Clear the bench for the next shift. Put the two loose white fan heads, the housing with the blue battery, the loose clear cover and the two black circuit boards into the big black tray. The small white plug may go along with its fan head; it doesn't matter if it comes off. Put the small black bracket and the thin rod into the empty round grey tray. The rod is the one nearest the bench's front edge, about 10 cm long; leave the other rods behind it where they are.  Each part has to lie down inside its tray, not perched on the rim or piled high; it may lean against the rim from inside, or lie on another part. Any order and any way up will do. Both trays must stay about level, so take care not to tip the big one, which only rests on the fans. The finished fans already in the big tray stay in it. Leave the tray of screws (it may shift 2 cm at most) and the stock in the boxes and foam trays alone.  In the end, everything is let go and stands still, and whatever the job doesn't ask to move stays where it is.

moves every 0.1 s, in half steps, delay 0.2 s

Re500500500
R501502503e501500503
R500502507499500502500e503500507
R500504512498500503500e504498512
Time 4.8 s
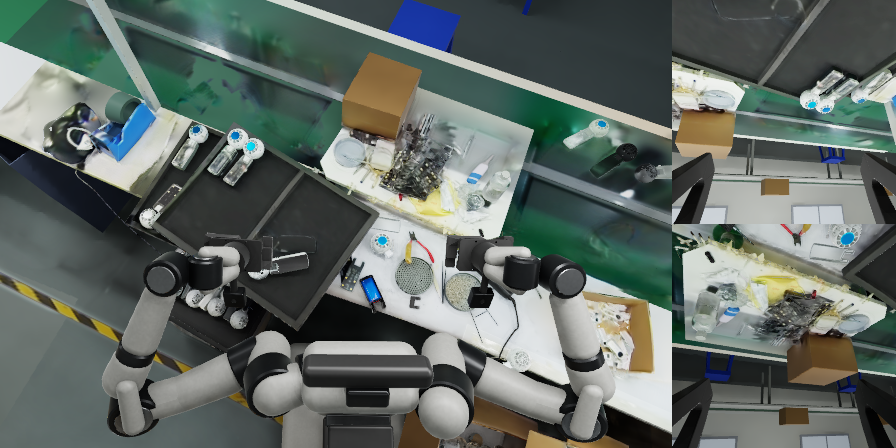C567 R574720338497583556400496499089e616717253 L453720337501581558400498505089e408717254

R499502516498500503500e504496517
R499502521496498502500e506494520
R497502524495498504500e508492526
R499500528497500505500e507490528
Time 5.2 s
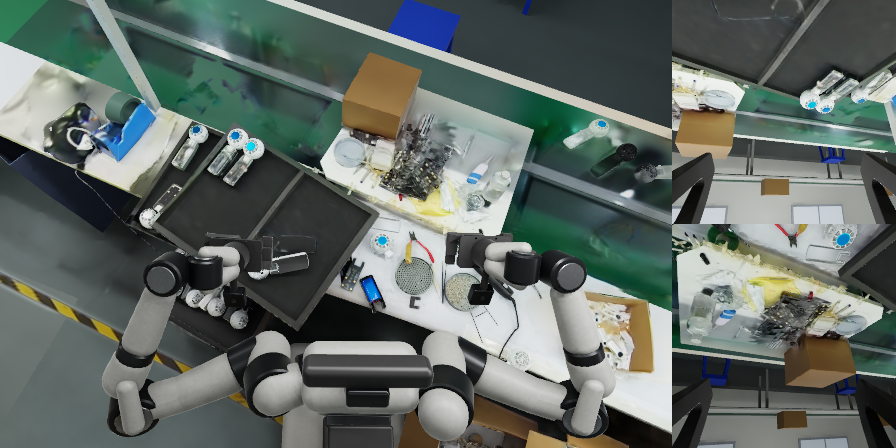C567 R574721340493584554400494498089e617717256 L453720337501581558400498505089e408717254

R498498529497500505500e507488528
R497498531495500504500e508486533
R496498533495498504500e509482536
R495496535495498504500e507480535
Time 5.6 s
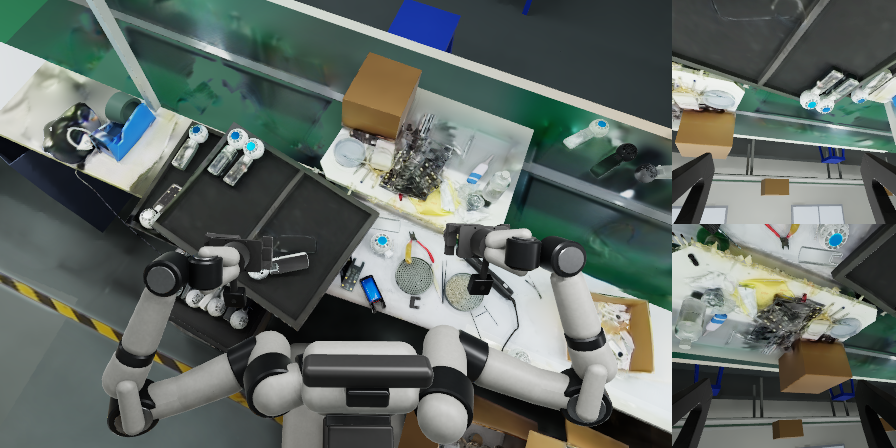C567 R573722345489586550401489497089e619715261 L453720337501581558400498505089e408717254

R493496534493498503500e507476535
R493496534493500503500e507472535
R492494532493500503500e505470534
R493498531492500502500e505468534
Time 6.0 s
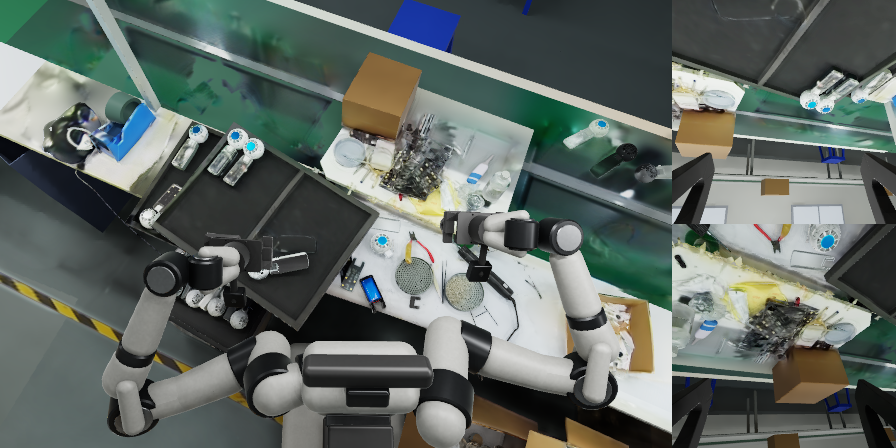C567 R571722351485588544401486495089e620710268 L453720337501581558400498505089e408717254

R494496529493500500500e503464533
R495492527491502499500e502460532
R494494525491502499500e501456529
R498494522492502498500e499454525
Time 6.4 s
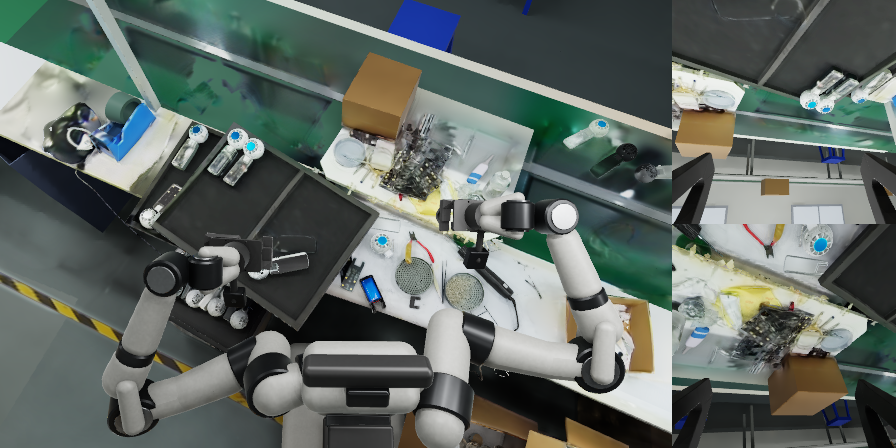C567 R569724356483592536401483496089e621703275 L453720337501581558400498505089e408717254

R497494517489502498500e498452522
R499498513489504495500e497450517
R502492513491504495500e495448511
R503490507493506496500e494446506
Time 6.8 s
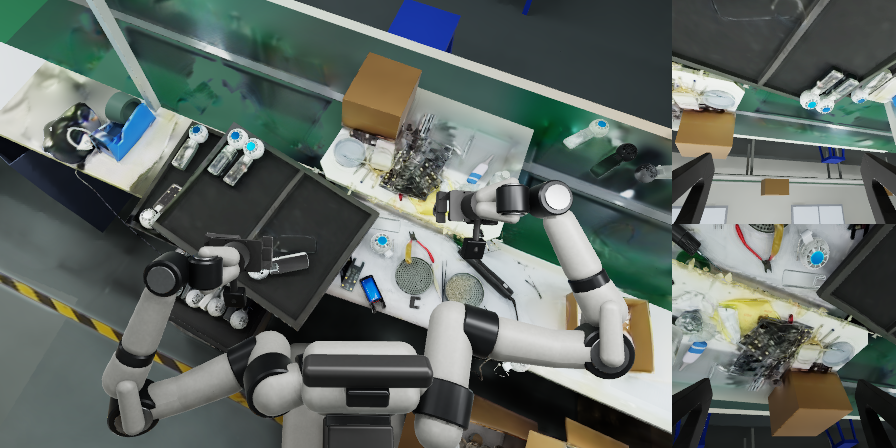C567 R569725359485595526401484498089e620693279 L453720337501581558400498505089e408717254

R506494501491506495500e493448500
R508502495489506495500e491448499
R504530479479506496500e491454499
R511536471479508496500e493460493
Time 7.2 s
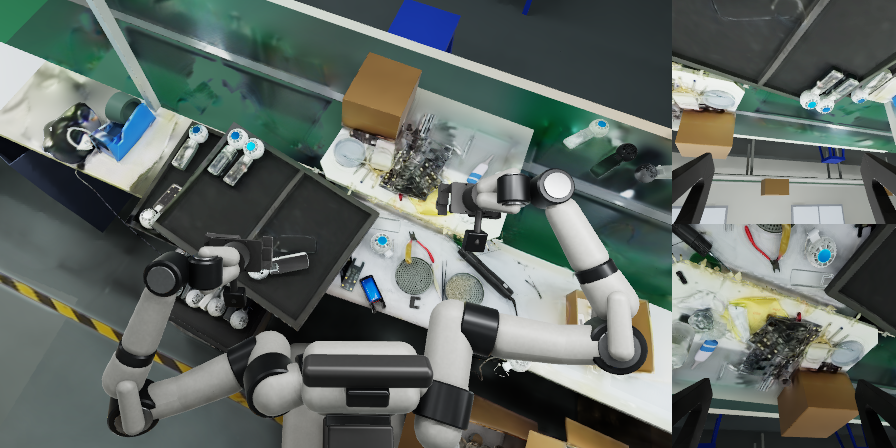C567 R570721360488596524401488502089e619684280 L453720337501581558400498505089e408717254

R509498482493508493500e491456485
R507480485500508493500e486454480
R512498477494508494500e487458476
R510498473494506494500e487466476
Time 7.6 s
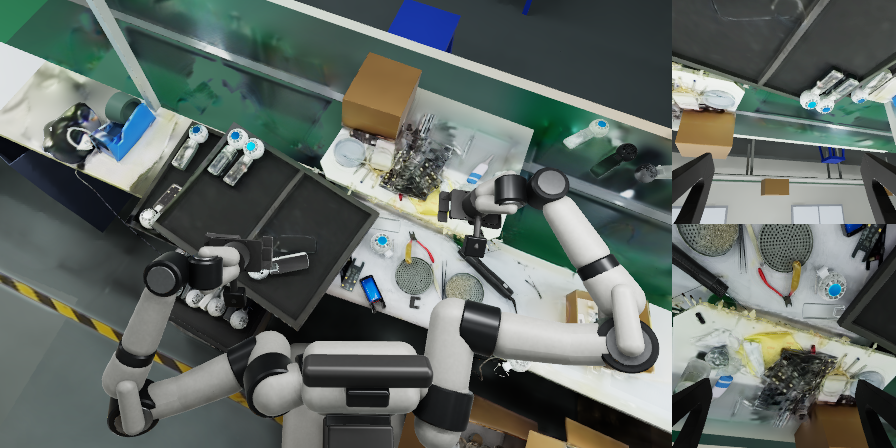C567 R573728354492599510401491511089e617675278 L453720337501581558400498505089e408717254

R512498470493508496500e486468470
R516510463493510496500e485470467
R516508466496512495500e484474465
R515498472498510496500e486478466
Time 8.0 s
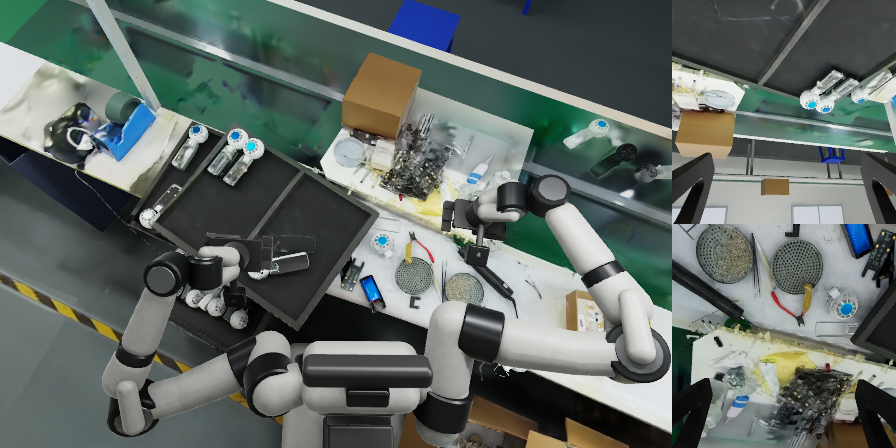C567 R576731345494600502402494516089e615668272 L453720337501581558400498505089e408717254

R515500472498510496500e488482467
R514508466495510497500e488486467
R513512463495510497500e488488467
R514508469498510496500e489488465
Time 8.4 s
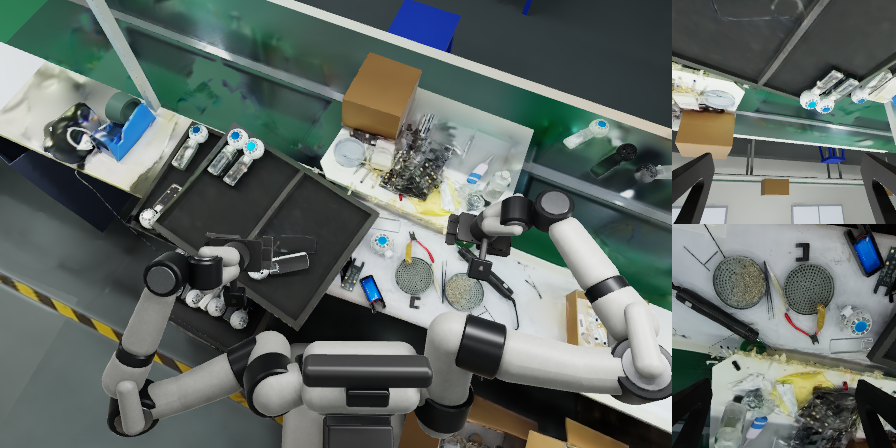C567 R578733337495600497403496523089e612664266 L453720337501581558400498505089e408717254

R512510470499508497500e488492467
R512510472499508497500e489494468
R511508474499508497500e491496473
R506508478498506499500e491498476
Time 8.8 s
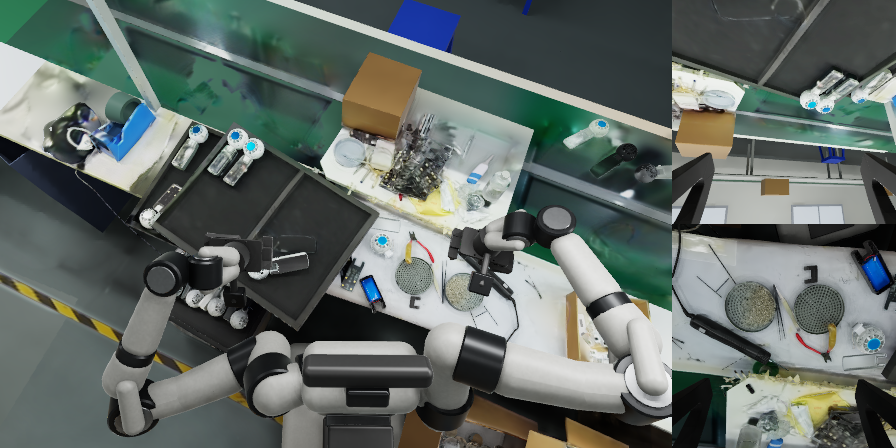C567 R580737329496600493404499529089e610662259 L453720337501581558400498505089e408717254

R506510478498506499500e494498480
R505508484e494498482
R503506488500504500500e495500485
R500506488e497500489
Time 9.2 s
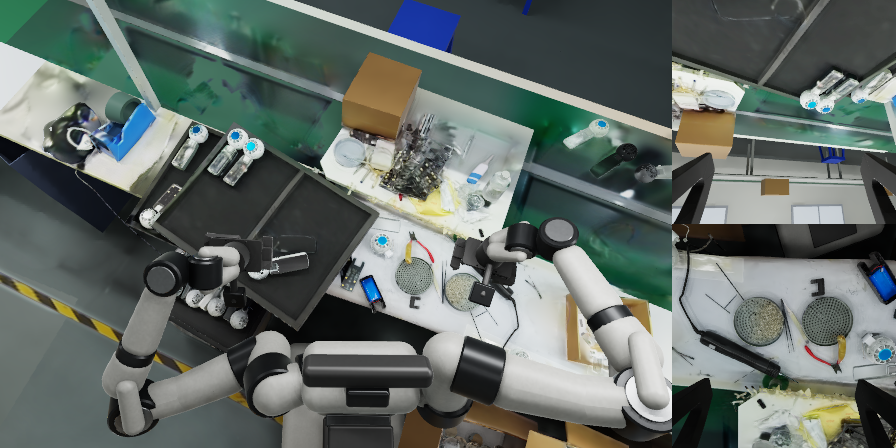C567 R582738325496600492405499533089e609662255 L453720337501581558400498505089e408717254

R500502496e499500494
Re499500497
hold
hold
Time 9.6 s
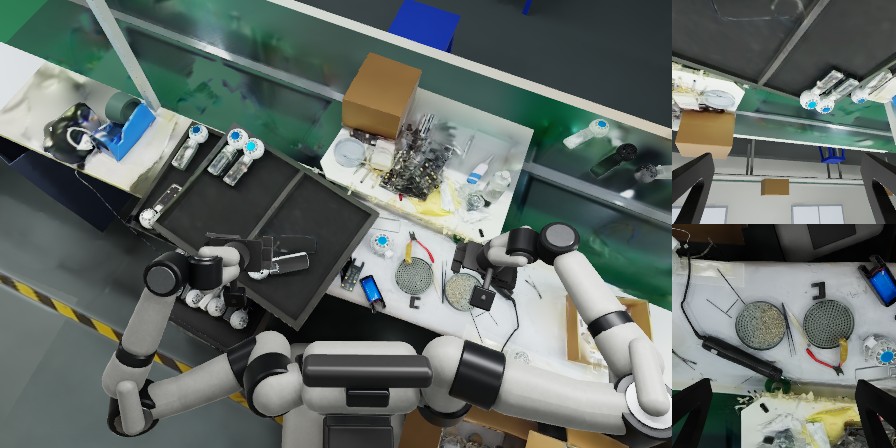C567 R581739323496600492406499533089e609662254 L453720337501581558400498505089e408717254

hold
hold
hold
hold
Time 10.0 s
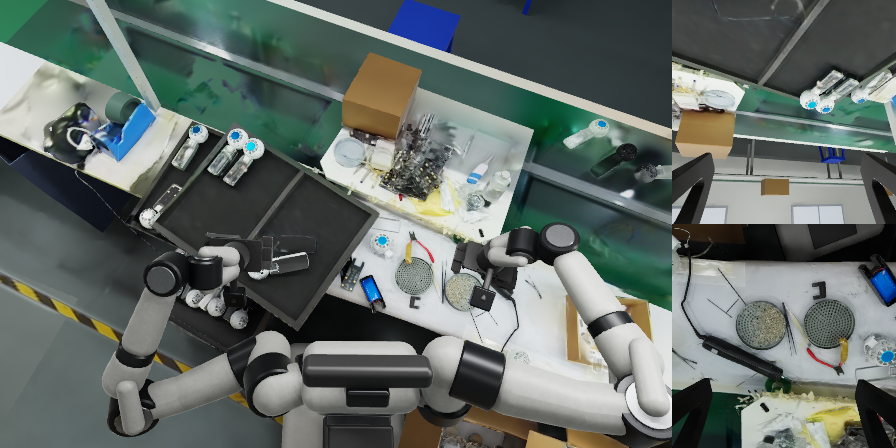C567 R582739323496600492406499533089e608662253 L453720337501581558400498505089e408717254

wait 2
R518522485502506497500
R537542471505510496500
R557562448506516494500
R568572443509520494500
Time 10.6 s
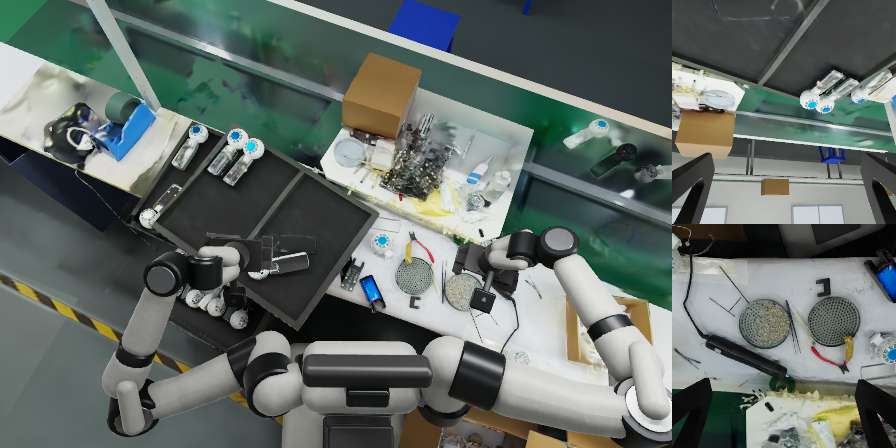C567 R585743321498600494407500537089e607662250 L453720337501581558400498505089e408717254

R573578435509522494500
R574576437510522495500
R575578436510522495500
R578580435510522495500
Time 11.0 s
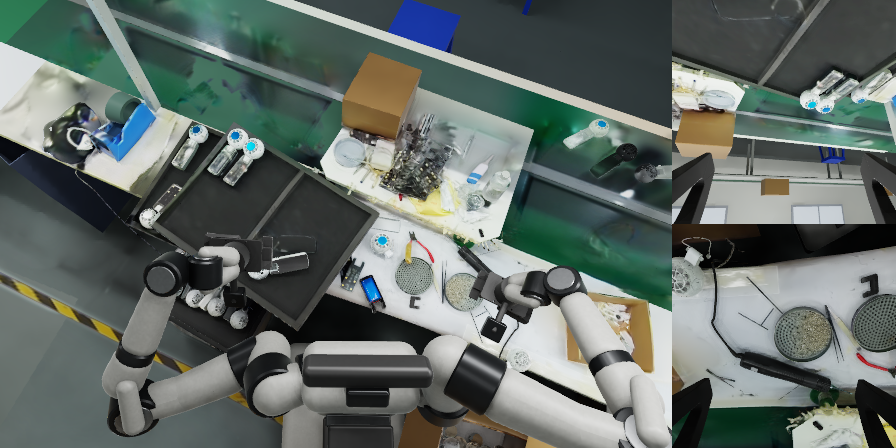C567 R599760308501600501413501549089e604661241 L453720337501581558400498505089e408717254

R576582437510522495500
R574584437510522495500
R573586439510522495500
R570592440509520496500
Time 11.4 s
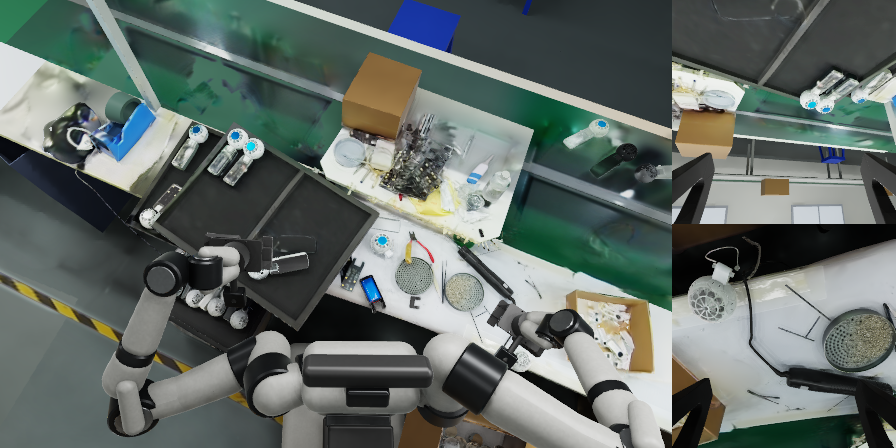C567 R615777296506599509423499563089e602663239 L453720337501581558400498505089e408717254

R557592453508518498500
R547590461507516497500
R524572480506512499500
R509556489502508501500
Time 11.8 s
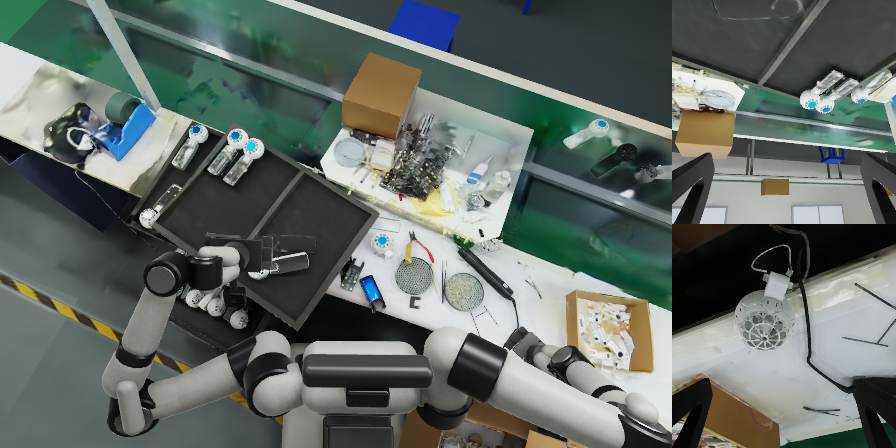C567 R629795285512598516433496574089e607667248 L453720337501581558400498505089e408717254

R499530497
R499512497
R498502496
hold
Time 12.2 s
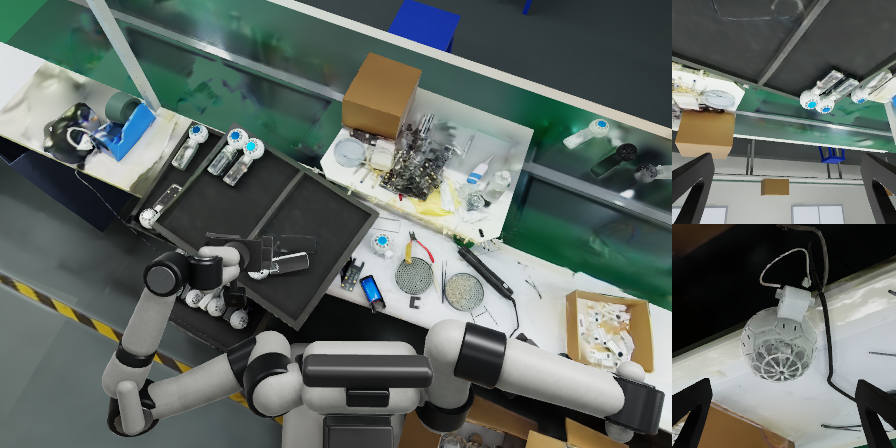C567 R630802285512598517434495575089e611671257 L453720337501581558400498505089e408717254

hold
R500520496
R501538494
R498552499
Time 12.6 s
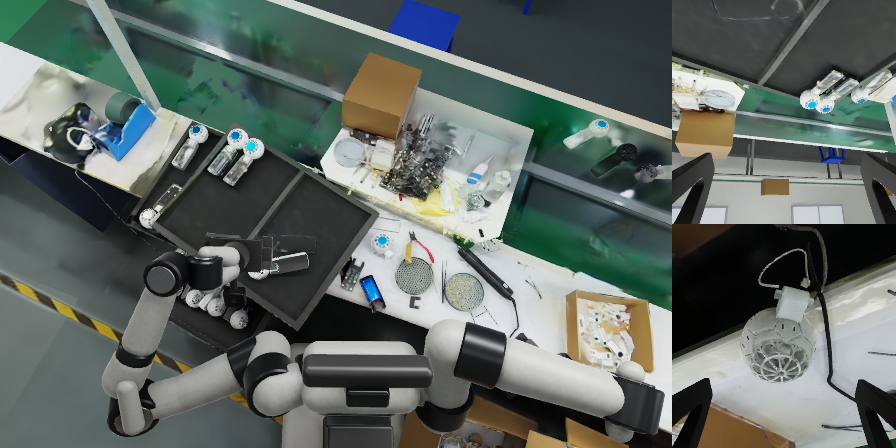C567 R631803284512598517436495577089e611673259 L453720337501581558400498505089e408717254

R497554505
R499548506
R500538512
R500522507502500501495
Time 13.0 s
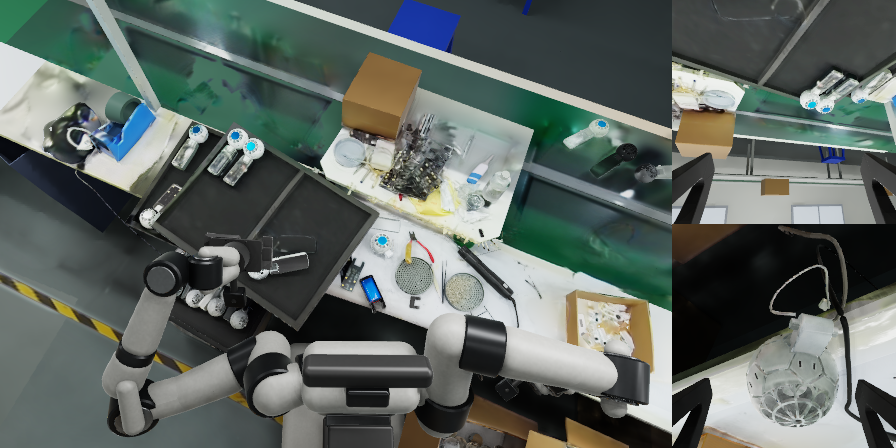C567 R631813284512598516436495577089e614679267 L453720337501581558400498505089e408717254

R500508504502500501495
R500500504502500501490
R503498507501500498490
R503500507501500498490
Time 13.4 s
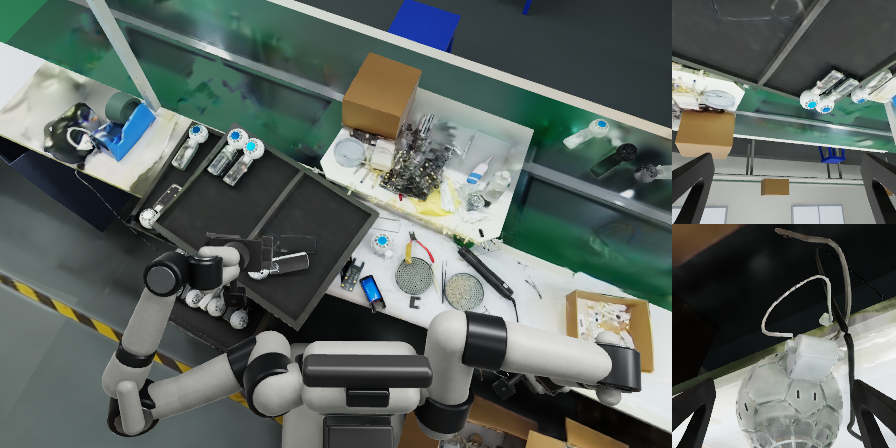C567 R630815284511598516436494576081e614683270 L453720337501581558400498505089e408717254

R501500506501500498490
R502500504501500498490
R501500503500500500490
R499500502500500500490
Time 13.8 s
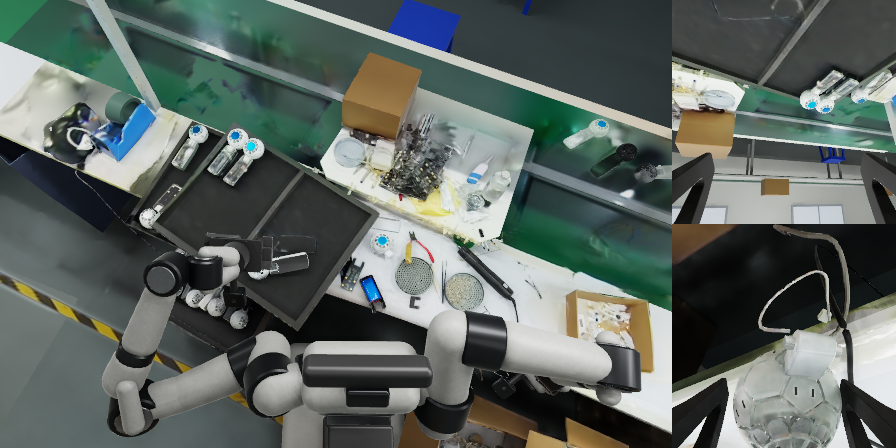C567 R631815285512598517436494576065e614683270 L453720337501581558400498505089e408717254

R500500500500500500490
R499500497500500500495
R499500497500500500495
R498500499500500500495
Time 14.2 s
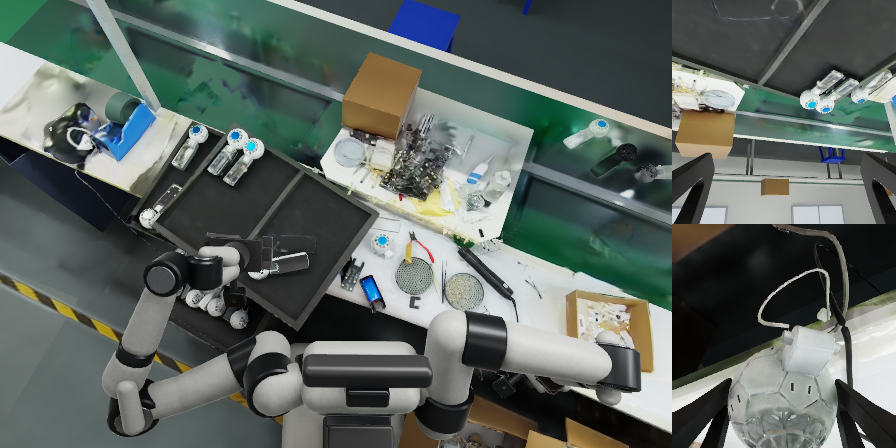C567 R631815285512598517436494576062e614683270 L453720337501581558400498505089e408717254

R500500500500500500505
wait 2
R494480501
R493462503
R466452521500496500500
R441452534500494500500
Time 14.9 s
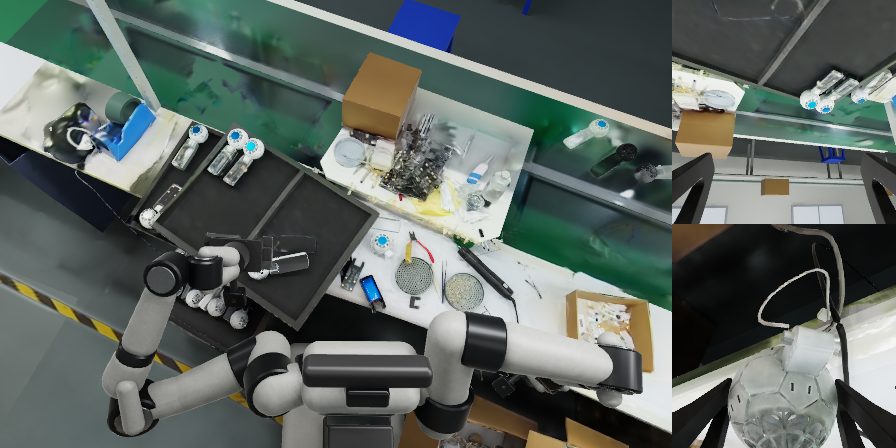C567 R630812286512598518436494577062e614680267 L453720337501581558400498505089e408717254

R405456555501492503500
R396460565500492500500
R388466567500492500500
R389470566502492501500
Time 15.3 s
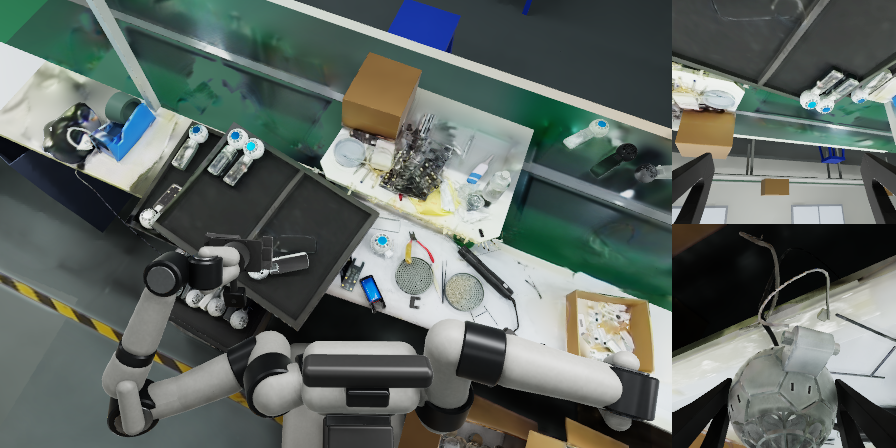C567 R614804295511598517433495574062e612673261 L453720337501581558400498505089e408717254

R388472567502494501500
R385474573502494501500
R381476575502494501500
R383478571500492500500
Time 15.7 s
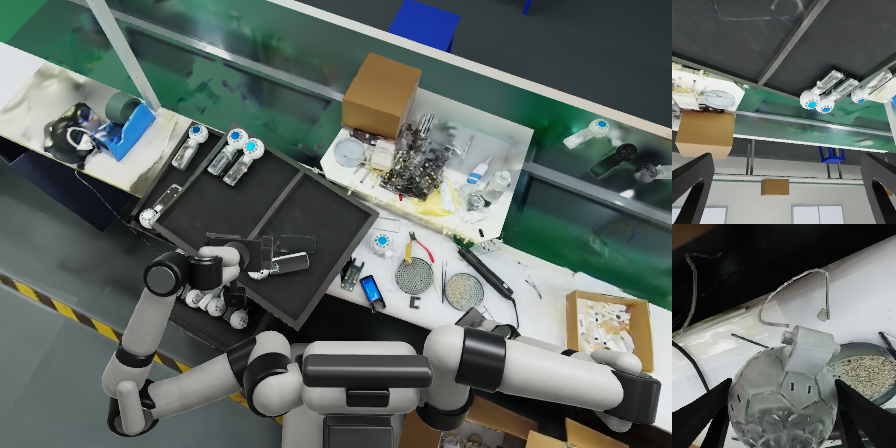C567 R591798307510598517431495572062e612674263 L453720337501581558400498505089e408717254

R378482568499492502500
R378482568501494503500e503552579
R375484562501494503500e495558588
R377490556499492502500
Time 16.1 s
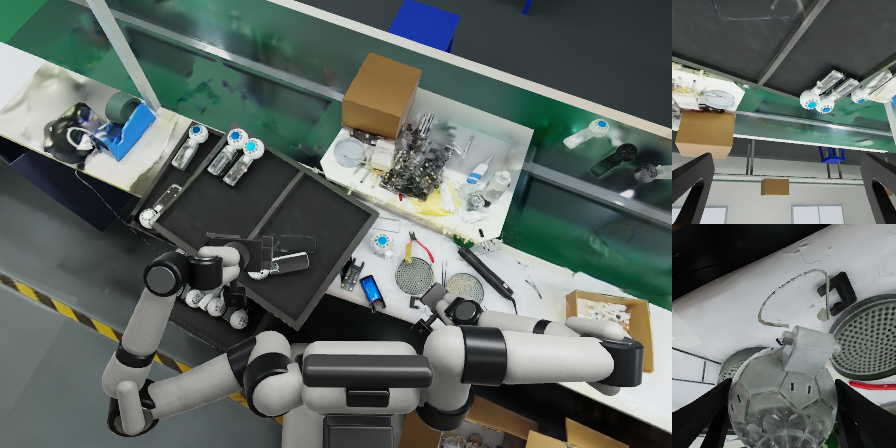C567 R568794323511598519428495570062e612681278 L453720337501581558400498505089e408717254

R375490559497492501500
R372486567501492503500
R377490563499492502500
R379492559497494501500
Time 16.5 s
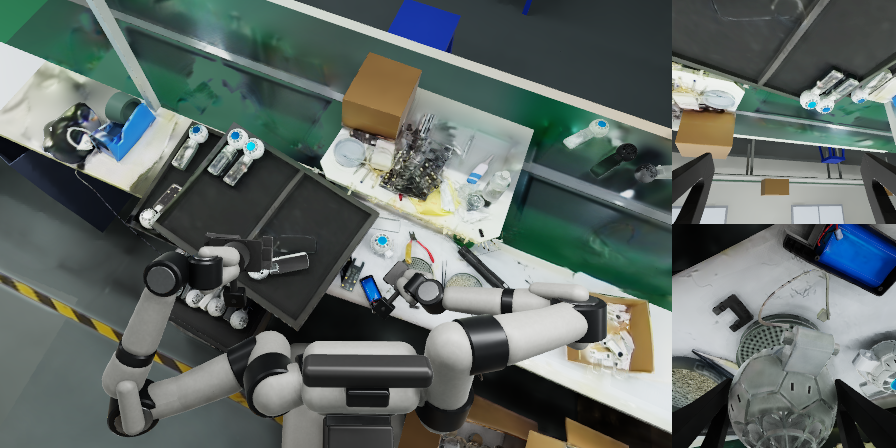C567 R544791337509598520426494566062e606692296 L453720337501581558400498505089e408717254

R376490565499494502500
R374490563501492503500
R376494560499492502500
R375494559499494502500
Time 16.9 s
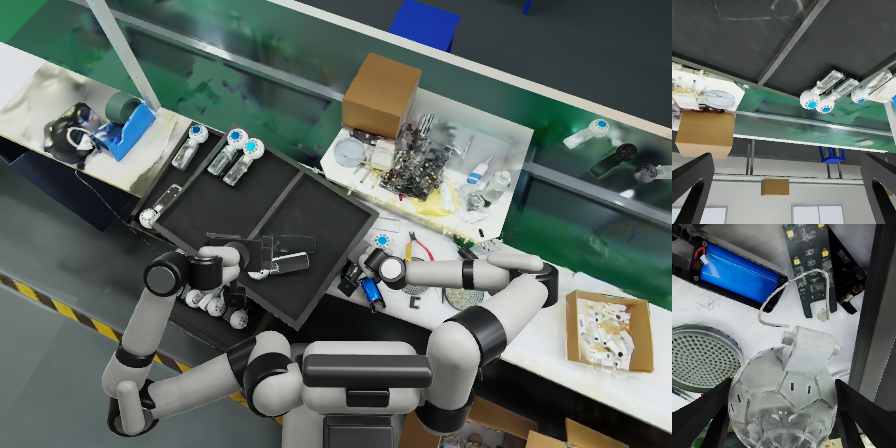C567 R521789350509598519423494564062e593703313 L453720337501581558400498505089e408717254

R373494561499492502500
R371496557497490501500
R373498558499492502500
R369500556499490502500
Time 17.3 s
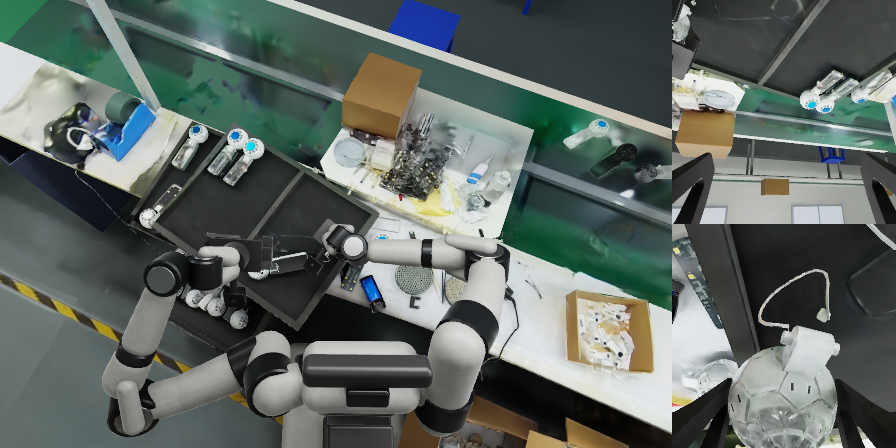C567 R498788365508598520422494562062e573711324 L453720337501581558400498505089e408717254

R376506553499490502500e374510519
R379508552500490500500e368504508
R403514539501490503500
R422520525502490504500
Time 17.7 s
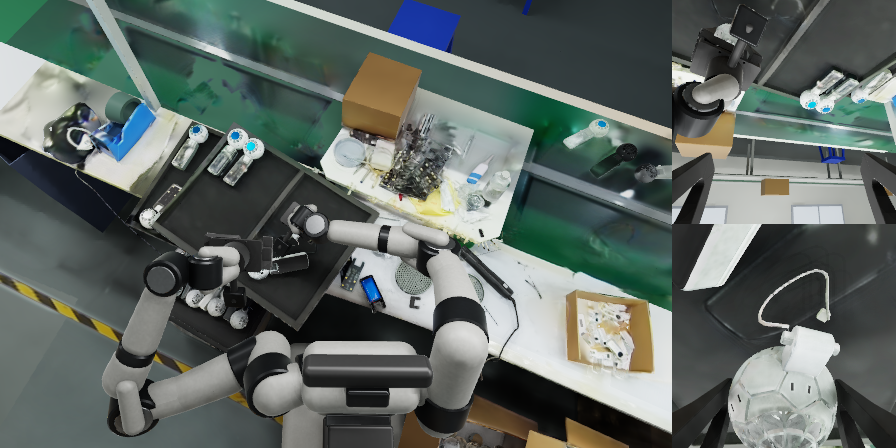C567 R476791377509598518420496559062e551715328 L453720337501581558400498505089e408717254

R459528510501492503500
R486526503
R496514502502498501518
R498504503503498499518
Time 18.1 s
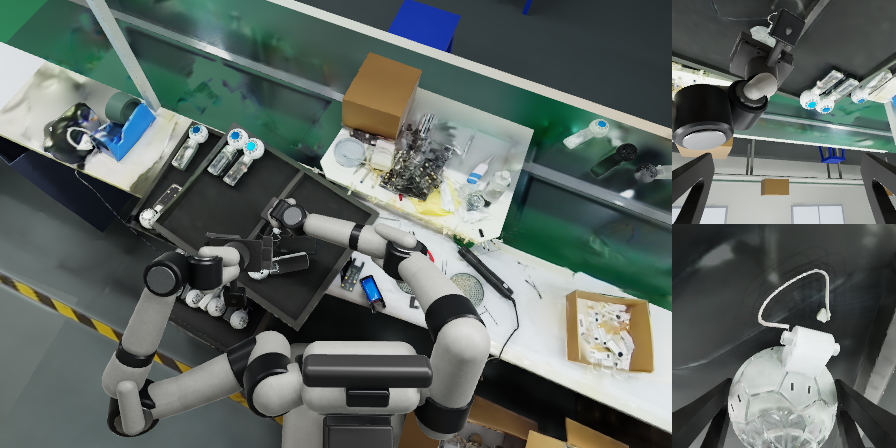C567 R466796380507598518418495556062e538717327 L453720337501581558400498505089e408717254

R492496502502498501512
R495496504
hold
hold
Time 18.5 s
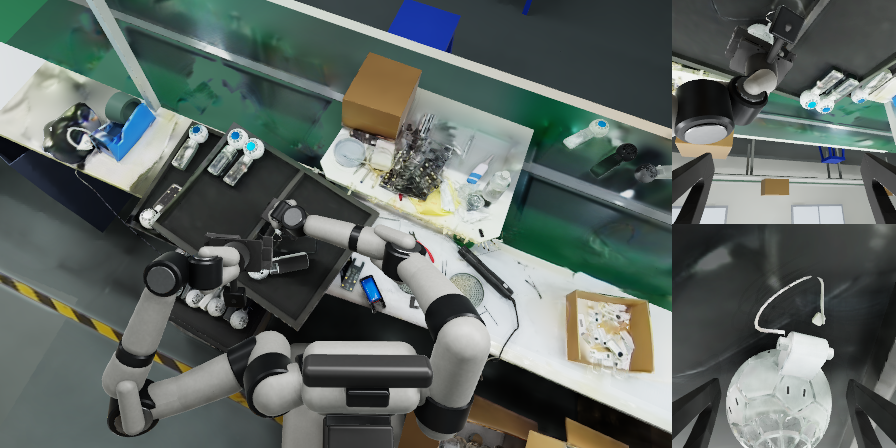C567 R466796380506598518418495557078e538717327 L453720337501581558400498505089e408717254

hold
hold
hold
hold
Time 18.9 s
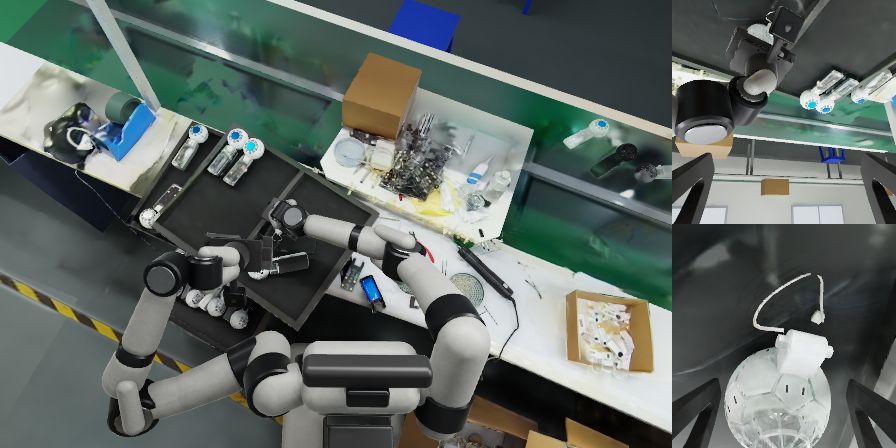C567 R466796380506598519418495556078e538717327 L453720337501581558400498505089e408717254

hold
R499478494
R496454491
R504442486502512501500
R517448487501524503500
R557466483500540507500
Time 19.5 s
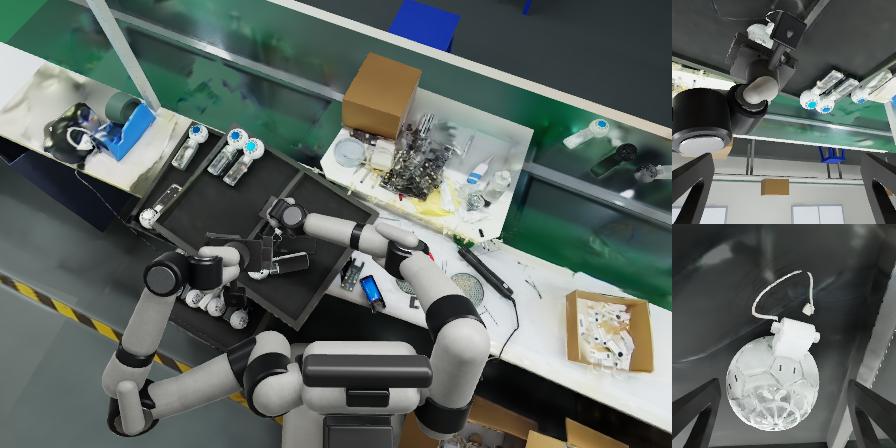C567 R464788379504598521418492557078e542715328 L453720337501581558400498505089e408717254

R590478480499554509500
R621498478498562511500
R633506478500564512500e597498491
R641520476500564512506e598504483
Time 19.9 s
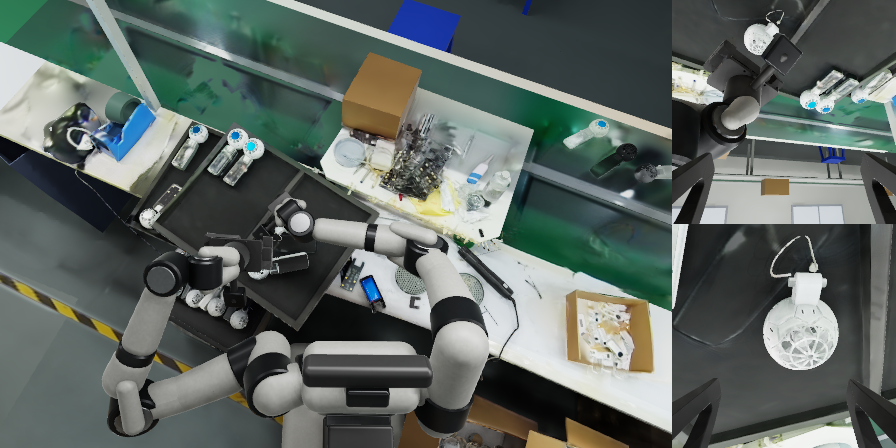C567 R478781376504598522443484581078e554715328 L453720337501581558400498505089e408717254

R641524476500562512506
R637530479499564513506
R637540476498564515500
R633550474498564515500
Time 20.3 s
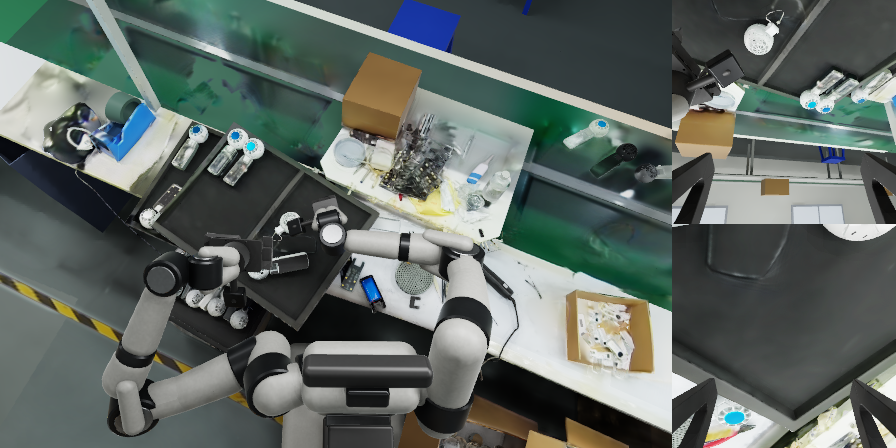C567 R504784373503597522486478597085e572719323 L453720337501581558400498505089e408717254

R634558470496564514500
R617568471494562513500
R601572473496558514500
R561564477496542510500
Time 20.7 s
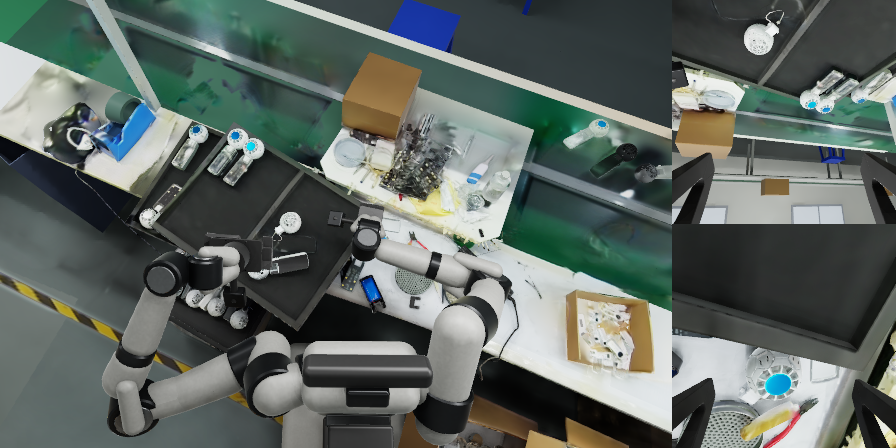C567 R530793371503597522532478592086e585731312 L453720337501581558400498505089e408717254

R527554479496528507500
R504530486495516504500
R498510492496508502500
R496504491
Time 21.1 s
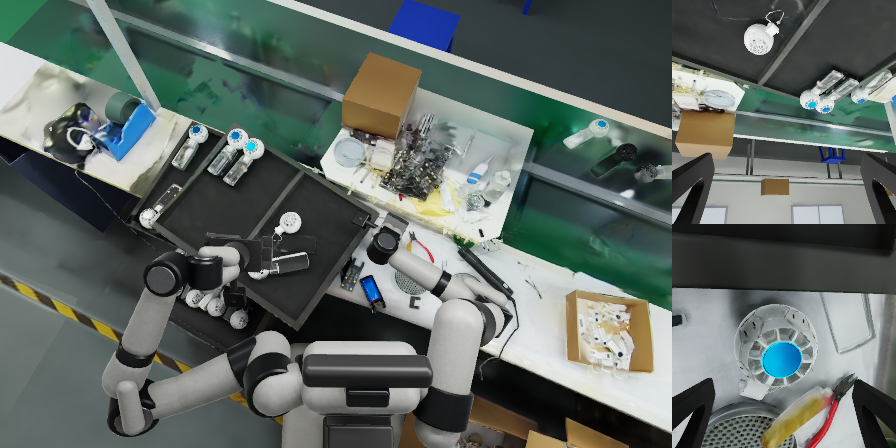C567 R539802370502597522552480583086e588742302 L453720337501581558400498505089e408717254

R500502493
R500500496
R502498497
R502498497e499506494
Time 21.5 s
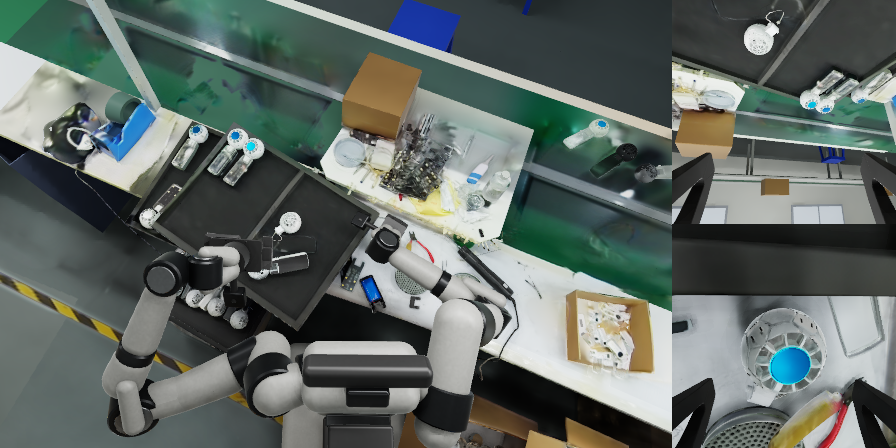C567 R538803369501598521552481583086e588742302 L453720337501581558400498505089e408717254

Re497510493
Re496510491
Re496510491
Re496512491
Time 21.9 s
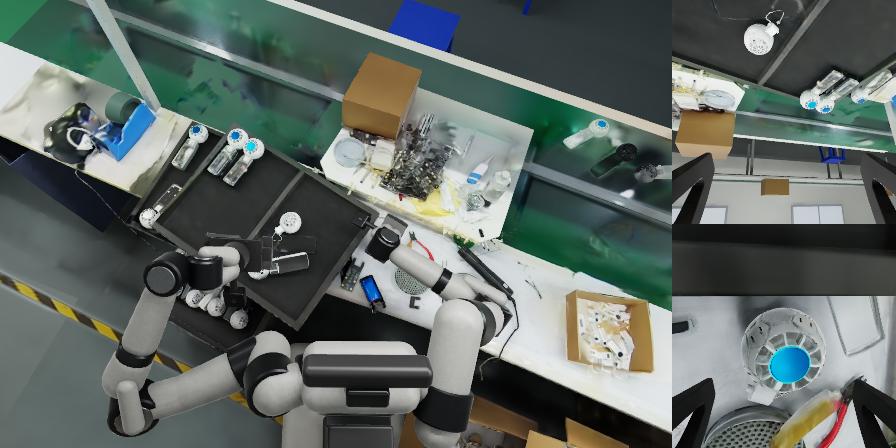C567 R538803369501598521553482583086e588742303 L453720337501581558400498505089e408717254

Re496512491
Re496514491
hold
R499518506
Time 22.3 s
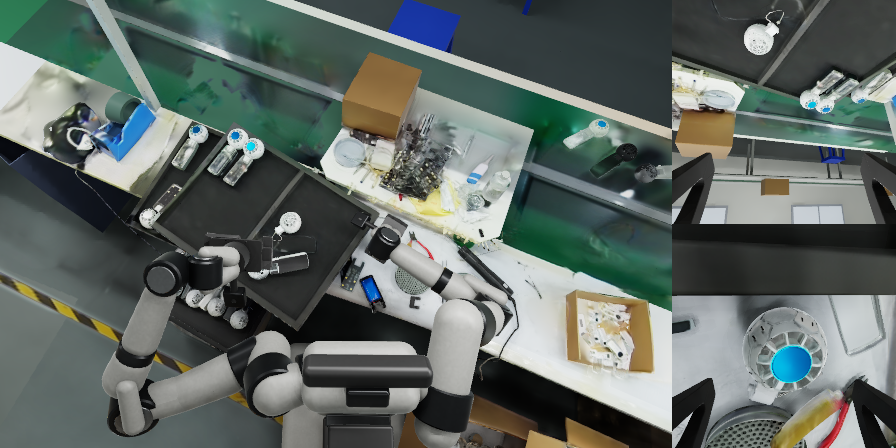C567 R538803369501598521553482583086e588741303 L453720337501581558400498505089e408717254

R497534512
R492548514
R484550511
R491542511
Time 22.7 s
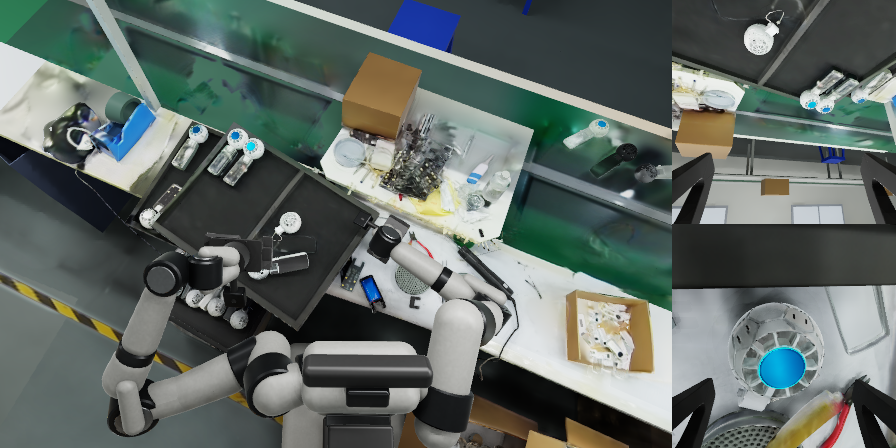C567 R539809370503598520554482582086e587743303 L453720337501581558400498505089e408717254

R492536509
R491518506502496501495
R491506504502498501495
R491500504502498501490
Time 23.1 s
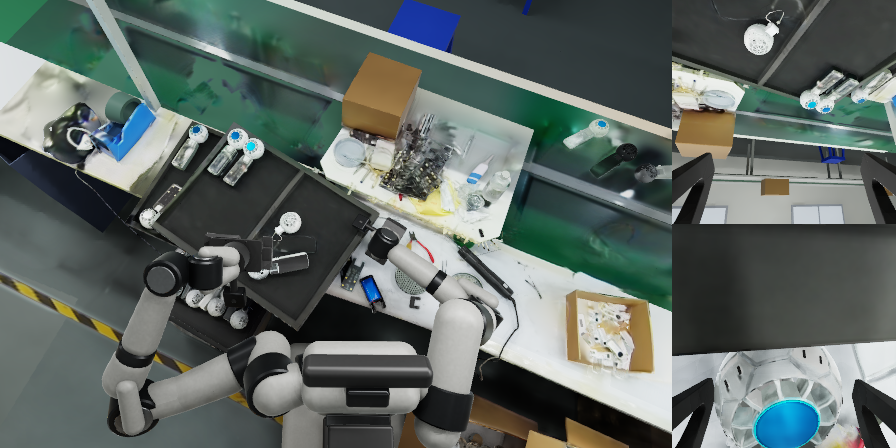C567 R540816371503598519554482582085e584746303 L453720337501581558400498505089e408717254

R491500504502498501490
R492498502502498501490
R492498502502498501490
R493498503502498501490
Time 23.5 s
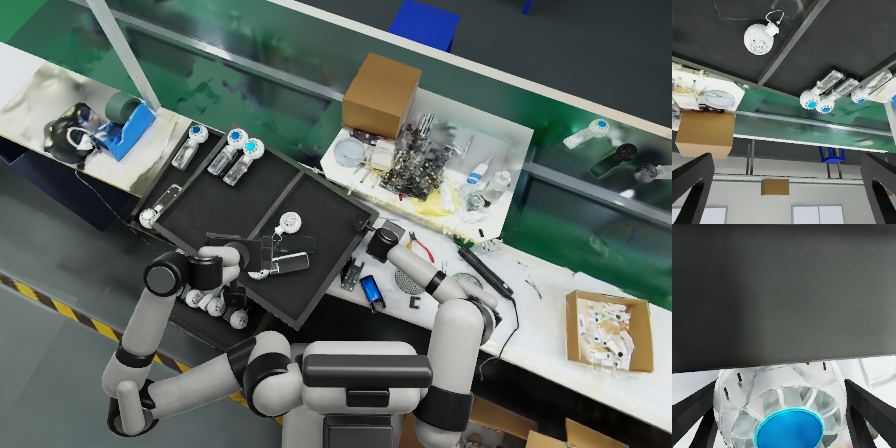C567 R539816371503598519554483582070e584746303 L453720337501581558400498505089e408717254

R494498501502498501490
R497500501500498500495
R500500500500498500495
R497500501500500500495
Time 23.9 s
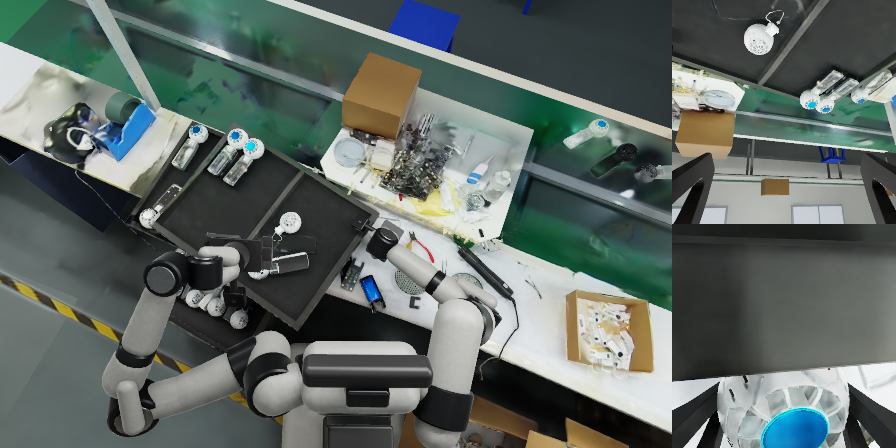C567 R539816372502598520554482582065e584746303 L453720337501581558400498505089e408717254

R500500500500500500505
hold
hold
hold
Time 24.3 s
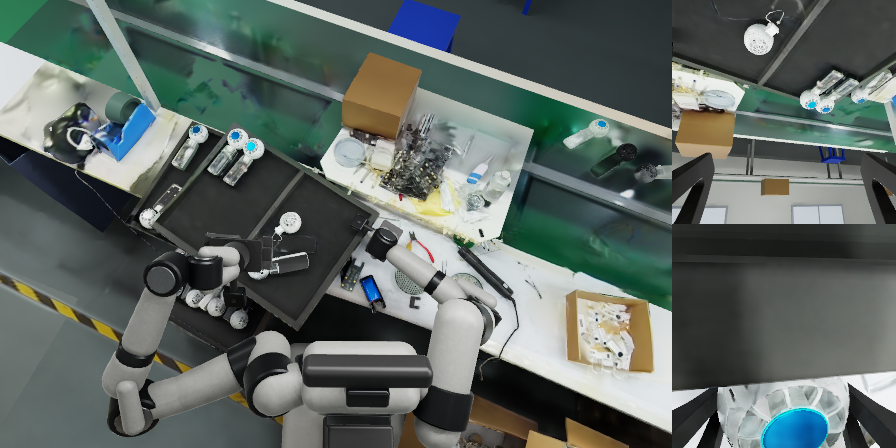C567 R538816372502598520553482583065e584745303 L453720337501581558400498505089e408717254

R504478498
R507456497500498500500
R507422493498490499500
R508402486496484500500
R479396499497474501500
R453400516498466499500
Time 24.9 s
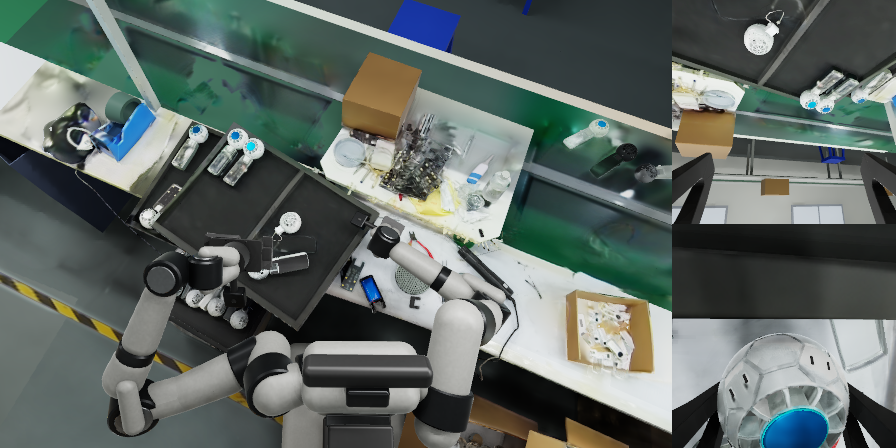C567 R538802370500598520547482587065e588737307 L453720337501581558400498505089e408717254

R408422531497460501500
R380436546499456502500
R366458549499456502500
R362474549499458502500
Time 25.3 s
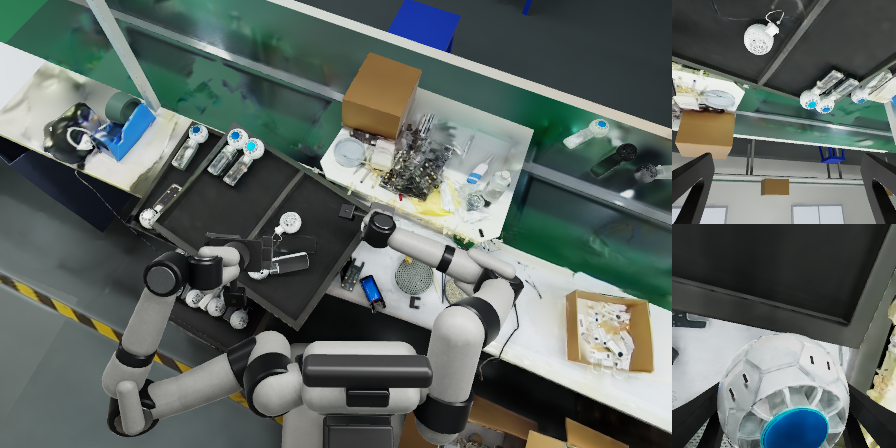C567 R524787377497598519522482596065e585722317 L453720337501581558400498505089e408717254

R362492549499458502500
R362502549499458502500e390478538
R367516545501458503500e387488527
R369526541501458503500
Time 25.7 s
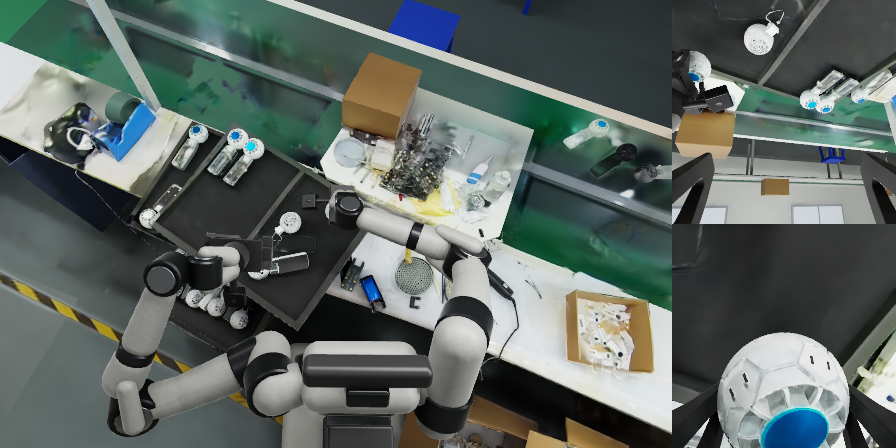C567 R498785388491598517493483598065e566716326 L453720337501581558400498505089e408717254

R401538528499466502500
R431544514498474503500
R464540501498484503500
R490536496
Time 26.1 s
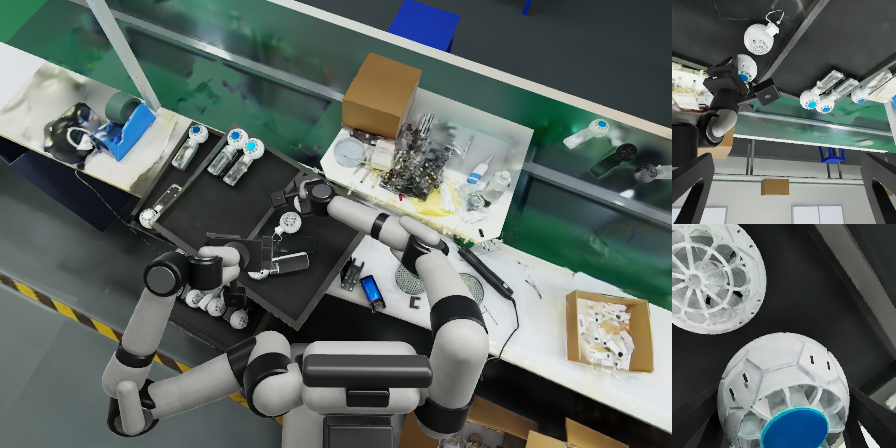C567 R477792395485598515468481593065e548716329 L453720337501581558400498505089e408717254

R497518498499500502517
R496504500499500502517
R493498500502500501511
hold
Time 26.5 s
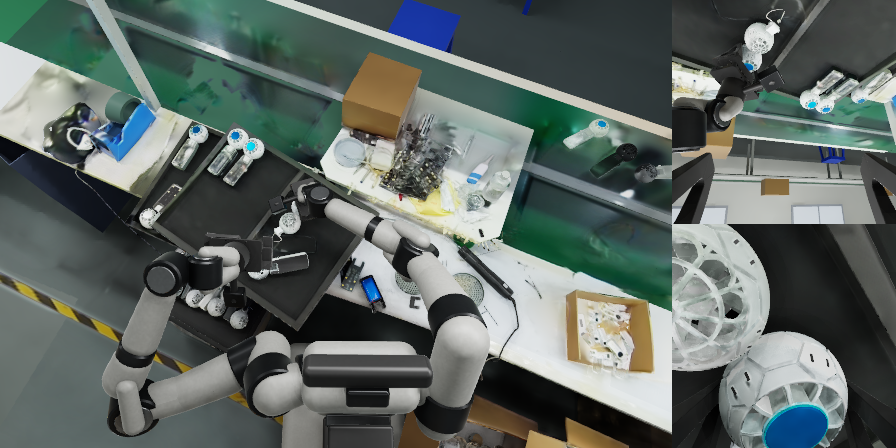C567 R477797394485598513467483593080e544718328 L453720337501581558400498505089e408717254

hold
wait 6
R504478498
R507458493
R510446487498490499500
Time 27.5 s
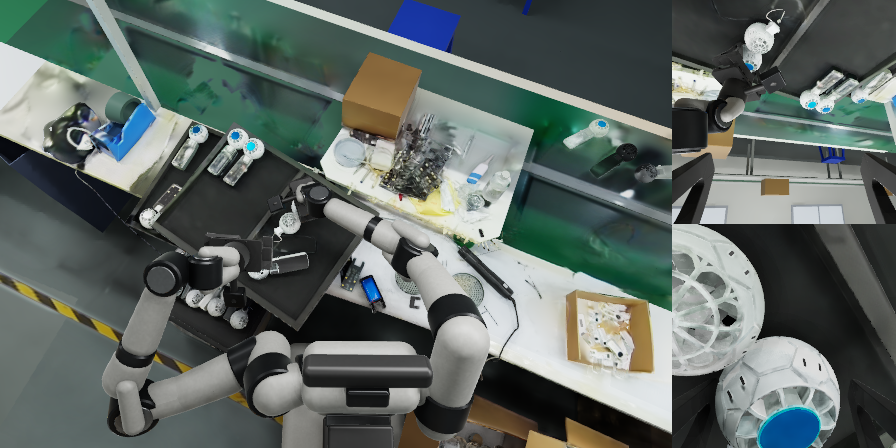C567 R476794394484598515467480592081e546716329 L453720337501581558400498505089e408717254

R523452486498482496500
R545468464498468492500
R557476441498454487500
R577494425498446485500
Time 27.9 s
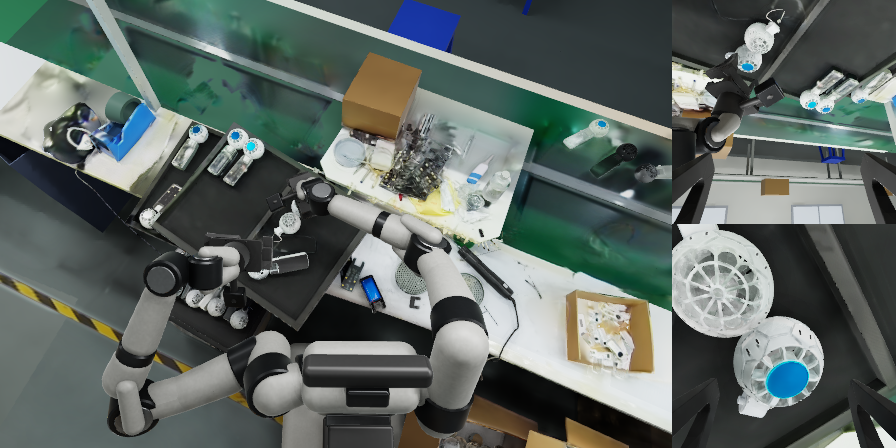C567 R479785391484598515455480587081e554712329 L453720337501581558400498505089e408717254

R589502421499444486500
R596514413498446487495
R596518413498446487495
R591522417500444488491
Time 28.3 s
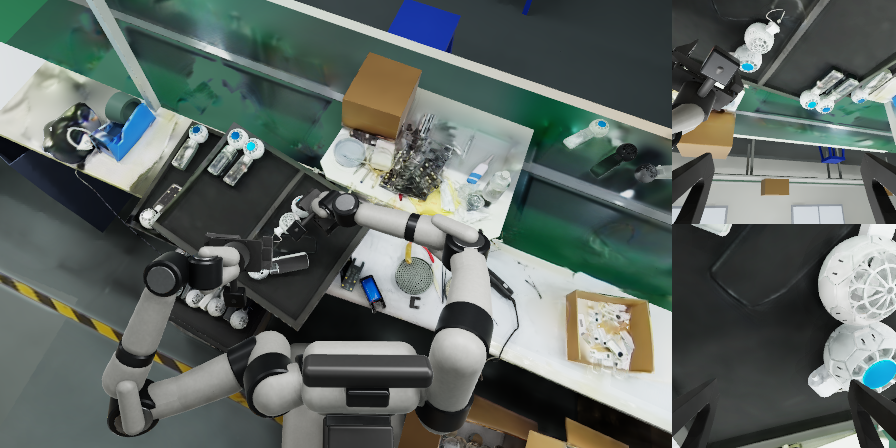C567 R495786371490599508419487557078e573703325 L453720337501581558400498505089e408717254

R588524418499442490494
R586532414499444490494
R586536414499446490500
R580542415498444492500
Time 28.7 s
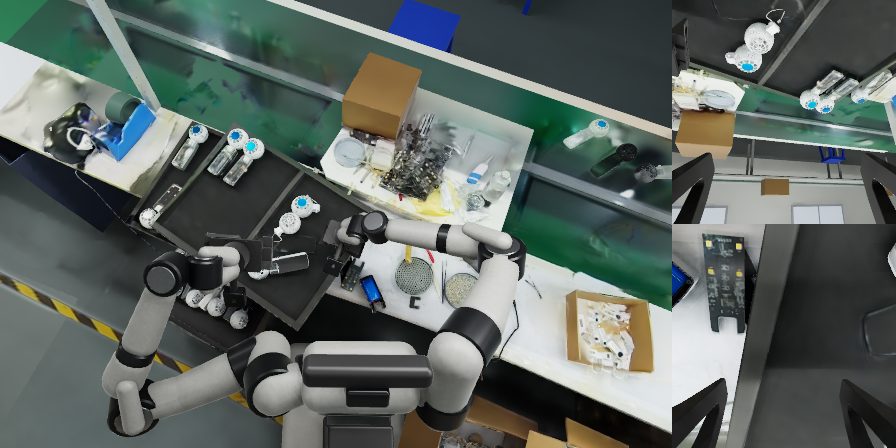C567 R510792355494600505403493524069e584697320 L453720337501581558400498505089e408717254

R577544421495442492500
R568552431495446492500
R557556439494450494500
R535548463496462495500
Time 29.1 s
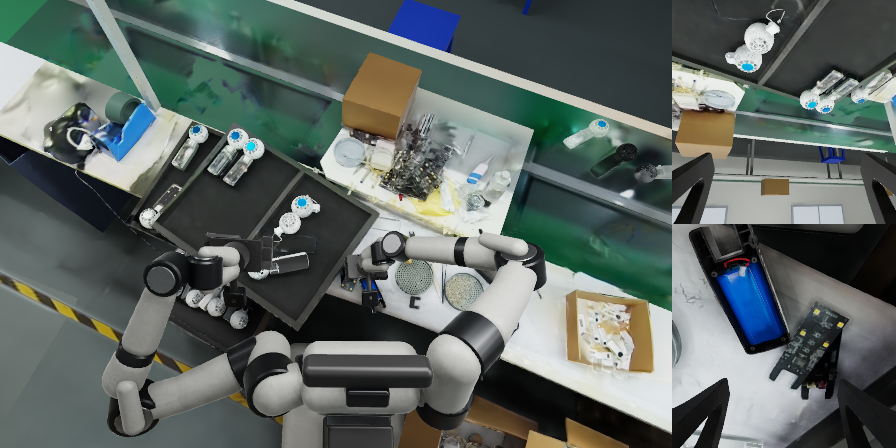C567 R525802338498600502402498483068e589694316 L453720337501581558400498505089e408717254

R519538481496474495500
R500518493498486499500
R500506496e504510498
R503502495
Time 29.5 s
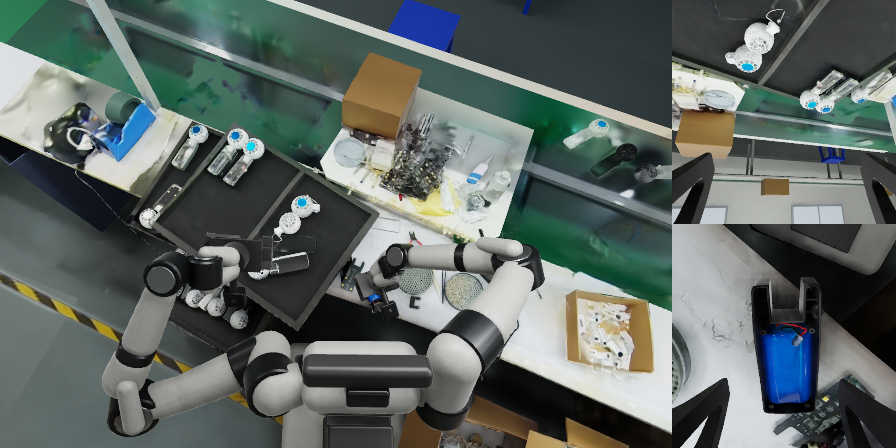C567 R530809334500600500407500464068e589696316 L453720337501581558400498505089e408717254

R505500496
R505498496
R504498498
hold
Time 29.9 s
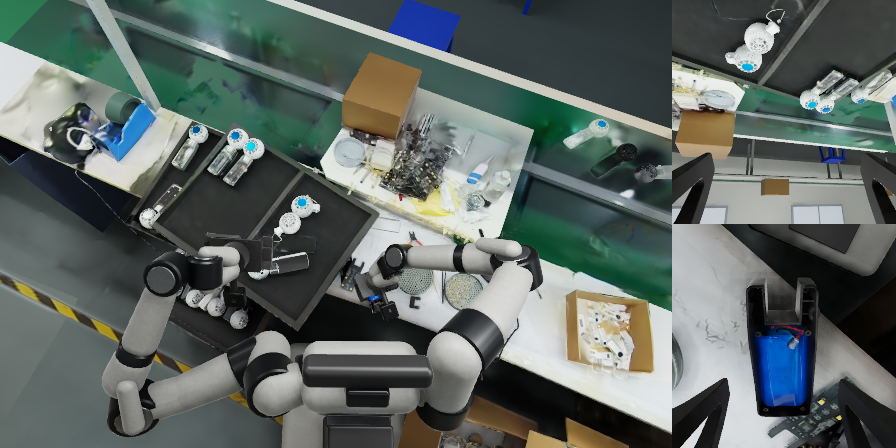C567 R529809333499600500407499463068e589697316 L453720337501581558400498505089e408717254

hold
hold
hold
hold
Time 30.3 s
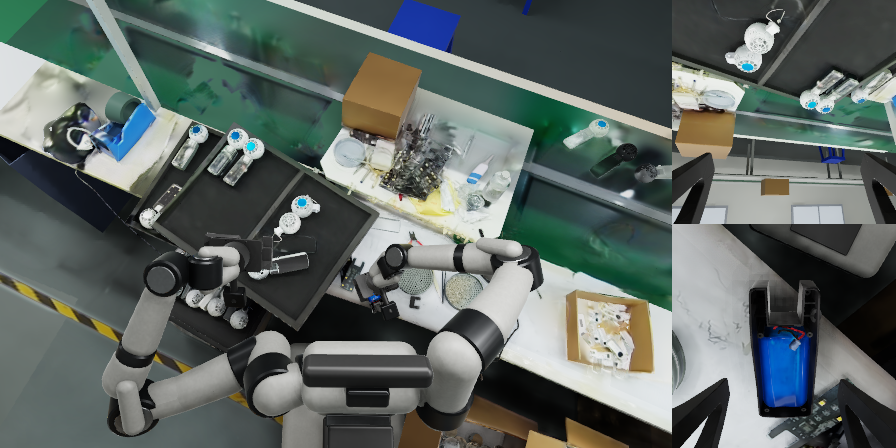C567 R530809333500600500407500463068e589698316 L453720337501581558400498505089e408717254

hold
R502522497499498502500
R500542496499494502500
R500550496
R495544492
R496526495499498502495
R499510497500500500495
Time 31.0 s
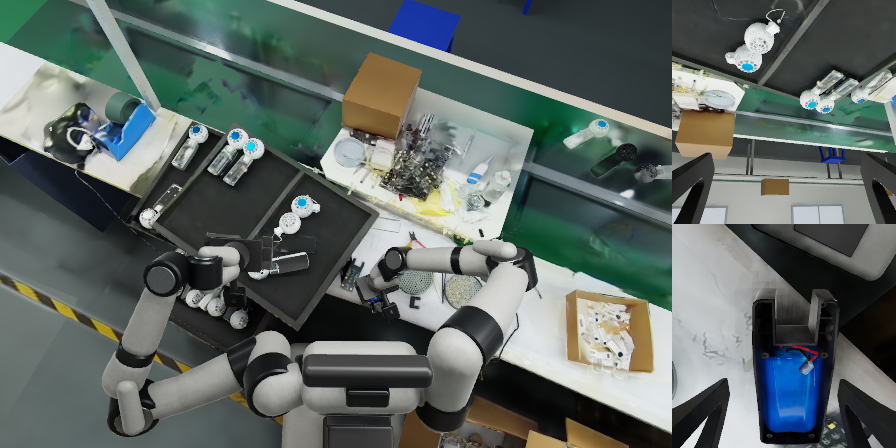C567 R531817333500600500408500461068e588702317 L453720337501581558400498505089e408717254

R497502501500500500490
R497502501500500500490
R497502501499500502490
R499502502502500501490
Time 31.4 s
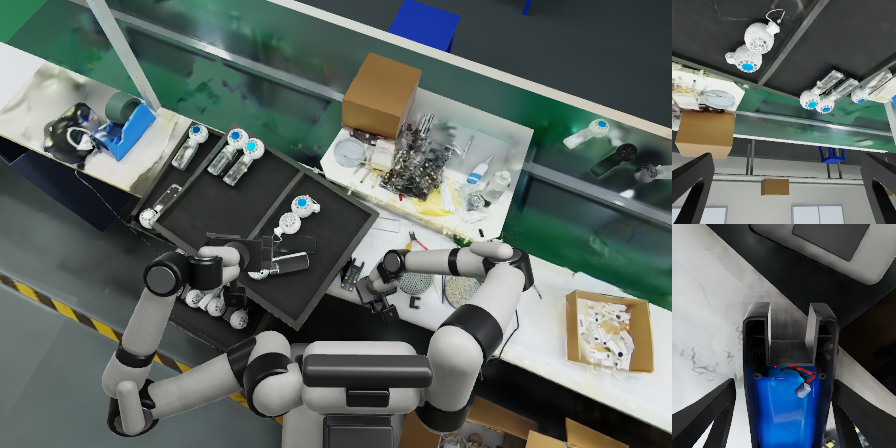C567 R530818332500600499408500460054e587704317 L453720337501581558400498505089e408717254

R499500502500500500490
R500500500500500500490
R499500502500500500490
R500500500500500500495
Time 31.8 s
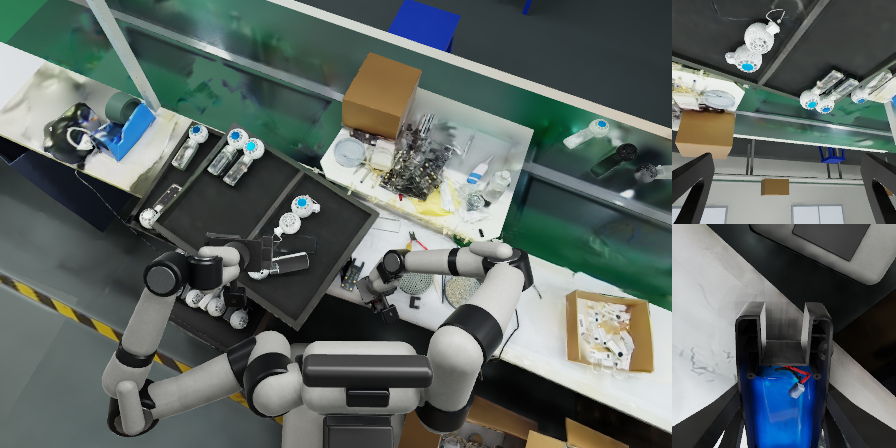C567 R530818332500600499408500460044e587704317 L453720337501581558400498505089e408717254

R500500500500500500495
R500500500500500500495
R500500500500500500505
hold
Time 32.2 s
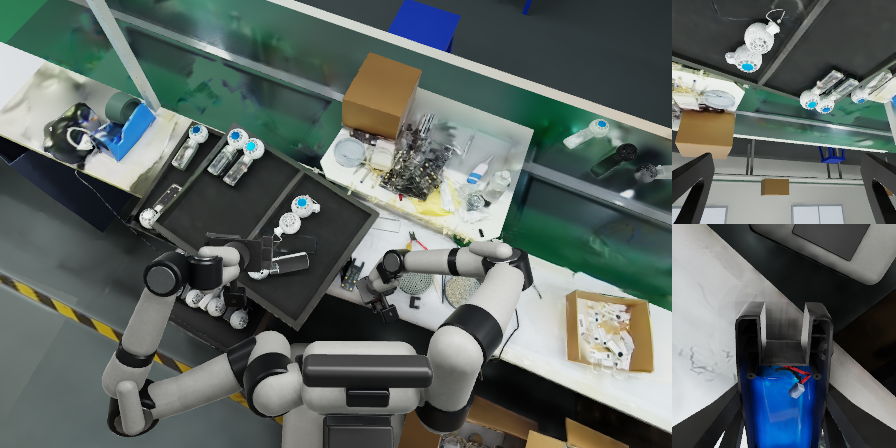C567 R530818332500600499408500460044e588702317 L453720337501581558400498505089e408717254

hold
R506474499
R511450497
R510410506
R514388516
R496376537
R476376558
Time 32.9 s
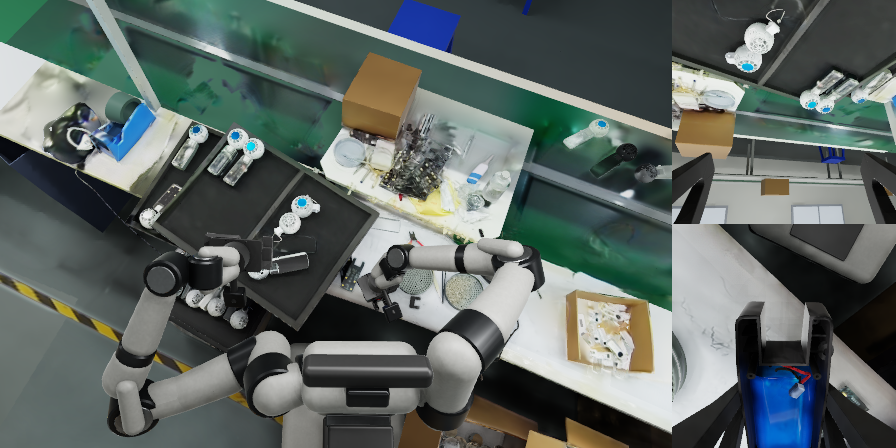C567 R532804332499600498408499460044e589693316 L453720337501581558400498505089e408717254

R453392572503516499500
R438406574500530500500
R428430583501544498500
R421446587503554499500
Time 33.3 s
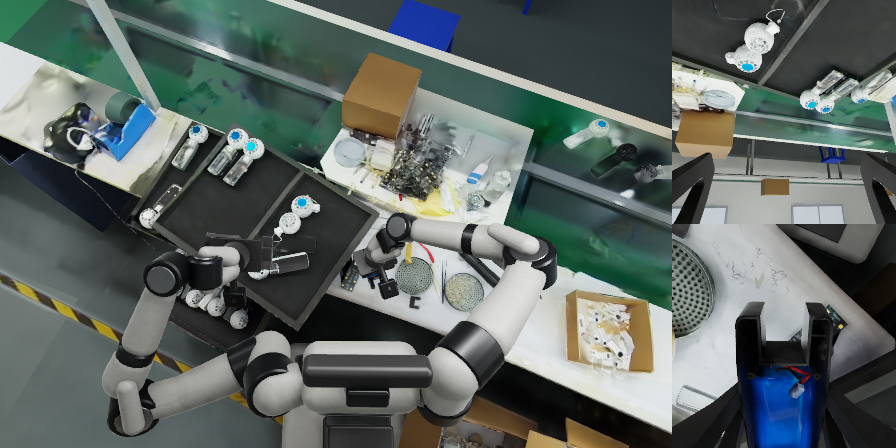C567 R523781345499600498404498471044e586682316 L453720337501581558400498505089e408717254

R413470585503558499500e451528538
R410488578500560500500e444542541
R408526566496560500500
R409550557496560500500
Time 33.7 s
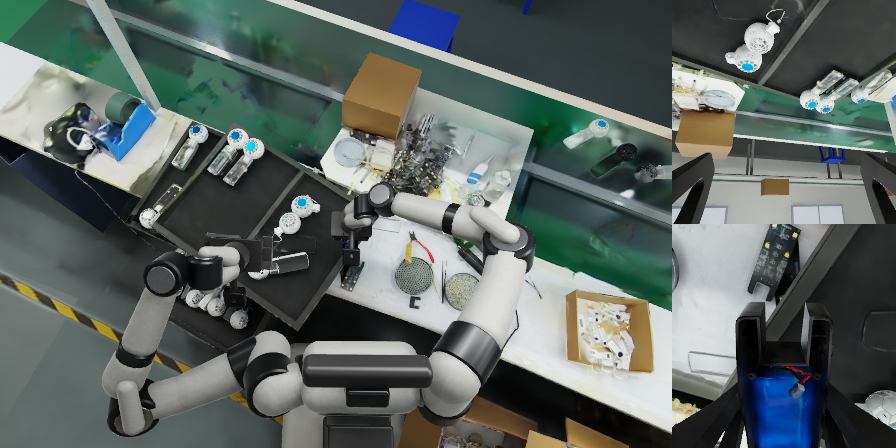C567 R507773365499600502401499513044e576685322 L453720337501581558400498505089e408717254

R415578539496552502500
R422596525496542502500
R445590509497528501500
R458572500499516502500
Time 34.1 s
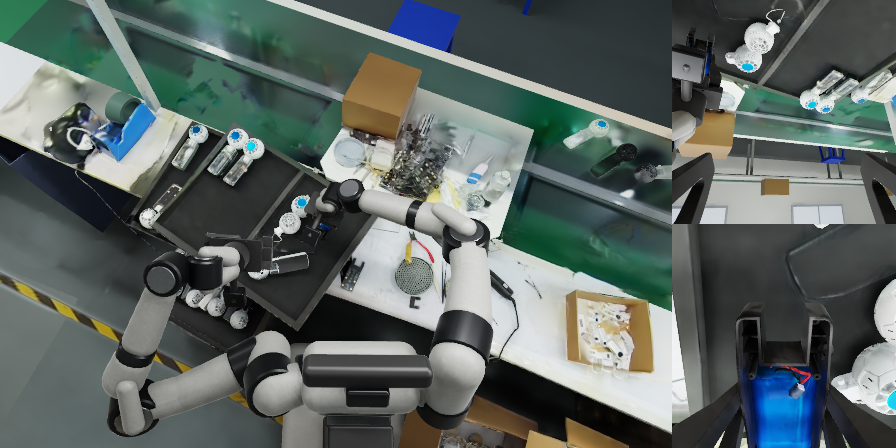C567 R492788376501600500414501550044e562698329 L453720337501581558400498505089e408717254

R475546499501506503500
R491534499
R498516499499500502514
R501506503500500500513
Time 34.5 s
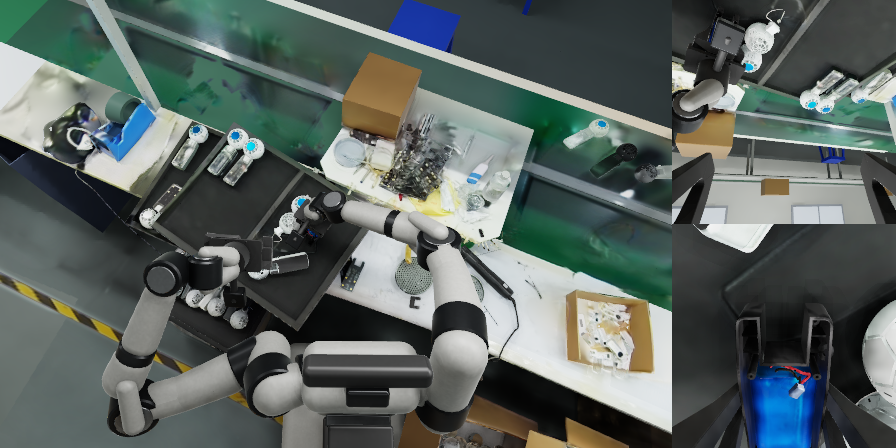C567 R487799376499600499418500557046e554707329 L453720337501581558400498505089e408717254

R497500501500500500509
hold
hold
hold
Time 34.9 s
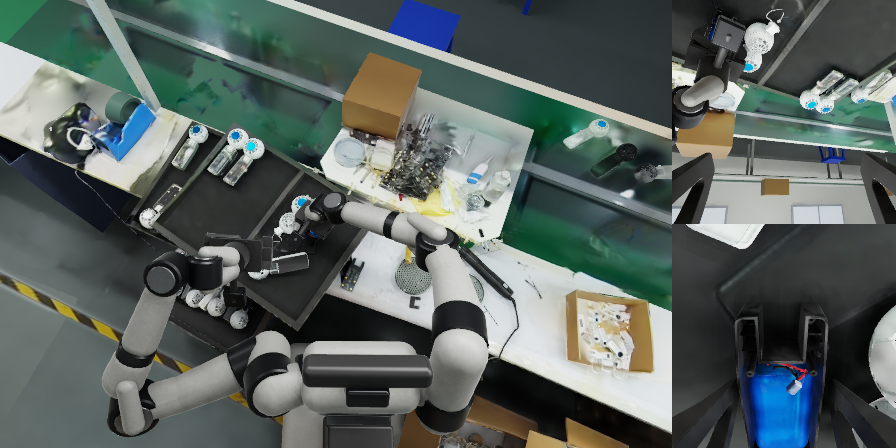C567 R487799376500600499418500557056e554707329 L453720337501581558400498505089e408717254

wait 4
R503478499
R503454499503498499500
R528442501509496496500
R558448505514496492500
R605472506519494488495
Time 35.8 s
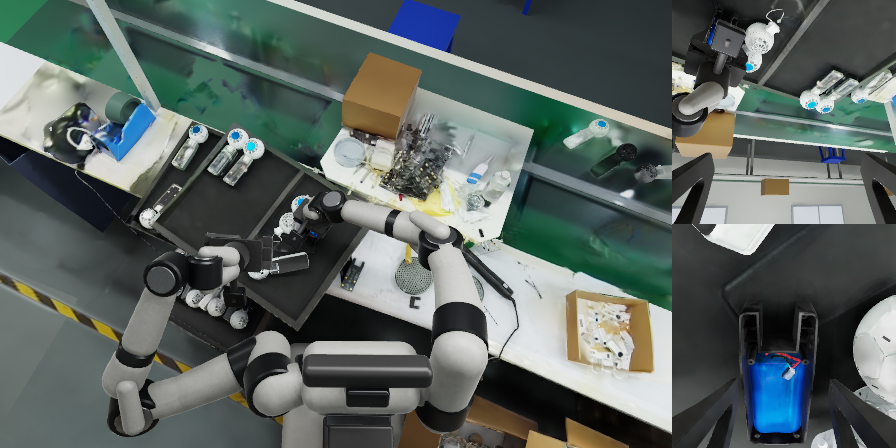C567 R487792376499600503416498554056e558703329 L453720337501581558400498505089e408717254

R630484510523494489495
R647498513524494487490
R647506517526494488490
R640520516523494489490
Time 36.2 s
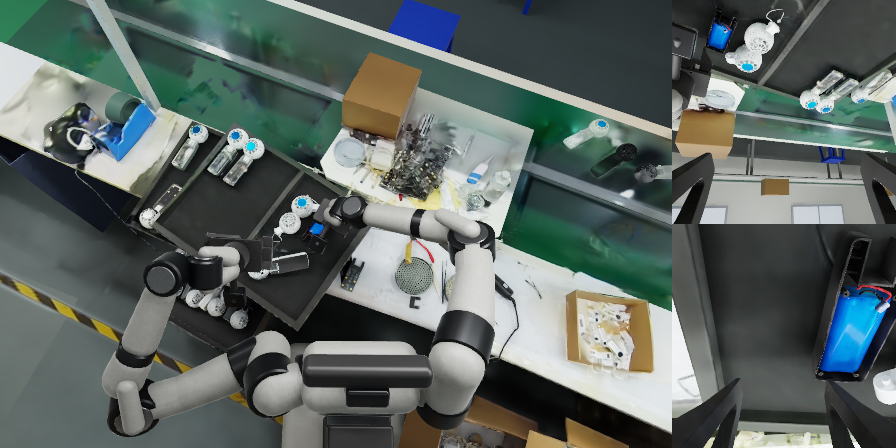C567 R509789377507598517412498548048e571694326 L453720337501581558400498505089e408717254

R635530513522492488490
R629544516522492488490
R622558516521494489490
R599574519518496490490
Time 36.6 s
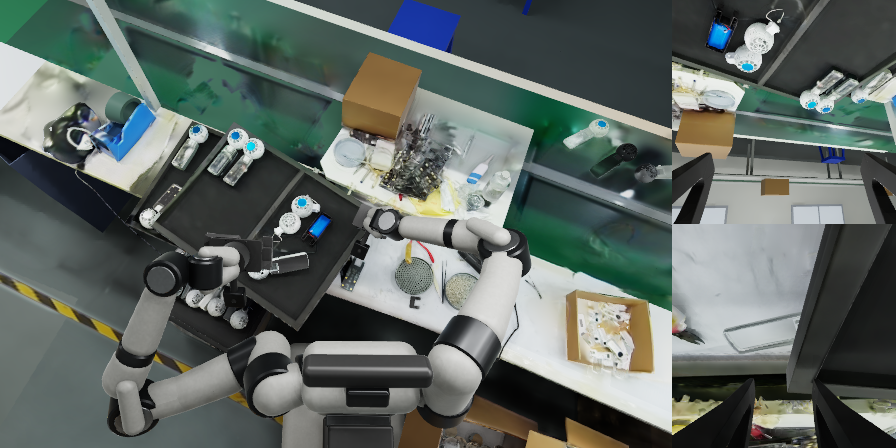C567 R537795380513593534409498541031e582691320 L453720337501581558400498505089e408717254

R582588515515496491492
R548576510509496494500
R516558505504498498500
R495528504e499530502
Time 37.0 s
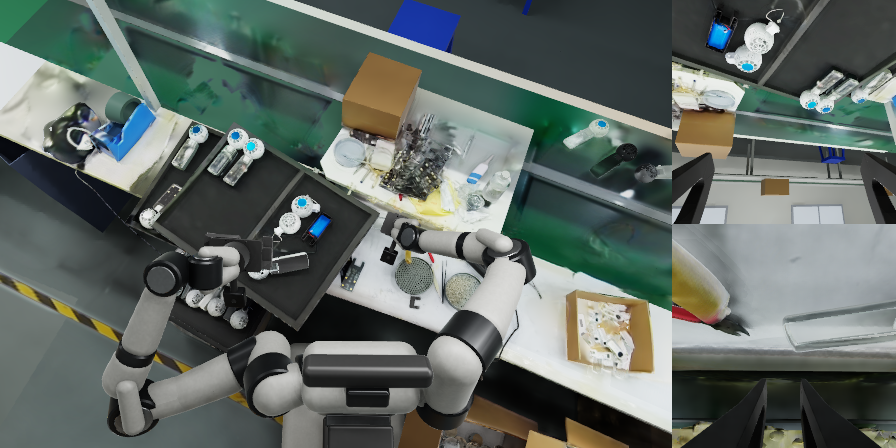C567 R556812383519588544408501539020e584698319 L453720337501581558400498505089e408717254

R492506505e504514498
hold
R509500496
R504500498
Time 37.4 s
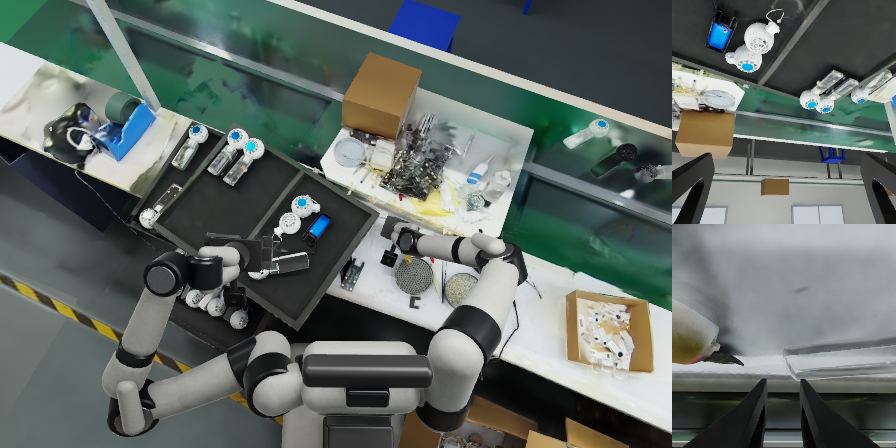C567 R554814385518587546407499538020e584702319 L453720337501581558400498505089e408717254

hold
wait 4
R499518506
R495536511501498498500
R496532510
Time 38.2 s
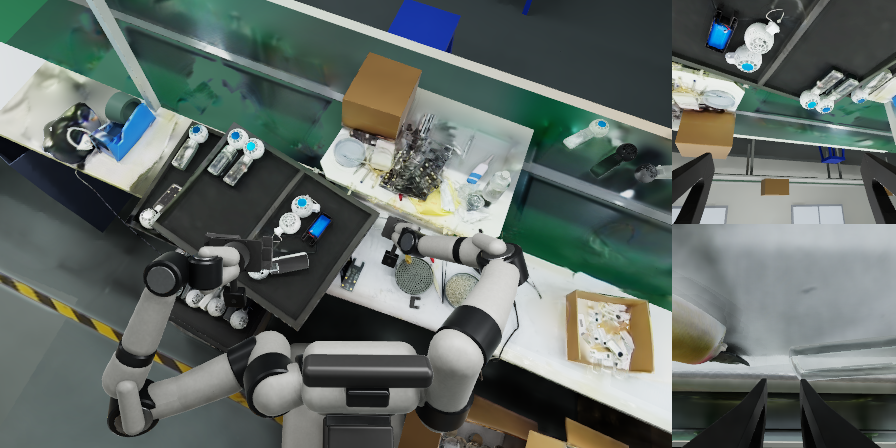C567 R555814385519587545408500538020e584703319 L453720337501581558400498505089e408717254

R487518502
R486510501500498504495
R488510497498498503495
R491510492498498503491
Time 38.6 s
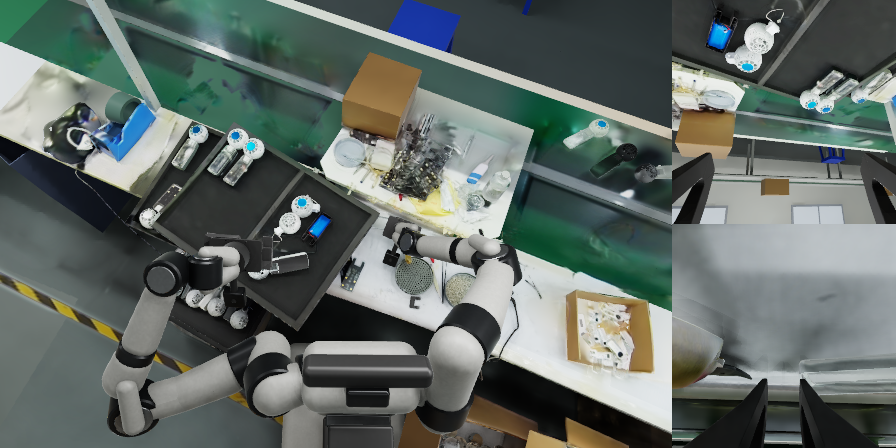C567 R556817387520586547408501539016e582706320 L453720337501581558400498505089e408717254

R493508493499498502492
R495508492497498501494
R498510492497500501495
R498508492
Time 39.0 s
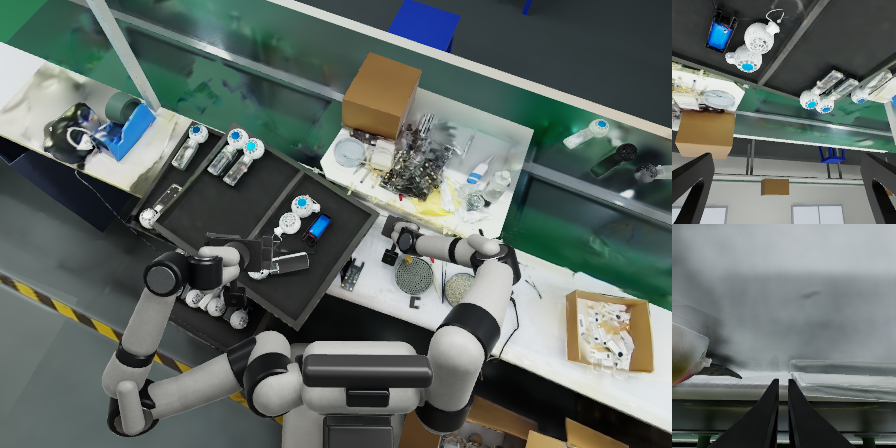C567 R555817387519586547408500538003e582706320 L453720337501581558400498505089e408717254

R500508493
R500506493
R501506494
R501506494498500499505
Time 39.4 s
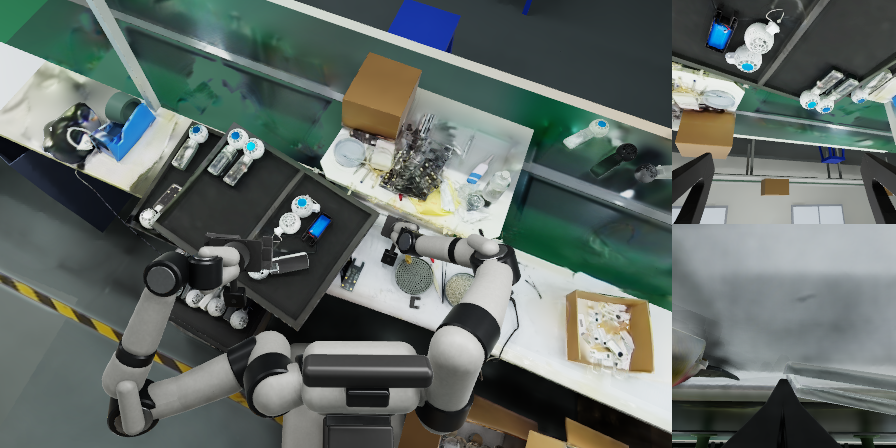C567 R554818387519586547408500538000e583706320 L453720337501581558400498505089e408717254

R499506494
R499506494
R499506494
R499506494
R499506494
R499506494
R499504494
R499506494
R499506494
R499504494
R499504494
R499506494
R496486488
R494468482
R508458484
R535452500
R567460499506504499500
R578472484
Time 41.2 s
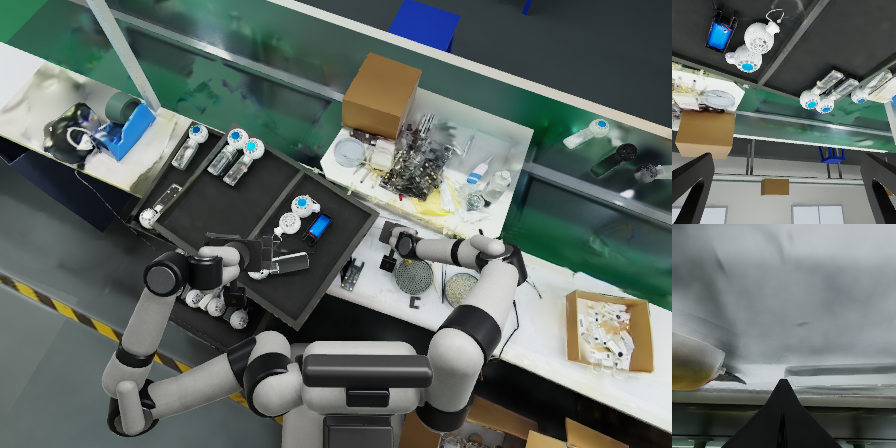C567 R555814381518588545407501536000e586702318 L453720337501581558400498505089e408717254

R550470465
R517460457
R486426458506506501500
R475400461507510500500
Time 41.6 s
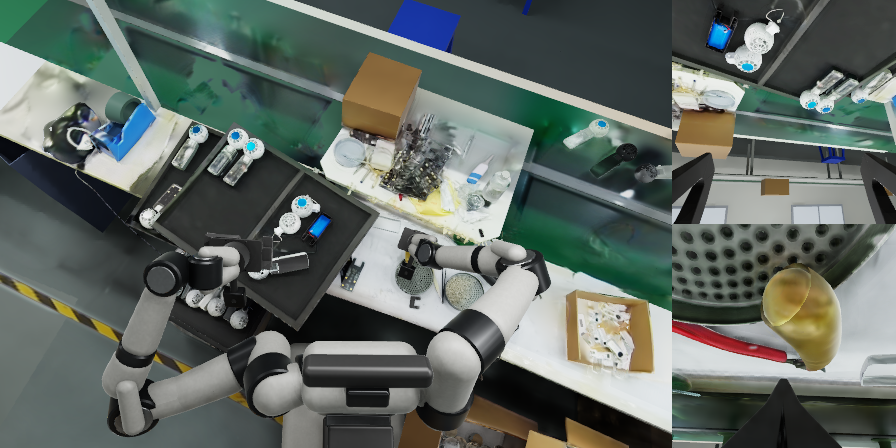C567 R565812371519588543407501537000e592694313 L453720337501581558400498505089e408717254

R466396493507514500500
R469408521507516500500
R433428552507516500500
R399444569507514500500
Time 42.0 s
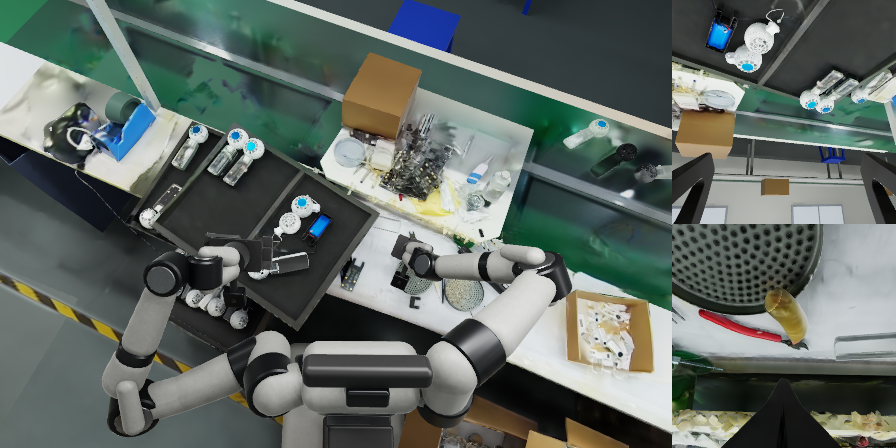C567 R558796364521588542410501543000e593686311 L453720337501581558400498505089e408717254

R374468575506508501500e440538559
R371488569504506500500e430552560
R381508560503508499500
R380512558503506499500
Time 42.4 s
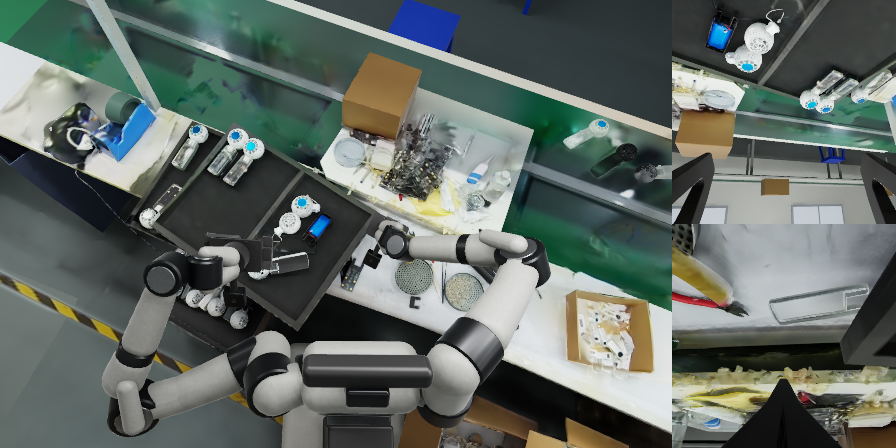C567 R537790377525587542413501550000e583690318 L453720337501581558400498505089e408717254

R406522538503506502500
R434532520503504502500
R470532507
R491520511
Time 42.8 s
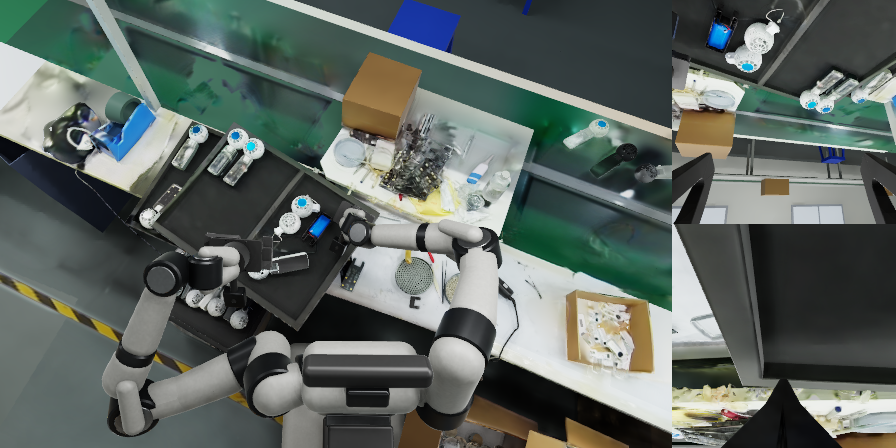C567 R517797384525588541415500552000e570701326 L453720337501581558400498505089e408717254

R501500514506504499514
R502490515506504499514
R497486512506502501510
R501486514
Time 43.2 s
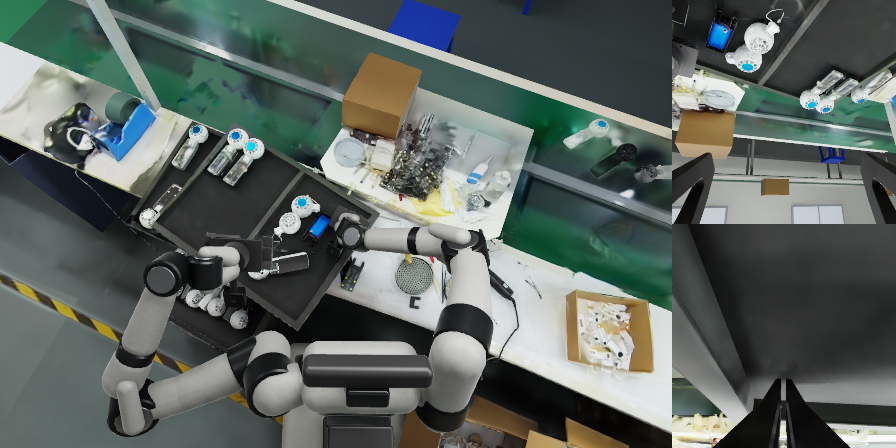C567 R517801384527588540415502553012e567705326 L453720337501581558400498505089e408717254

R502486513
R500486512
R500490512
R499492509
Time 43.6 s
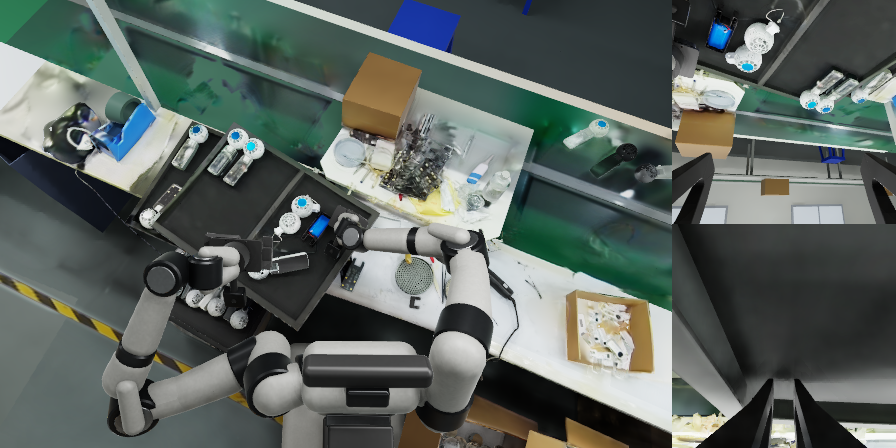C567 R517801384527587540416501554013e567705326 L453720337501581558400498505089e408717254

R500494504
R501496503
hold
hold
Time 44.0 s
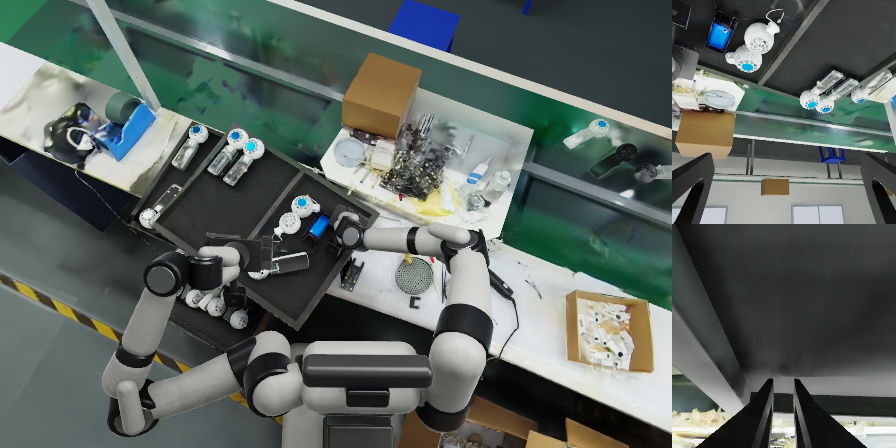C567 R517800385527587541416500554013e568704326 L453720337501581558400498505089e408717254

hold
R502482492500498500500
R504462486500496500500
R539456482498490499500
R581464479497488498500
R619492482497486498507
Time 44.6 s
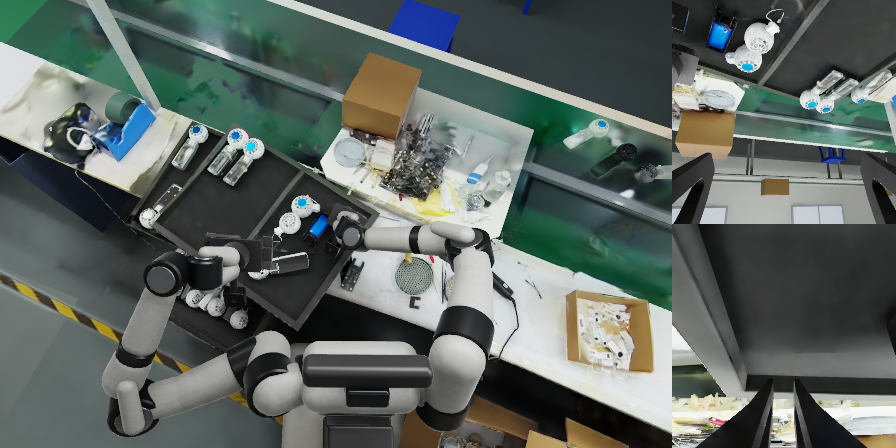C567 R517793383524587544413498550013e572699325 L453720337501581558400498505089e408717254

R632508487498484499507
R624540494498484499506
R609564502498486499500
R575586511498490499500
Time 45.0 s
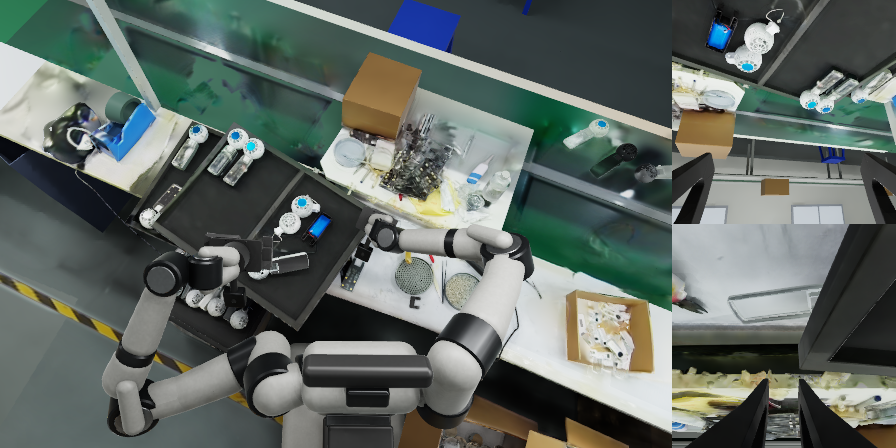C567 R541794382520586546408499540019e584693319 L453720337501581558400498505089e408717254

R551602505496492500500
R519586500494494501500
R497562498494494501500
R489528503
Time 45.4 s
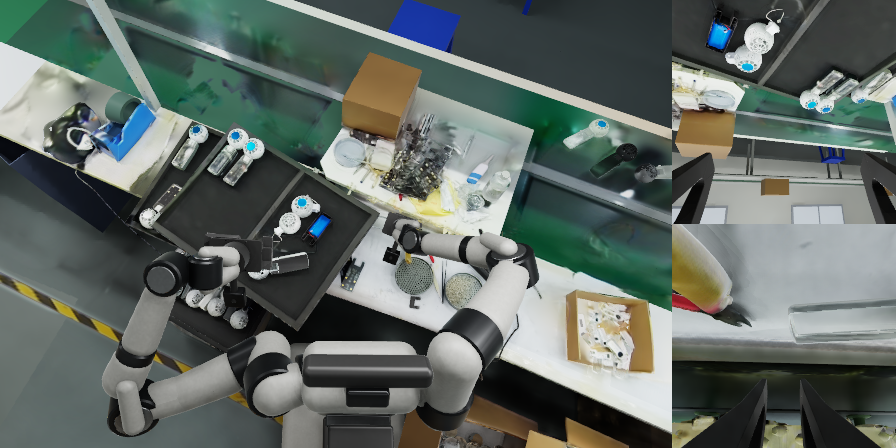C567 R555812384519586547407501536020e586700318 L453720337501581558400498505089e408717254

R491510499
R496504495
R497504498
R497504498
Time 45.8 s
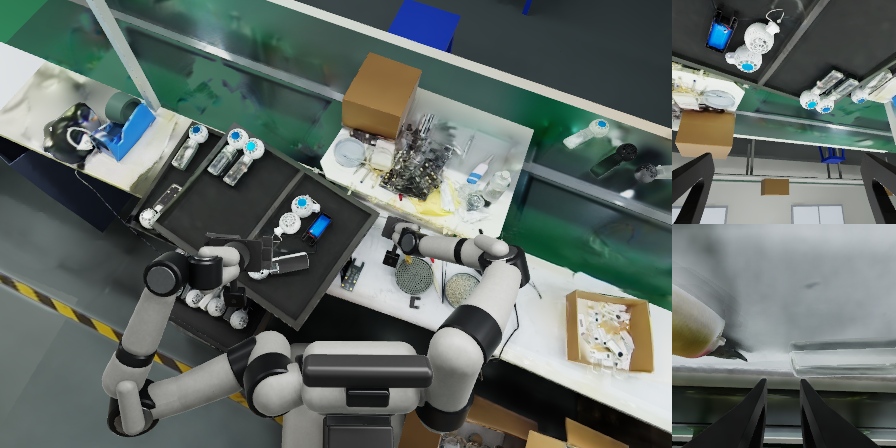C567 R554814385518586547406500535020e585703319 L453720337501581558400498505089e408717254

R497504498
R498504496
R498502496
hold
hold
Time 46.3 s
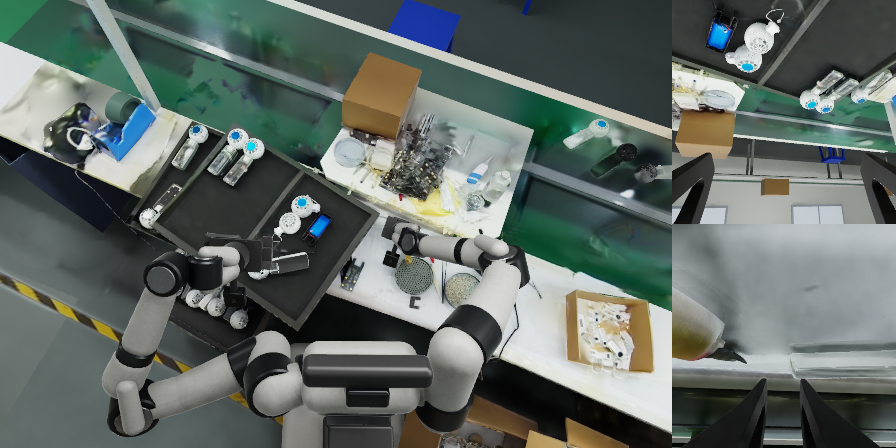C567 R554814385517587547406500534020e585704319 L453720337501581558400498505089e408717254

R498516503
R498532508
R497530505
R496518500
R498508503
R501506503
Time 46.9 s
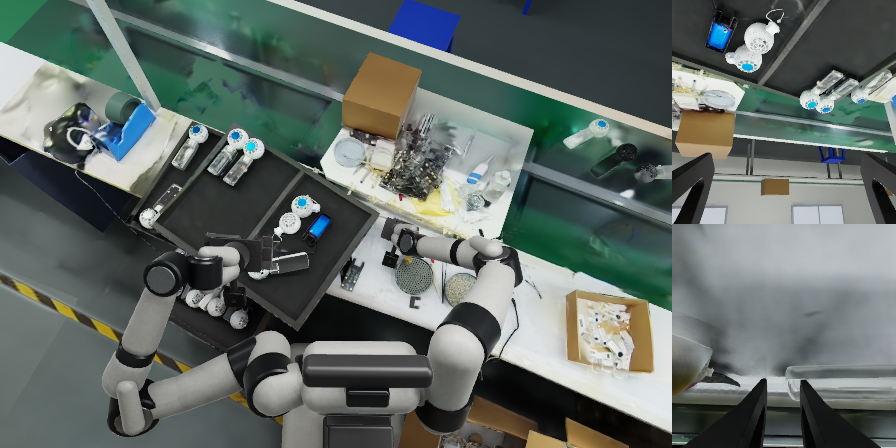C567 R554819386517587546406501534020e583707319 L453720337501581558400498505089e408717254

R500504500
hold
hold
hold
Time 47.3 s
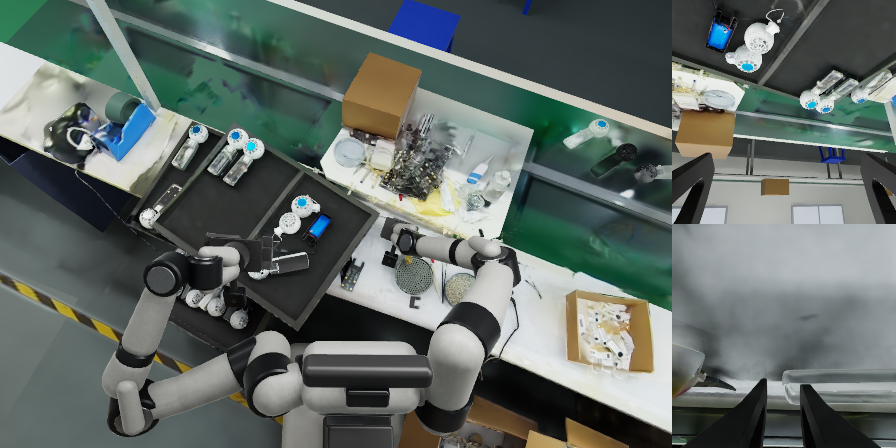C567 R554819386517587547406500534020e583708320 L453720337501581558400498505089e408717254

hold
R501502498500500500495
R501502498500502500495
R501502498500502500494
R504502498500502500494
R503502499500500500494
R504502498500500500495
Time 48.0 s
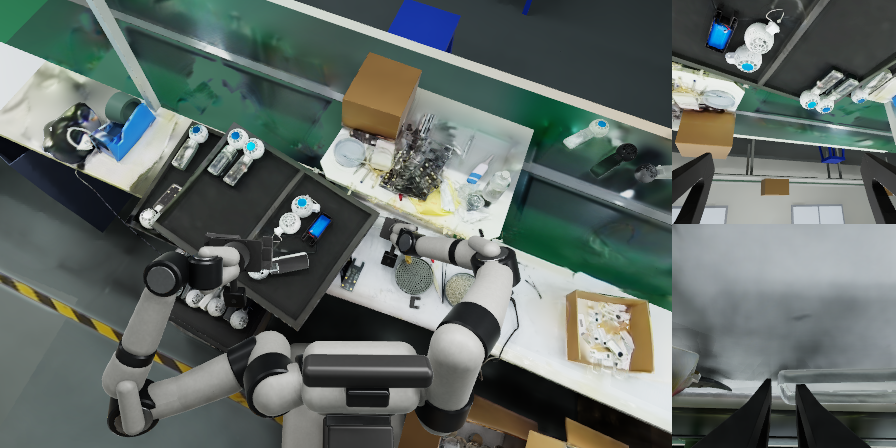C567 R553819387517587547406500534012e583708320 L453720337501581558400498505089e408717254

R504502498500502500495
R501502498500500500495
R501502498500500500495
R501502498500500500495
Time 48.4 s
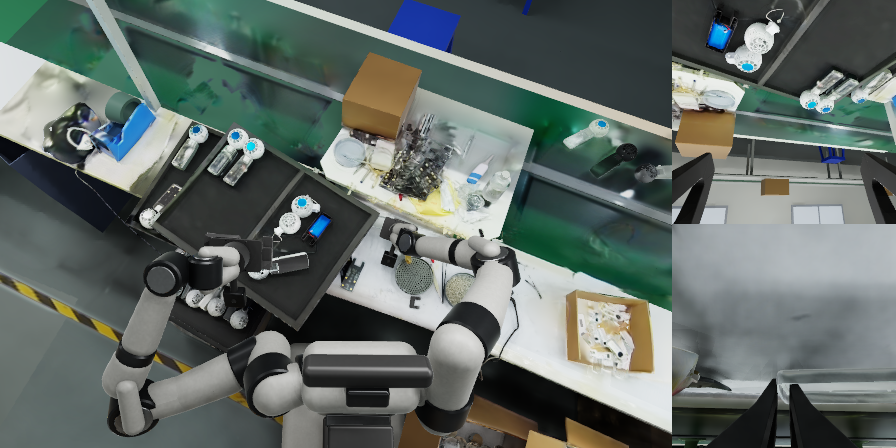C567 R553819387517587547406500534005e583708320 L453720337501581558400498505089e408717254

hold
hold
hold
R501502498500500500507
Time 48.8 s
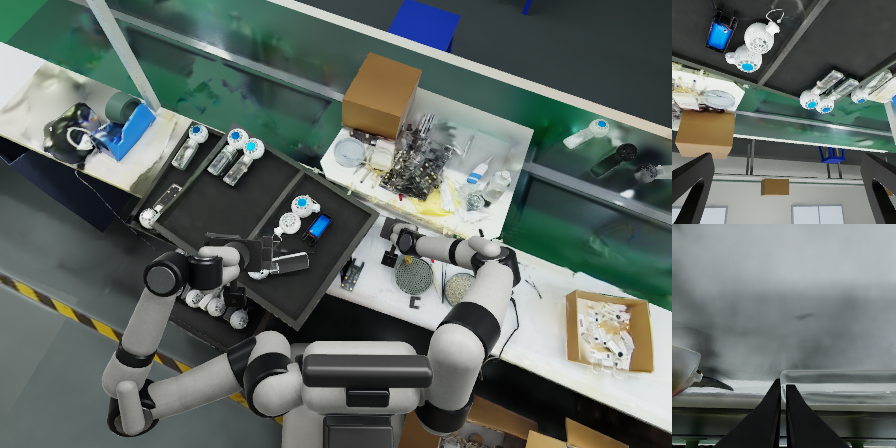C567 R553819387517587547406500534003e583708319 L453720337501581558400498505089e408717254

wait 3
R498484492
R497464486
R510456487
R534450502
R563462489
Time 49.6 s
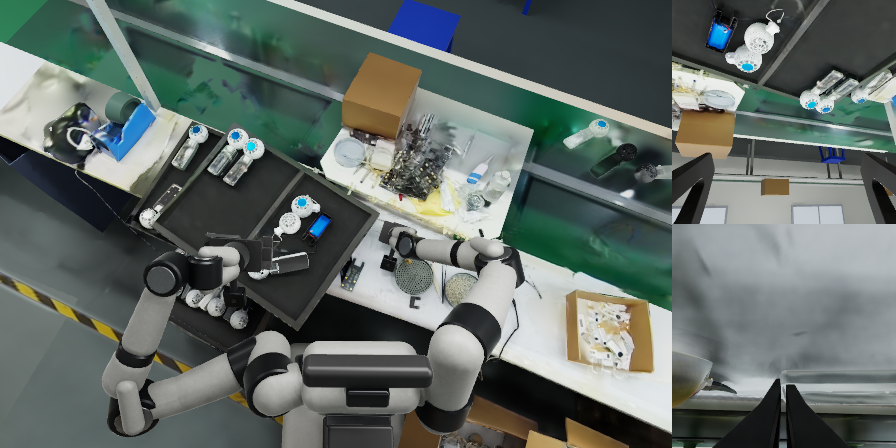C567 R552816383515588546405499532003e586705318 L453720337501581558400498505089e408717254

R577476474
R554478462
R523472458
R486436461503506502500
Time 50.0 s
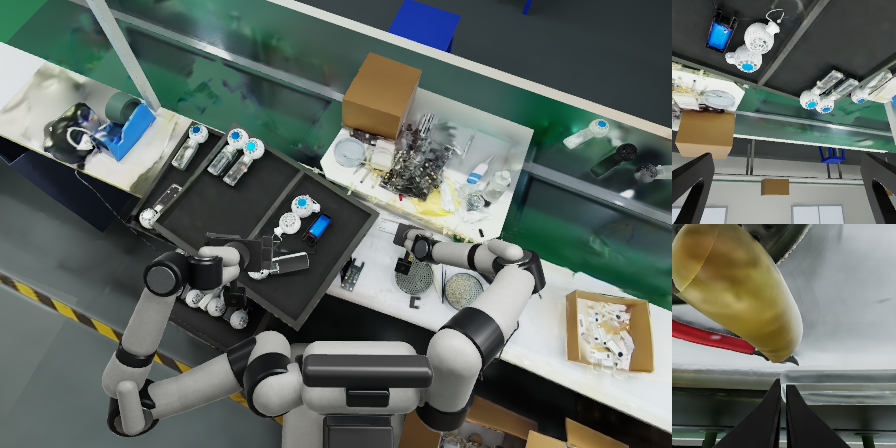C567 R566813376518587545406501535003e592697314 L453720337501581558400498505089e408717254

R470404465502512501500
R468394492503518499500
R469398512506522499500
R437428530504520500500
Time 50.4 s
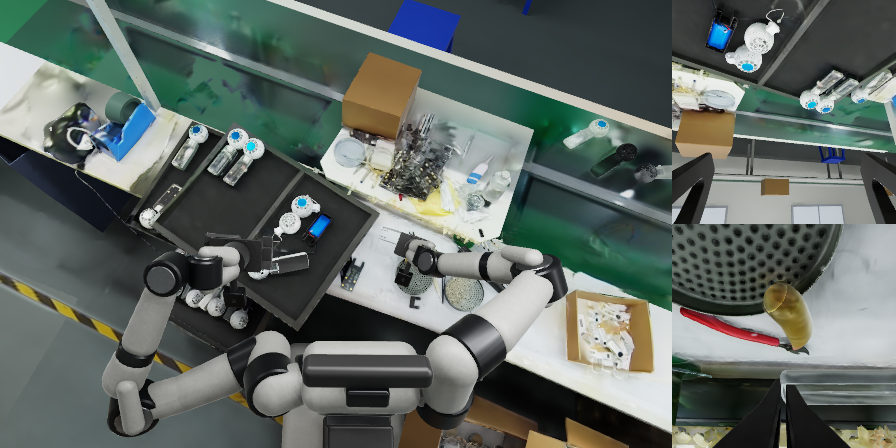C567 R560799367519588544408500540003e595690310 L453720337501581558400498505089e408717254

R407454544502516501500
R378482554502512501500
R367504552502512501500e427564565
R367522548500510500500e417574559
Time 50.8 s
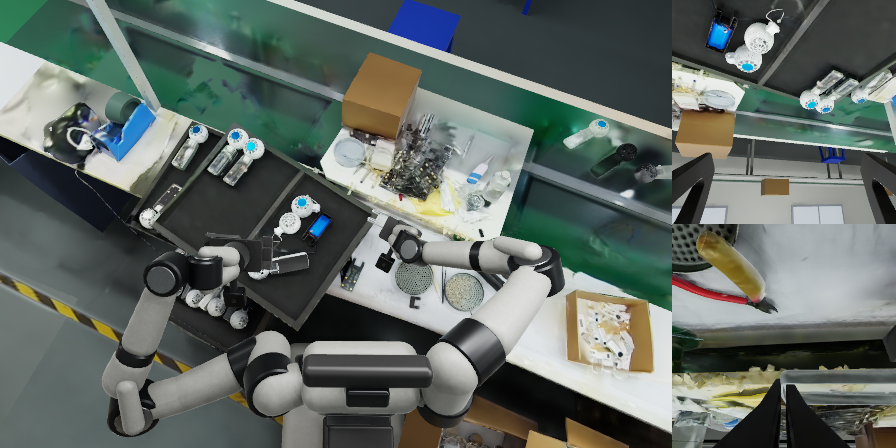C567 R545790375526587542415500552003e588689315 L453720337501581558400498505089e408717254

R368528546500506500500
R397528538502506501500
R419524528503506502500
R458522514
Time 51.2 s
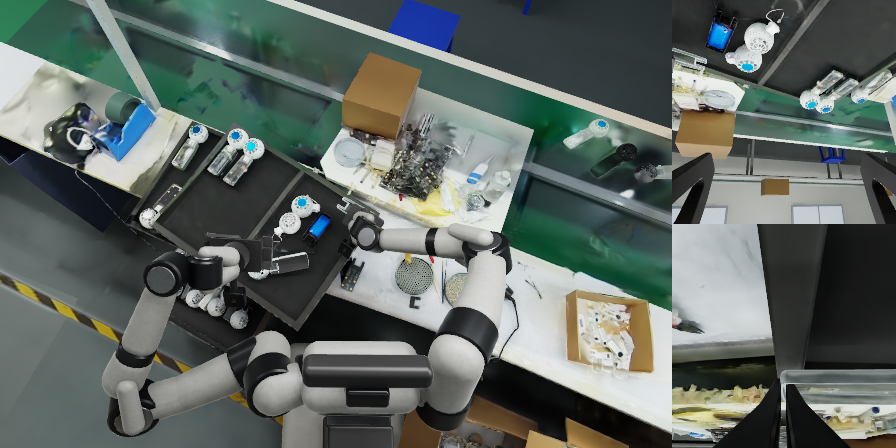C567 R522796384528587540418500558003e574702324 L453720337501581558400498505089e408717254

R486520508
R495506509502502501514
R498494508502502501511
R496490507502500501506
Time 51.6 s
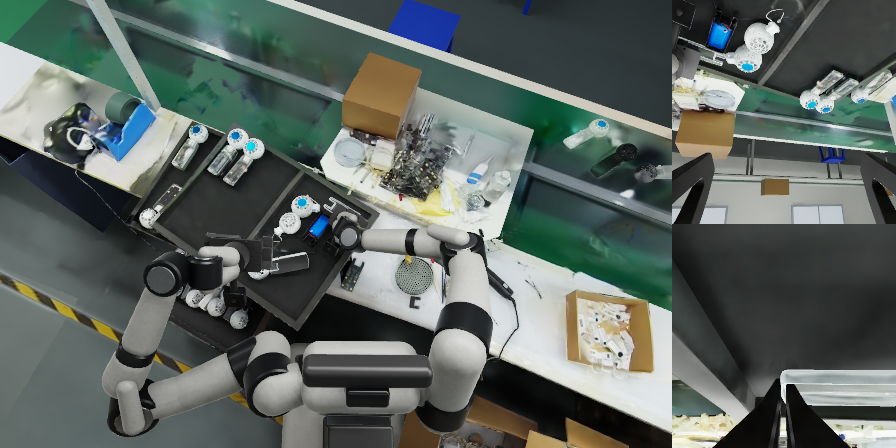C567 R518802385530587539420501560007e567708326 L453720337501581558400498505089e408717254

R496490507
R496490507
R496490507
R497492505
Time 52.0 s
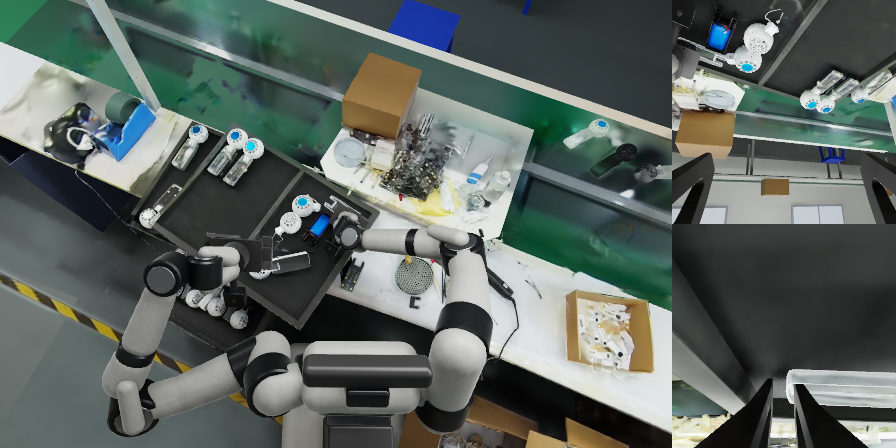C567 R518801385530587539420501560013e567708326 L453720337501581558400498505089e408717254

R500494504
R500496504
hold
hold
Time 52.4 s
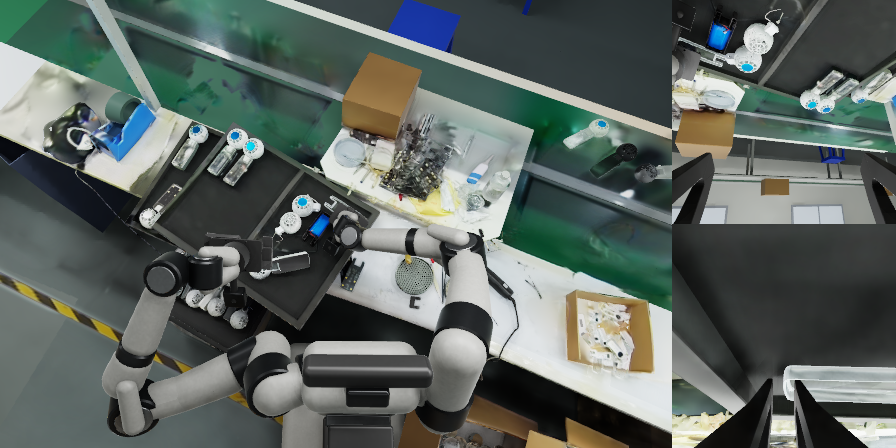C567 R518801385530587539420500560013e567707326 L453720337501581558400498505089e408717254

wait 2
R494478487500498504500
R489456472496498510500
R492446436491496525500
R507448413489494538500
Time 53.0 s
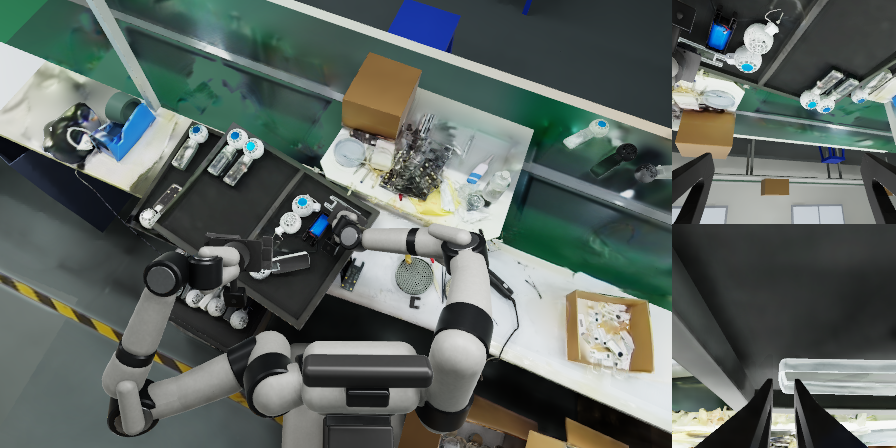C567 R514796382525588539418498557013e572705325 L453720337501581558400498505089e408717254

R519480392486492545495
R525508384484492549495
R518552387483492546495
R512582397482492541495
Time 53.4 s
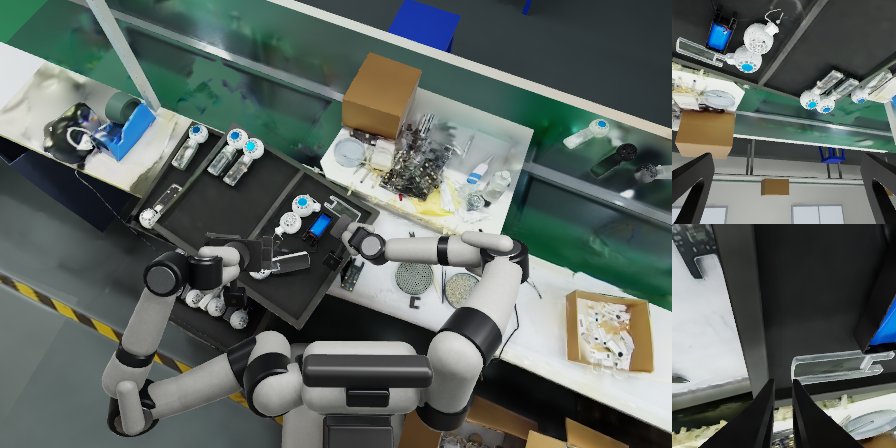C567 R513788364492594534419474552007e587700318 L453720337501581558400498505089e408717254

R501600430486494531495
R493608458490496524500
R491588480493498515500
R483558490496496510500
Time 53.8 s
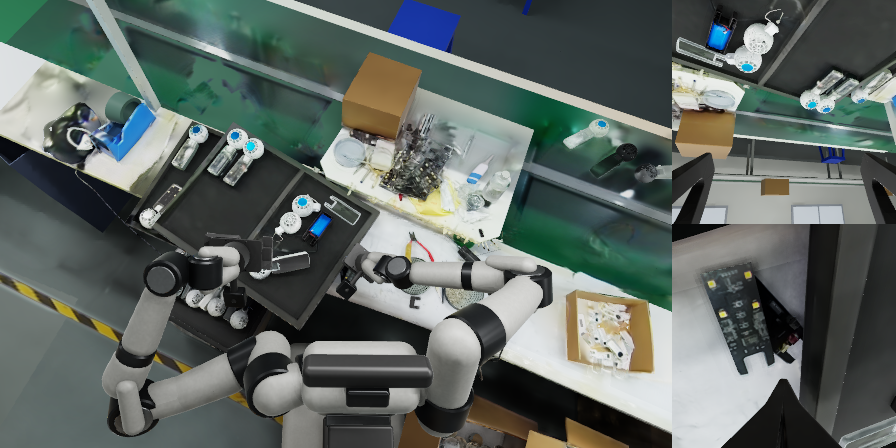C567 R515807350469592525424460552000e596708310 L453720337501581558400498505089e408717254

R482522498501496506507
R491506499
R498502496
R498502496
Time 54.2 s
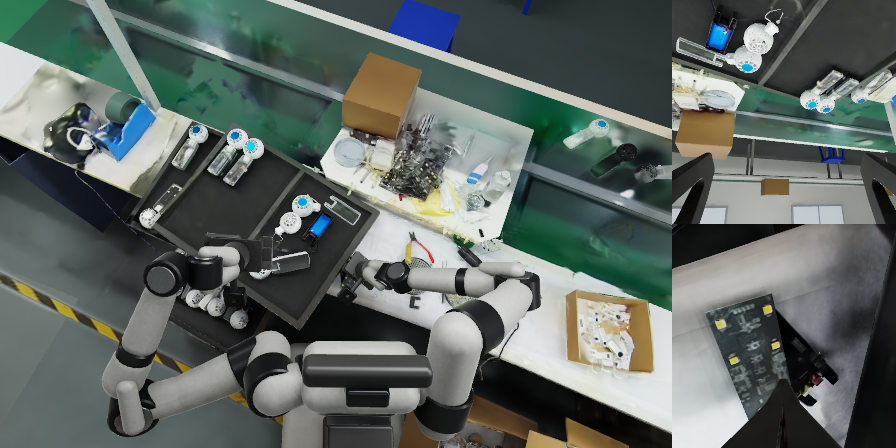C567 R513814349466591524425458551000e595715310 L453720337501581558400498505089e408717254

R498502496
R498502496
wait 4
R485512505507500511500
R473526509512500522500
R478530505508500517500
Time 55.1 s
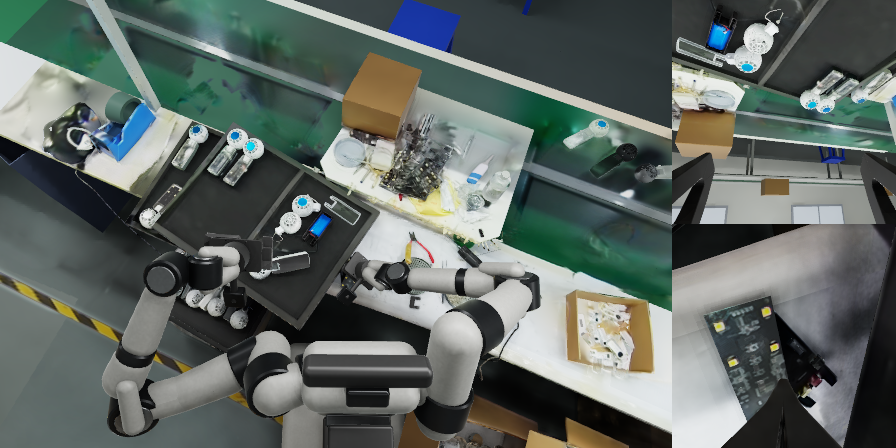C567 R512814349462589526426454550000e594716310 L453720337501581558400498505089e408717254

R485524502504500509500
R490512505
R497508505
R500510500
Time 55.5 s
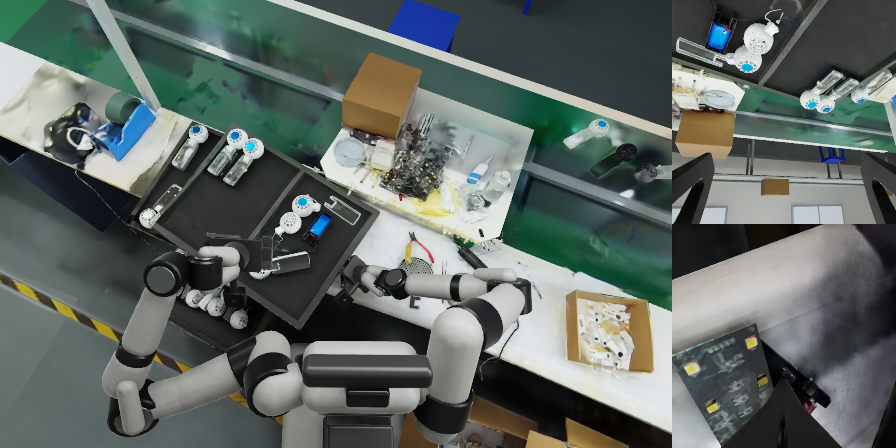C567 R509819350455584530431446548000e593722309 L453720337501581558400498505089e408717254

R499510502
R515508491495500492500
R535508477490500487500
R548508468485500479500
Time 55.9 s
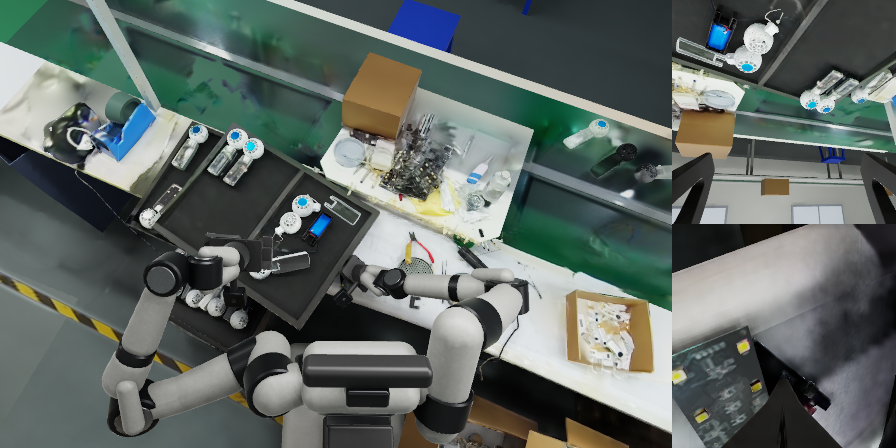C567 R508820351455584531431445547000e593722309 L453720337501581558400498505089e408717254

R554508470484502476500
R550508472483502478500
R545506476485504479500
R535492482486500477514
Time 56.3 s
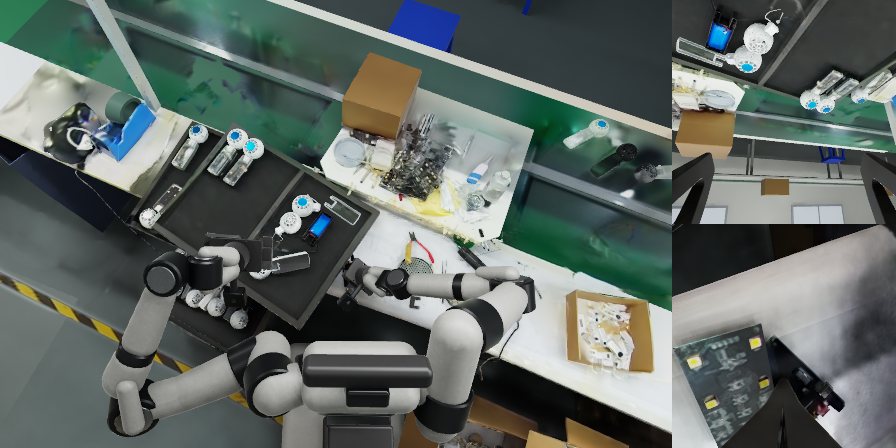C567 R514820345465591523424458550000e594718309 L453720337501581558400498505089e408717254

R529478487487496476510
R531472488480488467540
R534468490476482459540
R522478490480484467532
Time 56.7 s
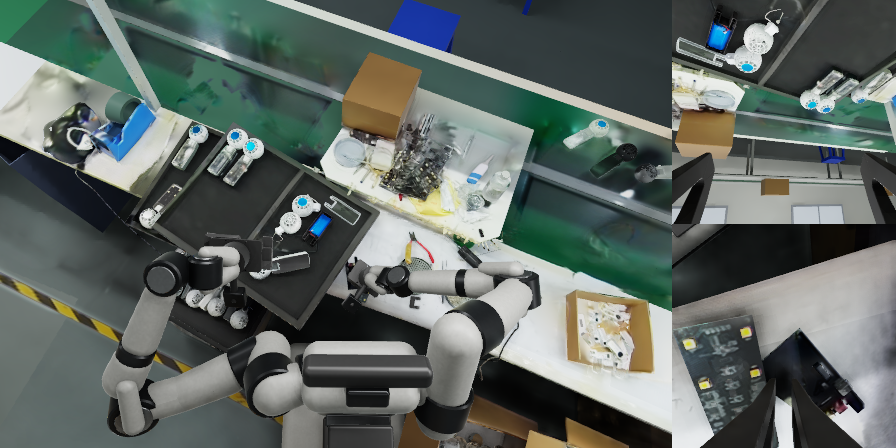C567 R521817342482598512416479551022e594712311 L453720337501581558400498505089e408717254

R511492493486488477513
R512504491490494487500
R506502494494498494500
R504500498
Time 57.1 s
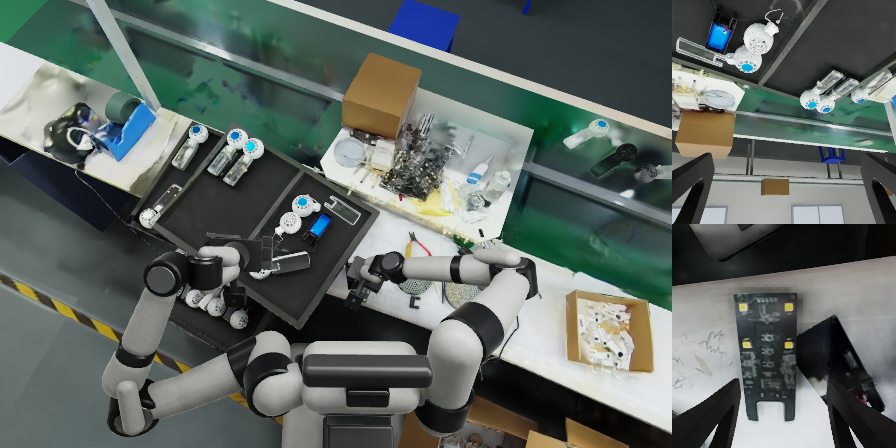C567 R524815341498600501410498543054e591708315 L453720337501581558400498505089e408717254

R507500497
R507500497
R507500497
R506500499
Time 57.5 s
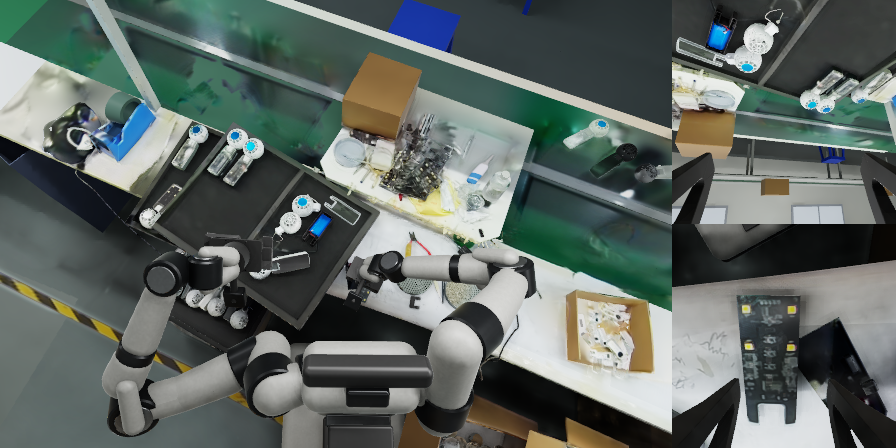C567 R524814341499600500410499543054e590708315 L453720337501581558400498505089e408717254

hold
hold
R504512490
R505524484500502500500
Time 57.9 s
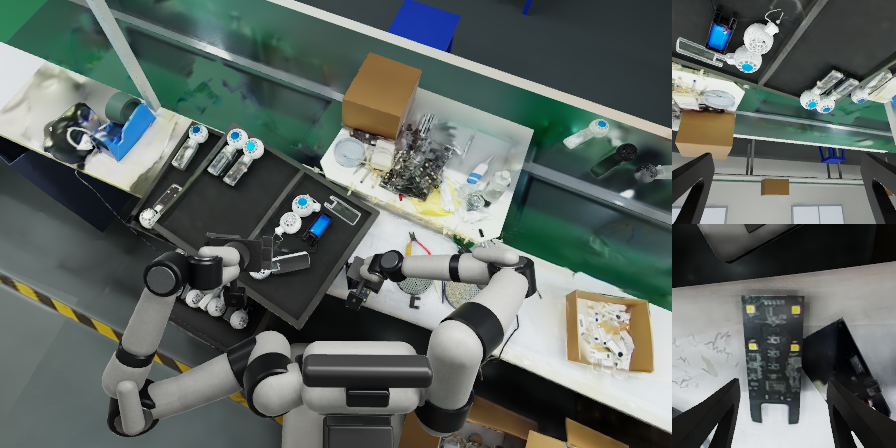C567 R524814340499600500410499543054e590708315 L453720337501581558400498505089e408717254

R505528489
R499524497
R494514506
R494508506
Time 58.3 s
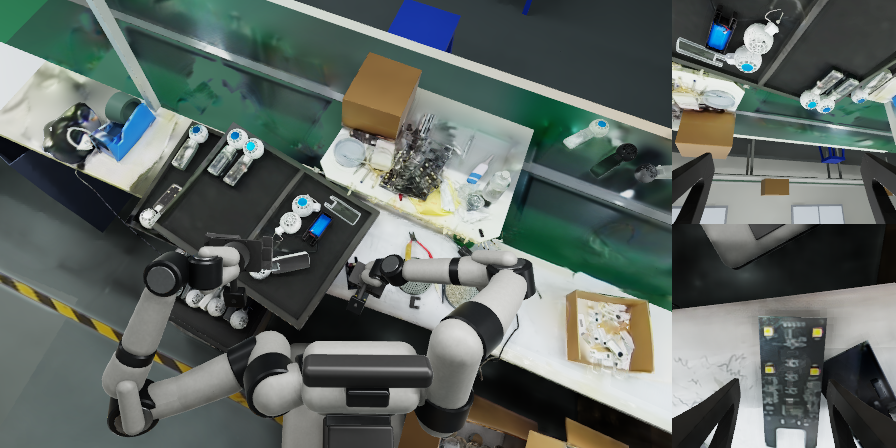C567 R526819337500600497410502544054e590710315 L453720337501581558400498505089e408717254

R495504504503500502495
R496502507503500502495
R497502505503500502490
R497500505503500502490
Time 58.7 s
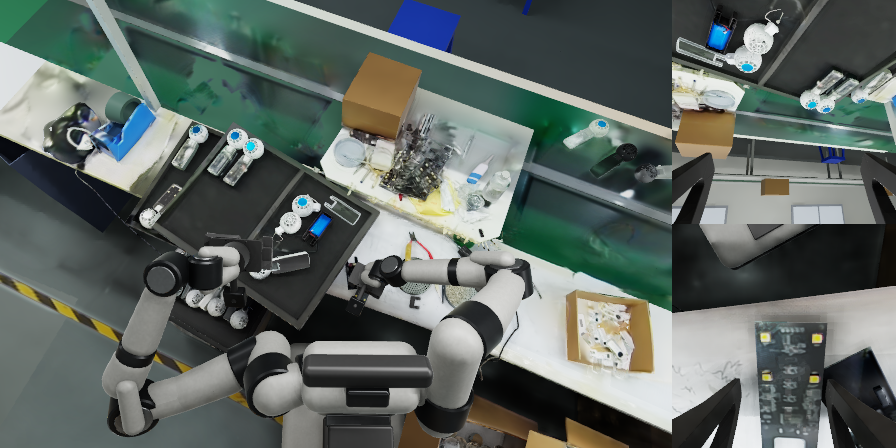C567 R525820337500600498410501544049e590711315 L453720337501581558400498505089e408717254

R499500506504500500490
R498500503503502499490
R499500502502500501490
R498500499500500500490
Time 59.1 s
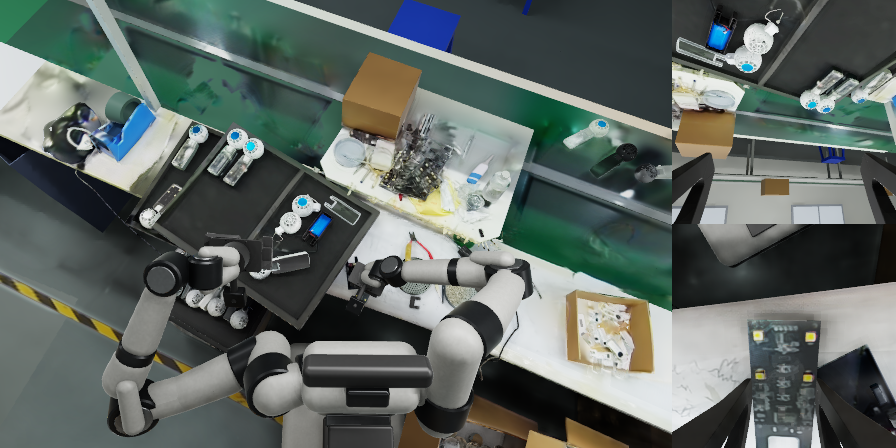C567 R525820338500600499410500544038e590711315 L453720337501581558400498505089e408717254

R498500499500500500495
R498500499500500500495
R500500500500500500495
R500500500500500500505
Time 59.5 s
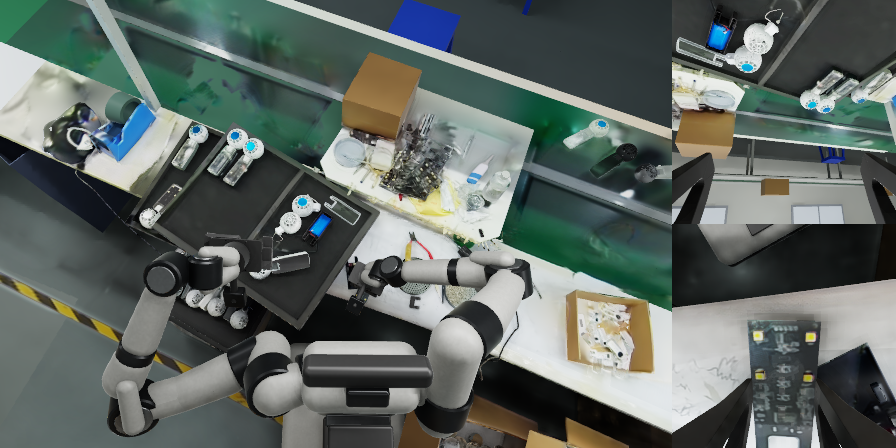C567 R525820338500600499410500544038e590710315 L453720337501581558400498505089e408717254

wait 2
R503476499
R504452498
R501416506500504500500
R504396517499508497500
R476398539501508498500
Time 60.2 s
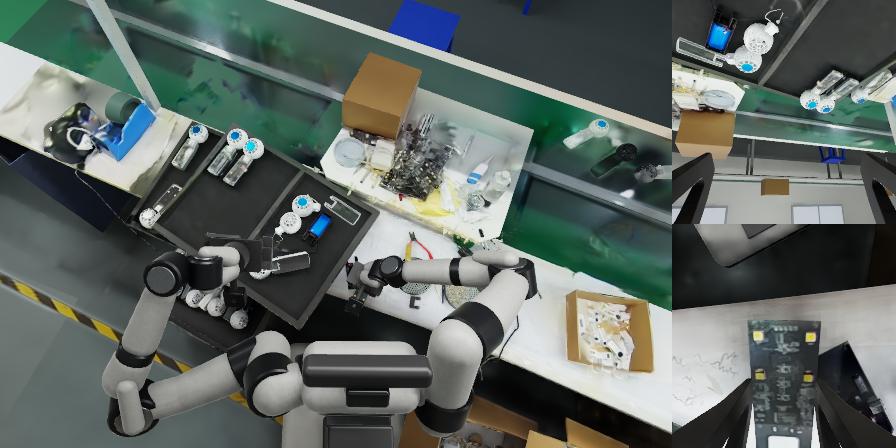C567 R524812337498600499410499544038e591706315 L453720337501581558400498505089e408717254

R452408562503510499500
R425438572500510500500
R410462574498508499500
R407492574498510499500
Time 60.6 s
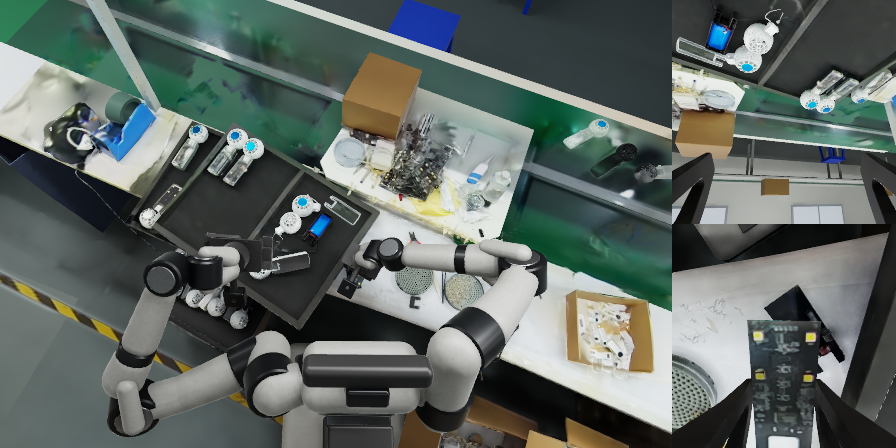C567 R514793351499600501414499550038e586701318 L453720337501581558400498505089e408717254

R408512566496510500500
R433530541496508500500
R452536520
R478532505
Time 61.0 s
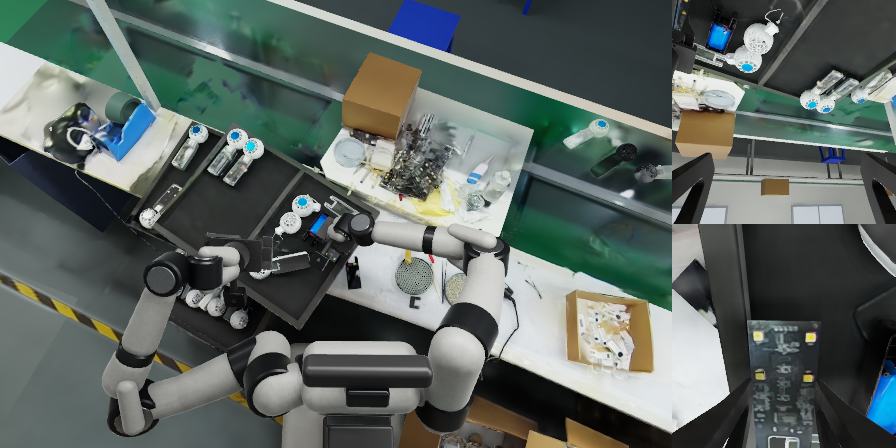C567 R499795363499600501417499556038e576706324 L453720337501581558400498505089e408717254

R493526503
R499512502499500502514
R497502501499500502510
R496496500499498502506
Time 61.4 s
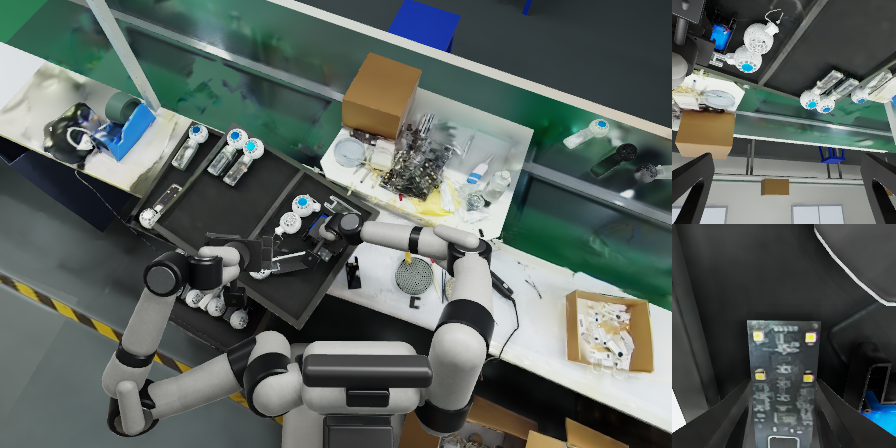C567 R498801364500600500418500557041e571711326 L453720337501581558400498505089e408717254

R497496501
R497496501
R497496501
R499496502
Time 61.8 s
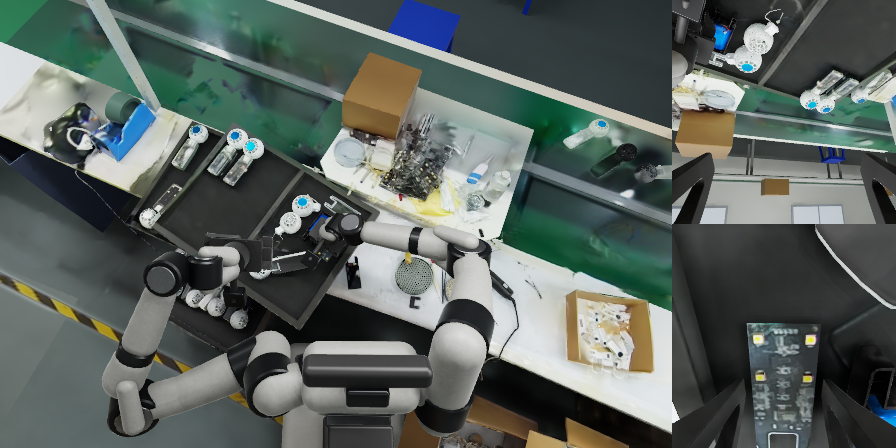C567 R497801364500600500417500556048e571711326 L453720337501581558400498505089e408717254

hold
hold
hold
hold
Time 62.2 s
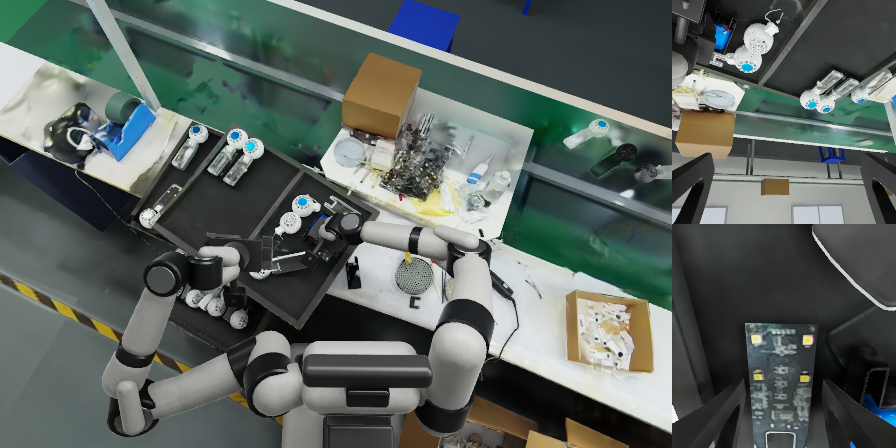C567 R497801364499600500417500556048e572710325 L453720337501581558400498505089e408717254

R506480494504494500500
R511460486510486499500
R534456455522470499500
R557466430531458500500
R579488413534454495507
R585500416537454493507
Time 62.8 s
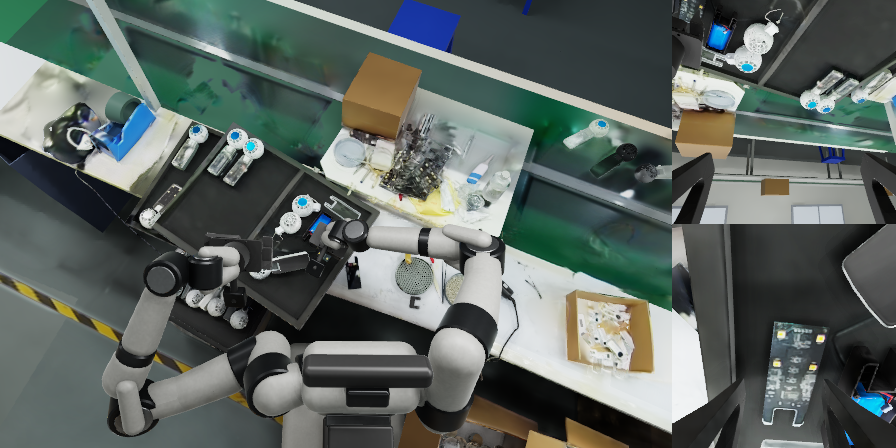C567 R501793354497599512407492536048e578702323 L453720337501581558400498505089e408717254

R569524430537458490506
R553544444535460489500
R525570475529468492500
R502588492522474495500
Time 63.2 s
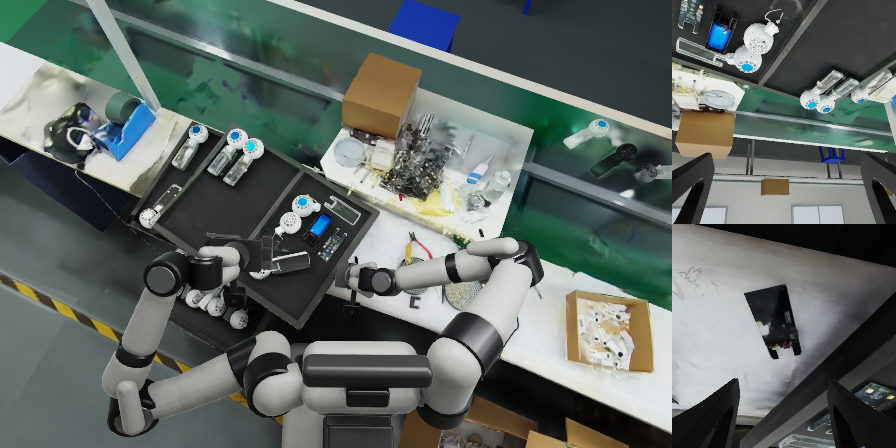C567 R517799338497593536400496503055e586696317 L453720337501581558400498505089e408717254

R487574513515484498500e484576507
R484558499506490499500e494566499
R490530501
R503512499
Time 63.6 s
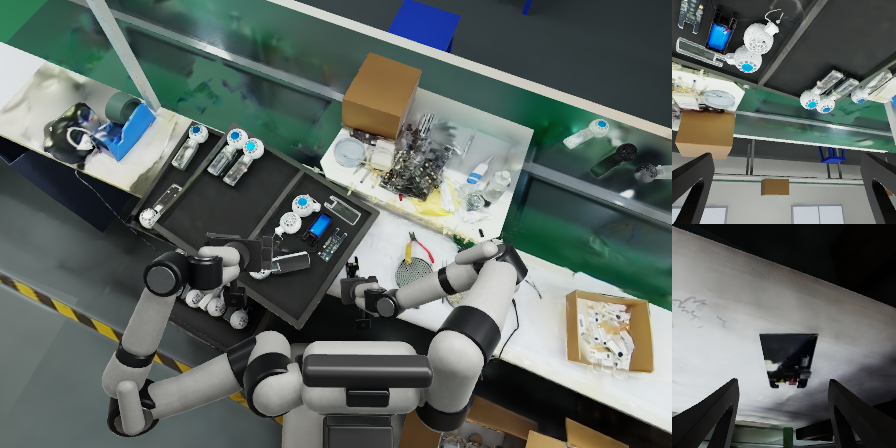C567 R516813339493589546401498489055e583704319 L453720337501581558400498505089e408717254

hold
hold
R499514506
R499530513501498498500
R498526508
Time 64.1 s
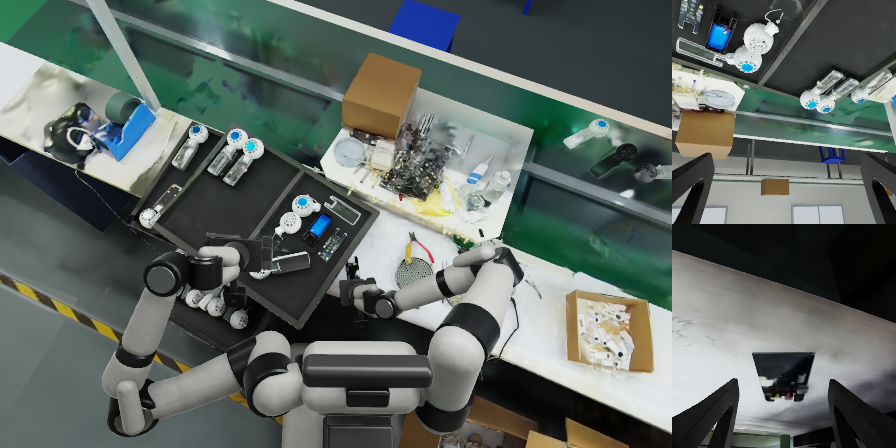C567 R517816340495589546401499489055e583708318 L453720337501581558400498505089e408717254

R495514497
R492508498e510518492
R494508499e511520490
R502508497500500500495
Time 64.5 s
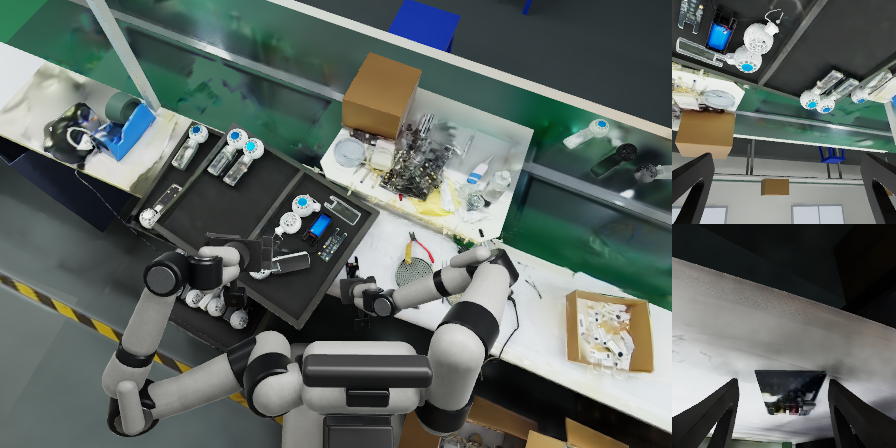C567 R516819341494588546401500488055e582711318 L453720337501581558400498505089e408717254

R509506494499500497495
R505504496498500499490
R505504496498500499490
R505504496498500499490
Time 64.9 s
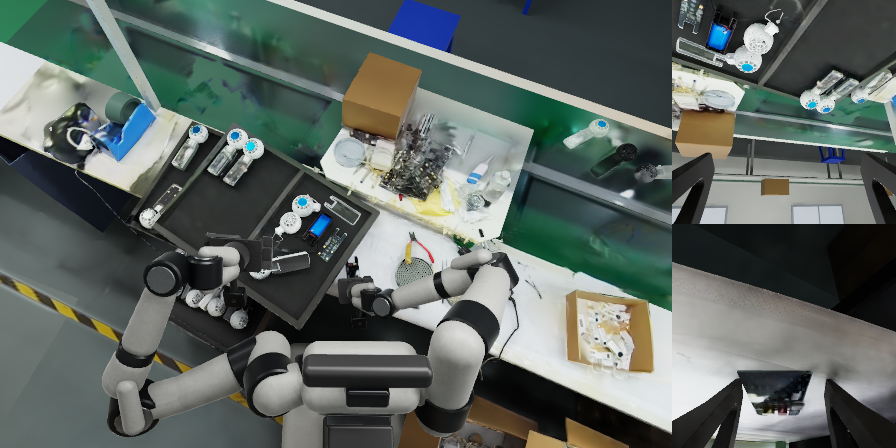C567 R515820341493588546401499488048e583713318 L453720337501581558400498505089e408717254

R504502498500500500490
R501502498500500500490
R501502498500500500490
R501502498500500500495
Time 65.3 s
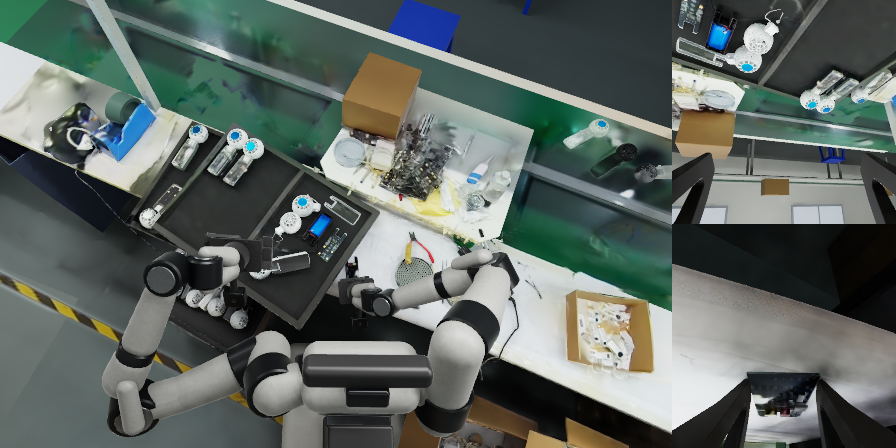C567 R515820341494588546401499488040e583713318 L453720337501581558400498505089e408717254

R501502498500500500495
R501502498500500500495
R503502499500500500505
hold
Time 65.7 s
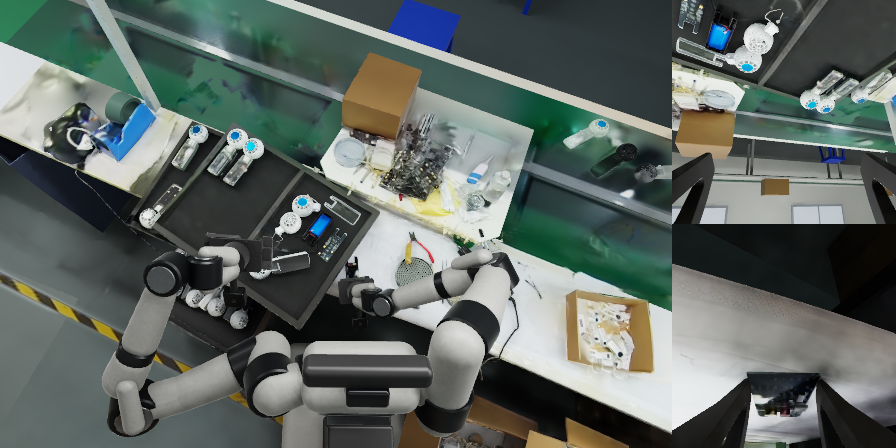C567 R515820341494588546401499488040e584712317 L453720337501581558400498505089e408717254

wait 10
R511488493
R520476486
R530446481498518499500
R532418487497536501500
R517396499497546501500e540460477
R505386515500552500500e528466485
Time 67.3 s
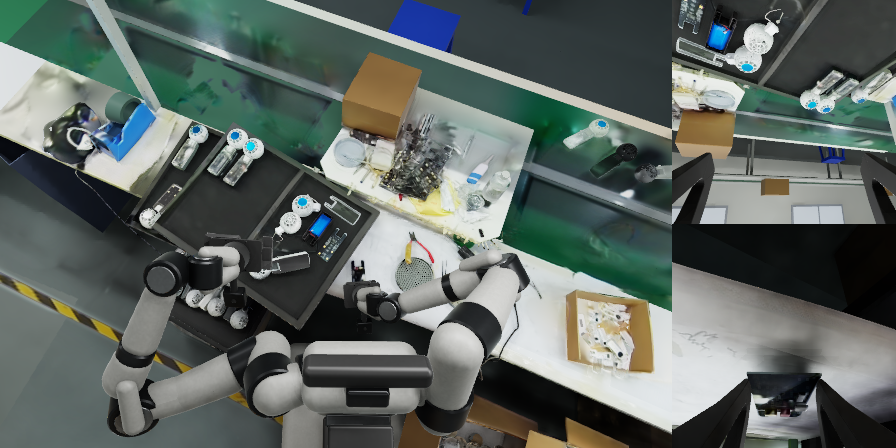C567 R521811336499590544400500498040e588708316 L453720337501581558400498505089e408717254

R470398541502548501500
R445420551500542500500
R417446571502536501500
R400470575502530501500
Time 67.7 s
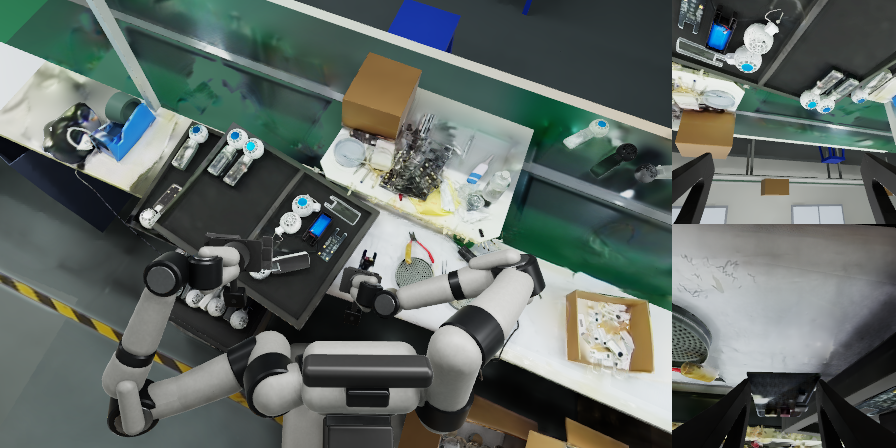C567 R518792343516589542405501532040e587705316 L453720337501581558400498505089e408717254

R403502570502526501500
R407518560501522503500e393532537
R435536537499518502500e410522524
R452536525503512502500
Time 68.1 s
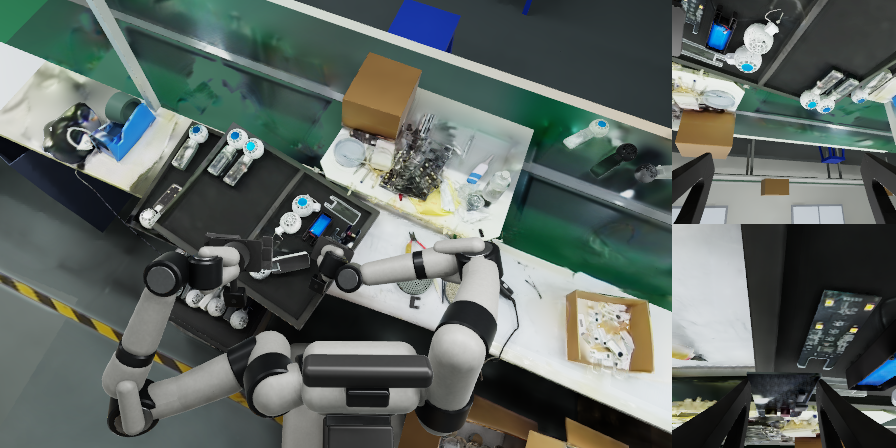C567 R502791359525589539414502551040e572711324 L453720337501581558400498505089e408717254

R470534507501506503500
R486530496
R491512499501500503514e486494503
R493502500501500503510e488488504
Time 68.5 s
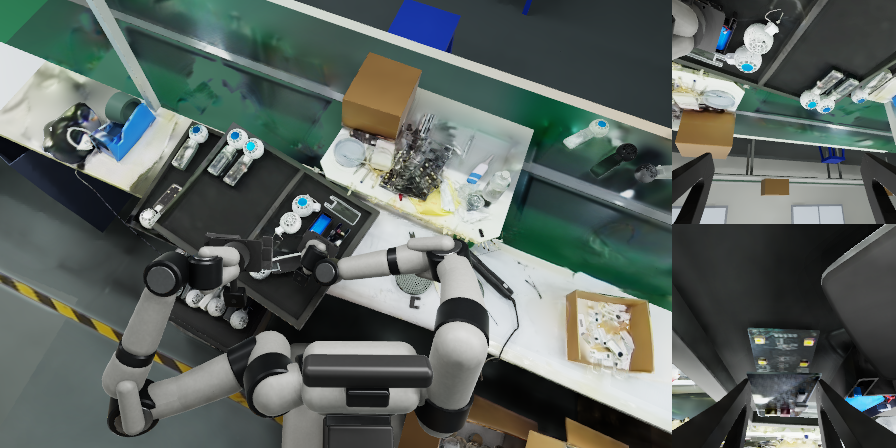C567 R497798362527588538417502556040e562715326 L453720337501581558400498505089e408717254

R491490504502500501505
R494490506
R495494504
R496494502
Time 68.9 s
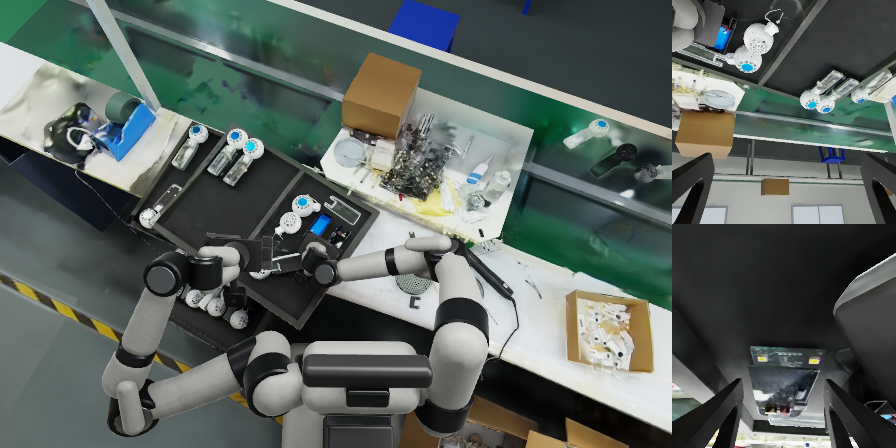C567 R496799361527588538417501555050e561715326 L453720337501581558400498505089e408717254

R496496502
R497496501
hold
hold
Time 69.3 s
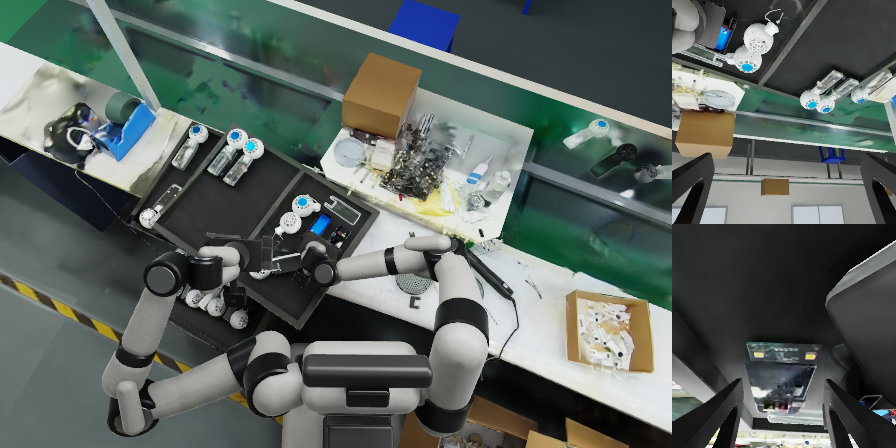C567 R496799362527588539417501556050e562714326 L453720337501581558400498505089e408717254

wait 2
R503482488497496501500
R507464476493490500500
R543464465488484500500
R584478458484482495500e581434486
R619496451482480496495e603428470
R629498448483476497495
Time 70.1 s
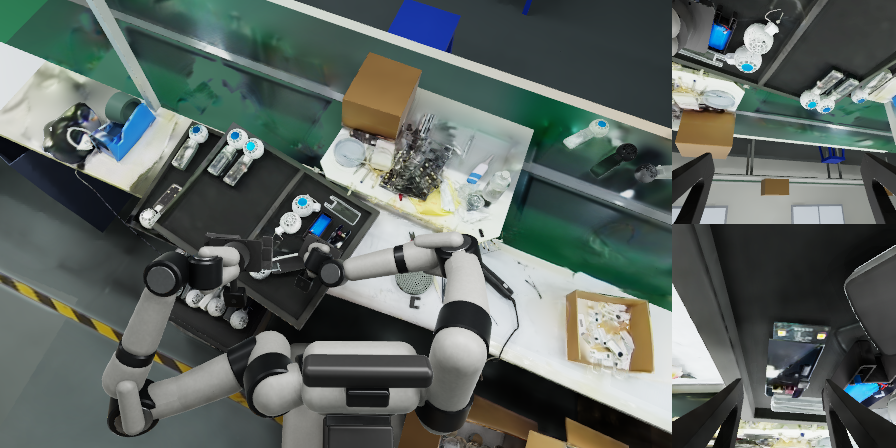C567 R501792354522592534412504548050e570706324 L453720337501581558400498505089e408717254

R637504446485478498491
R638510444484480499493
R635514445484480499491
R633514448486480501495
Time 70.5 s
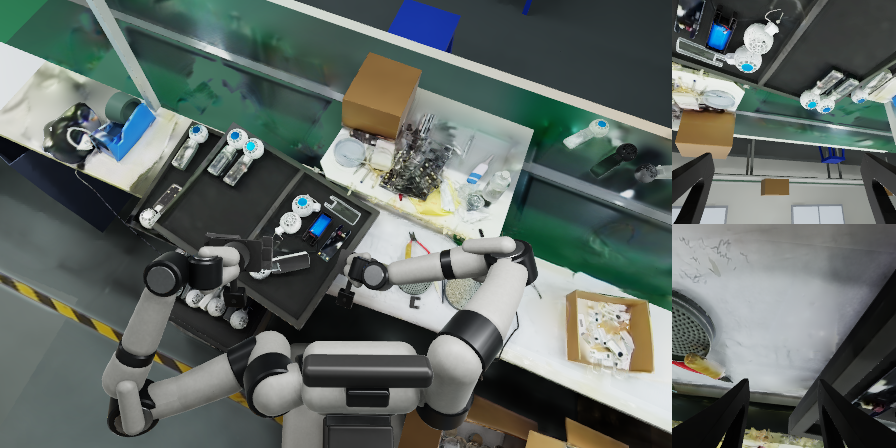C567 R526793343517595526405508531039e589693314 L453720337501581558400498505089e408717254

R631516447487478502493
R629514450487478502495
R630518449487480502492
R634522453490480501495
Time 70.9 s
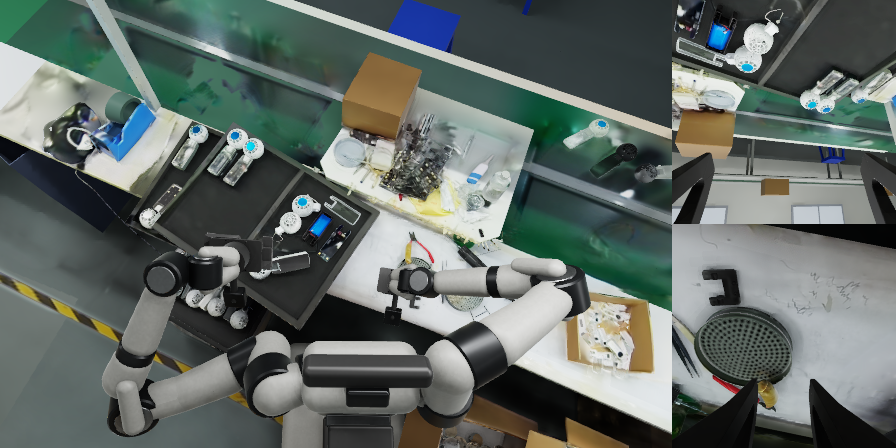C567 R551796331511598518401509514029e602682299 L453720337501581558400498505089e408717254

R633528448487478502493e532488428
R630528446487478502495e530498436
R630536441486480503500
R628544433483478504500
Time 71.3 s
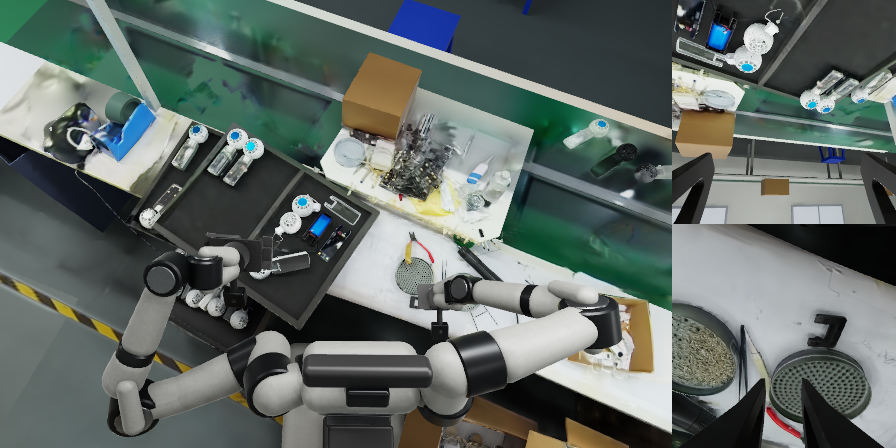C567 R580801322506599512400506496019e608677286 L453720337501581558400498505089e408717254

R616550437483476504500
R606552443483476504500e514534497
R569550453485480505500e513540506
R540548461486486503500
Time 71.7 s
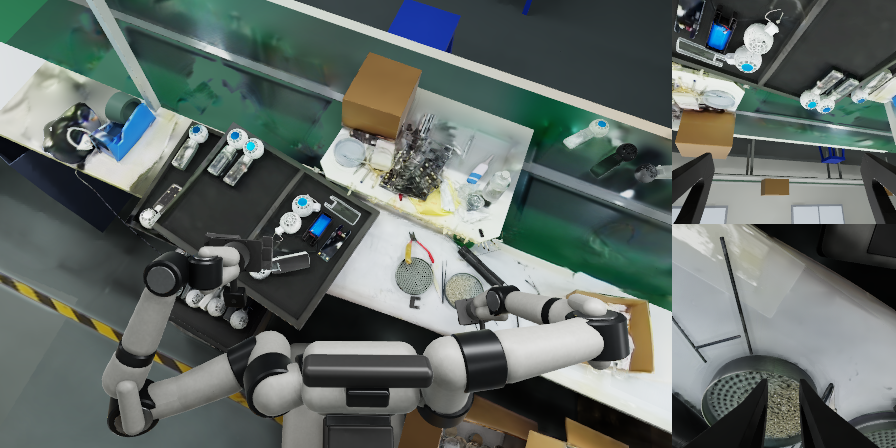C567 R601810314502600505402503480019e610680283 L453720337501581558400498505089e408717254

R517530473492490502500
R499512490497494501500
R499502494
R501500494
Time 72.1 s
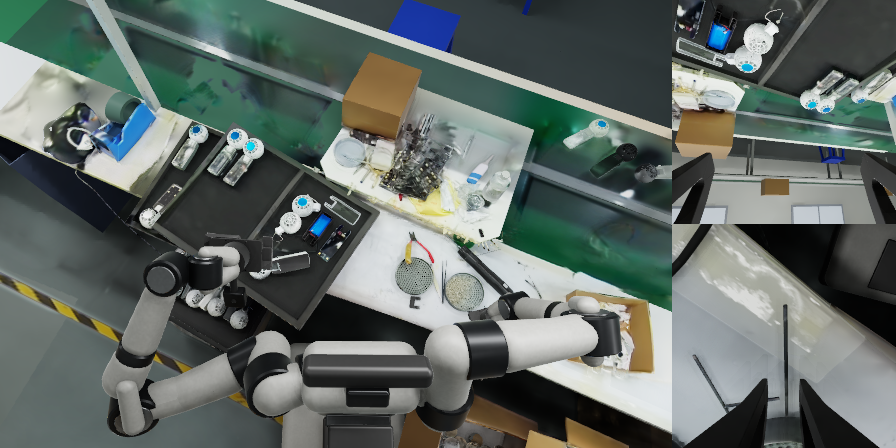C567 R606815309500600500403500476019e611685285 L453720337501581558400498505089e408717254

R500500496
R500500496
R500500496
R500500496
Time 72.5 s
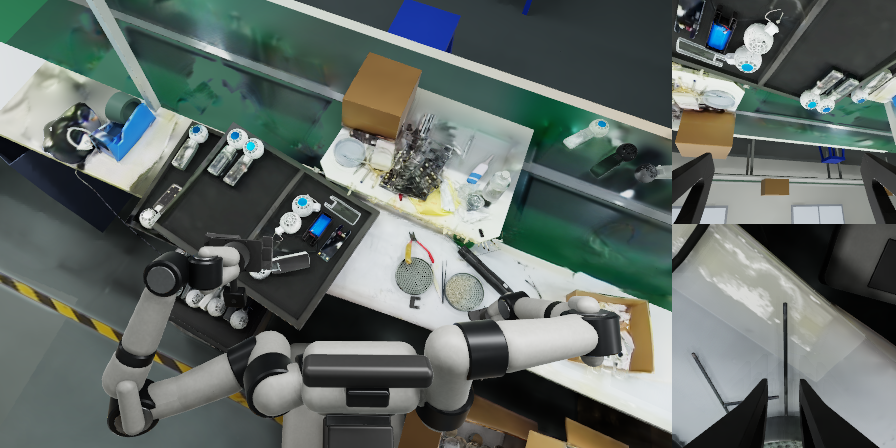C567 R606815309500600500403500475019e611685285 L453720337501581558400498505089e408717254

R500500496
hold
hold
hold
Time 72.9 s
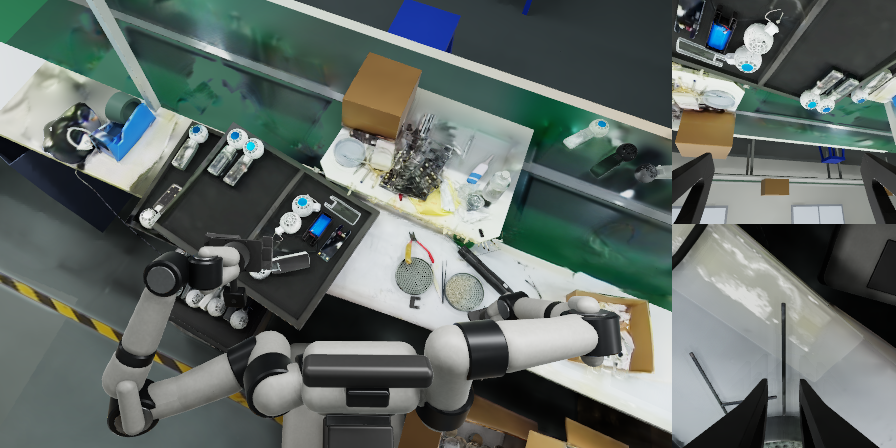C567 R606815309500600500403500475019e611685285 L453720337501581558400498505089e408717254

hold
R501518498
R502534497
R502530497
R501516503
R502508508
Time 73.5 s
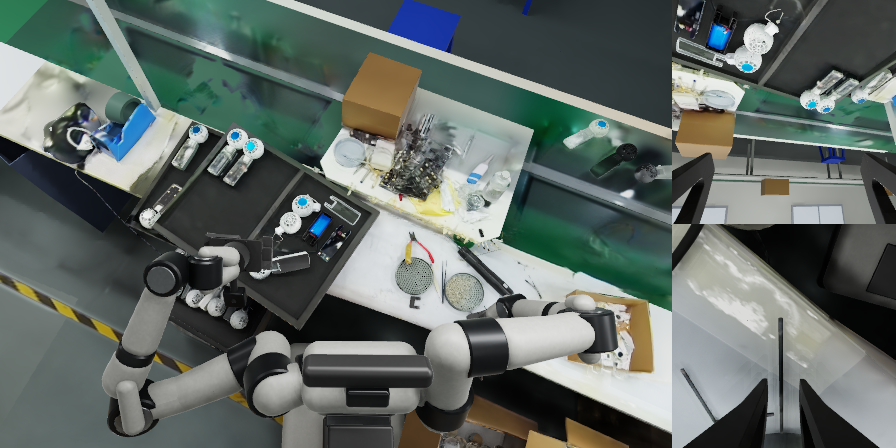C567 R606820307500600498403499474019e611687286 L453720337501581558400498505089e408717254

R502508508
R501506506502500501495
R503504507502500501495
R502504508502500501491
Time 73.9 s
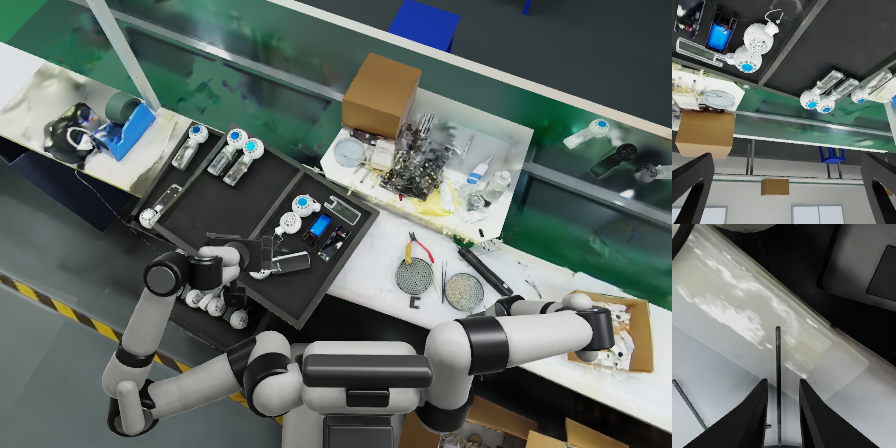C567 R606820307500600499403500474017e611689287 L453720337501581558400498505089e408717254

R499504506502500501493
R496502507502500501494
R495502504502500501495
R495504504
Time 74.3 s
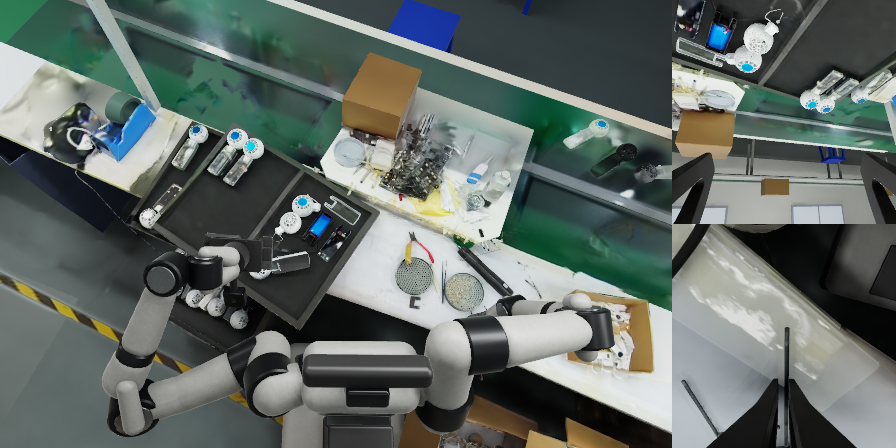C567 R608820308501600499403501474004e611689287 L453720337501581558400498505089e408717254

R493502503
R493502503
R493502503
R493482496500500500505
R493462489
R495452490
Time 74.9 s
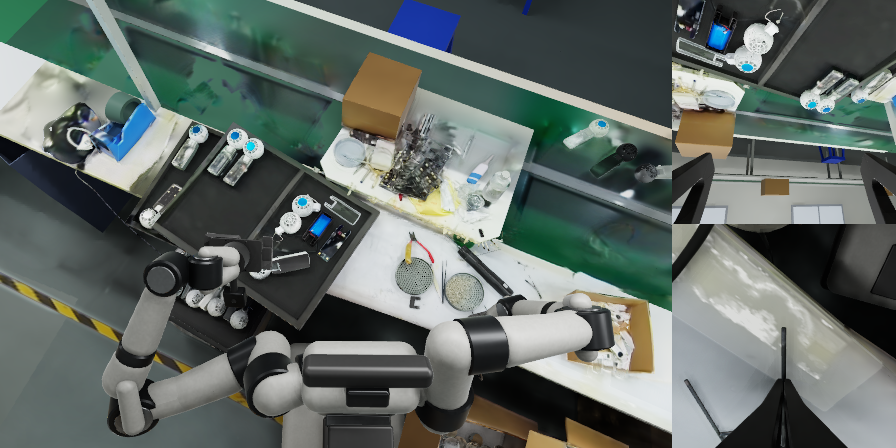C567 R606820308500600499404499474001e611687286 L453720337501581558400498505089e408717254

R506454490e507466458
R502474492e507482469
R508492495
R510500487
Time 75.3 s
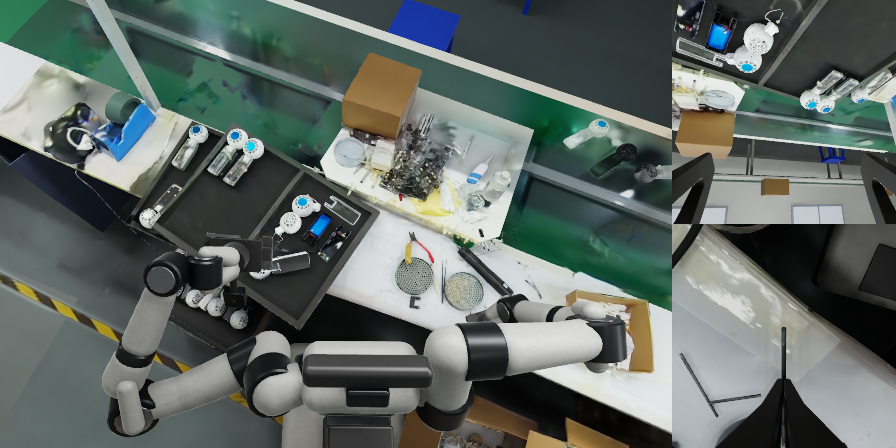C567 R603812308499600501404499473001e612683282 L453720337501581558400498505089e408717254

R507500493
R508498495
R510498495
R507498497
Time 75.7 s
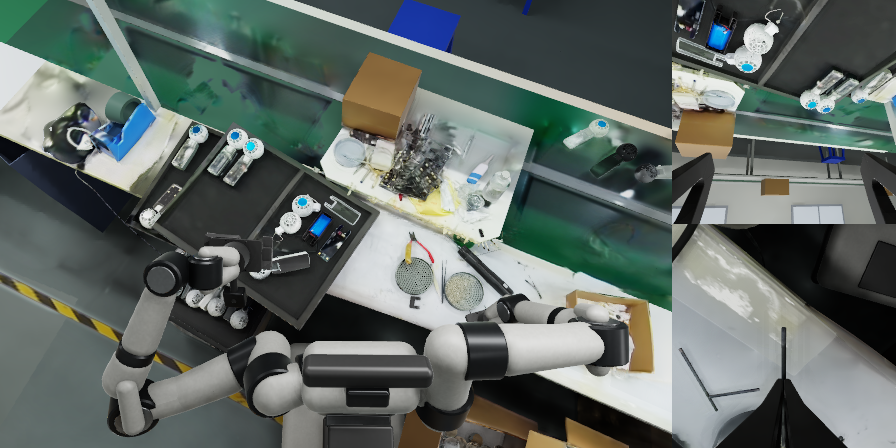C567 R603812307499600500404499473001e612683281 L453720337501581558400498505089e408717254

R504500498
hold
hold
hold
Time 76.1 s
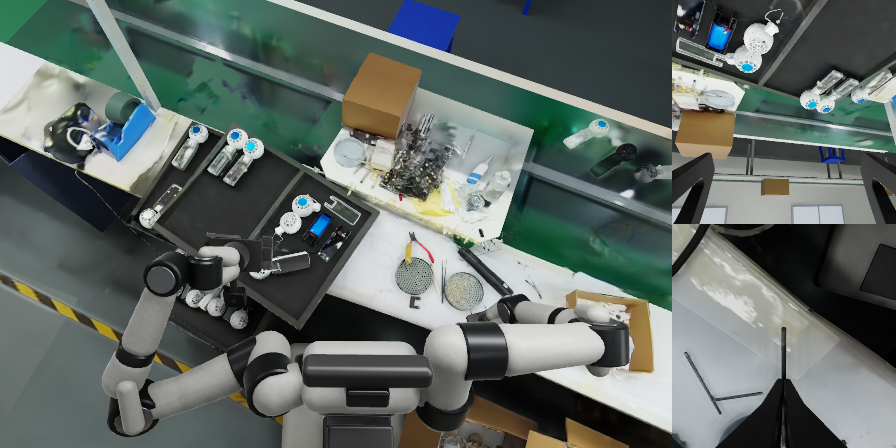C567 R604812306500600500404500474001e612682280 L453720337501581558400498505089e408717254

R494480506500508500500
R488460512500518500500
R460454541502536501500
R439462568503548502500
R411478588502552504500
R397492592501556503500
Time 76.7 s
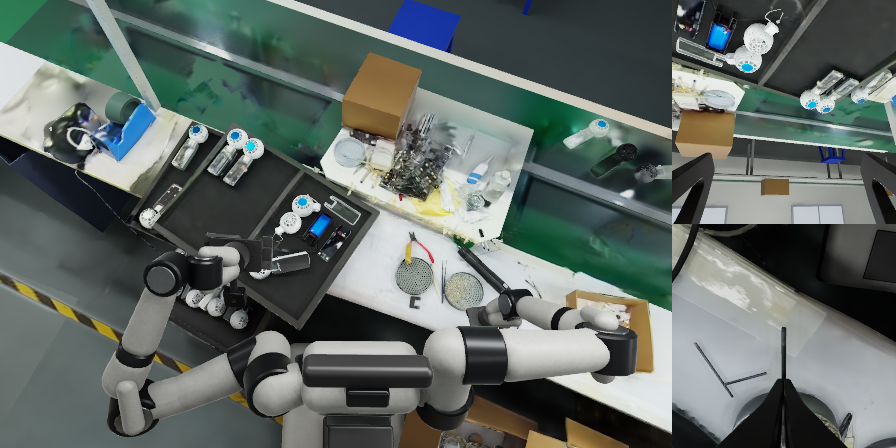C567 R599805313501600500400501497001e612680279 L453720337501581558400498505089e408717254

R388508595501554503500
R390518592501554503500
R394532585500554504500
R396540582500552504500
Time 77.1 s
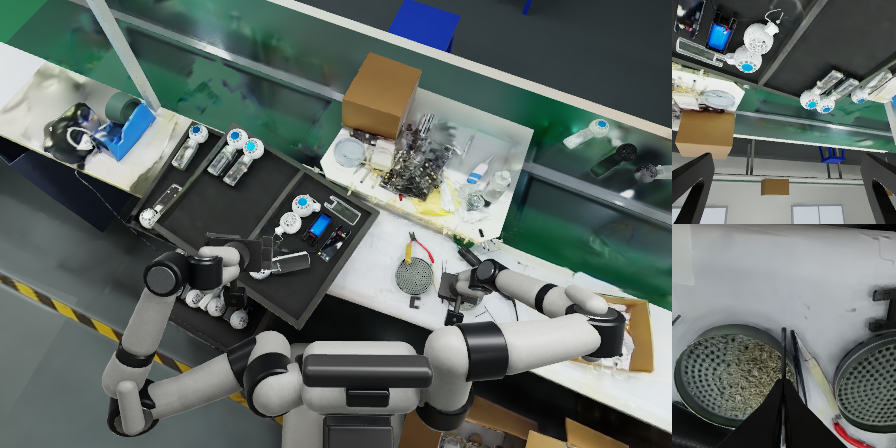C567 R579804333501600500407501536001e610685289 L453720337501581558400498505089e408717254

R421548560499540502500
R439550538499530502500
R467542515497518501500
R487534502497508501500
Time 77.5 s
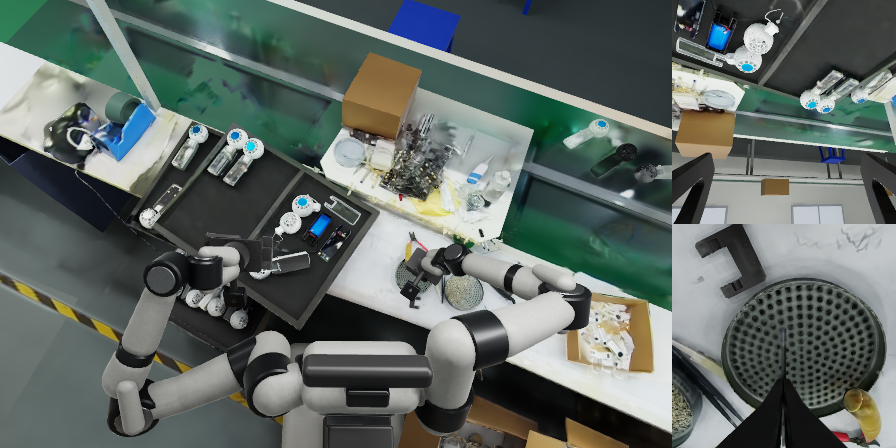C567 R562812347499600501421499561001e606696300 L453720337501581558400498505089e408717254

R496518502499504502514
R499506506502504501511
R496500507502502501506
R495500509
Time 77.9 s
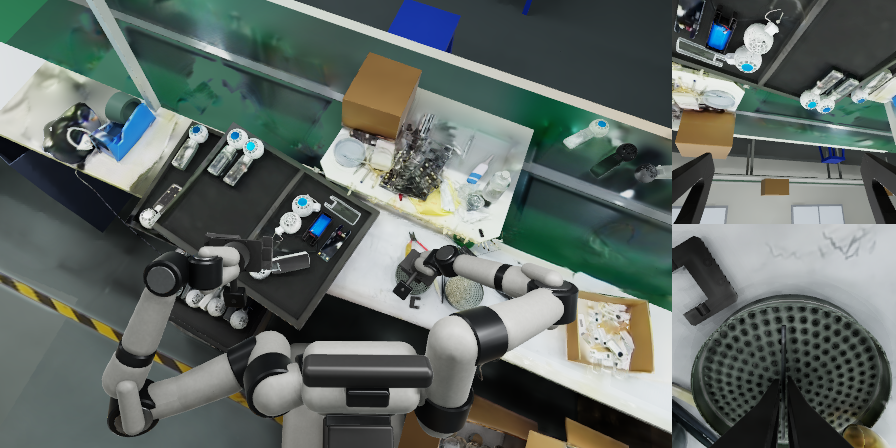C567 R563817346500600499423501564012e605701302 L453720337501581558400498505089e408717254

R494498506
R496498507
R497500505
R498500503
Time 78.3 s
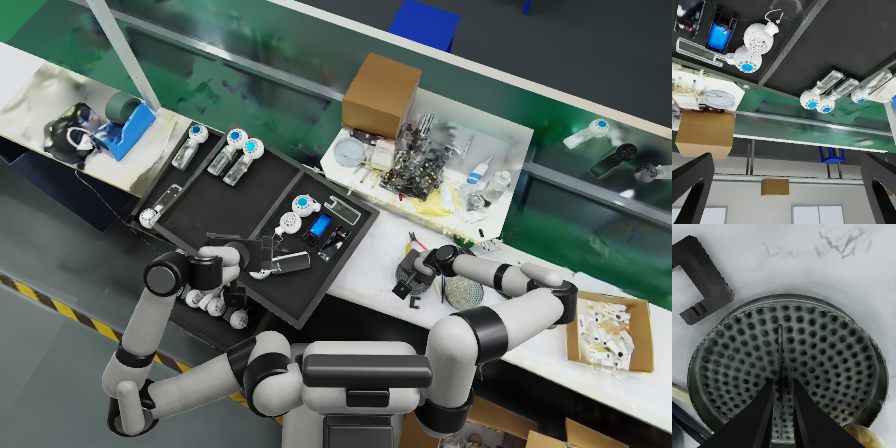C567 R562817346500600499423500564012e605701302 L453720337501581558400498505089e408717254

R498500503
hold
hold
hold
hold
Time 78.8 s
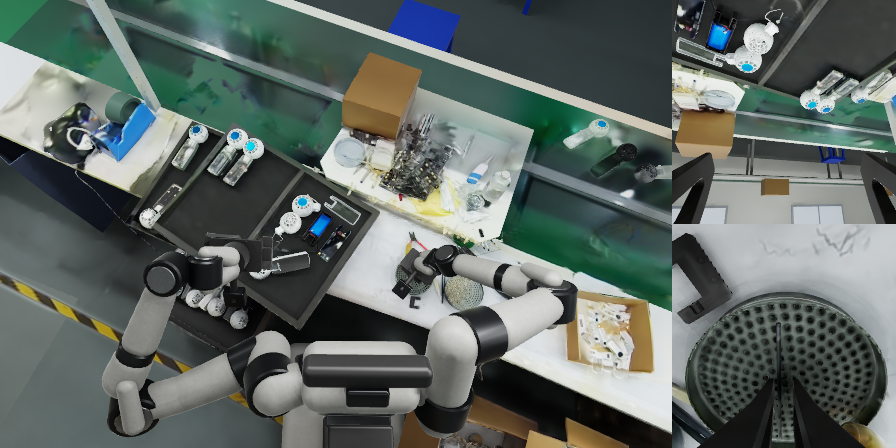C567 R562816347500600500423500564012e605700302 L453720337501581558400498505089e408717254

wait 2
R500484493500494500500
R499468486500486500500
R500466451500466500520
R509478421501452498520
R507496401498448499527
R506504403498448499517
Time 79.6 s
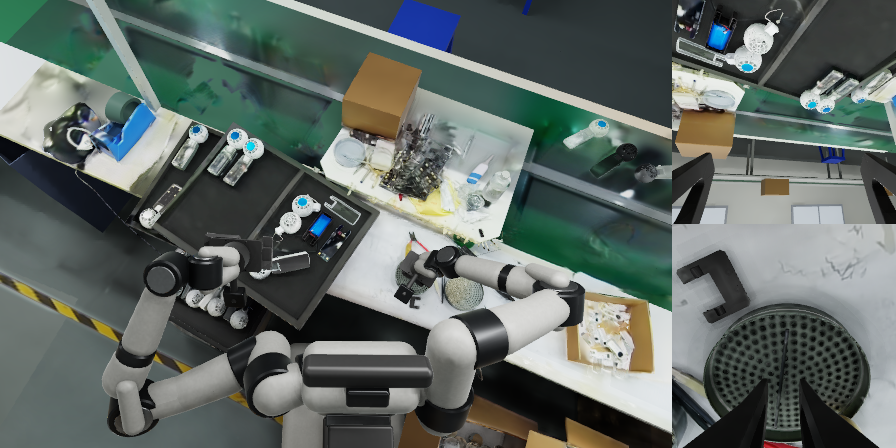C567 R561812338499600500412499548029e606696299 L453720337501581558400498505089e408717254

R502510436500458500509
R502514462500472500500
R501508487503486499500
R504504490498492499500
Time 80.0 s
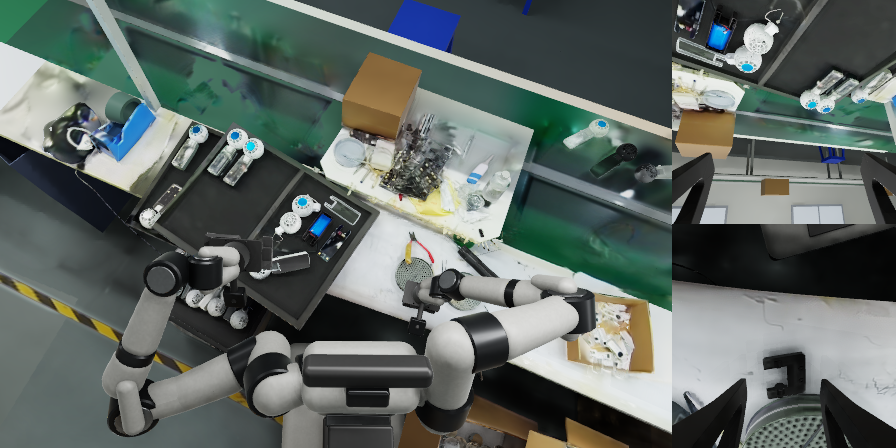C567 R562814325499600500403499522046e607693296 L453720337501581558400498505089e408717254

R501502494
R500502496
R502500497
R502500497
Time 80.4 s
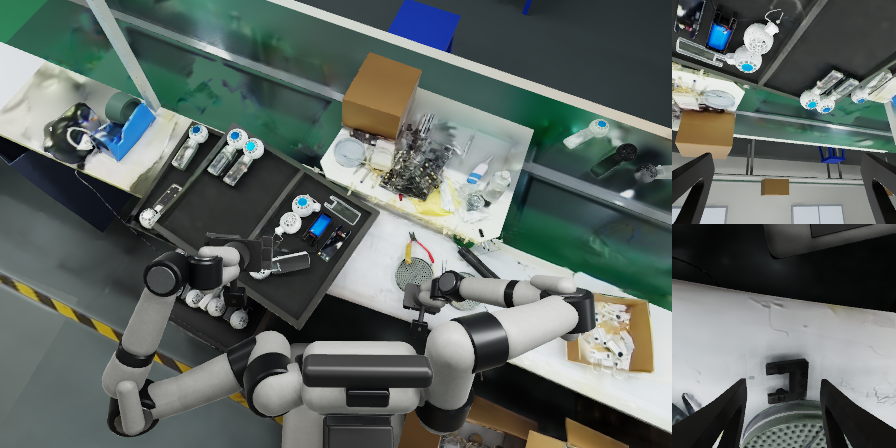C567 R562814324499600500402499520046e607693296 L453720337501581558400498505089e408717254

hold
hold
hold
R501520498
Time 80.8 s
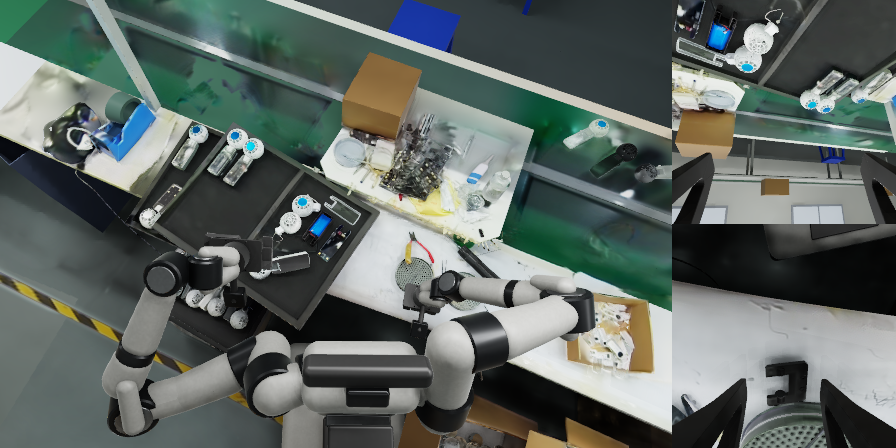C567 R562814323499600499402500519046e607694296 L453720337501581558400498505089e408717254

R498538499501498498500
R495532497
R490516501
R496506507503502502495
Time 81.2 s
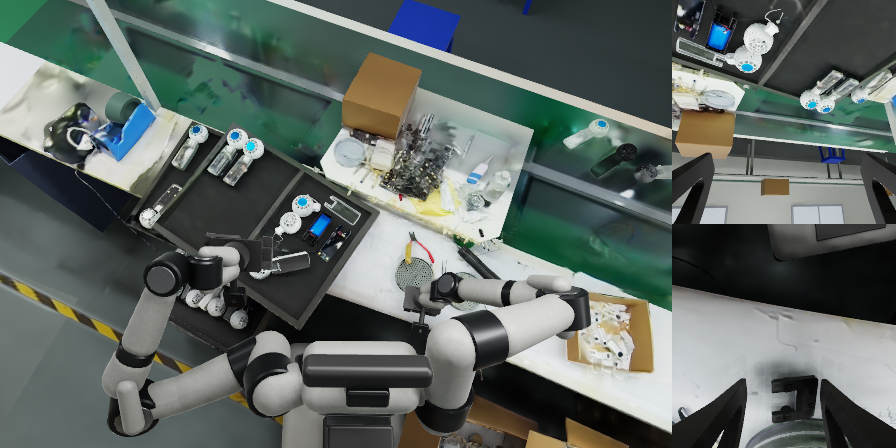C567 R562820322500600498402501517046e607696298 L453720337501581558400498505089e408717254

R499502509504502500495
R500500504503502499490
R501500503501502498490
R501500503500502500490
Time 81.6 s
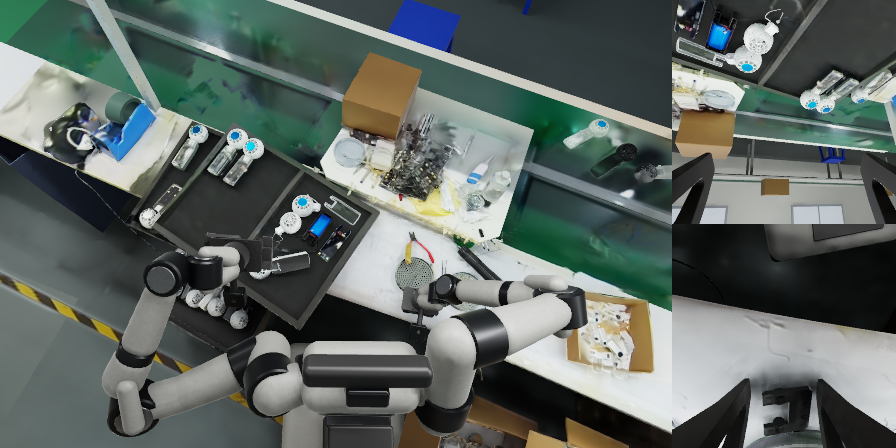C567 R562820323500600500402500518038e606698298 L453720337501581558400498505089e408717254

R499500502500502500490
R499500502500500500490
R499500502500500500490
R499500502500500500495
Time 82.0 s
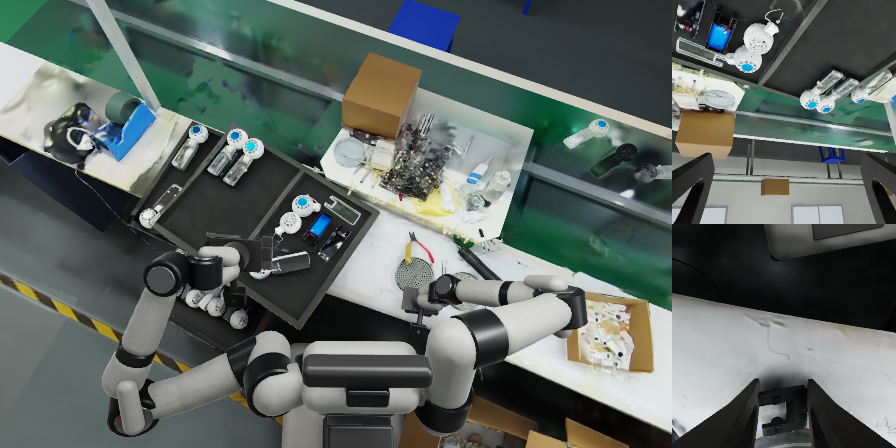C567 R562820323500600500402500518029e606698298 L453720337501581558400498505089e408717254

R499500502500500500495
R500500500500500500495
R500500500500500500505
hold
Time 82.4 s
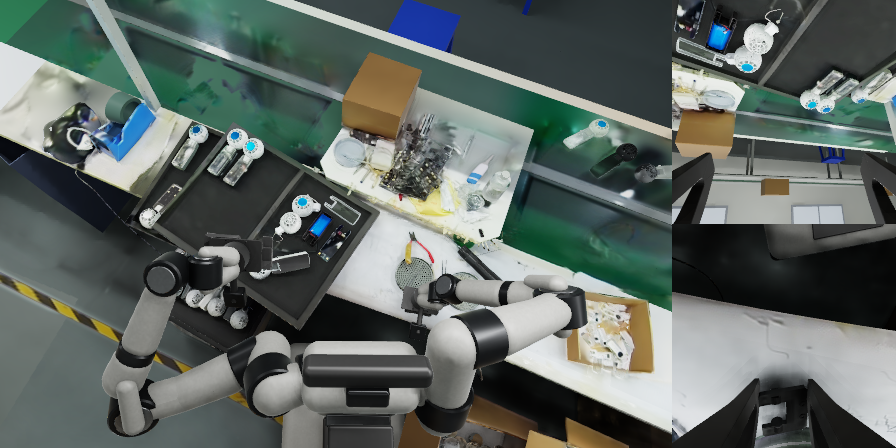C567 R561820323500600500402500518029e607696297 L453720337501581558400498505089e408717254

hold
R506478499500504500500
R512454496500508500500
R527428505501526498500
R541418513499542497500
R536440536501554498500
R527464559501558498500
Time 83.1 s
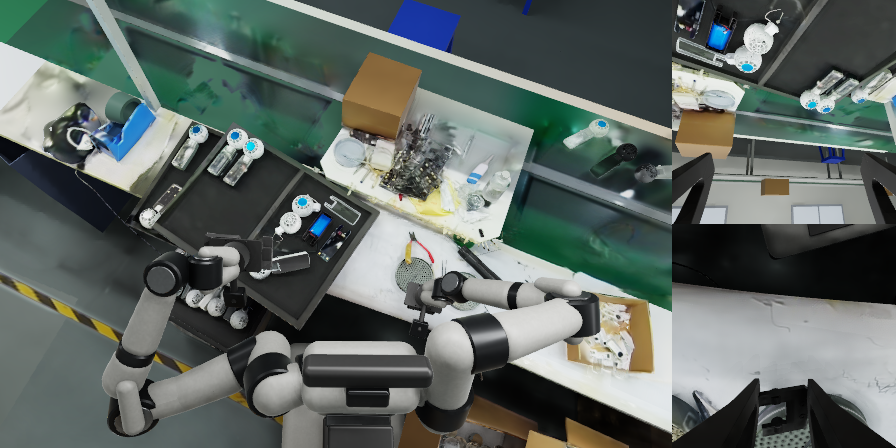C567 R566807325499600500408499539029e609690293 L453720337501581558400498505089e408717254

R508504564500556500500
R499536556498556499500
R484554534496540500500
R472556518496524502500
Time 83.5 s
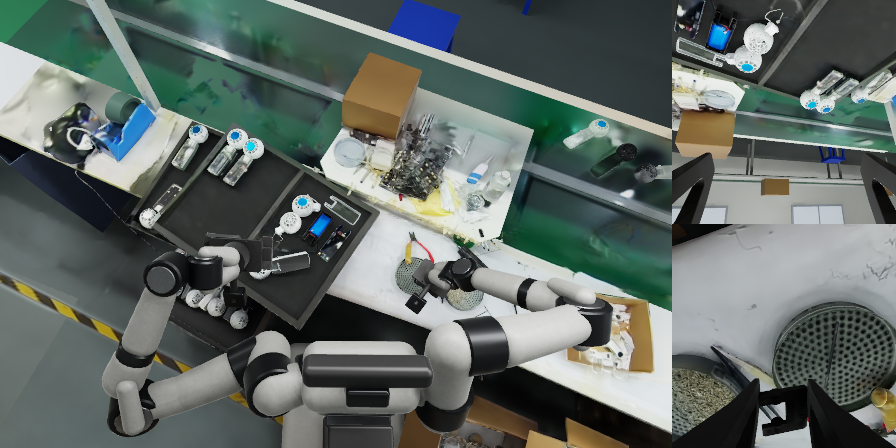C567 R569806338500600502428499570029e609690292 L453720337501581558400498505089e408717254

R482546506496510502500
R493534496
R497516498499500502514
R498504499500500500513
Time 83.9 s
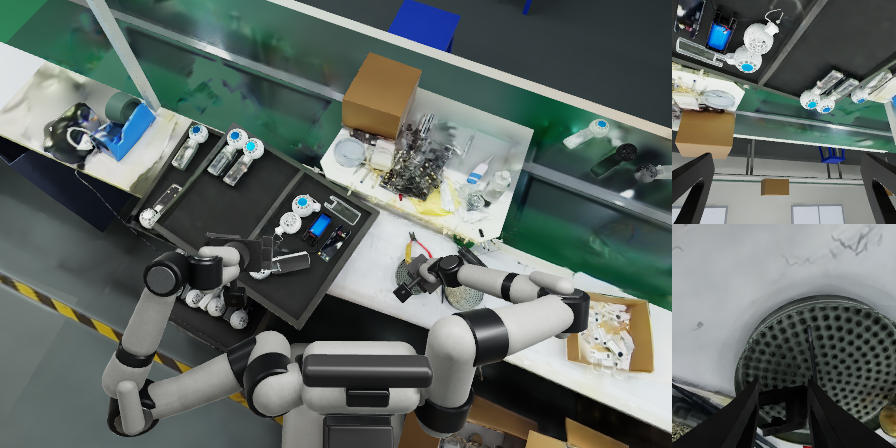C567 R565816341500600500436500576029e608698298 L453720337501581558400498505089e408717254

R496498502502500501509
hold
hold
hold
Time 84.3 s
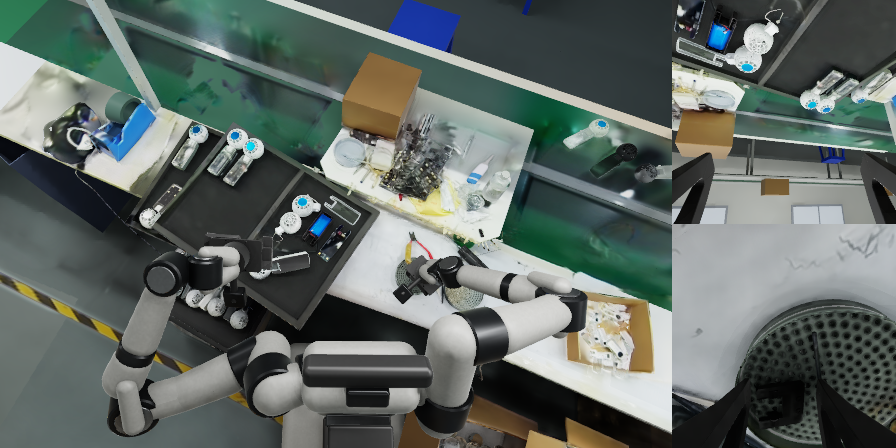C567 R565816341500600500436500577041e608699298 L453720337501581558400498505089e408717254

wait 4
R498476499
R499454497
R504426490
R513414480
R511410474497502498507
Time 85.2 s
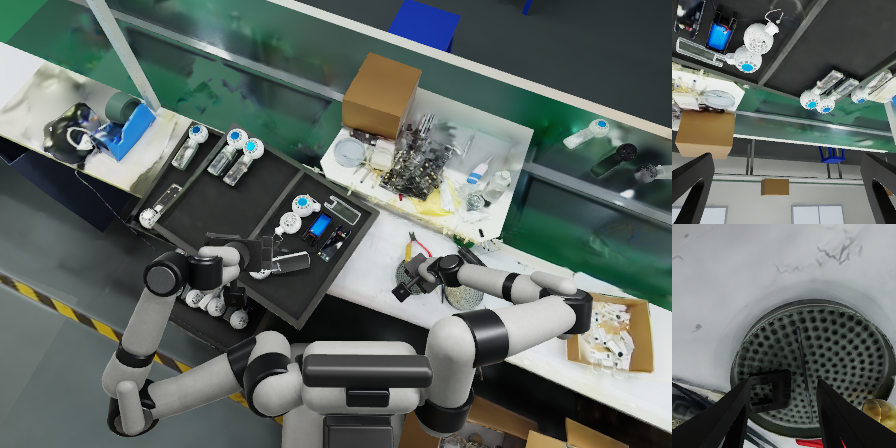C567 R564808341499600502435498576041e609693295 L453720337501581558400498505089e408717254

R512410477498502499507
R507434481498500499506
R505456484
R502482485
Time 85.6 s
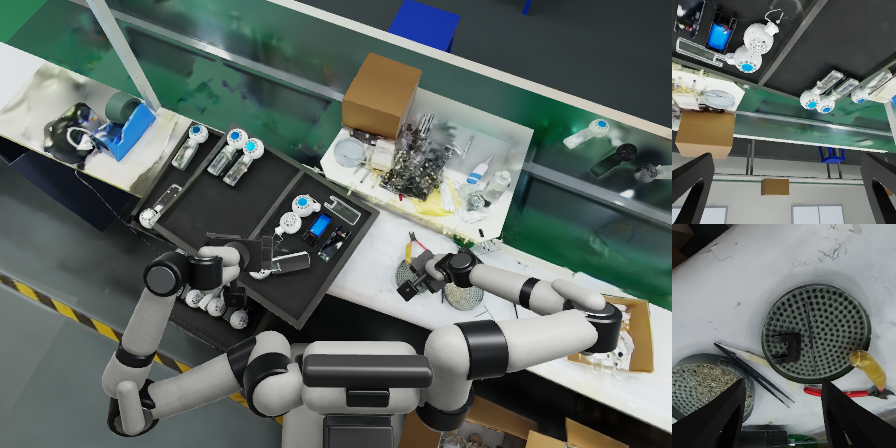C567 R565791337500600503436498577048e611683287 L453720337501581558400498505089e408717254

R497494486
R501500491
R501500491
R501502491
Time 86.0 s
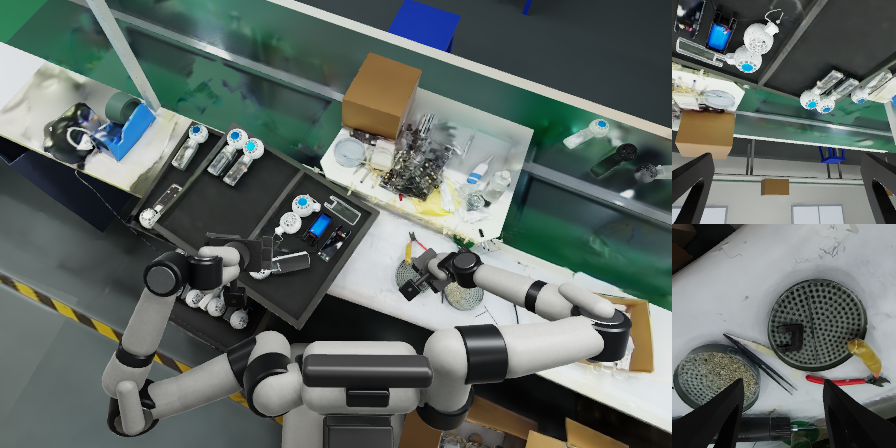C567 R566789337500600502436498577049e611680284 L453720337501581558400498505089e408717254

R501502494
R499500497
hold
hold
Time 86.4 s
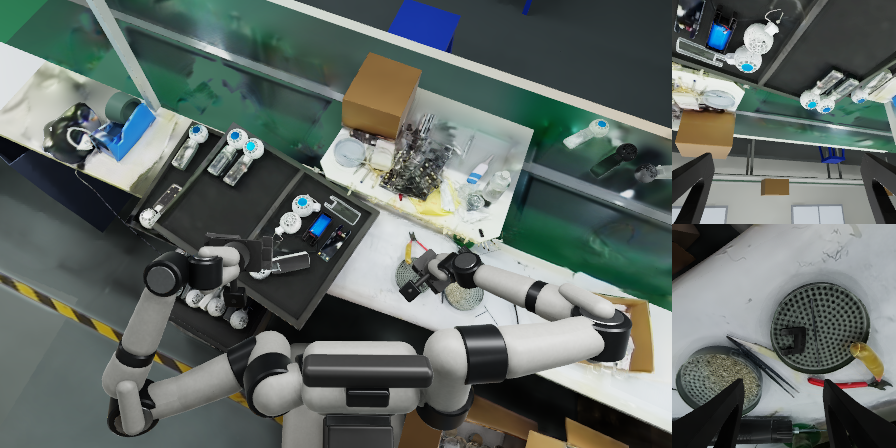C567 R565789336500600501436499577049e611680284 L453720337501581558400498505089e408717254

hold
hold
hold
hold
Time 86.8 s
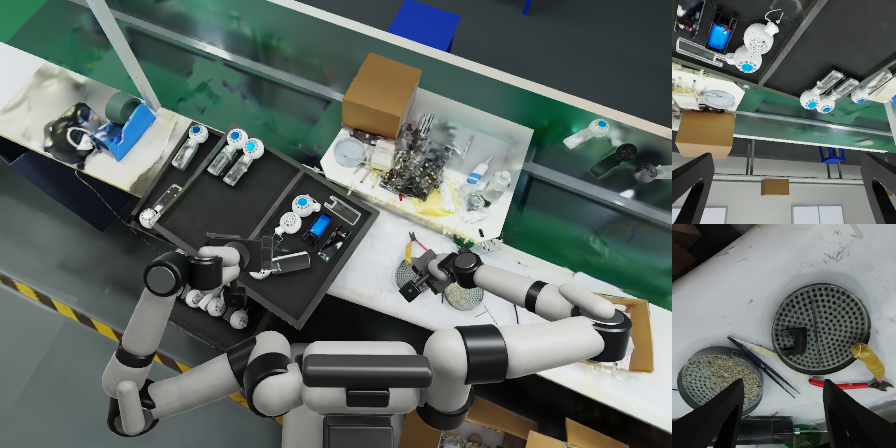C567 R565789336500600501436499577049e611680284 L453720337501581558400498505089e408717254

hold
hold
hold
hold
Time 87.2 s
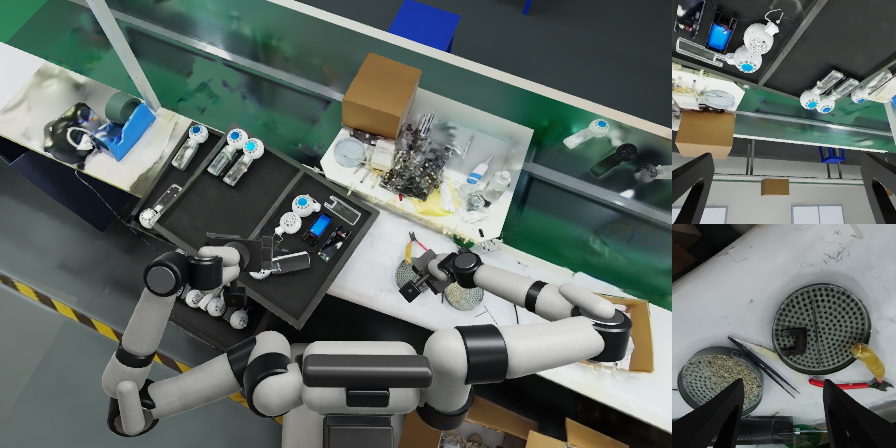C567 R565789335500600501436499577049e611680284 L453720337501581558400498505089e408717254

hold
hold
hold
hold
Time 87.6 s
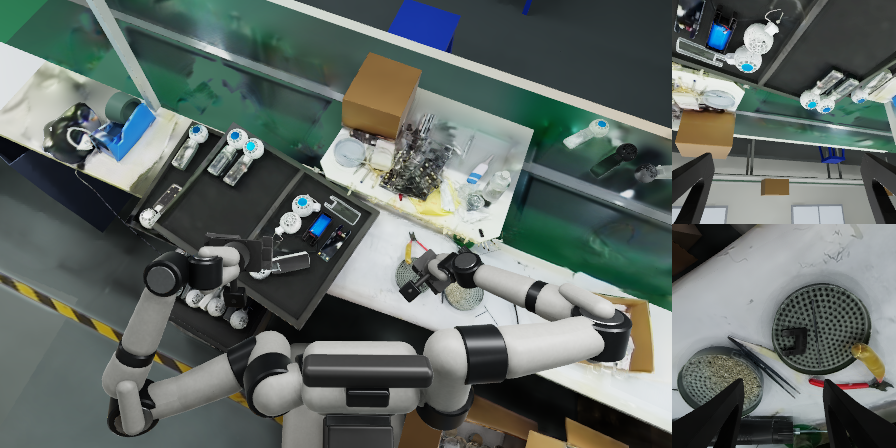C567 R565789335500600501436499577049e611680284 L453720337501581558400498505089e408717254

done
